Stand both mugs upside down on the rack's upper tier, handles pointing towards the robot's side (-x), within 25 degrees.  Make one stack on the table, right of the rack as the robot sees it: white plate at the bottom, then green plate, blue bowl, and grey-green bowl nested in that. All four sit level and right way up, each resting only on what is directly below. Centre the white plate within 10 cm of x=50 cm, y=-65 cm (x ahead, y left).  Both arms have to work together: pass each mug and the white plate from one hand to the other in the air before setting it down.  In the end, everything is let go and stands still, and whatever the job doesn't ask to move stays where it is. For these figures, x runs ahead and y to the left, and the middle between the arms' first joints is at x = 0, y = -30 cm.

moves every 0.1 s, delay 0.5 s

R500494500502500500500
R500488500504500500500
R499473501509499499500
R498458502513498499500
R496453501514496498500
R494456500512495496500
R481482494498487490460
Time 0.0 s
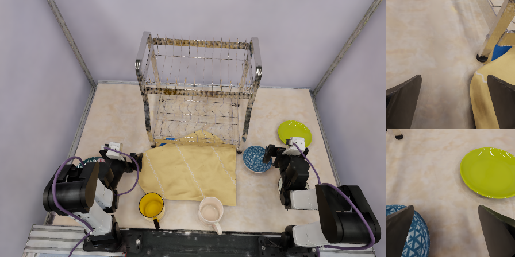C557 R587712363509522597599502490092 L436717362521516596597490480091

R470504488486479485460
R458512482479472479461
R448513478476468476488
R440511471476465474493
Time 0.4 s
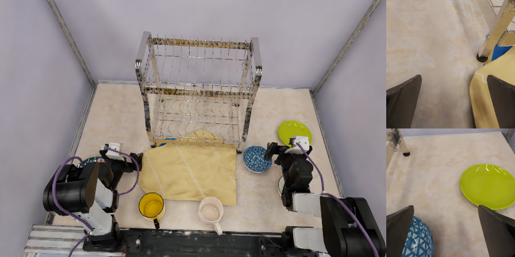C557 R587701364508509599600502492092 L436717362521516596597490480091

R437510464476464472500
R434508457478461472500
R433504451479459472500
R433501446481457473500
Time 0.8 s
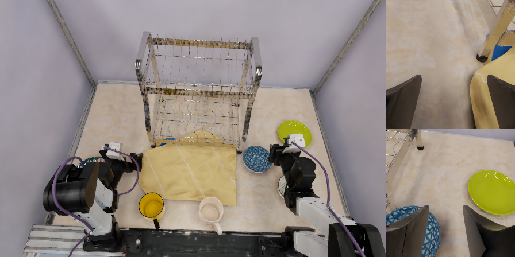C557 R578699360490521597598488512043 L436717362521516596597490480091

R435498443483456474500
R439503438484454473500
R444508433484452472500
R452505434486451473500
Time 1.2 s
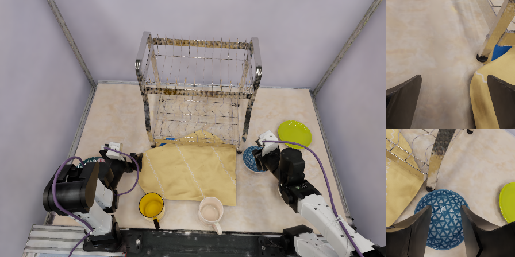C557 R556699351463545581581472552043 L436717362521516596597490480091

R458500437488451475500
R467498445490455479500
R473501448491457481500
R482505460493468486500
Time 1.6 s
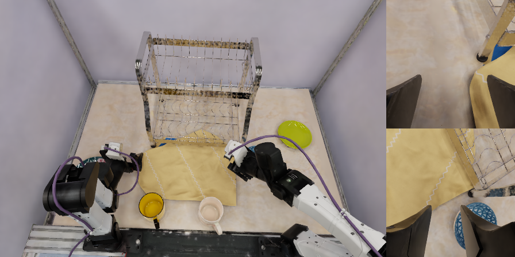C557 R533697336445566550540468586043 L436717362521516596597490480091

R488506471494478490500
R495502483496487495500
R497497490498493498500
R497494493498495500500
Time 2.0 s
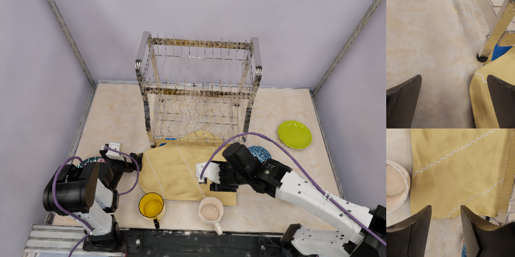C557 R518697321445582517491474596043 L436717362521516596597490480091

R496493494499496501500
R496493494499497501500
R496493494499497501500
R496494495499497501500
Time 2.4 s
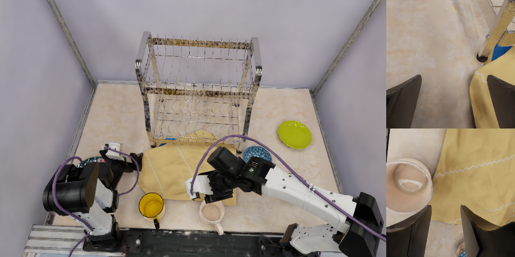C557 R516700316451587504473480594043 L436717362521516596597490480091

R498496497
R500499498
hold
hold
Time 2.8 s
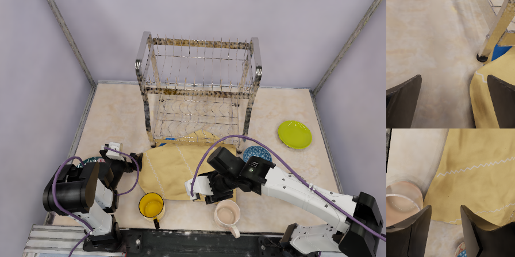C557 R515699315451587504472480594043 L436717362521516596597490480091

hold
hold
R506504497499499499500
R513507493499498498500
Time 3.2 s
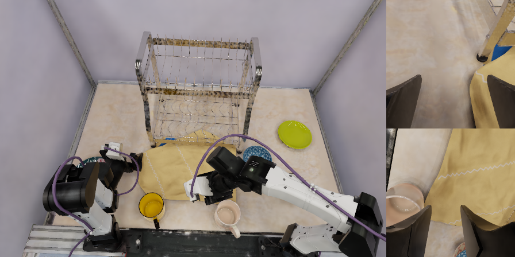C557 R515698314451587502470481593043 L436717362521516596597490480091

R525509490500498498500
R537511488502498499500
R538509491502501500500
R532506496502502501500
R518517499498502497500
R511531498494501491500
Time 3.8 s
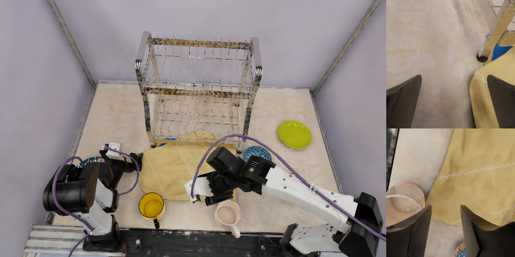C557 R516699313451587500468482593043 L436717362521516596597490480091

R507530498494500491500
R505531498493500490500
R505527498494500492500
R504526498494500492500
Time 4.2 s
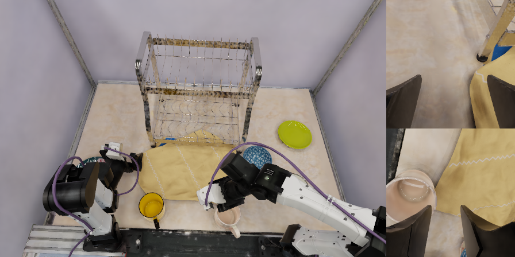C557 R525700310450587502468479592043 L436717362521516596597490480091

R504524498495500493500
R503519498496500494500
R502514499497500496500
R502513499498500496500
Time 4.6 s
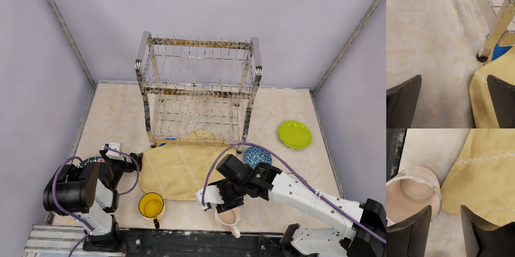C557 R525708309459591496466489593043 L436717362521516596597490480091

R502512498498500497500
R502512498498500497500
R502512498498500496500
R502511498498500497500
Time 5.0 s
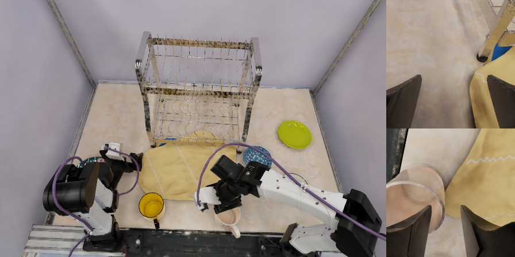C557 R526713309465593491465496593043 L436717362521516596597490480091

R502508498
R502504499
R502503499
R502503499
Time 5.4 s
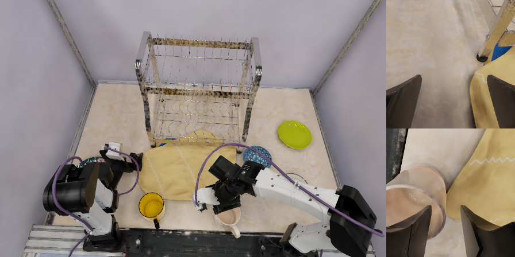C557 R526716308468594488464499593043 L436717362521516596597490480091

R502503499
R502503499
R502503499
R503503498
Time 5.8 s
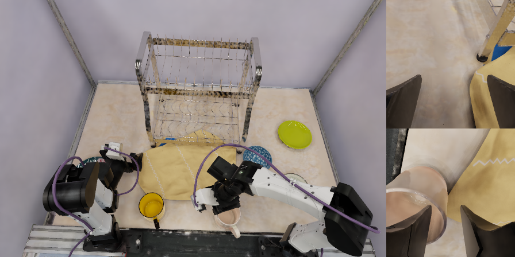C557 R526717308469594487464501593043 L436717362521516596597490480091

R503502498
R502501499
hold
hold
hold
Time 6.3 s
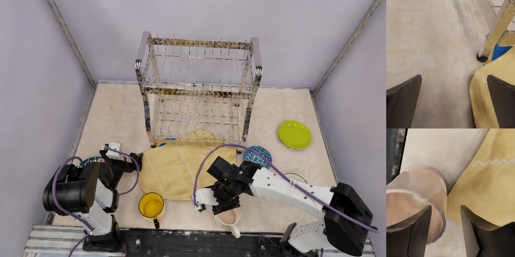C557 R526717308469594487464501593043 L436717362521516596597490480091

R500499500500500500460
R500499500500500500460
R500499500500500500471
R500499500500500500493
R500499500500500500493
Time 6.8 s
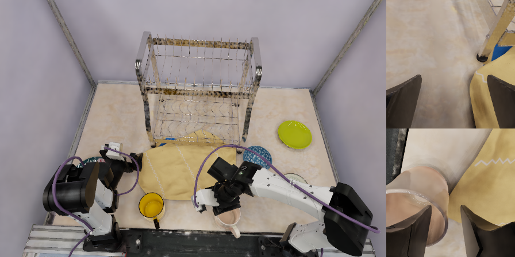C557 R527718308470594487464501593043 L436717362521516596597490480091

R500499500500500500493
R496490502502502504493 L502498499498501499500
R491481503504503509493 L504497498497501497500
R480461512508510519493 L510486500497503491463
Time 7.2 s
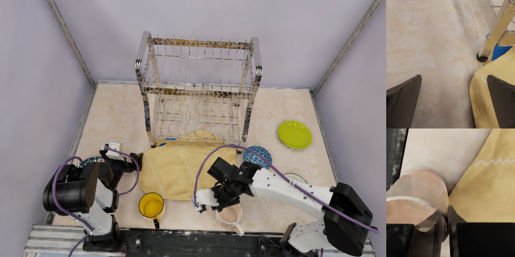C557 R526718308470594487464501593008 L436717362521516596597490480091

R469443521511516528493 L516475503499505485463
R458434535511524536493 L528468506494508472473
R450431547509529540493 L540464508488512462500
R447427557507531545493 L548456504482516455500
R445419563507532549493 L552450498478518451500
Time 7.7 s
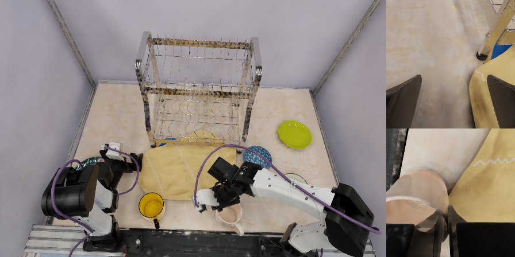C557 R526715308466593490465497594008 L436716361522517596597488480081

R449406564508530555493 L549445485475519451500
R453395562510527559493 L548443475472519452500
R464392555510523560493 L543441467472518456500
R474394548511519559493 L541438463472517460500
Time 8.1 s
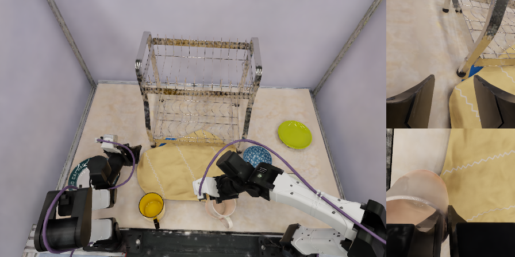C557 R518702317442581510490481598008 L443702365533511594589463473054

R486390539511515561493 L537439459473515463500
R496381533514512563493 L534441457472513465500
R509375524516510563493 L533446452471511467500
R518368516519508561493 L534448449471511469500
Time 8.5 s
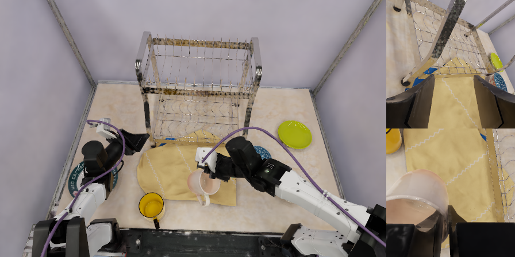C557 R508685333422552534527479594007 L455681362552508585560425471054

R522382508520505550493 L536451445474512473500
R523399503519504540493 L535454444477513477500
R518422499517502528493 L527466454483511484500
R513441497514502521493 L519476465489509490500
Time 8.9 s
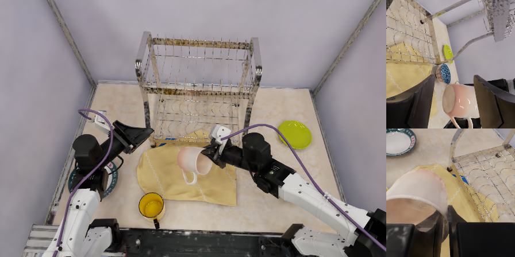C557 R506670344415516550550493587007 L465660350564505577529406481054

R510453496512501516493 L509490483493504495500
R510458497511502514493 L503496494495501497500
R510460498510502513493 L500499501497499499500
R510460498510502512493 L499498501
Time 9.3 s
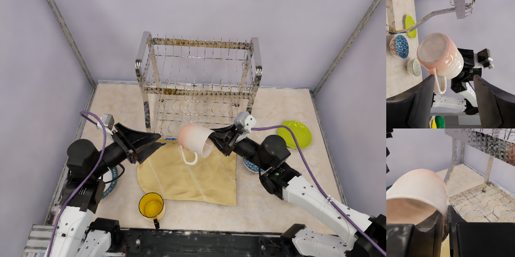C557 R510652348418484555556502583007 L476643331577501564505400495054

R509461498510502511493 L499497501
R508465498510502510493 L500497501
R506470498509502508493 L500497501
R504477499507502506493 L500496500
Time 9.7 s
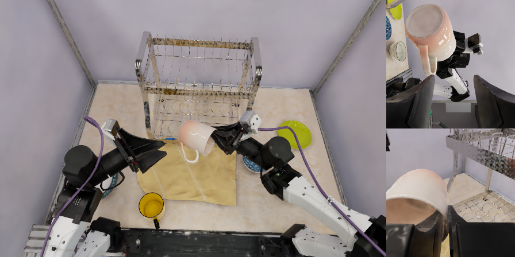C557 R510650347418481554554503584007 L478640326580501560501400500054

R503484501505502504493 L500497500
R502489502503502503493
R501494502
R500497502
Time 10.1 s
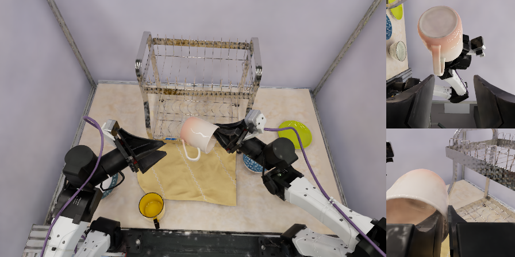C557 R512644346420473553554503584007 L478641327579501561501400501054

hold
hold
hold
hold
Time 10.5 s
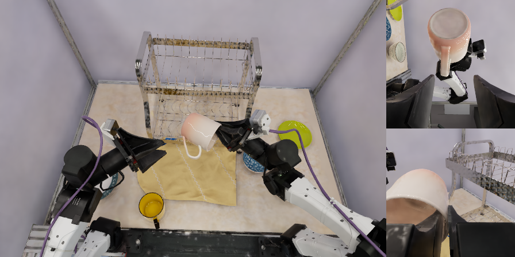C557 R512640346421468553556501583007 L478640326579501561501400500054

R499502500
R499503501
R499503501
R499503501
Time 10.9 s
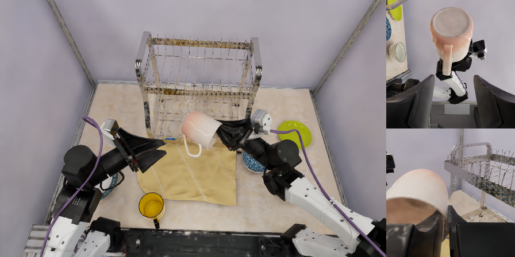C557 R513639346422467553556501583007 L478640327579501561501400500054

R499503500 L500497504508496498500
R499504501 L499495509516492496500
R499504501 L506498509519492495500
R499504501 L511502509518492494500
R499504500 L520496512515494495500
R499503500 L525491517511495496500
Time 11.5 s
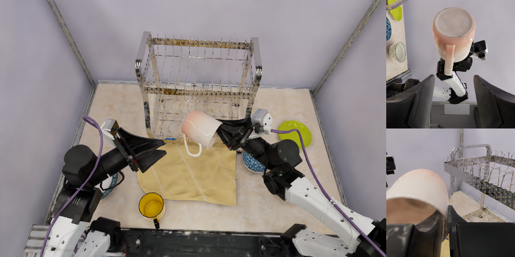C557 R513639346422466553556501583007 L478640327579501561501400500054

R499502500 L528492522506496497500
R499502500 L529496524503496499500
L522495516503497499500
L515493509504498499500
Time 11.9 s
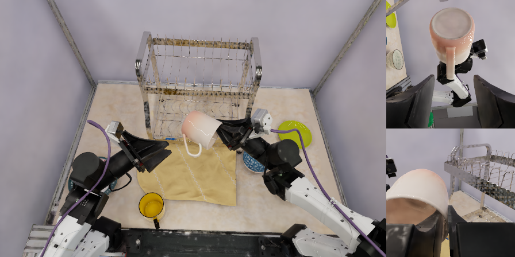C557 R513639346422467553556501583007 L483641327578489562496401488054

L505489504506498499500
L500486502507498498500
L498487502506498499500
L497488501506498499500
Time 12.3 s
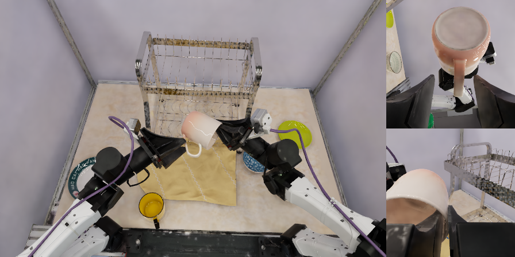C557 R513640347422468553556501583007 L495646333579494561498400493054

L498490501505498499500
L498491501505498499500
L498492501504499499500
L498493500503499499500
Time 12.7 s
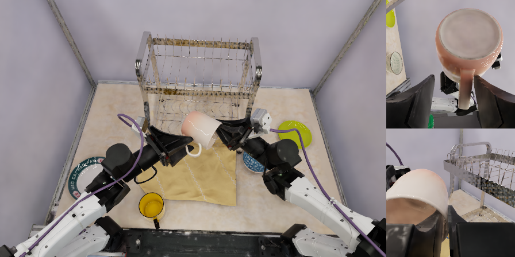C557 R513640347422468554556501583007 L497646334579493561497400493054

L499495499
L499498499
hold
hold
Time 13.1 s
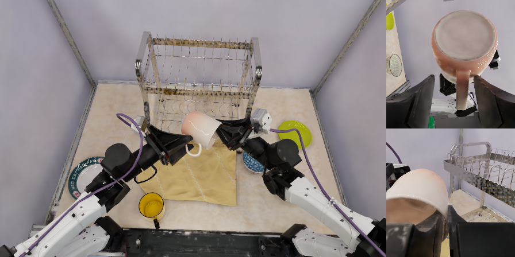C557 R513640347422468554556501583007 L497644334578491562497401490054

hold
L500500499500501500460
L500501499500501500460
L500501500500501500460
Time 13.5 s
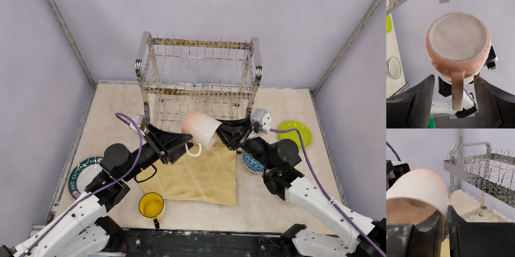C557 R513640347422468554556501583007 L496643334578490562497401488054

L500503500499500501483
L500503501499500501486
L500503501499500500486
L500503500499500501486
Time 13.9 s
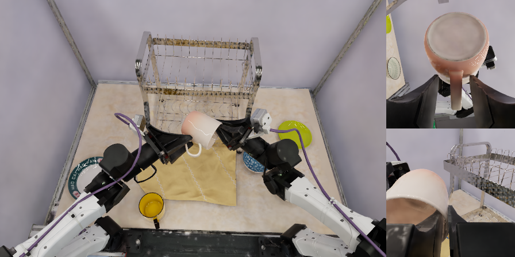C557 R513640347422468554557501582007 L496643334578489562496401487016

R500500499500499499531 L500503500
R500500499500499499531 L500503501
R500500500500499499528 L500502501
R499506500 L500494500
R500506501 L500493500503500498490
R500506501 L500493500503500498490
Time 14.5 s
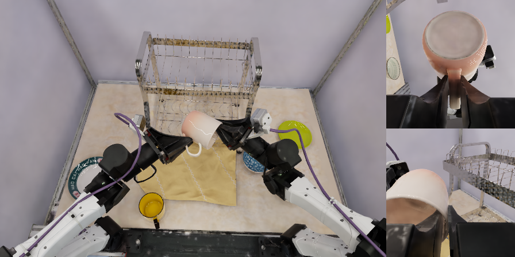C557 R513640347422467554557501582010 L496643334578489562496401487015

R500506502 L500493500503500498490
R507511499496502499500 L500493500503500498490
R514516496495504499500 L499493500503500499490
R528530492490506500500 L498494501503499499490
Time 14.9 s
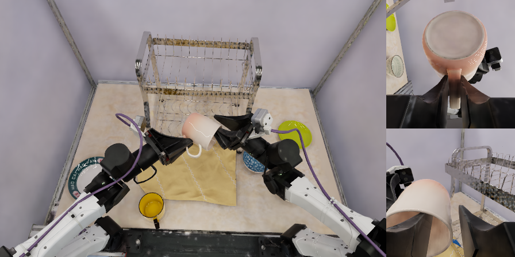C557 R512638346422466552556500583037 L496645334578493562499400490015

R538546491484509501500 L498495501503498500490
R545562502473513503491 L499489506504496504490
R547568513465516505491 L499483511505494507490
R547572523459518509492 L496467523509490515490
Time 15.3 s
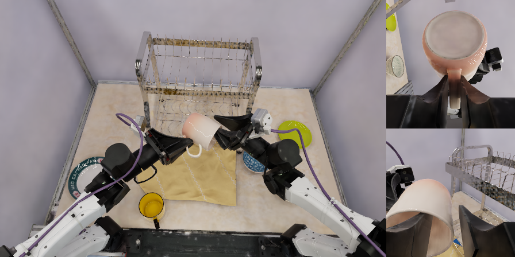C557 R513638345422466552556500583037 L497645334578493562499401490015

R546577527454518512500 L494454532512486522490
R549580527453519515500 L491442540516483529490
R552579526453520518500 L486440546517480534490
R557574523457522521500 L481450549516479539490
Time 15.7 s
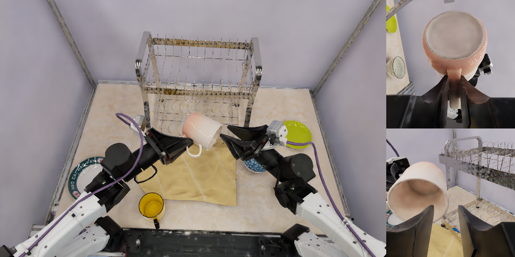C557 R526646342429470563563512577030 L497645335577493563502401487015

R557569520461522523500 L477461550514478543490
R560562519466524524500 L471469546513478545490
R561558519469525525500 L467470542512479545490
R564557518471527527500 L463487541510480549490
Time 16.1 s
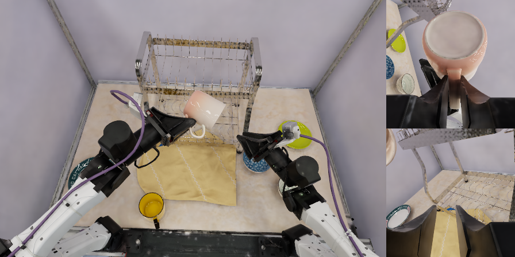C557 R543663350447489584572546552029 L498624345571494570522407471015

R568557517472529529500 L460501542507480552490
R570561514473531532500 L457517540505480554490
R571564511473533533500 L455525539503481555490
R568563507476534533500 L458531532501484549490
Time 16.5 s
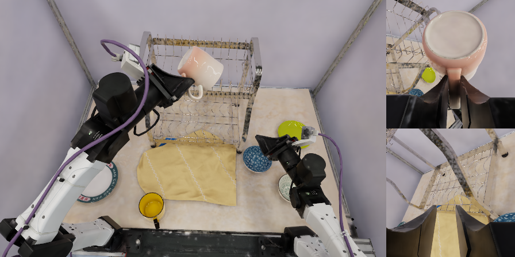C557 R563677356472507596568572515029 L495605361557500582557428460015

R566558504479534532500 L461528524500487542490
R561551503483533529500 L470519511500492529490
R559545503486531526500 L478508503500495518490
R542535501490523519500 L484500498501496509490
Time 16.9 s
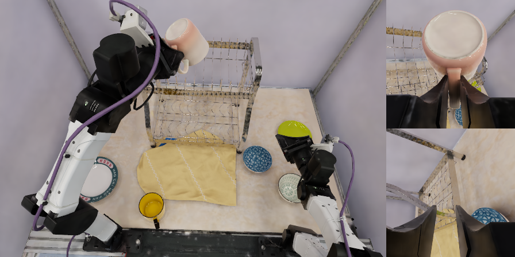C557 R586691362498526597543587478029 L487601375540508591587466465015

R528528497492515512500 L488498496500497504490
R513517496495508507500 L490498496500497502490
R507510498497505503500 L491498496
R504508498498503502500 L491498496
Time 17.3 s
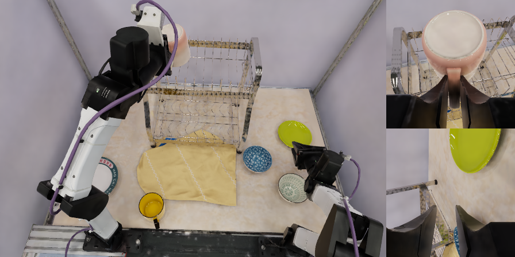C557 R605708362518547587505587452029 L480609383528518594596497472014

R503509498497503502500 L492498495
R502509497497502501500 L493497495
R502509497497502501500 L495496495
R502508497497502501500 L497495495
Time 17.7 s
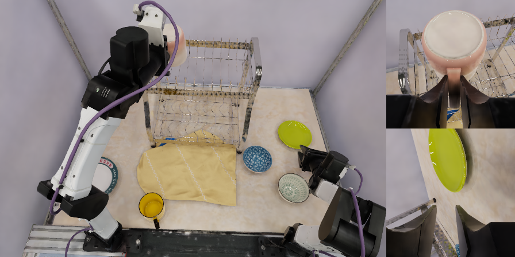C557 R612712362522553582491585448029 L479609383527518595596500473014

R502507498 L498493496
R501505498 L498492496
R500503499 L499492496
L499493496
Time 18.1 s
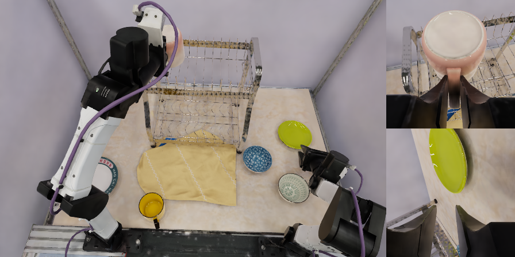C557 R612713362523553582490585448029 L478610383524520595597501475014

L499495497
L500498499
hold
L502502502
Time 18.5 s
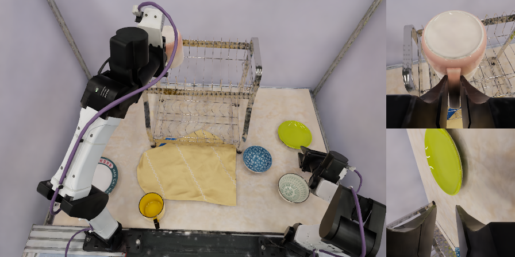C557 R612715361524555580488584446029 L478609383524520595597501475014

L502502502
L502502502
L502502502
L502502502
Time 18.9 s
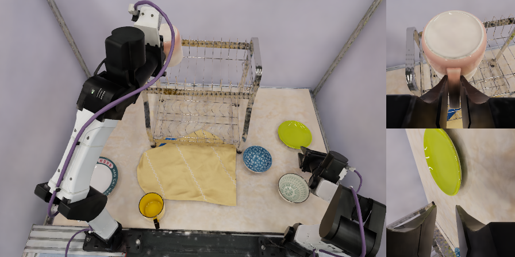C557 R612715361524555580488583446029 L477608382524518595597501475014

L502502502
L502502502
L502502502
R500499506501500500500 L504502510501503501490
R501499512502499501500 L506502517503505501490
R499508518499498502500 L503511529502504501490
R497514524498497503500 L500519539501503500490
R494513524498496502500 L501526540
R494513525498496502500 L502539539494502502490
R496512524498496501500 L504543535493502503490
R499508521 L506536526494502502490
R499508519500498500500 L505535522494501502490
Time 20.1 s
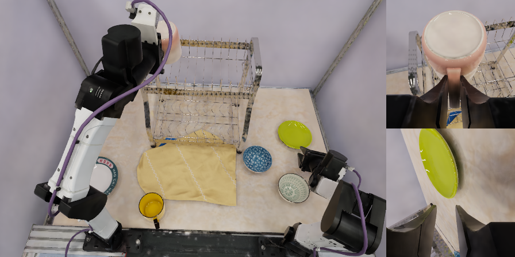C557 R613719364522559578486581443029 L475607385525515596597501475014

R499508516500498500500 L505532518495501502490
R499506517 L505529517496501501490
R499503515501498500500 L504526515496501501490
R498500511 L503525513496501501490
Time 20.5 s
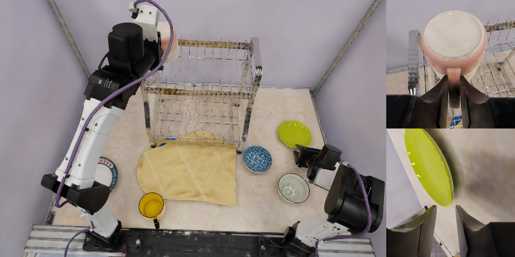C557 R612724370518563576485578439029 L474616395523521595597501476014

R498499508 L503523511496501501490
R497500506 L504524509496501501490
R497500505 L504523508496501501490
R497500505501498500500 L503523508496501501490
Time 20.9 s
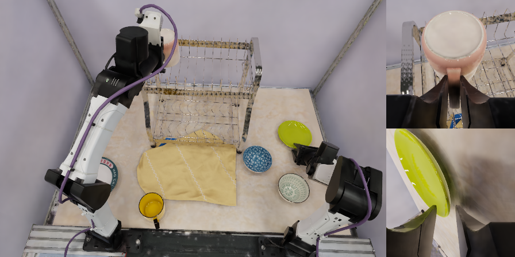C557 R613728372516565574484576437029 L474623397522526594597502476014

R496500505 L503520507496501501490
R496500505 L503518507497501501490
R496499505 L502518507497501501490
R496499505 L502518507497501501490
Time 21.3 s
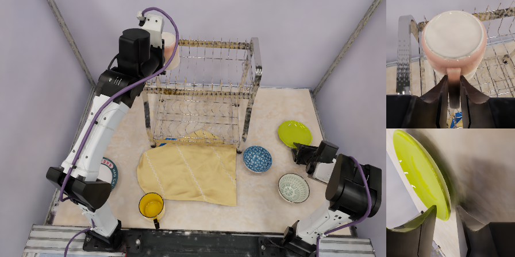C557 R613729373516565574484576437029 L474626398522528593597502477014

R497499505 L502516506497501501490
R497499505 L503513506
R497499503 L503512506
R498499502 L503513506
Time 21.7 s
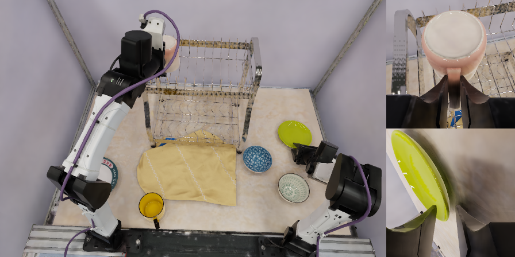C557 R613729373516565574484576436029 L474628399522530593597503477014

L503513505
L503512505
L502511505
L501506503
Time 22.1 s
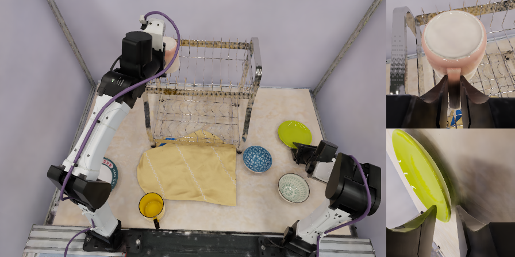C557 R612729374515565574485576437028 L474629399521530593597503477014

hold
hold
hold
hold
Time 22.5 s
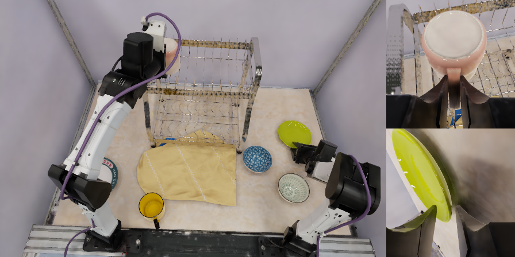C557 R612729374515565575485576437028 L475632400522532592597503476014

hold
hold
hold
hold
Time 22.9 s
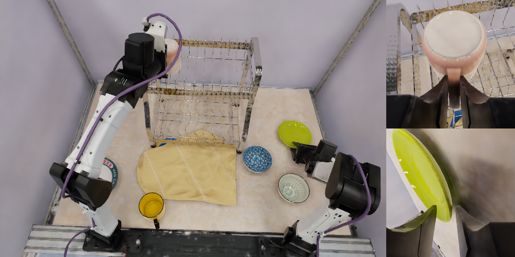C557 R612729374515565575485576437028 L475632401522532592597503476014

hold
hold
R500499500500500499472
R500500500500500499472
R500500500500500499482
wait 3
L499501499499500500522
L499501499500500500522
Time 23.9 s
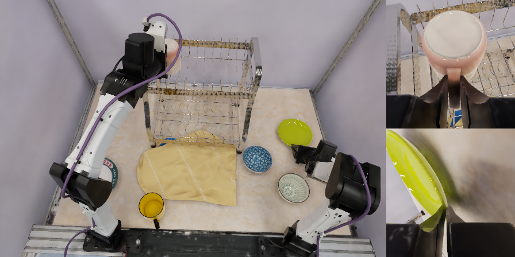C557 R612729374515565575485576437004 L475632401522532592597503476014

L499501499499500500520
L499502498
L499502498
L499502498
L499502498
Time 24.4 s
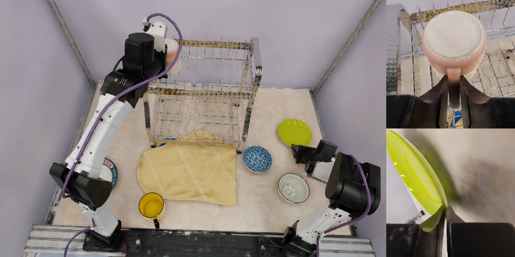C557 R612729374515565575485576437004 L475632401522531592597503476034

R501494497500501500497 L496504492496499501500
R501489493501502499497 L493506485494498502500
R504485482497505500497 L493495475496499502500
R506481470493507501497 L493483466498501502500
R520475464491512502497 L493479449499504503500
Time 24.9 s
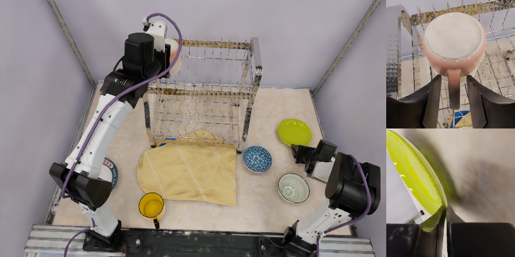C557 R612729374515565575486576437004 L475632401522531592597503476035

R533475461490516503497 L492478436499506505500
R537489466491516503497 L495495427494512511506
R532500475493514502497 L500516423488518518506
R517515485495508502497 L503544430483523523505
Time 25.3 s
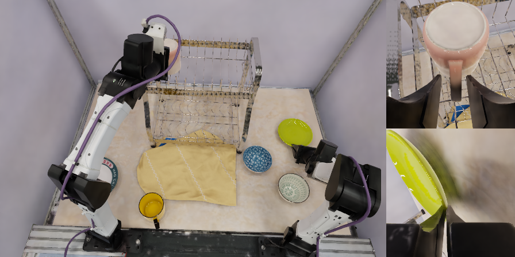C557 R612725373516565575486576437004 L473632396522535591597503476035

R508523490496505502497 L505565437478526526500
R503527490495504503497 L504577444478527525500
R501530488494503504497 L504575448480526522500
R502520490496503503497 L503575450483525519500
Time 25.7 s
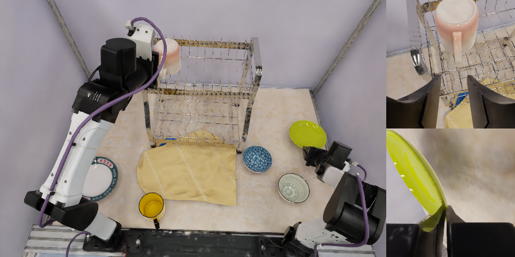C557 R621718364525568569478573436004 L467621375526533591595509470040

R503511493498503502497 L503573451485524516500
R504507494499503501497 L502571452487524513500
R504506494499503501497 L501569454488523512500
R503507493498503502497 L501571454489523510500
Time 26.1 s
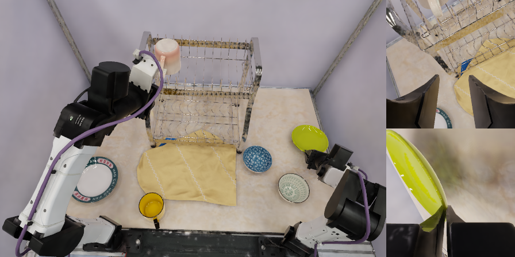C557 R621724362525571566475570433004 L466637357535554577582522447041

R503507493498503502497 L501574454489523510500
R503507493498503502497 L500576457489522508500
R502505494498502502497 L501572461490521507500
R501503497 L500569465490518506500
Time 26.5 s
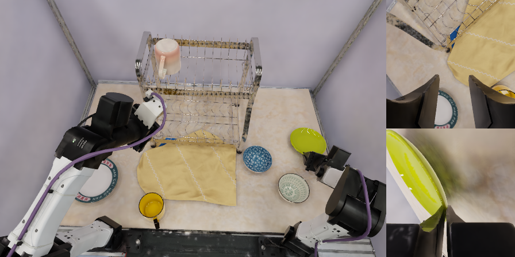C557 R621725363525571566475570433004 L463658342540568562566525430041

L498568465490515506500
L499551473492511504500
L500534482494508502500
L504516492496505500500
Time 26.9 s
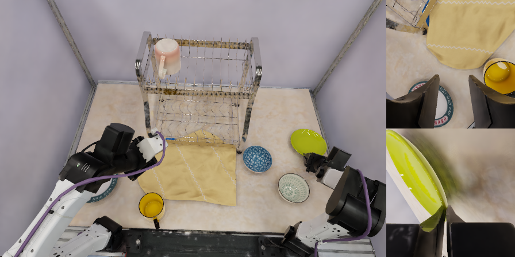C557 R621727361525572564474569432004 L460680327543578546550522416041

L505511496497504500500
L505510497496503500500
L504510497496503501500
L504510497496503501500
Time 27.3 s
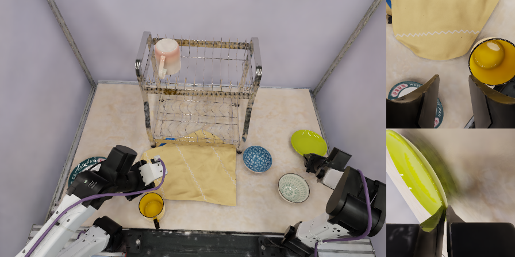C557 R622727361525573564473569433004 L457695318543583536540519410041

L503510496496503501500
R501498501 L503509496496502501500
R501498502 L503506497497502500500
R501498502 L502504499
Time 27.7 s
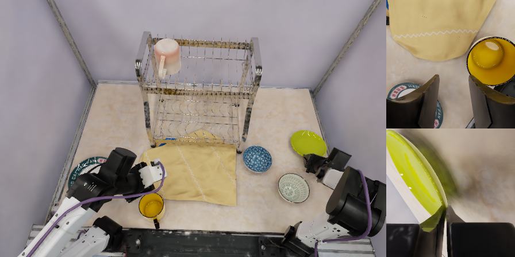C557 R621728360525573563472568432004 L457695318544582537539519410041

R501498501 L501502500
R501498501
R501498501
R501498501
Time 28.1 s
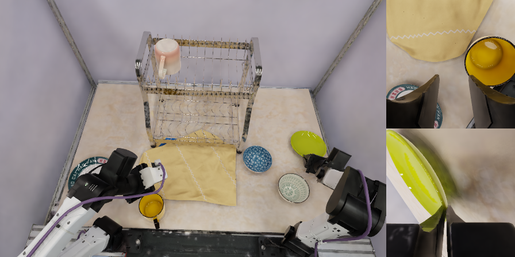C557 R621728360524573563472568432004 L458697317544583534538518409041

R501498501 L502506503501498499500
R501498501 L506512505503498498500
R500499501 L509524504499500501500
R500499501 L511532502495502503500
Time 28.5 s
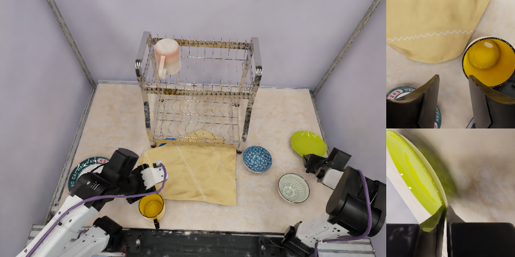C557 R621728360524573563472568432004 L458698317545583533537516408041

L508537501488501508500
L503542500482499512500
L499536498483498512500
L497527497487497510500
L497512499494498506500
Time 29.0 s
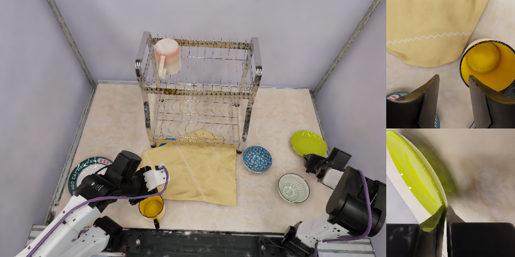C557 R621727360525573563472568432004 L460704316546584530533515407041

L498503500499498503500
L497500500500498502500
L497499500500498502500
L496499499500498502500
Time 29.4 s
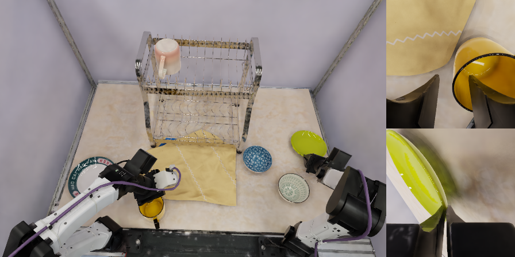C557 R621727360525573563472568432004 L461717315534594511531500405041

L496499499500498502500
L497499499500498502500
L497499499
L498499499
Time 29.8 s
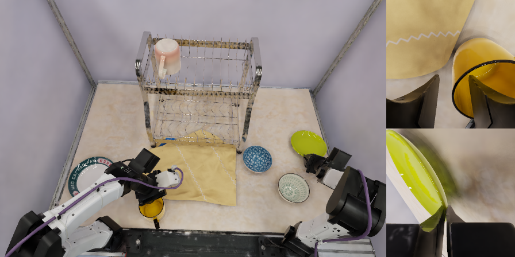C557 R622727360525573563472568432004 L461718315533594510531499405041

L498499499
L499499498
L499499499
hold
hold
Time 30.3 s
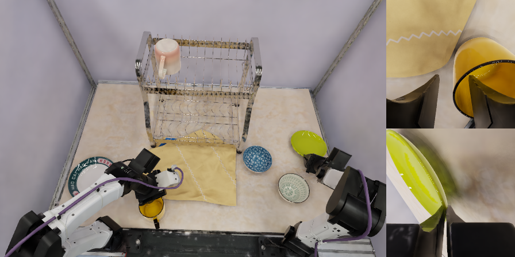C557 R622727360525573563472568432004 L461718316532594511532500405041

hold
L501498501
L501498501
hold
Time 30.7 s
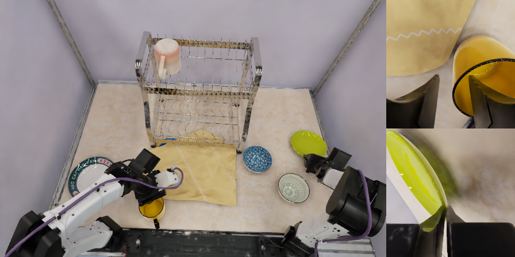C557 R622727360525573563472568432004 L460718315531595510533499406041

L501499501500500500460
L501499501500500500460
L501499501500500500472
L502499501500500499495
L502499501501500499494
L502499501500500499494
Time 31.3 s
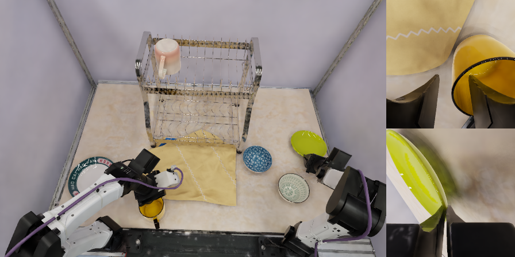C557 R622727360525573563472568432004 L460718315531595510533499406028

R500499500500500499514 L502499501
R500499500500500499513 L502499501
R500500500500500500511 L502499501
L502499501
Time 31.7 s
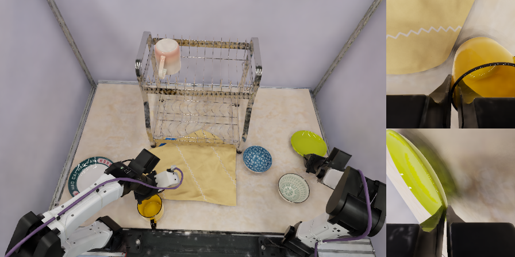C557 R622727360525573563472568432004 L460718315530595510533499406006

L502499501
hold
R497500494 L505491503505499495494
R495500490 L509482506509498491494
R491494482502501500500 L520462518519496481494
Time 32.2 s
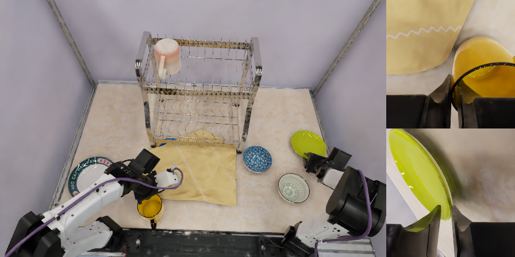C557 R622727361525573564473569433016 L460718315530595510533499406006

R486488474503501500500 L531446530526494474494
R484476471507501498500 L543437543527492468494
R486464475511501496500 L553433553526491466494
R477458484513497498538 L558431557523491464494
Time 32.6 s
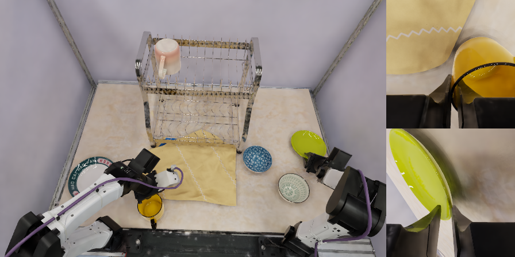C557 R622727361525573564473569433016 L460717316532594512533501406006

R466458492513492500538 L560427558523492462494
R449461501511484503528 L560419555524494460494
R435465507509478505500 L559409553525495457494
R425466506507474506500 L557400546526498455494
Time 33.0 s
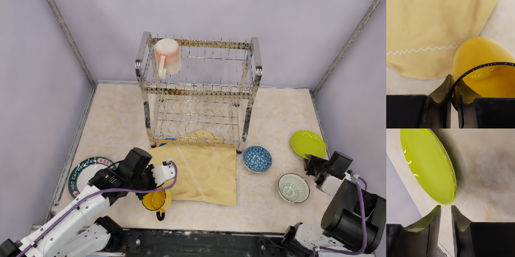C557 R619717356530565570477576440016 L468702323551579534541512410006

R425461505508473506500 L555393541527499452494
R429455500509474506500 L549386531529502451494
R432454495509475506500 L543380523530504449494
R432456487508474506500 L534379512530506449494
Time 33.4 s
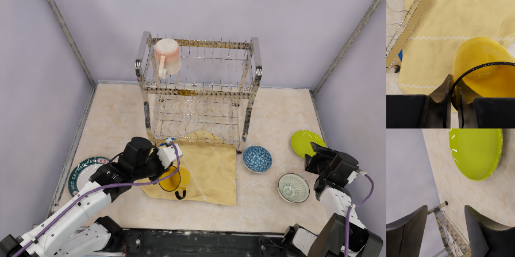C557 R609699357525548584487587453054 L483689336567556549552511415006

R430457481507474506500 L526381504530508449494
R430456473507473506500 L517405498526507459494
R432455467507472506500 L510429495521505469494
R436456460507472506500 L503452493515503479494
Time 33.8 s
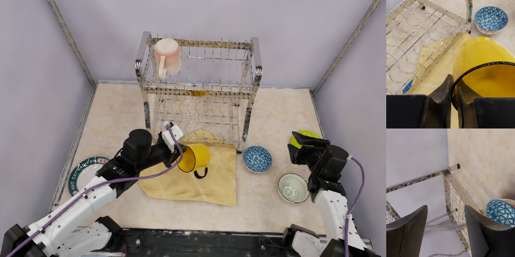C557 R588684360500537593497593463054 L496669346580521555556503417006

R439458455506472506500 L499466494511501485494
R443461447506471506500 L496475496509499489494
R447462443505471506500 L495479497508498491494
R455463440506473505500 L495482498507498492494
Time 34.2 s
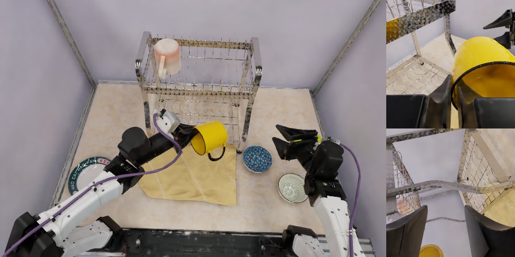C557 R567668356474525593502597475054 L505648348584483551551498414006

R460464439507474504500 L495483498506498492494
R471475451505480503500 L495482498506498492494
R481486464503485502500 L496481499506498493494
R490498482499492501500 L496481499506498494494
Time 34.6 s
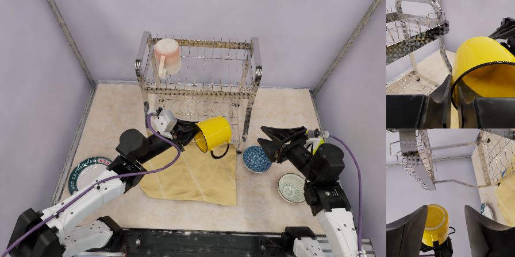C557 R549652342448512585503599488054 L506644347585477548549499413006

R494506493496496500500 L496484500505498495494
R495507497496497499500 L497489500504499497494
R496507498496498499500 L498493500502499498494
R497506499497498499500 L499498500
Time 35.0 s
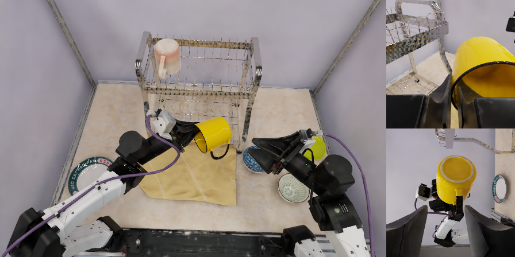C557 R539639325430498572500600503054 L506643347584474547549498413006

R497505499497498500500
R498505499497498500500
R498504499
R498504500
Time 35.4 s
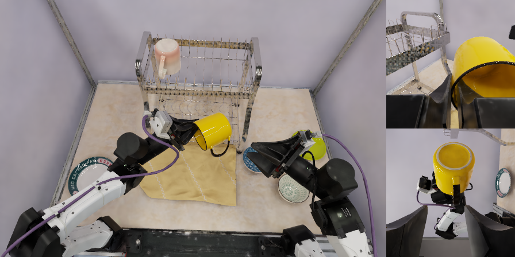C557 R538639324429499570500600502054 L505639347582468547550500413006

R499503501
R499502501
hold
hold
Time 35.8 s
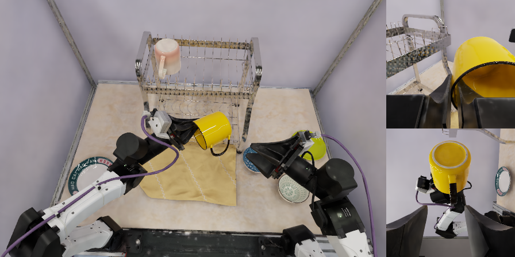C557 R537639324428500569500600500054 L505639347582467547550500413006

hold
hold
R500498504507503501500
R500496507514506502500
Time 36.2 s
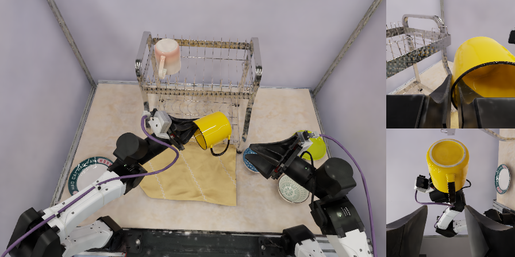C557 R537640324427501568500600499054 L505639347582467547550500413006

R493497509516506503500
R489498510516506504500
R481492513514505504500
R478490518511505503500
R483491519508506502500
R486494518505506501500
R490490514506506502500
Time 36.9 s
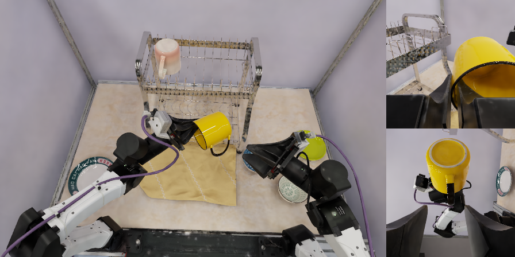C557 R534641324426495568498600506054 L505639347582468548550500413006

R490489511506504502500
R492486508506503502500
R497484506507504502500
R499484504506503502500
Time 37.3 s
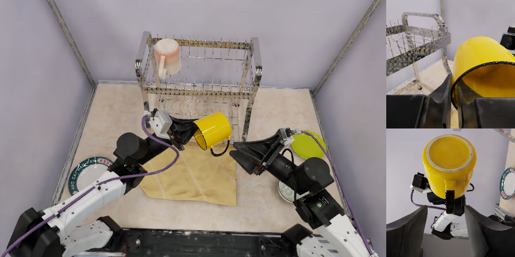C557 R526643328426494567498600507054 L505640347582468548550499413006

R499487503506502502500
R498488503505502501500
R496491502505501501500
R496492501504501500500
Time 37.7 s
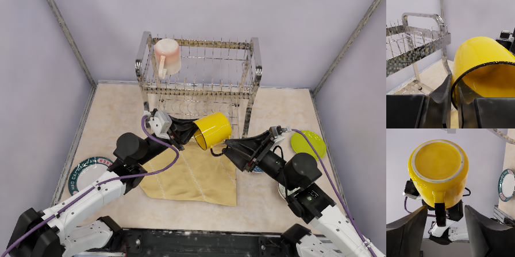C557 R521645331426495567499600505054 L505640347582468548550499413006

R499490502505501501500
R501489502505502501500
R502488502506502501500
R503486502506502502500
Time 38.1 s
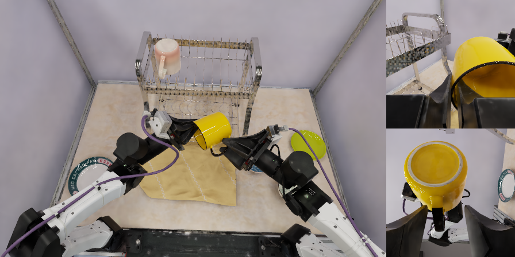C557 R520645331425496566499600504054 L505640347582468548550499413006

R503486502506502502500
R503486501506502502500
R503487501506502501500
R503490501504502501500
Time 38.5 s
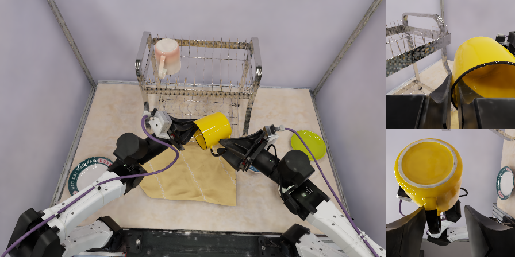C557 R518646331424498565500600503054 L505640347582468548550499413006

R502494501503502500500
R502498501
hold
hold
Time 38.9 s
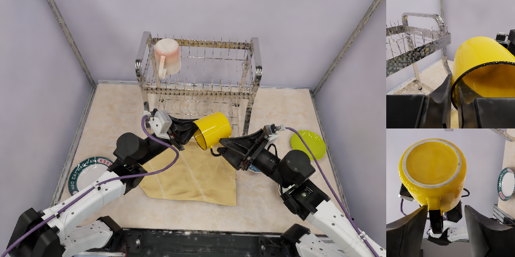C557 R519644331425495566499600506054 L505640347582468548550499413006

hold
hold
hold
hold
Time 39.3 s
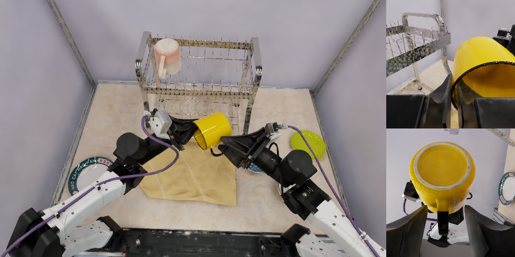C557 R519643332426493567499600509054 L505640347582468548550499413006

R499502500
R499502500499500500460
R499502500499500500460
R499502500499500500460
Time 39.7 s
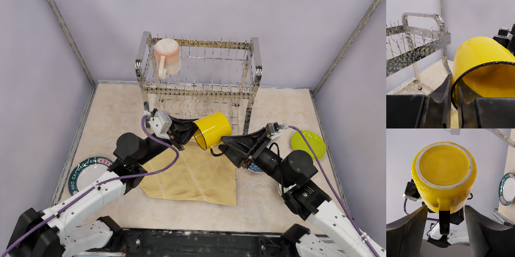C557 R519642332426493567499600510054 L505640347582468548550499413006

R499502500499499500484
R499502500499499500487
R499502500499499500487
R499502500499499500487
R499502500 L500499500501500500532
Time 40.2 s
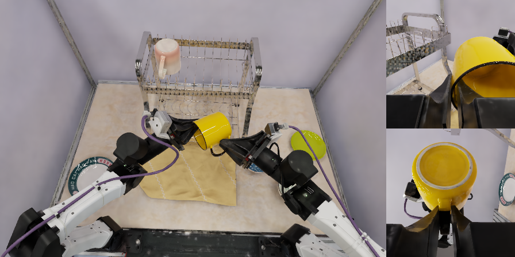C557 R519642332426492567499600510014 L505640347582468548550499413006

R499502499 L500499500501500500532
L500500500500500500528
R501494499 L502508502497500502500
R501493499502500502490 L502509503497500503500
R501493498502500502490 L502509503497500503500
R501493499502500502490 L502509503497500502500
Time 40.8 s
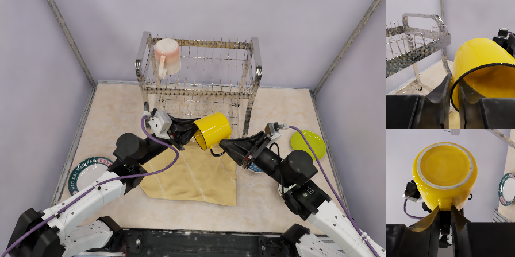C557 R519645332426496567501600507014 L504637346581465547550501413035

R501494499503501501490 L496517498496500504500
R502494500503501500490 L490526494495499505500
R502495501503502500490 L474538489494496506500
R502497501503502499490 L461546486492493508500
R503490508505505494490 L449552499488488510500
R503484514508508488490 L444555513485484512500
R503462527513512480490 L441563523480482513500
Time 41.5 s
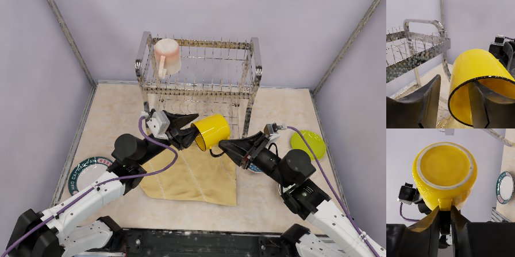C557 R519645332426496567500600506014 L504638346581466547550500413037

R504440538519516475490 L441574525474481514500
R506428545523518468490 L438577519472482513500
R509430548524519463490 L436573511472482511500
R512444550522520457490 L435570503472483508500
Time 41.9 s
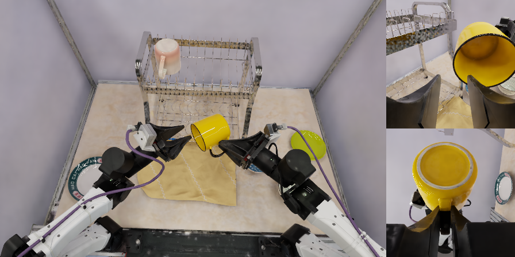C557 R519645333427498568505600507014 L489647343577472558560498420037

R514458551520521452490 L435568496472484505500
R518476550518521448490 L436567488472484502500
R522485548516520446490 L437566483471485499500
R525500545514519445490 L440562475472485496500
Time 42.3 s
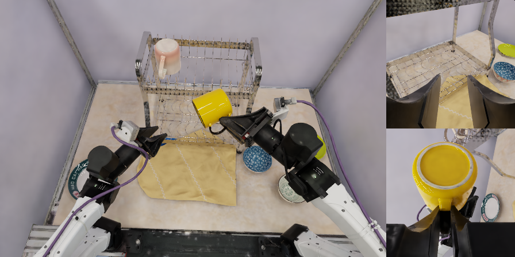C557 R519622345437499577529593525014 L468662352561493579578491439037

R528507543512518444490 L443558470473485494500
R528514537511517447490 L449555464474485491500
R527514532510515451490 L455553460476485488500
R522514522507511461490 L459552454476483483500
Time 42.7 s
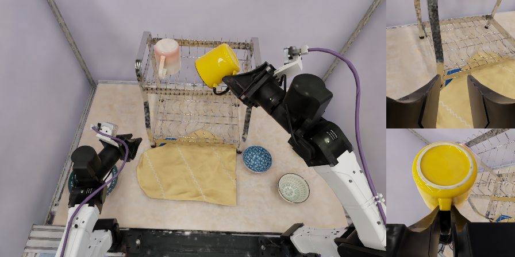C557 R521605361452505588567567533014 L444676353539513591591483463037

R517510513505508471490 L460551450477481480500
R513502506504505482490 L464549443478477475500
R509496500503503490490 L468547440479474471500
R507494499503502494490 L481540441484471465500
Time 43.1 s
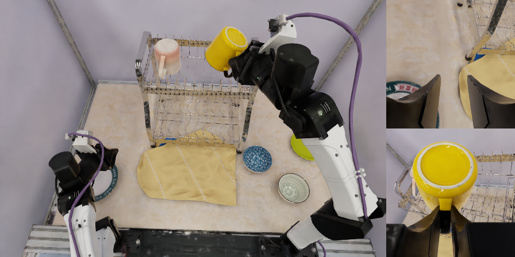C557 R527607375470514594593525526014 L421689346516533593596473493037

R506494498502502496490 L491532444489469462500
R505494498502502497490 L504523453497468460500
R505494498502502498490 L510515462502467460500
R504494499 L515505475508467462500
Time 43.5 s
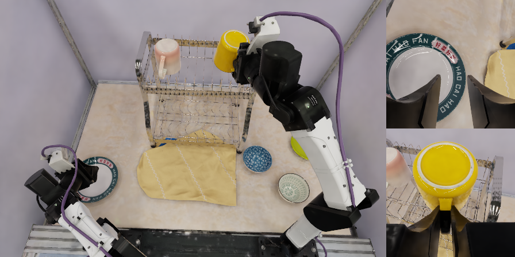C557 R530611378478518596597503522014 L403704330493553585585459532037

R503495499 L519500484513465461500
R502496499 L520497492515465464500
L521496498517465466500
L520497503515474475500
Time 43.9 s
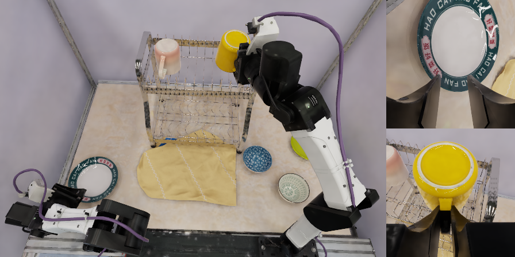C557 R530611378479518596598500522014 L395714313482567572547442566037

R499502500 L515495505513482483500
R499502500 L512494508511491489500
R499502500 L511495509510495491500
L512496510510498492500
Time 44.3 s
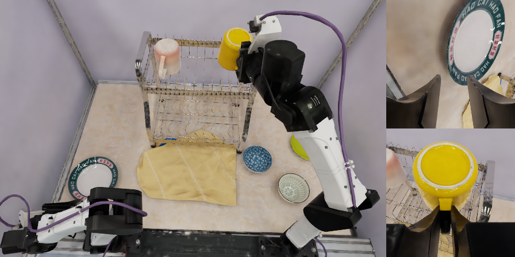C557 R531609378480517597598499520014 L396715305475570567503431573037

L512496510509498493500
R499502500 L511497510509499493500
R499502500 L511497510509499493500
R499502500 L510497508508499494500
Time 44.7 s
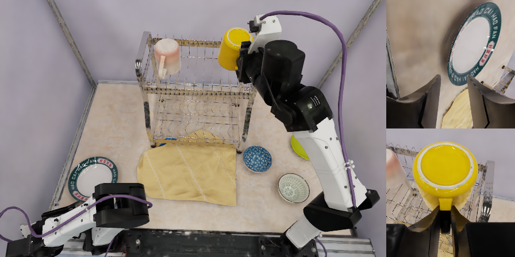C557 R531609378480517597598499521014 L397715304471570566487429569037

R499502500 L507497506506499496500
L504498504503500498500
R499502500 L502499502
hold
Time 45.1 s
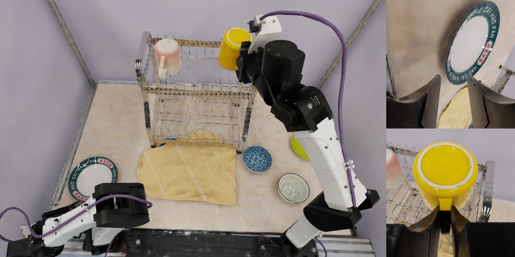C557 R531609378480517597598499521014 L398715305473569567484428567037

hold
hold
hold
hold
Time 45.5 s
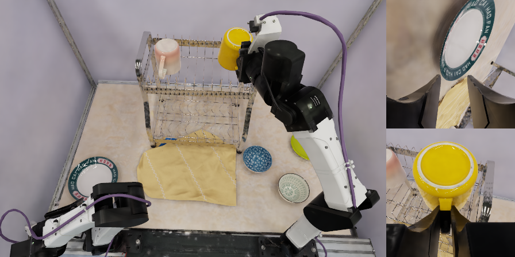C557 R531609378480517597598499521014 L400714306475566571480425563037

hold
hold
R497500507502498500490 L497507498498499502500
R494500514504496499490 L494513498496497503500
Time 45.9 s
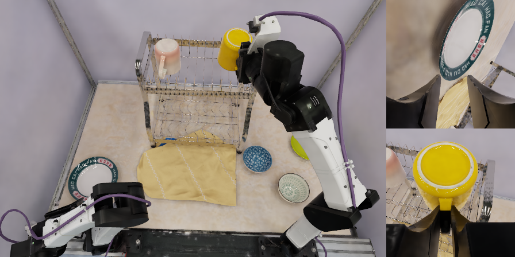C557 R531610378480517596598498521014 L400714306475566571480425563037

R496510524501497498490 L492518501495500506500
R501517532499499499490 L489518503494502509500
R505519534498501499490 L487516503494504510500
R507526536496502498490 L487517507495509507500
R505526533496502499490 L488517511496514504500
R503520526 L489515511497513503500
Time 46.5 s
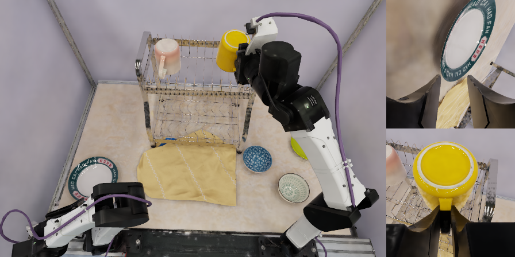C557 R529612379476518595597497524014 L400716307474566570480425563037

R503519523498501500490 L494516510497511498500
R504516520498502500490 L494513508497509499500
R505512519 L497511508497509498500
R505507517500503501490 L495509505497506499500
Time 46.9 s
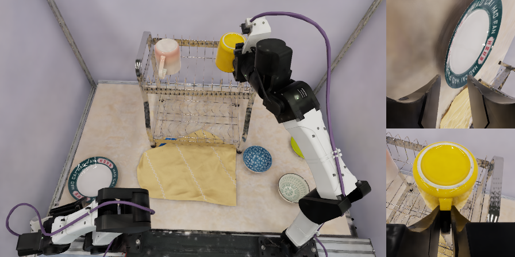C557 R531620388478524595597496523014 L400720311478566572492425566037

R505507513500502501490 L491504501497503502500
R505506511500502501490 L488501499497501504500
R506505509500502501490 L488501499497501504500
R507506509 L490502499497501503500
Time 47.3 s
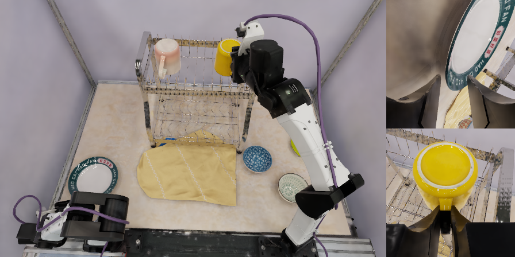C557 R531627392479530593597495524014 L403725314495567574493426566037

R507505509500503500490 L491502499497501503500
R507503508501503500490 L491502499497501503500
R508499507501503501490 L490501499497500504500
R509501507501503501490 L490501498497500504500
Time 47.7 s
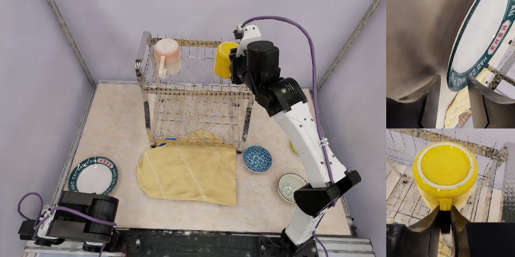C557 R531631393479532592597495524014 L404726315498567574493426567037

R509501507501503501490 L489501498497500504500
R509501507501503501490 L490501498497500504500
R509501505 L490501498498500504500
R509500504 L494501499
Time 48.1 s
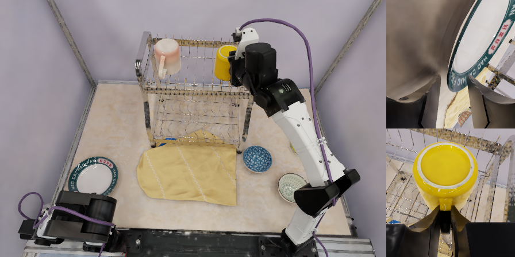C557 R531633394479534592597494524014 L404726315500567574493426567037

R509500504 L497501499
R509500503
R509500503
R506500502
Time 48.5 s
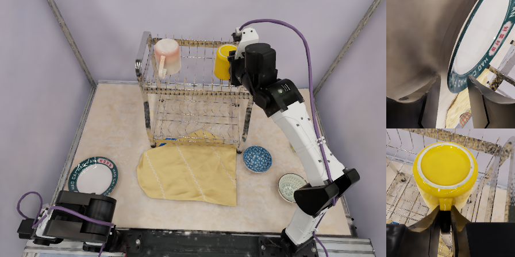C557 R531634395479533592597495523014 L402726315498568573495427568037

R503500500
hold
hold
hold
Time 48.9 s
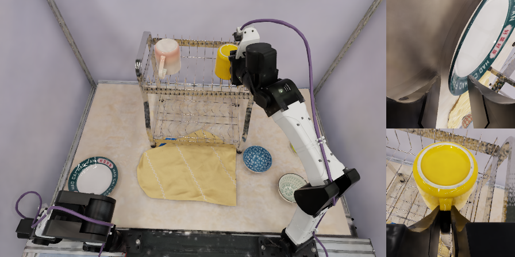C557 R532634395481533592597495522014 L401727315497569573496427568037

L500499500500500500462
L500499500500500500462
L501500500500500500476
L502502499499500500495
L502503498498500499496
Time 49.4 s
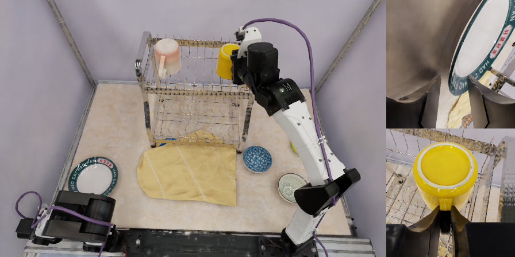C557 R533634396481533593598495522014 L401727315497569573496427569037

L502503498
R502500499500500499523 L502503498
R502500499500500499523 L502503498
R501500499500500499522 L502503498
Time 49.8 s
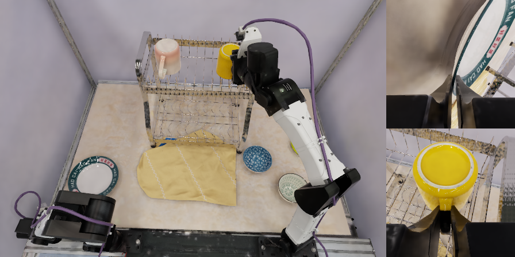C557 R533634396481533593598495521014 L401726316497567574496426567005

R500503499 L502503499
R499507499497499498500 L502502499
R499508500497499498500 L502502499
R499508499497499498500 L502502499
R502509493495501498500 L509491500503503498496
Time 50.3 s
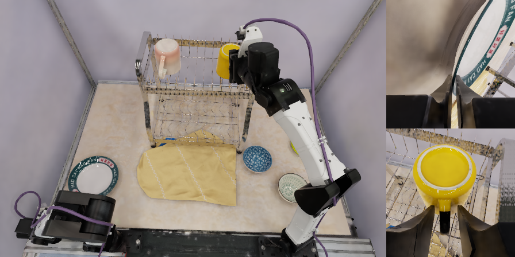C557 R533632396482531593598496520036 L401726316497567574496426567005

R506509488493502497500 L517480500507506496496
R507500478494501498500 L516467496509506497496
R507487468497500500500 L514457492510506499496
R506482447496498503500 L514453494508509499497
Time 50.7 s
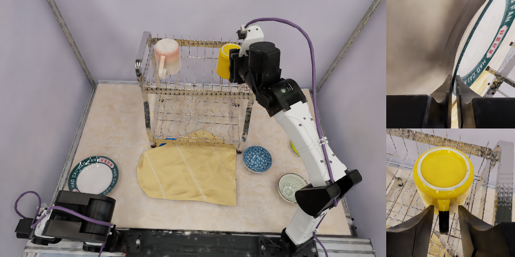C557 R533632396482531593598496520036 L401726316497567574496426567005

R504479431496496506500 L517450499507514498497
R499486418490492517500 L529454515507524497497
R496496414484489526500 L540460526506530496497
R494517420476487533500 L557465537506534495497
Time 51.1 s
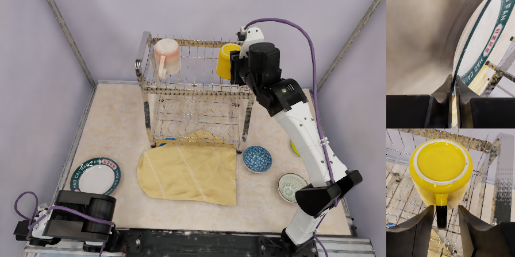C557 R535633393484535592598494519036 L403722313501568574496427568003

R491535427469485537500 L565466541505532495497
R491553438465486537500 L566466542507526496497
R492560448464489536500 L566466542508520495497
R490565452464490535500 L566464542511516493497
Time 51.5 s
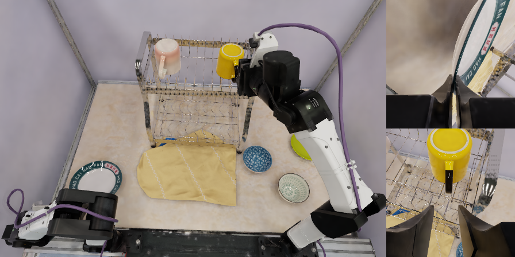C557 R537624370475534590597506525036 L408714311515572568513431571003

R489563455466491535500 L569463543512514492497
R490561458469492535500 L577460539513515488497
R490560459471493534500 L584458536514516486497
R490558460474494531500 L589454530513518482497
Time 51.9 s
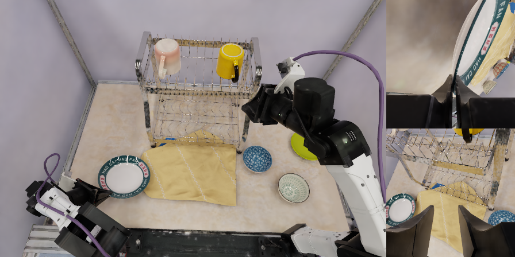C557 R539636350455545577587543526036 L429710319538576553544434561003

R491556462476495528500 L592449525513519480497
R494542471483496521500 L588448518511520479497
R496531479488498515500 L584444514511521479497
R495511490494498510500 L567447511511517481497
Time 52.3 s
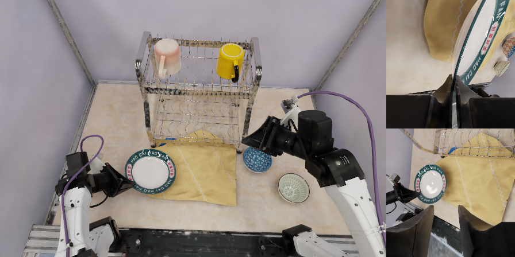C557 R541661336440552561569572507036 L452705325551574544559433545003

R495501496497497507500 L553454508510514483497
R495497499498497505500 L534460509510509484497
R496498499498497504500 L524463510509506485497
R496499499497498503500 L519462512510504486497
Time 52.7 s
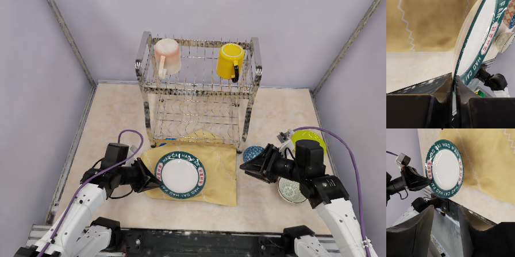C557 R541680325430550551553584490036 L476702323564571528564430532003

R496500499497498503500 L519461512511504485497
R497500499497498503500 L518461512511504485497
R498500499 L519461512511505485497
L518462511511505486497
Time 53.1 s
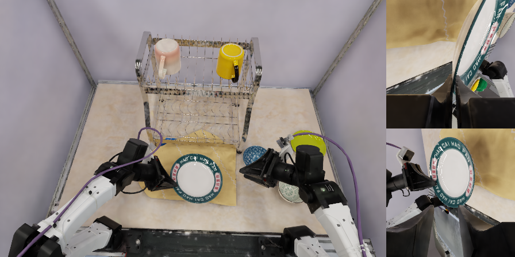C557 R540680324428547551550586491036 L484700321568570521564429527003

L516467507509505487497
L513476502507506489497
L509485498504505492497
L506491497502504495497
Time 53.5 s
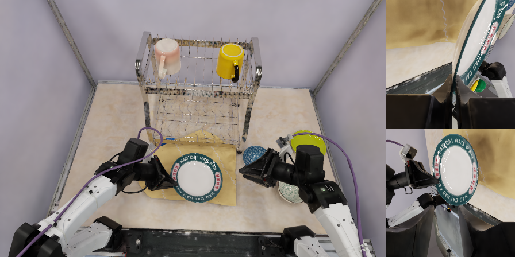C557 R540679324426546549548587491036 L485699323569569523563428527003

L503496497501503497497
L501499498
hold
L499502500
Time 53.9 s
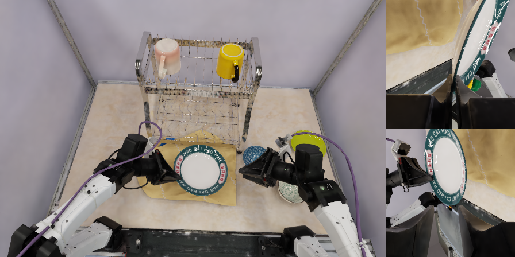C557 R539680324425546548547587490036 L488692325575560526557420521003

L498503500
L498503500
L498503500
L498503500
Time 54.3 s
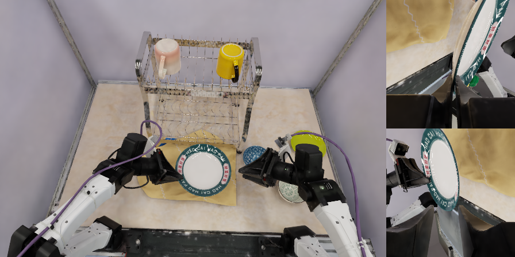C557 R539680324425546548547587490036 L489690324578557524554418518003

L498503500
L499503500
L499503500
R498503502501501500500 L499503500
R496506503503501501500 L499503500
R490510500503498501500 L499503500
R485510497504495501500 L499503500
R478510495500491500500 L499503500
R477511496496490499500 L499503500
R480511499494492499500 L499503500
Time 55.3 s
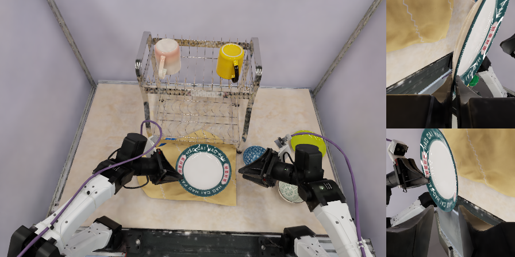C557 R539681324425546548547587489036 L489690324578557524554418518003

R483511502493494498500 L499503500
R485504503495495498500 L499503500
R486499504498495499500 L499502500
R487496506499496499500 L499502500
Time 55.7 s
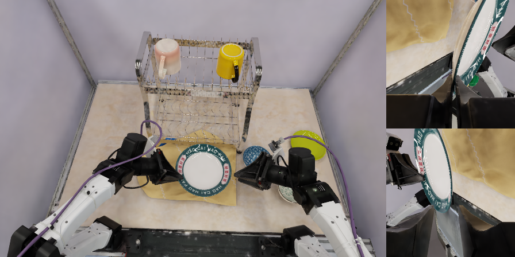C557 R535685322422546542547588493036 L489690324578557524554418518003

R489493507500497500500
R490493505500497500500
R490494505500497500500
R490496504500497499500
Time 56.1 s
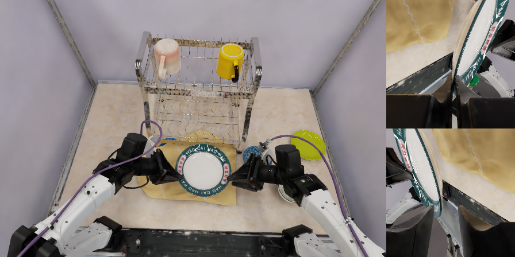C557 R531692321421553531551585484036 L489690324578558524555418518003

R491495503
R493492503
R494490504503499501500
R495489505503499501500
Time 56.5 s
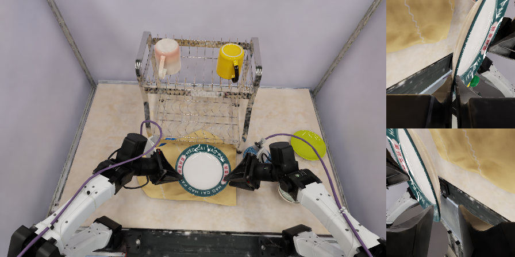C557 R529694322421555527552583482036 L489691324578558524555418518003

R495489505503499501500
R495490504503499501500
R496491503
R497495501
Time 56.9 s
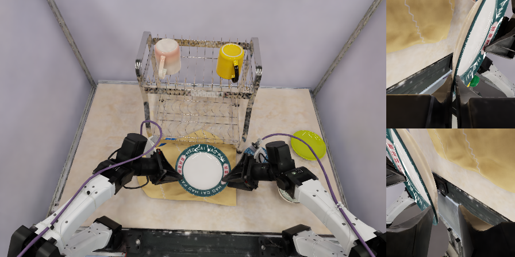C557 R528695322421556524553583481036 L489691324578558524555418518003

R499498501
hold
hold
hold
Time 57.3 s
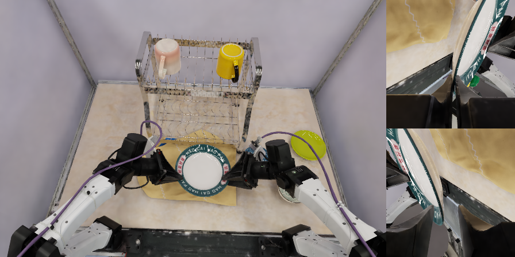C557 R527693323420555525553583483036 L489691324578558524555419519003

R500501500500500500464
R500501500500500500464
R500500500500500500476
hold
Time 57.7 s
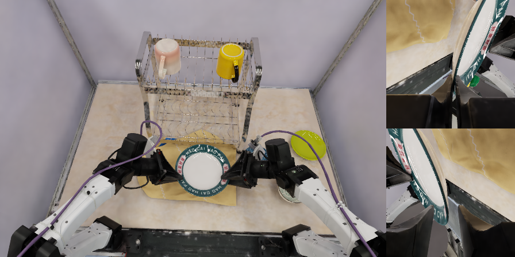C557 R527693323420555525553584484036 L489691324578558524555419519003

hold
hold
L500500500500499500525
L500499500500500500525
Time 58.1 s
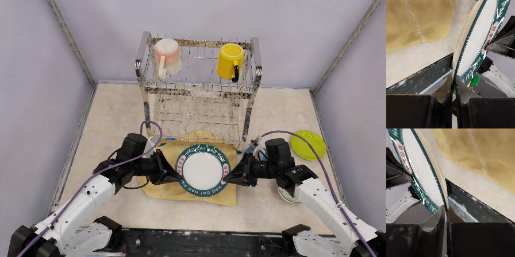C557 R527692323420555525552584483004 L489691324578558524555419519003

L500500500500499500522
hold
R499498499
R499498499
R499498499
R500500497500498500498 L493497495502499500500
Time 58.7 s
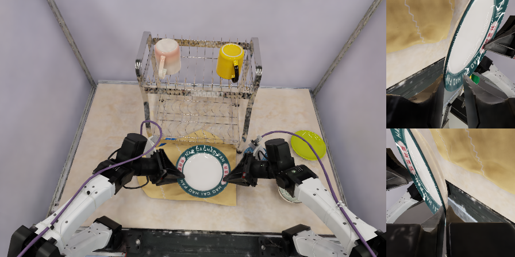C557 R527693323421556526553583482003 L489691324578558524555418518027

R500502495 L486494489505498499500
R500502494499497500498 L470492479509499500500
R501503493498498500498 L458491470512501502500
R511506487495499498498 L453493469505506506500
R519506482493500498498 L454502466494511510500
R539504474494504499498 L459498473484512508500
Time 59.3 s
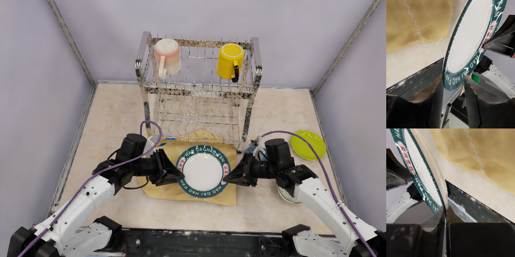C557 R527693323421556525553583483003 L488689323579556526554417516028

R555501468497508500498 L462489479480512502500
R564498467500512501498 L470487486482507498500
R563497466500512503498 L477488490486504495500
R564500478499517502498 L490494487489504496500
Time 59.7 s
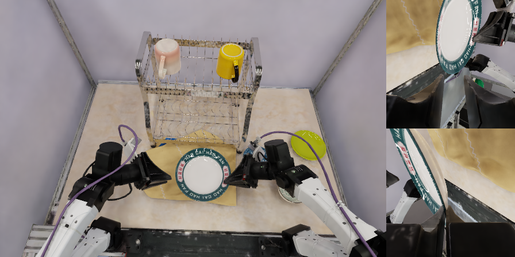C557 R528695320422559522557581483003 L475681319578550539553415503028

R565503489497522502498 L498495484493504496500
R565501504498526504498 L502496486494504496500
R564498517499529506498 L503498488494503496500
R564497535501532507498 L502498490494502497500
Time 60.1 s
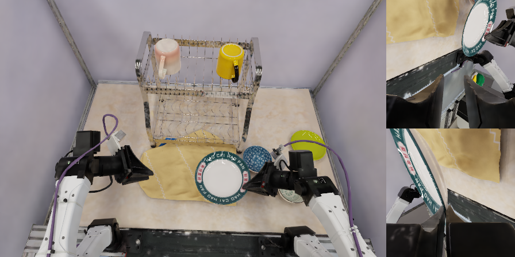C557 R550695317432562539558578476003 L462679323575558531556419515028

R566497549503536507498 L502498491494502497500
R560494567506537504498 L502498492494501497500
R558490579507539503498 L501498494495501498500
R545489589508537503498 L501499495496500499500
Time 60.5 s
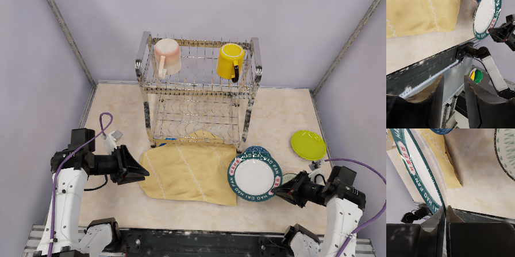C557 R576700317453568555550573453003 L461678321577558528556418515028

R533490593509534505498 L501499497
R522491593509531506498
R518491592510530506498
R515488595510529504498
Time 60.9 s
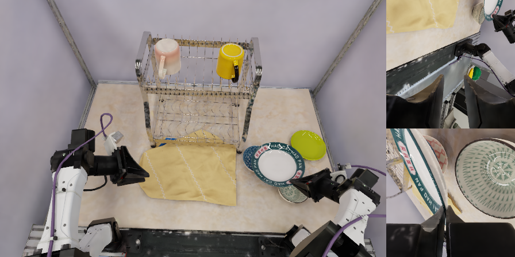C557 R594704330472569567533573440003 L462678320578557525555418517028

R513483600512528502498
R508482601514526501497
R503485599516524501498
R497494580515519501497
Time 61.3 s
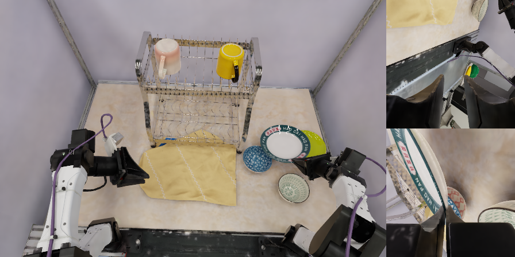C557 R598709352485570570516572432003 L462677319578557524554418518028

R492501564515514501497
R494502543514510501497
R498501531513508501497
R503500522511507501498
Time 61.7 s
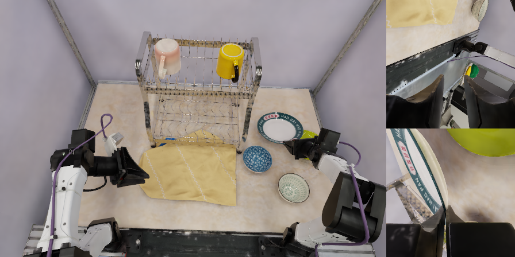C557 R596714376496571571505571429003 L462677319578557524554418519028

R506507514508507501498
R507508509505506501498
R506510505503506501498
R506508501501506501498
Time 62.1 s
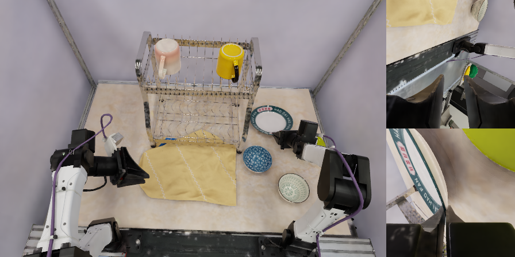C557 R590722388498568573501573432003 L462677319578557524554418520028

R506507499500506501497
R506506498500506501497
R506506498500505501498
R506506498500506501497
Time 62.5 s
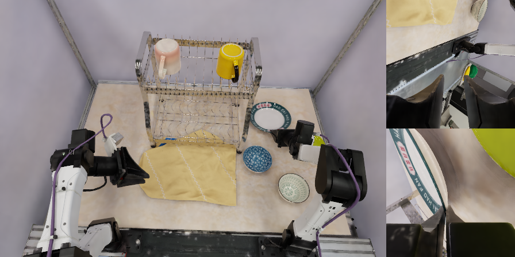C557 R590724391499564577501577436003 L462677319578557524554418519028

R506506498499505501498
R506505498499505500498
R506505499499504500498
R506505498499504499498
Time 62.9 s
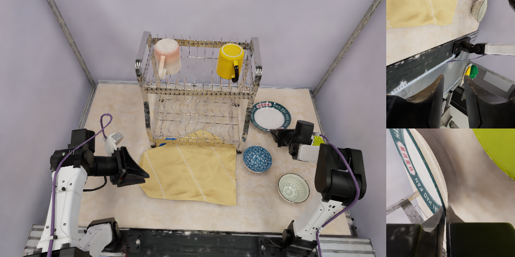C557 R590724392499564577501577436003 L462677319578557524554418519028

R505504499498503499498
R504504498498502499498
R503504498
R502504498
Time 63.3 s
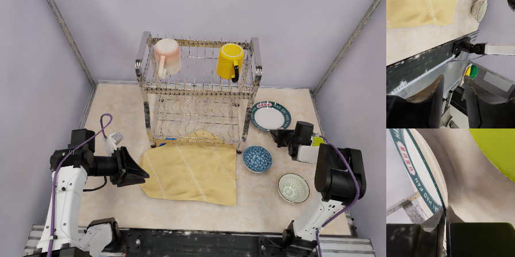C557 R590725392500563578498578437003 L462677319578557525554418519028

R501503498
R501503498
R501503498
R501503498
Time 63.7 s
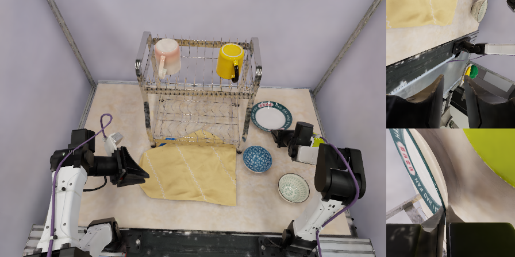C557 R591725392502563578497578437003 L462677319578557525554418519028

R501503498
R501503498
R501503498
R501503498
R501503498
R501503498498500499526
R500503498498500500526
R498500500500499500522
R495492505504497501500
R495490507506497501500
R495490507506497501500
R495490506505497501500
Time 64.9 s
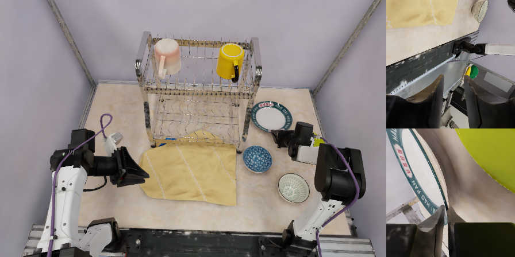C557 R592728390505567574497574433027 L462677319578558525554418519028

R495493499504498501500
R496495491502498501500
R497492479
R497487469
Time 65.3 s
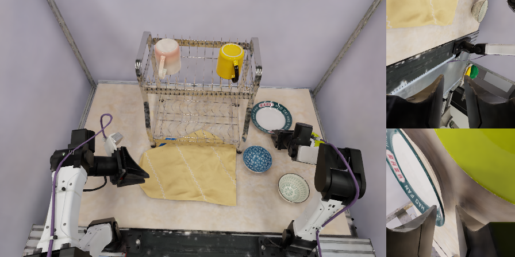C557 R593728390505567574497574433028 L462677319578558525554418519028

R501471466504501499500
R506459468507502498500
R525466460504508497500
R541476451500513497500
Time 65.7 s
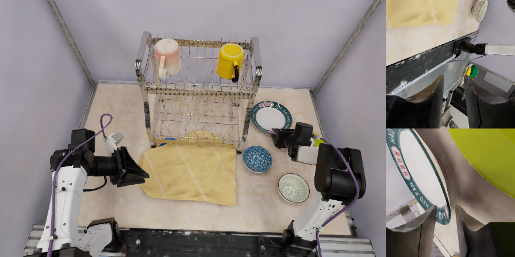C557 R591728389503566575497575434028 L462677319578558525554418519028

R553492439495518499500
R556503432491520500500
R551508431491521501500
R544510432492521502500
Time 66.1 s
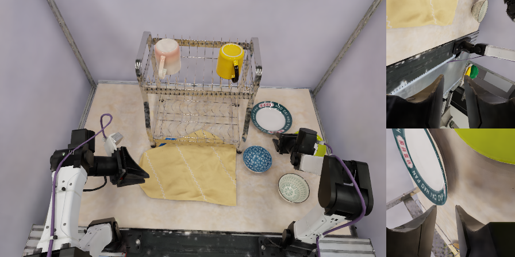C557 R592717380505560580497580440028 L462677319578558525554418519028

R531507447495516501500
R521504462498512500500
R508504479498506500500
R500507487497503501500
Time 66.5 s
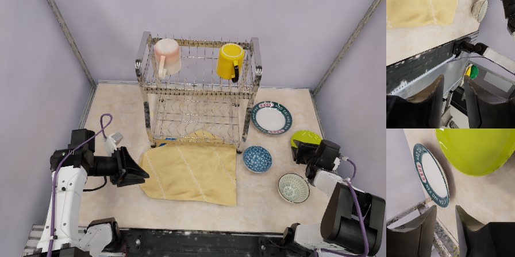C557 R610712363523561576486579441028 L462677319578558525554418519028

R497507491497501501500
R498507491497501501500
R498507492497501501500
R498507492497501501500
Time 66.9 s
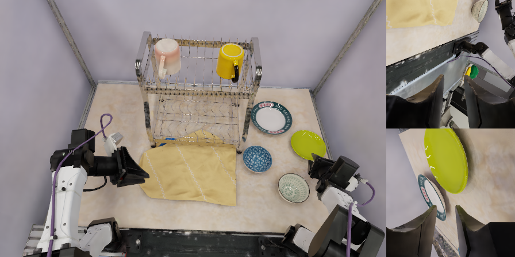C557 R620711351535561571477579444028 L462677319578558525554418519028

R498506493
R499505494
R501503496
R502501498
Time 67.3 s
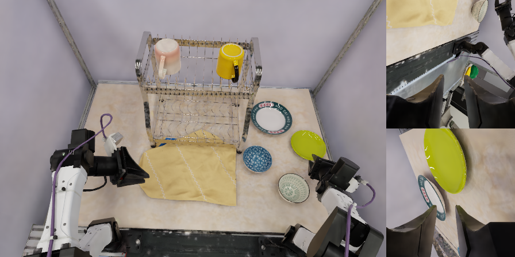C557 R619712350535561571477579443028 L462677319578558525554418519028

hold
hold
hold
hold
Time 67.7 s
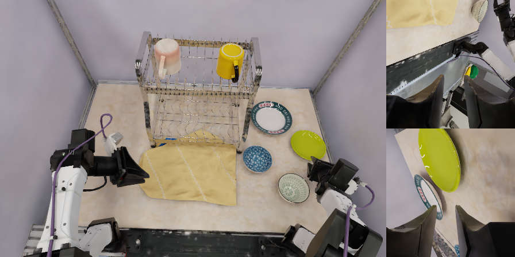C557 R619713348534563570476578442028 L462677319578558525554418519028

R502497506502500500500
R503496511
R502503517500499502500
R502509522498498504500
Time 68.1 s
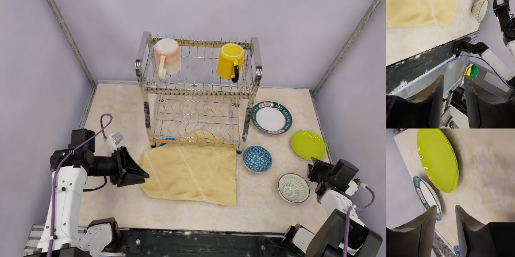C557 R619714348535563569476577441028 L462677319578558525554418519028

R503509528497497504500
R502506533498497504500
R502507532499497503500
R502510528498498504500
R502510522498498503500
R502508520499499503500
R502505520
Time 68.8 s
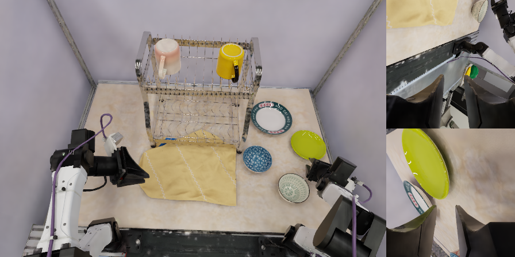C557 R620720351530570564473571435028 L462677319578558525554418519028

R501504519500499502500
R501503518
R501500518
R500502515501500501500
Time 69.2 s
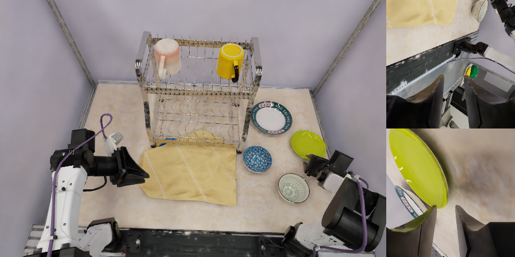C557 R621725356526575561472567431028 L462677319578558525554418519028

R500503513500500502500
R500503513
R500500512
R499499510
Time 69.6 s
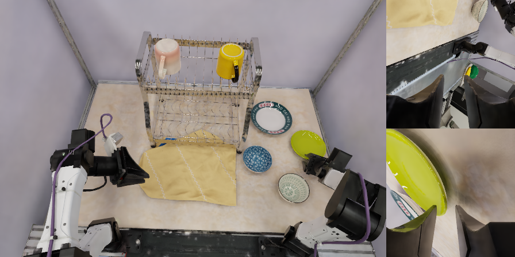C557 R621728358525576560471565429028 L462677319578558525554418519028

R499499510
R499499510
R499498510
R499499510
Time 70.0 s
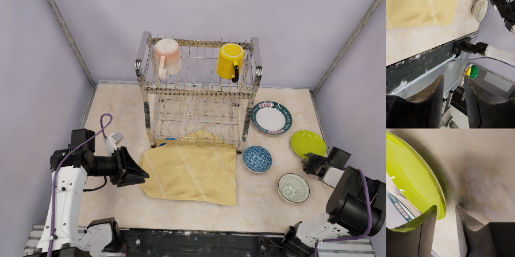C557 R621730359524577559471563428028 L462677319578558525554418519028

R499499508
R499499506
R499499502
hold
hold
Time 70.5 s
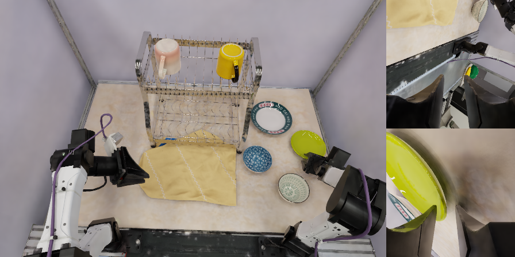C557 R621729360524577559471564429028 L462677319578558525554418519028

hold
hold
R501499501500499500472
R501499501500499500472
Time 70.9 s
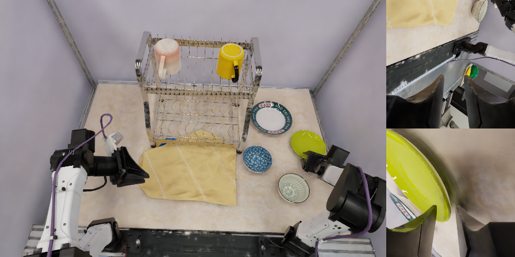C557 R621729361523577559470564429028 L462677319578558525554418519028

R501499500500499500482
R498503496
R498504496
R498504496
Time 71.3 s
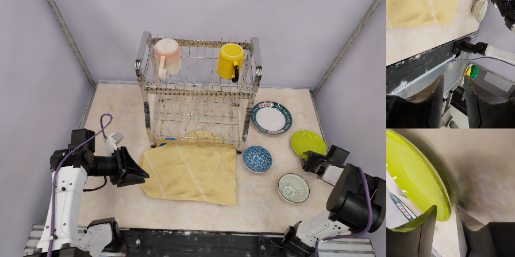C557 R621729361523577559470564429019 L462677319578558525554418519028

R495499494500499501496
R492494493502498502496
R494478491506499499496
R496463489510500496496
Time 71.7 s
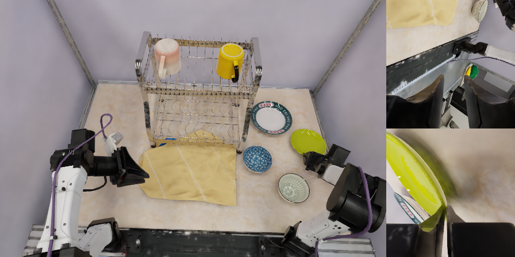C557 R622728362524576561470565431005 L462677319578558525554418519028

R495452502512499494496
R495447518514497493496
R482460542511491495496
R468471560507486497496
R456477571506483498496
R452486569504484499496
R449492560504485499496
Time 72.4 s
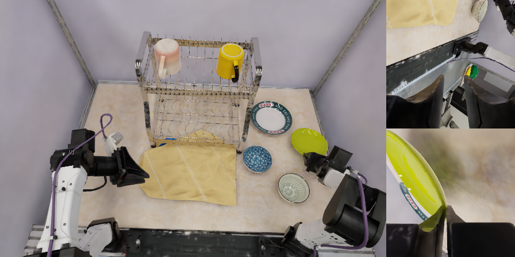C557 R620719361526571566473571435004 L462677319578558525554418519028

R448494556504486499496
R458496542504490500496
R470496529504493500496
R487493516504498500496
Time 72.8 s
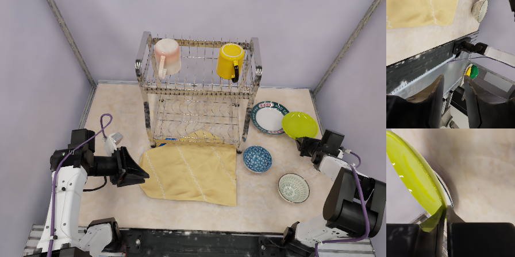C557 R607714380513568572487573433004 L462677319578558525554418519028

R497490511504501500496
R500487511505501500496
R500486511505501499496
R500486511505501499496
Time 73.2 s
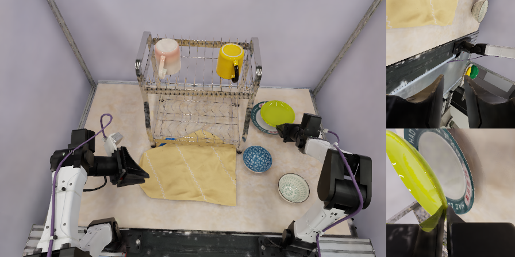C557 R592717393502569573497573431004 L462677319578558525554418519028

R500487510505501500496
R500488509505501500496
R500492506504501500496
R500493505503501500496
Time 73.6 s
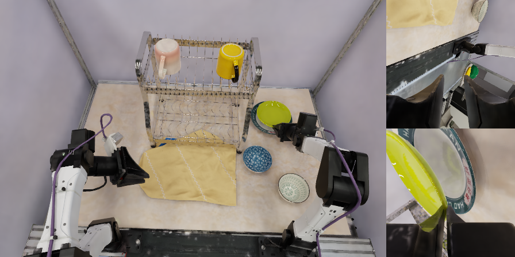C557 R591718393501569572497572431004 L462677319578558525554418519028

R500494504503501500496
R501495503
R501496502
R501497501
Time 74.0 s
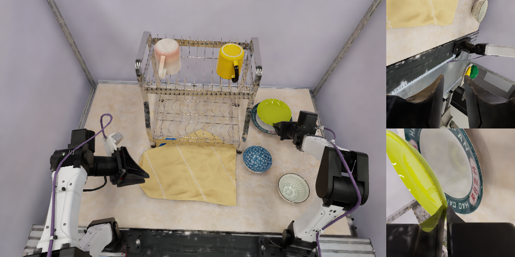C557 R591716394502568573498573432004 L462677319578558525554418519028

hold
hold
hold
R499506496495500501496
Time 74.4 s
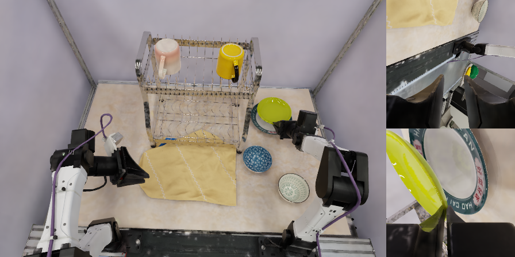C557 R591715395502566575498575434004 L462677319578558525554418519028

R499513493490500503496
R500518496488500503496
R501523498488500503496
R501527496489500503496
R500529492489500503496
R500525490491500502496
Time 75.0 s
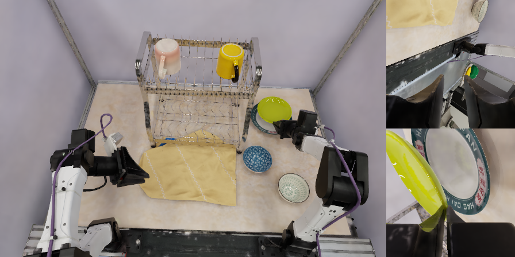C557 R591714396502567574497574433004 L462677319578558525554418519028

R500522492492500502496
R500520493493500502496
R500520492493500502496
R500520492493500502496
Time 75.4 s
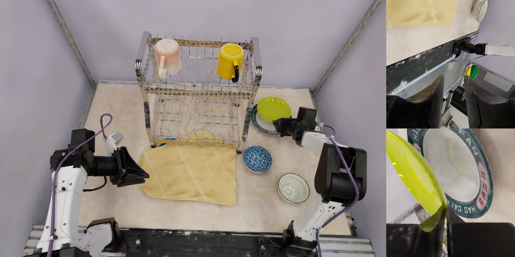C557 R592718397501571570496570429004 L462677319578558525554418519028

R500517492494500502496
R500515493494500502496
R500513493494500501496
R500512493495500501496
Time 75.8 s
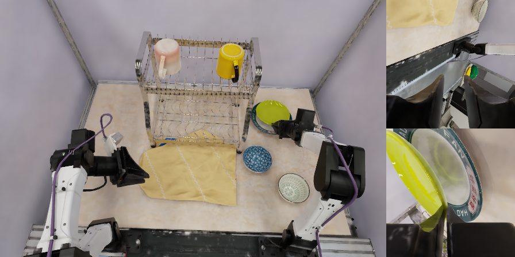C557 R591721396501573568495568427004 L462677319578558525554418519028

R500512493495500501496
R500512493495500501496
R500512493495500501496
R500509494496500501496
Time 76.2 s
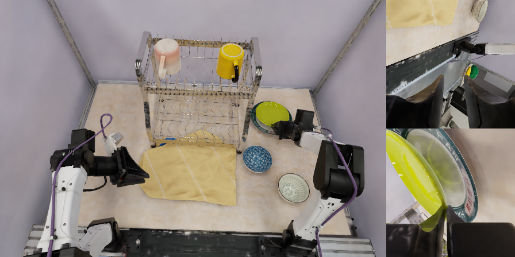C557 R591722396501574568495568426004 L462677319578558525554418519028

R501505496
hold
hold
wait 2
R500499500500500500514
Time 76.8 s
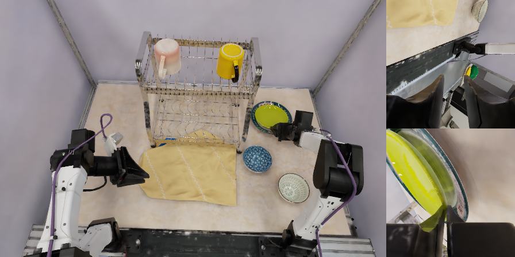C557 R591725395500577564495564423004 L462677319578558525554418519028

R500500500500500500512
R500500500500500500511
hold
hold
hold
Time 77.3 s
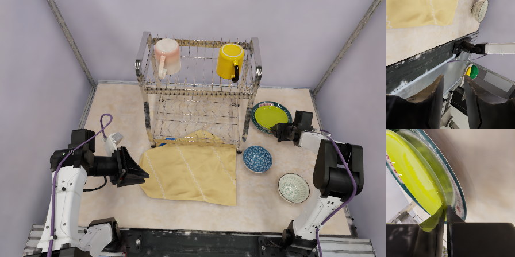C557 R591725394500577564495564423005 L462677319578558525554418519028

R500500496
R499500491
R500495483499501500500
R502491476499502499500
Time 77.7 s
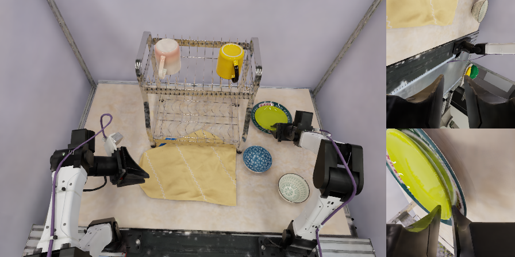C557 R591725394500577564495564423016 L462677319578558525554418519028

R503478469501503499500
R503471464502504499500
R499468459499505496520
R495469456496506494520
R482476449492505490515
R469485441488503487500
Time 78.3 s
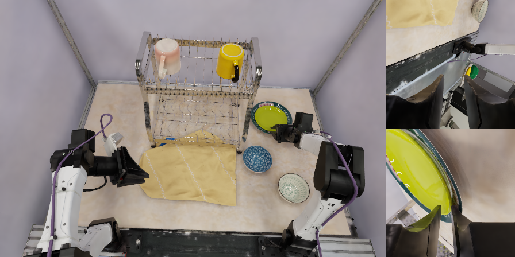C557 R590723391500577564494564424016 L462677319578558525554418519028

R462496431485501484500
R467502425484501481500
R481509416484501476500
R491513409485501472500
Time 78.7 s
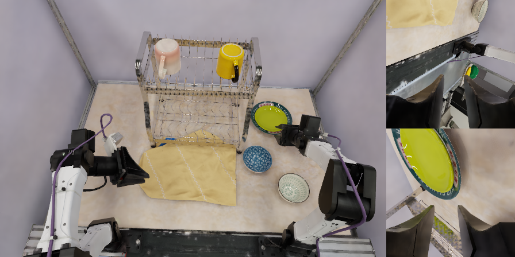C557 R590710381506574567494567426035 L462677319578558525554418519028

R499512412489499472500
R505510418493497473500
R508506441497496479500
R507503460500496485500
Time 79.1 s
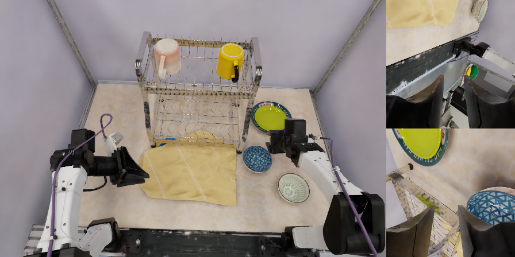C557 R573704365512578562507561421035 L462677319578558525554418519028

R511505478499500489500
R512509486498502491500
R513512489497503492500
R512512490497502493500
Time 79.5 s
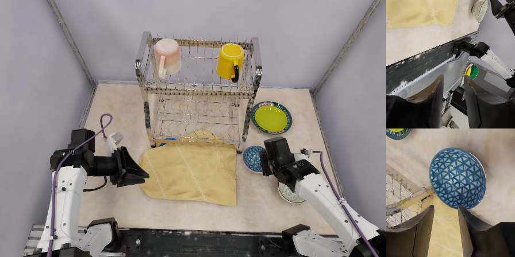C557 R565703342521577560526555421035 L462677319578558525554418519028

R511512491497502493500
R511511491497502494500
R509508492497501495500
R506505495498501496500
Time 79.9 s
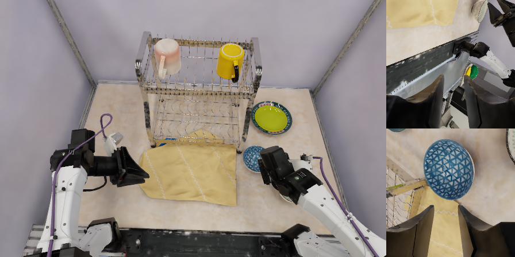C557 R565701339523575562529556422035 L462677319578558525554418519028

R503501498
R501500499
hold
hold
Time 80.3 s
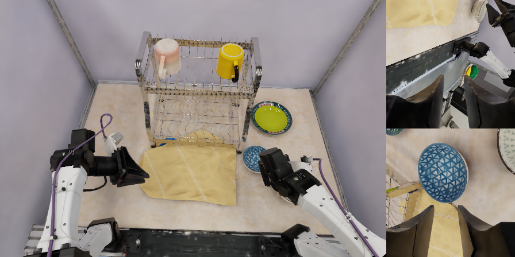C557 R567704337526575560530553421035 L462677319578558525554418519028

hold
hold
R498503507500500502500
R496507513500501503500
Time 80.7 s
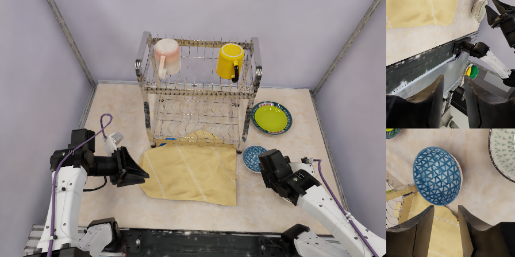C557 R568704337528575559531551420035 L462677319578558525554418519028

R500519515496503500500
R503528514492504499500
R505528511491504498500
R504524509491503499500
R501520507492501499500
R499517507493501500500
R497513508495500501500
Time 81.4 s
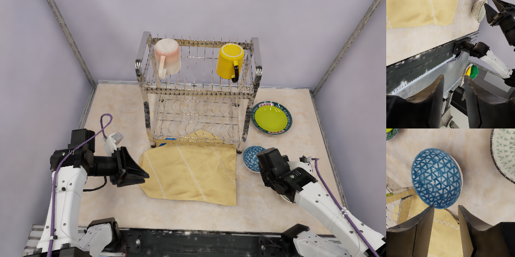C557 R568708339531577555530547417035 L462677319578558525554418519028

R497508509496500501500
R496504510498500502500
R496503509498500502500
R496503508498500502500
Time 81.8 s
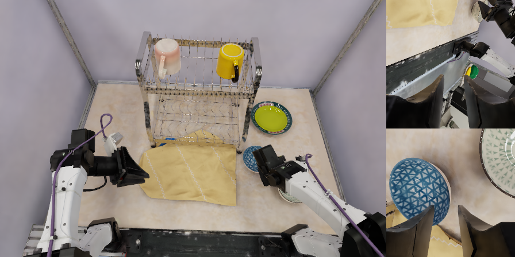C557 R570717339537581545530536412035 L462677319578558525554418519028

R496503508498500502500
R497503508498500502500
R496500508499500503500
R496497509500500504500
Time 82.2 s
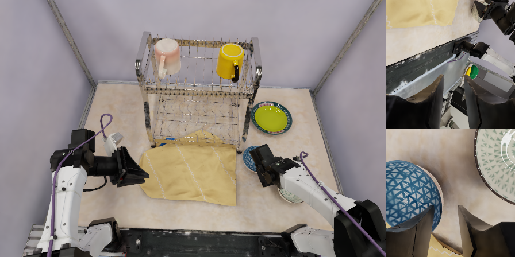C557 R571721339539582541530531410035 L462677319578558525554418519028

R495496509501500504500
R495496509501500504500
R495496509501500504500
R495496508501500503500
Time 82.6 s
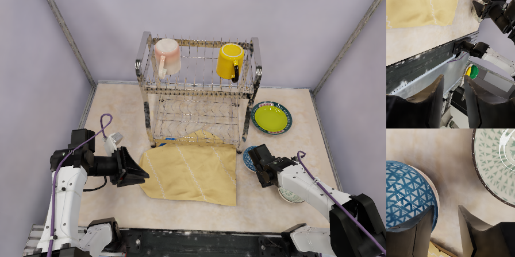C557 R571723338541583538530527409035 L462677319578558525554418519028

R497498505
R498500501
hold
hold
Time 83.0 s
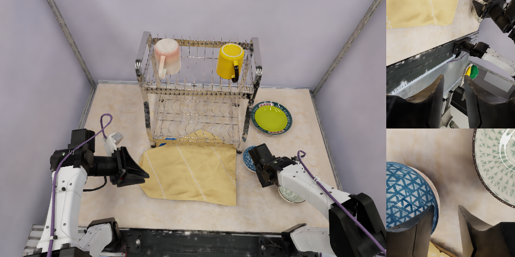C557 R571722340540583538529528409035 L462677319578558525554418519028

hold
hold
R501501499500500500465
R501501499500500500465
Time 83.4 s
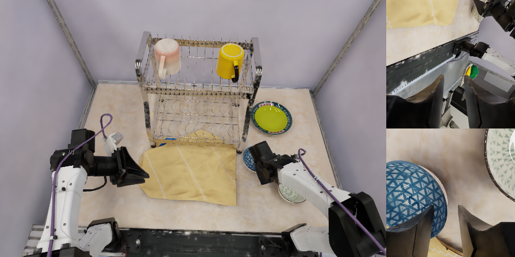C557 R570721341538584539529530409035 L462677319578558525554418519028

R501501499500500500477
R501501498
R501501498
R501501498
R500494497501498501496
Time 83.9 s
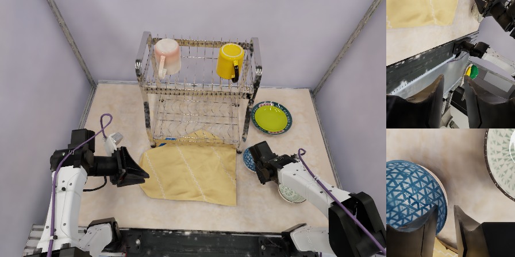C557 R570721341537584539529530409004 L462677319578558525554418519028

R499487496502497502496
R506468507506498503496
R512451521510500504496
R525443545509508502496
R531440565509513500496
R530449577505516499496
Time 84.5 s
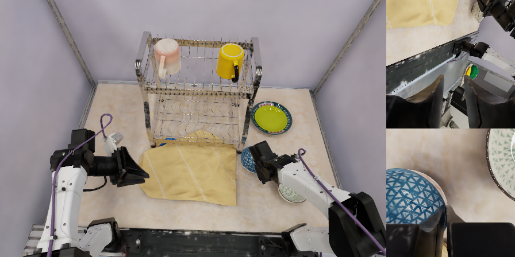C557 R570721341537584539530529409004 L462677319578558525554418519028

R528463577500515497496
R523476575496515497496
R521481575495515496496
R522492575496516496496
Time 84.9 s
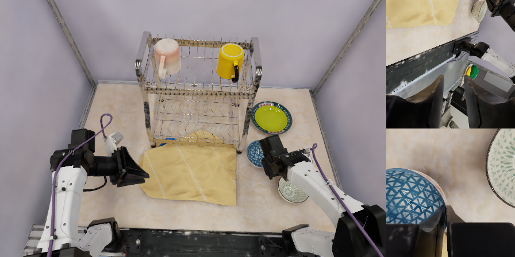C557 R577708349538583542523535409004 L462677319578558525554418519028

R524501573496516497496
R522509554497514497496
R520512537498511497496
R514504513500507497496
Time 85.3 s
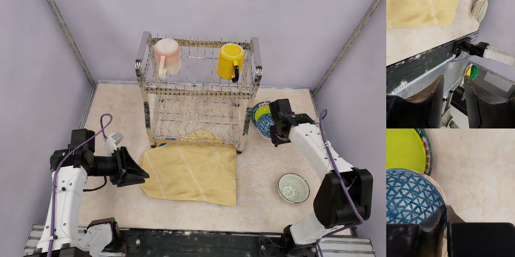C557 R584701375544584532511531405004 L462677319578558525554418519028

R509493504502505497496
R506485504505504497496
R506484505506504497496
R506483506506504497496
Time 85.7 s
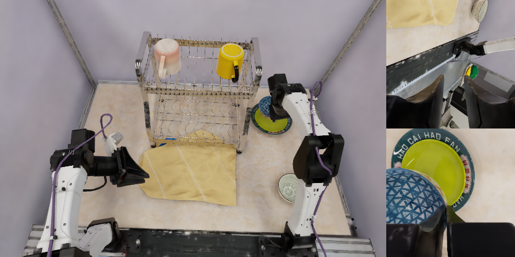C557 R590707397547585523500525403004 L462677319578558525554418519028

R506483506506504497496
R506484506506504497496
R504486505505503498496
R503490503503502498496
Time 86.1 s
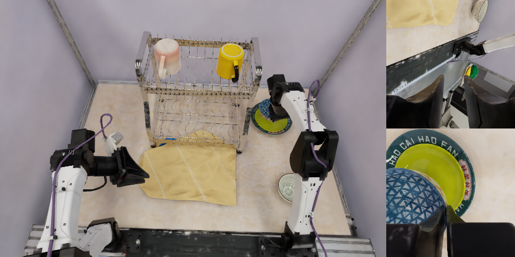C557 R591709396547586519500522402004 L462677319578558525554418519028

R501492502
R500494501
R499497500
hold
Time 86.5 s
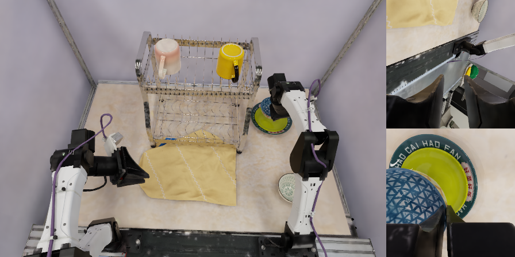C557 R592707397550584520497525403004 L462677319578558525554418519028

hold
hold
hold
hold
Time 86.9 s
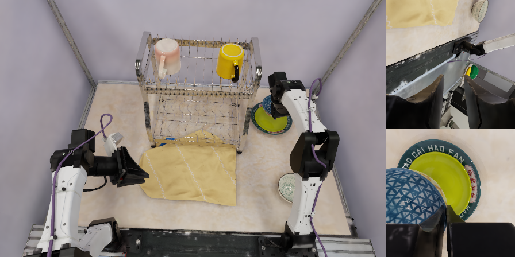C557 R593705398551583521496527404004 L462677319578558525554418519028

R497505502500499504496
R495512503500498507496
R497519502500498507497
R498524501499498507497
R500526498498499506496
R500521499498499505496
R498518500499498504497
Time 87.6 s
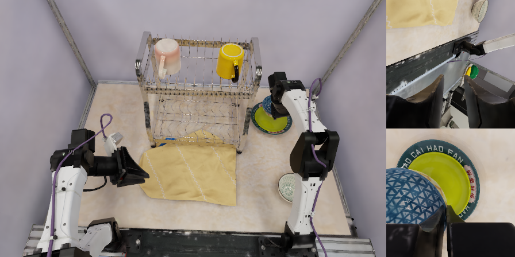C557 R593706398551584521496526404004 L462677319578558525554418519028

R496518499498498504496
R496520497497498504496
R496519496497498504497
R496520496497498504496
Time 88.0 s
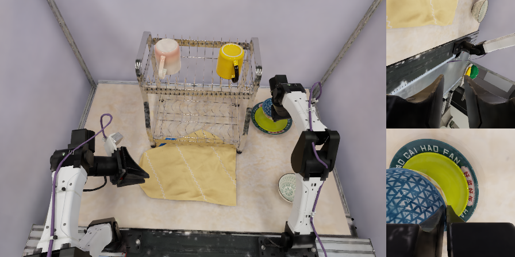C557 R594710397549585519494525403004 L462677319578558525554418519028

R496520495497498504497
R496517496497498504496
R496514497498498503497
R496512498498498503497
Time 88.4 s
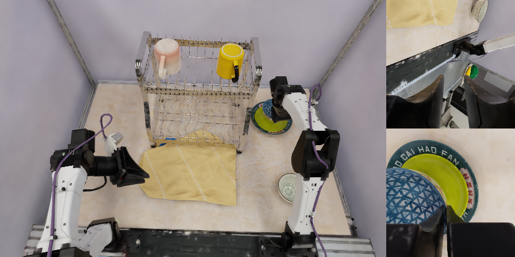C557 R594712397548585519494525403004 L462677319578558525554418519028

R496512498498498503496
R496511498498498503496
R496511498498498503496
R497510498498498503496
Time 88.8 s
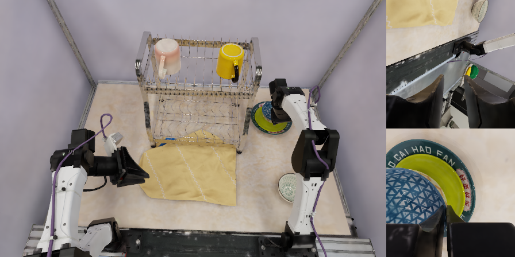C557 R594714396548586518494524403004 L462677319578558525554418519028

R498508498498498503496
R499505499
R499503500
hold
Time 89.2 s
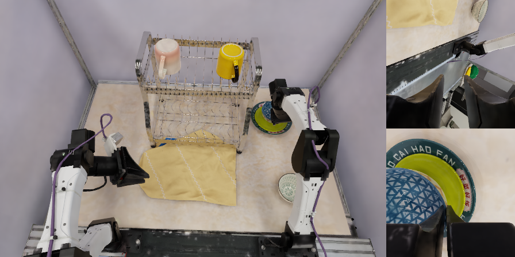C557 R594715396547586518494524403004 L462677319578558525554418519028

hold
hold
hold
R500501500500500499527
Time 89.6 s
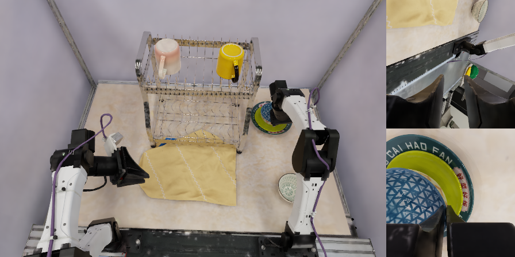C557 R593717396545588518495523403004 L462677319578558525554418519028

R500501500500500499527
R500501499500500499523
R500502497
R501502496
R501502496
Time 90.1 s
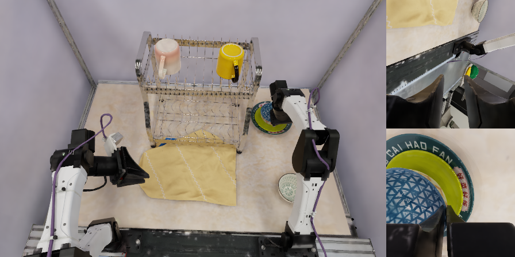C557 R593717396545588518495523403007 L462677319578558525554418519028

R502502496
R502499494
R502496492
R500483493501499500500
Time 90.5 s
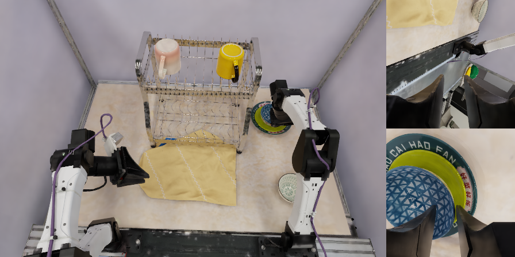C557 R593717397545587519495524403030 L462677319578558525554418519028

R499469494504499501500
R499455492506494502500
R499449489506490502500
R506457475500481503506
R513467465494474504506
R525479448489467505505
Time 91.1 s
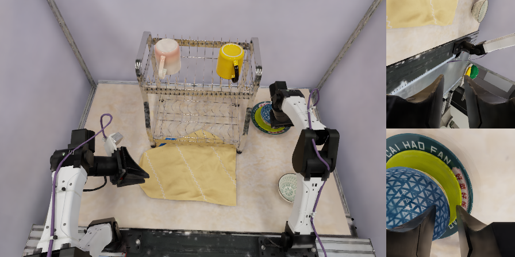C557 R593716395545588519495523403030 L462677319578558525554418519028

R532484439487462505500
R528487433489458505500
R522486436492455505500
R515489435496451505500
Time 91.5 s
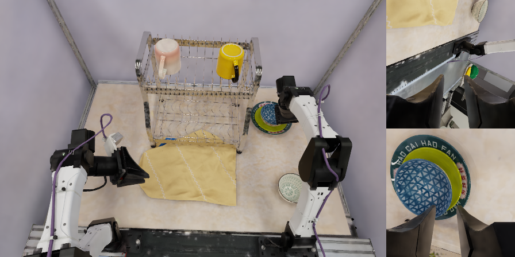C557 R595702389541587527506527404035 L462677319578558525554418519028

R512492434499447504500
R508498434502446502500
R504500437506445500500
R498504445510445497500
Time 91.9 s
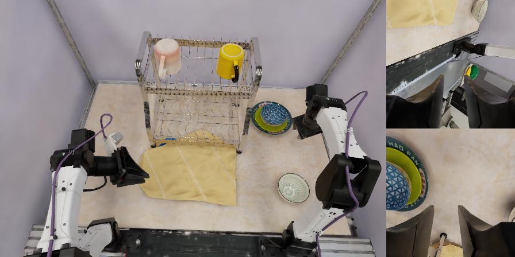C557 R607697366530592525533515407036 L462677319578558525554418519028

R495507450513445495500
R493511456515451493500
R492512461516456491500
R494508476514469492500
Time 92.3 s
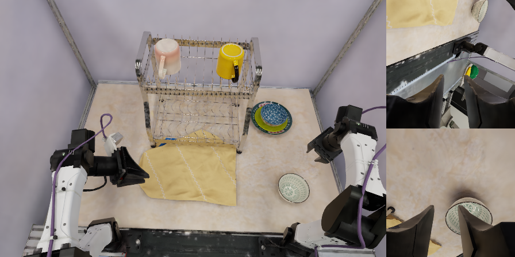C557 R612696341515594531567513427036 L462677319578558525554418519028

R496503490512479494500
R498499503509486498500
R497500508506490501500
R498499510505493502500
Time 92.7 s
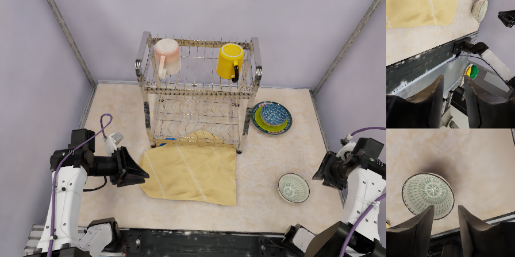C557 R611700320506591542591512460036 L462677319578558525554418519028

R497499511505495503500
R497499511505496503500
R497499511505496503500
R497499509504497503500
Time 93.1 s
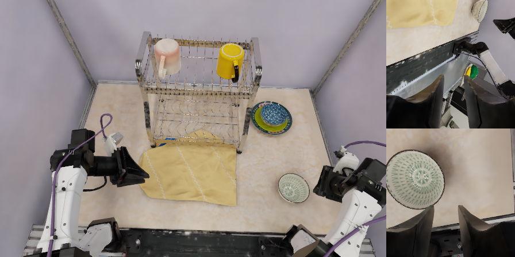C557 R611701315507588548596507473036 L462677319578558525554418519028

R498500507503498503500
R499500504
hold
hold
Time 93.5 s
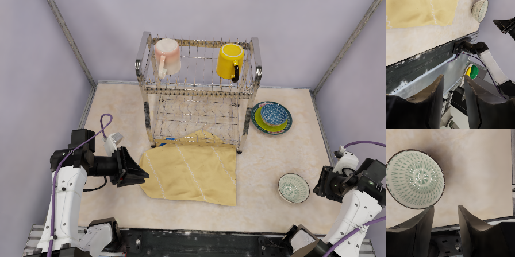C557 R611701316505587550597508476036 L462677319578558525554418519028

hold
hold
hold
R504507504499500499500
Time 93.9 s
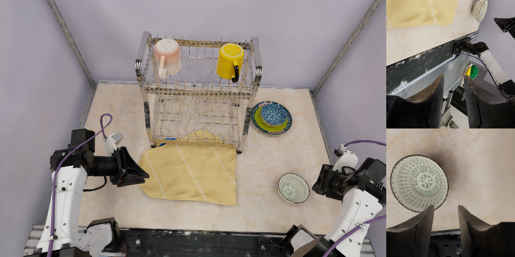C557 R610701318502585552597511478036 L462677319578558525554418519028

R508514508
R507527510495499502500
R505532509492499505500
R503528508492498505500
R500523506492498505500
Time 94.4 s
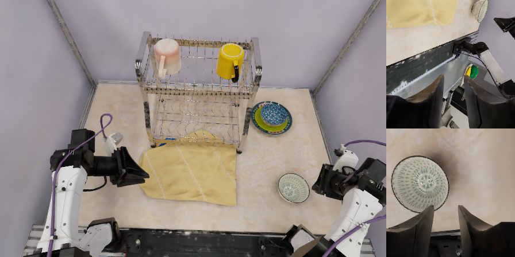C557 R610701318502585552597511478036 L462677319578558525554418519028

R498518504492498504500
R496517502492498504500
R496514500492498504500
R498510500494499503500
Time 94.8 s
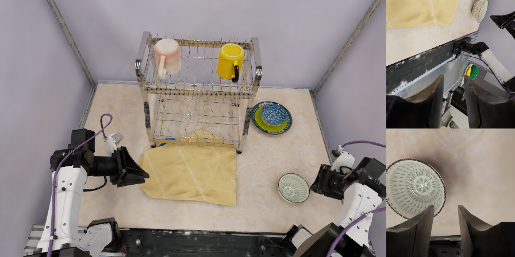C557 R612710320495588546596517478036 L462677319578558525554418519028

R498508499494499502500
R498507499495499502500
R498506500495499501500
R498507500495499502500
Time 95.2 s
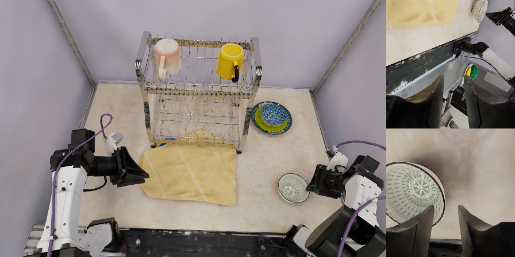C557 R611716321488591540595522479036 L462677319578558525554418519028

R498504500496499501500
R499501500497499500500
hold
R500498501
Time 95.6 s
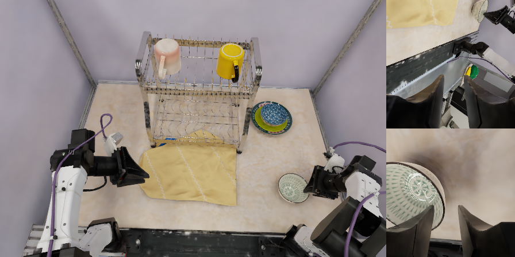C557 R610719320484592536594525478036 L462677319578558525554418519028

R500498501
R500498501
R500498500
R501498500
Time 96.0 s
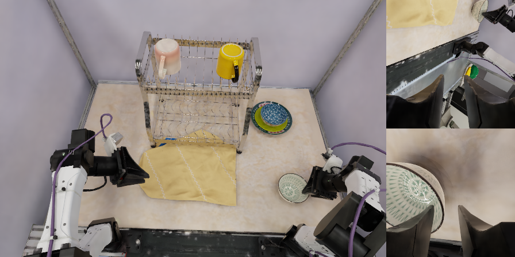C557 R609721320482592534594526478036 L462677319578558525554418519028

R502497500
R501498500
hold
R498500498
R498500498
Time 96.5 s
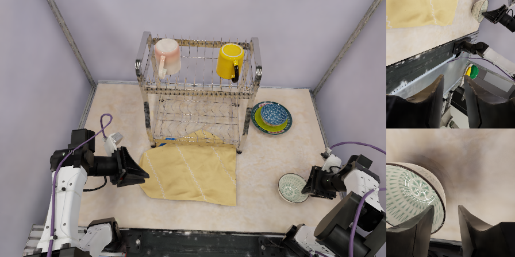C557 R609721320483593533595525479036 L462677319578558525554418519028

R499500499
hold
hold
hold
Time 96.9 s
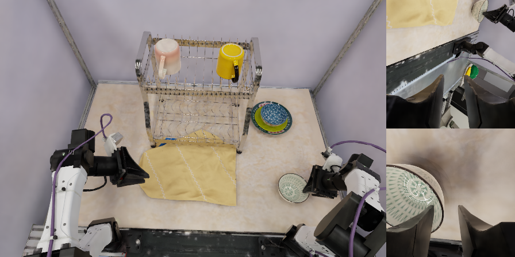C557 R610720320484593533595524479036 L462677319578558525554418519028

R500500500500500500464
R500500500500500500464
R500500500500500500476
hold
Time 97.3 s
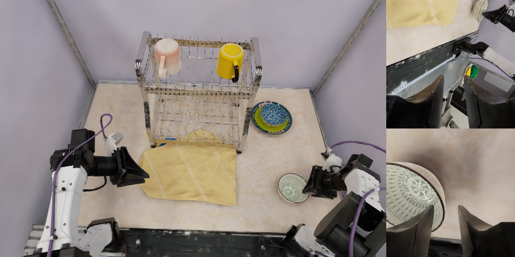C557 R609720320483593532595524479036 L462677319578558525554418519028

hold
hold
R500493498501501497497
R500485496503503495497
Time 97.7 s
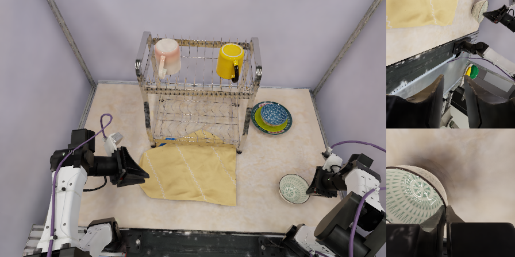C557 R609720320483593533594525478004 L462677319578558525554418519028

R505466505505508493497
R507449516508513492497
R512440538506517495497
R515439556503520498497
R513447569499523502497
R510459572496525505497
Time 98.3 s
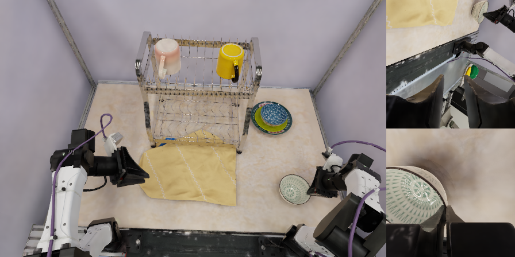C557 R610718320487593533595521477004 L462677319578558525554418519028

R502469572496527506497
R498471573497527505497
R491475575498528504497
R487478577499528504497
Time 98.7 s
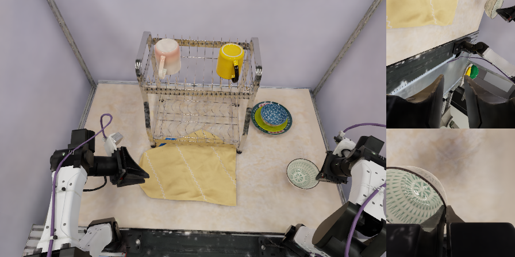C557 R616700335498592538593516466004 L462677319578558525554418519028

R479486575500529504497
R474492573501530504497
R467499568503527504497
R462503566504524503497
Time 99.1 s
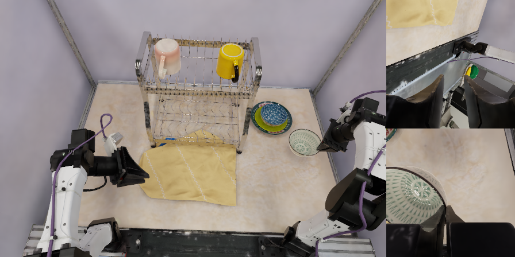C557 R617692360502594534584517448004 L462677319578558525554418519028

R467506550504517503497
R474506536504511502497
R488501517503508501497
R499493507503506500497
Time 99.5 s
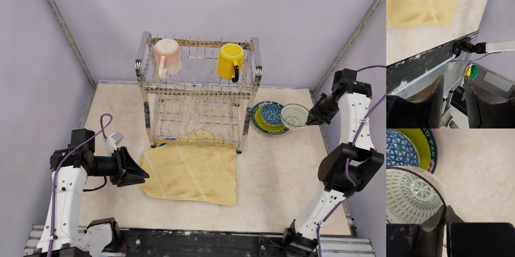C557 R610691386507594533570519431004 L462677319578558525554418519028

R505487507505505499497
R505485507506504499497
R505487507506503499497
R504488507505503499497
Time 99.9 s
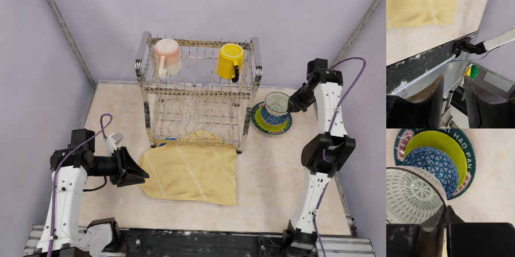C557 R599697399507595531563520425004 L462677319578558525554418519028

R504488507505502499497
R503489506505502499497
R503494504503501500497
R502498501
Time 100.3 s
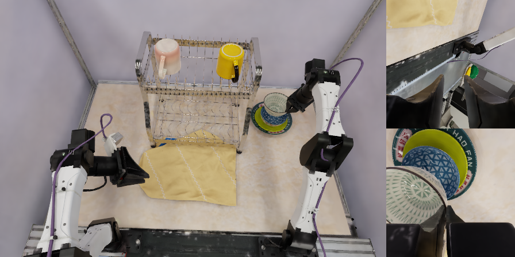C557 R600697399508595531561519423004 L462677319578558525554418519028

R501498501
hold
hold
hold
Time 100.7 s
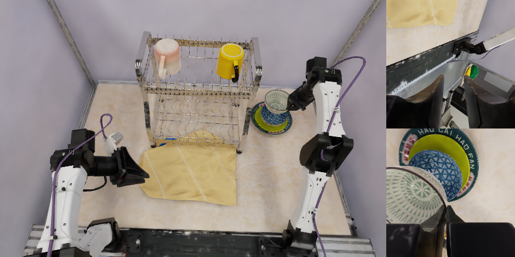C557 R600695400510594534560522423004 L462677319578558525554418519028

hold
hold
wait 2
R501505505503499500497
R502512510505498500497
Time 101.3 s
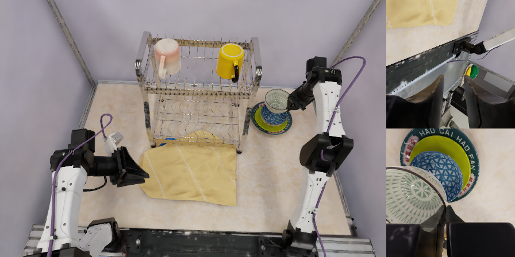C557 R600694400510593534560522423004 L462677319578558525554418519028

R505522505504499501497
R507520501505500500497
R508508501506500500497
R506502504507500499497
R504498509508499499497
R501499507507498499497
R500502503504498500497
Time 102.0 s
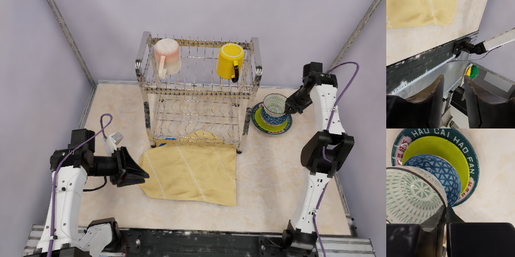C557 R601705399509595531559520422004 L462677319578558525554418519028

R500502501503498500497
R500500500
R500499499502498500497
R501498499
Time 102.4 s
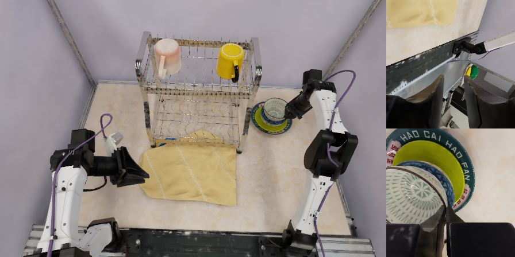C557 R602709399510594534558522422004 L462677319578558525554418519028

R501495500
R501496498501499500497
R501497497
R501497496
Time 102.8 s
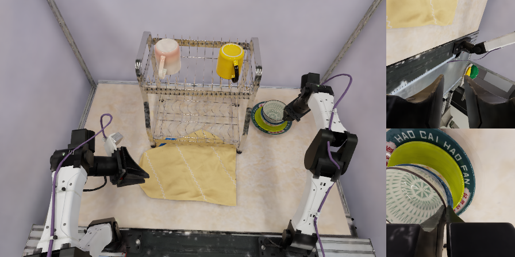C557 R602713399510594533558522422004 L462677319578558525554418519028

R501497496
R501497497
R501496497
R501496497
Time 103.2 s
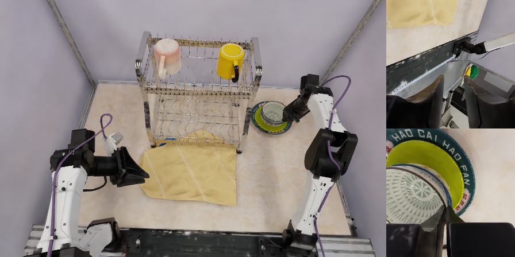C557 R602713399509594534558523422004 L462677319578558525554418519028

R501497497
R501497497
R501497498
R500497499
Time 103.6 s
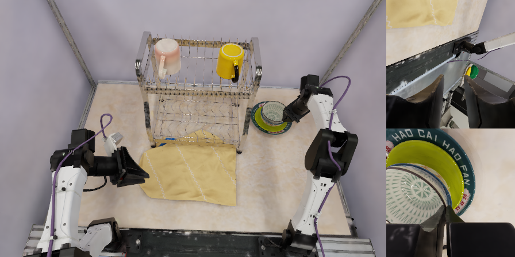C557 R602713399509593534558523422004 L462677319578558525554418519028

R500497500
hold
hold
hold
R499500500499500500521
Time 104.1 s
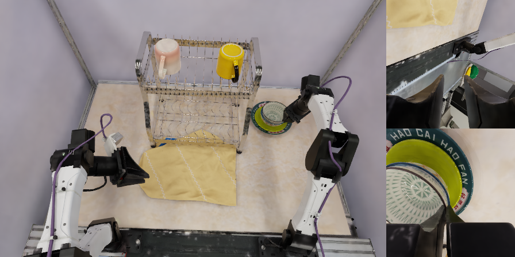C557 R602713398509593535559523422004 L462677319578558525554418519028

R499500500499500500521
R500500500499500500519
hold
R500502498
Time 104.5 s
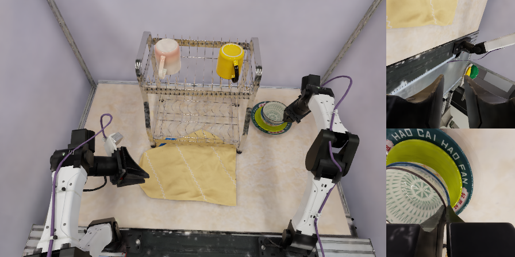C557 R602713398509593535559523423004 L462677319578558525554418519028

R500504498
R500504498
R500501497
R500498497500500499500
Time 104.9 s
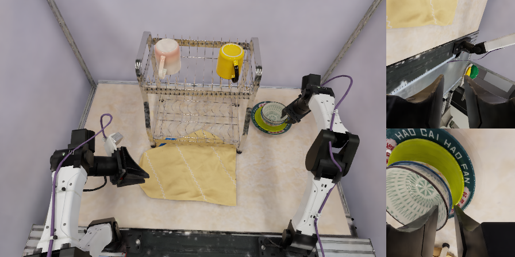C557 R602711399508593536559524423024 L462677319578558525554418519028

R501484498504499499500
R502470500508499499500
R504457492511498498500
R505451483512498498500
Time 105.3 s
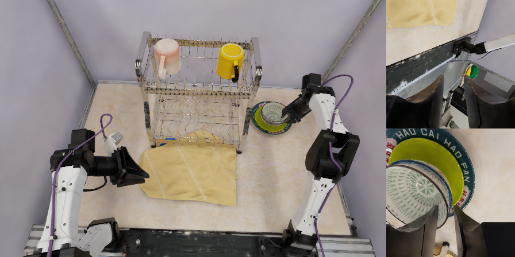C557 R601711398508593535559524423024 L462677319578558525554418519028

R509462463508499499500
R513473449504501499500
R512487453
R509494465501502499500
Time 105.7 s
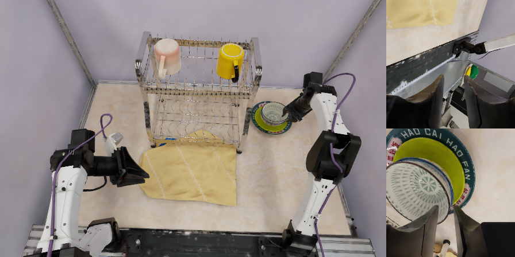C557 R602704398509591540560527425024 L462677319578558525554418519028

R504502485
R500510494
R500512501
R500513502
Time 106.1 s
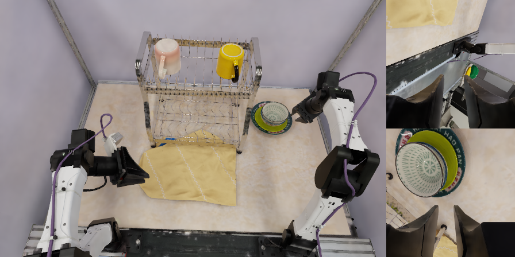C557 R604690384511588546559531426024 L462677319578558525554418519028

R500512502
R500513502
R500511501
R501508502
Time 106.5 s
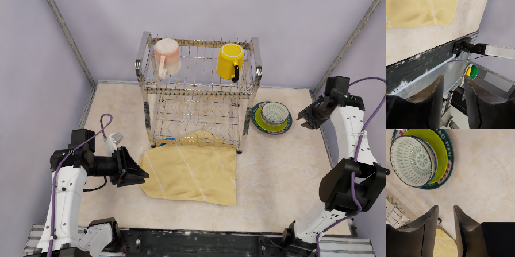C557 R605687379512587547559532425024 L462677319578558525554418519028

R501505502
R501503502
R500503501
R500504500
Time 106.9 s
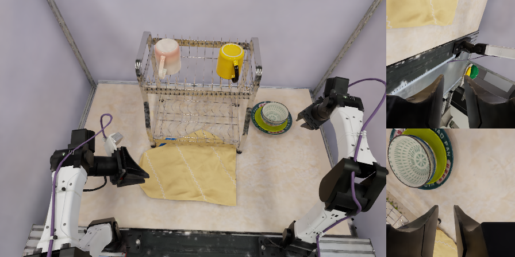C557 R605689379512588547559531425024 L462677319578558525554418519028

R500504500
R500504500
R500503500
hold
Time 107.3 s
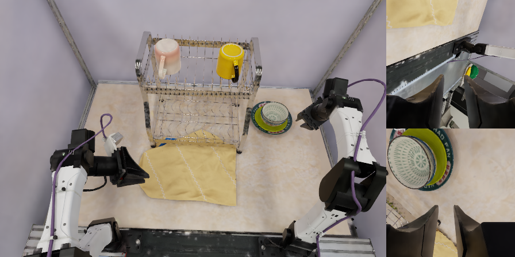C557 R605689380512587548559532426024 L462677319578558525554418519028

hold
hold
hold
hold
hold
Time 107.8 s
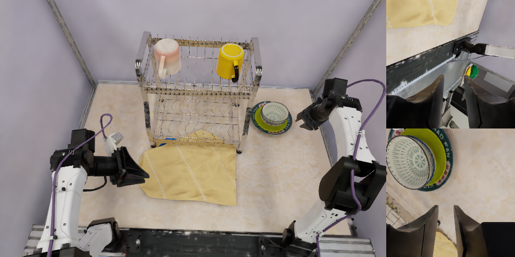C557 R605691380512588547559531426024 L462677319578558525554418519028

hold
hold
hold
hold
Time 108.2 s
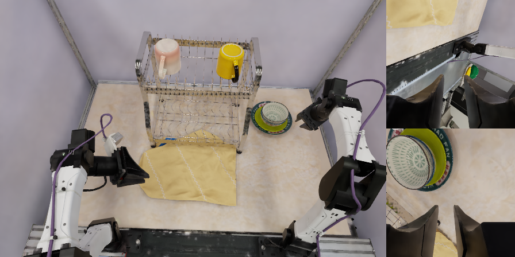C557 R605691380512588547559531426024 L462677319578558525554418519028

hold
hold
hold
hold
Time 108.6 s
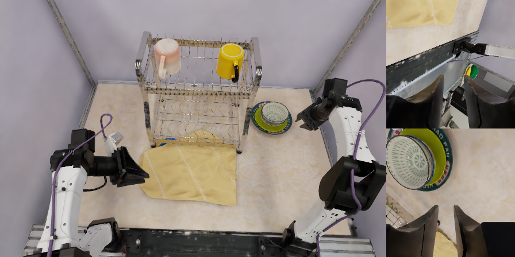C557 R605691380512588546559531426024 L462677319578558525554418519028

done
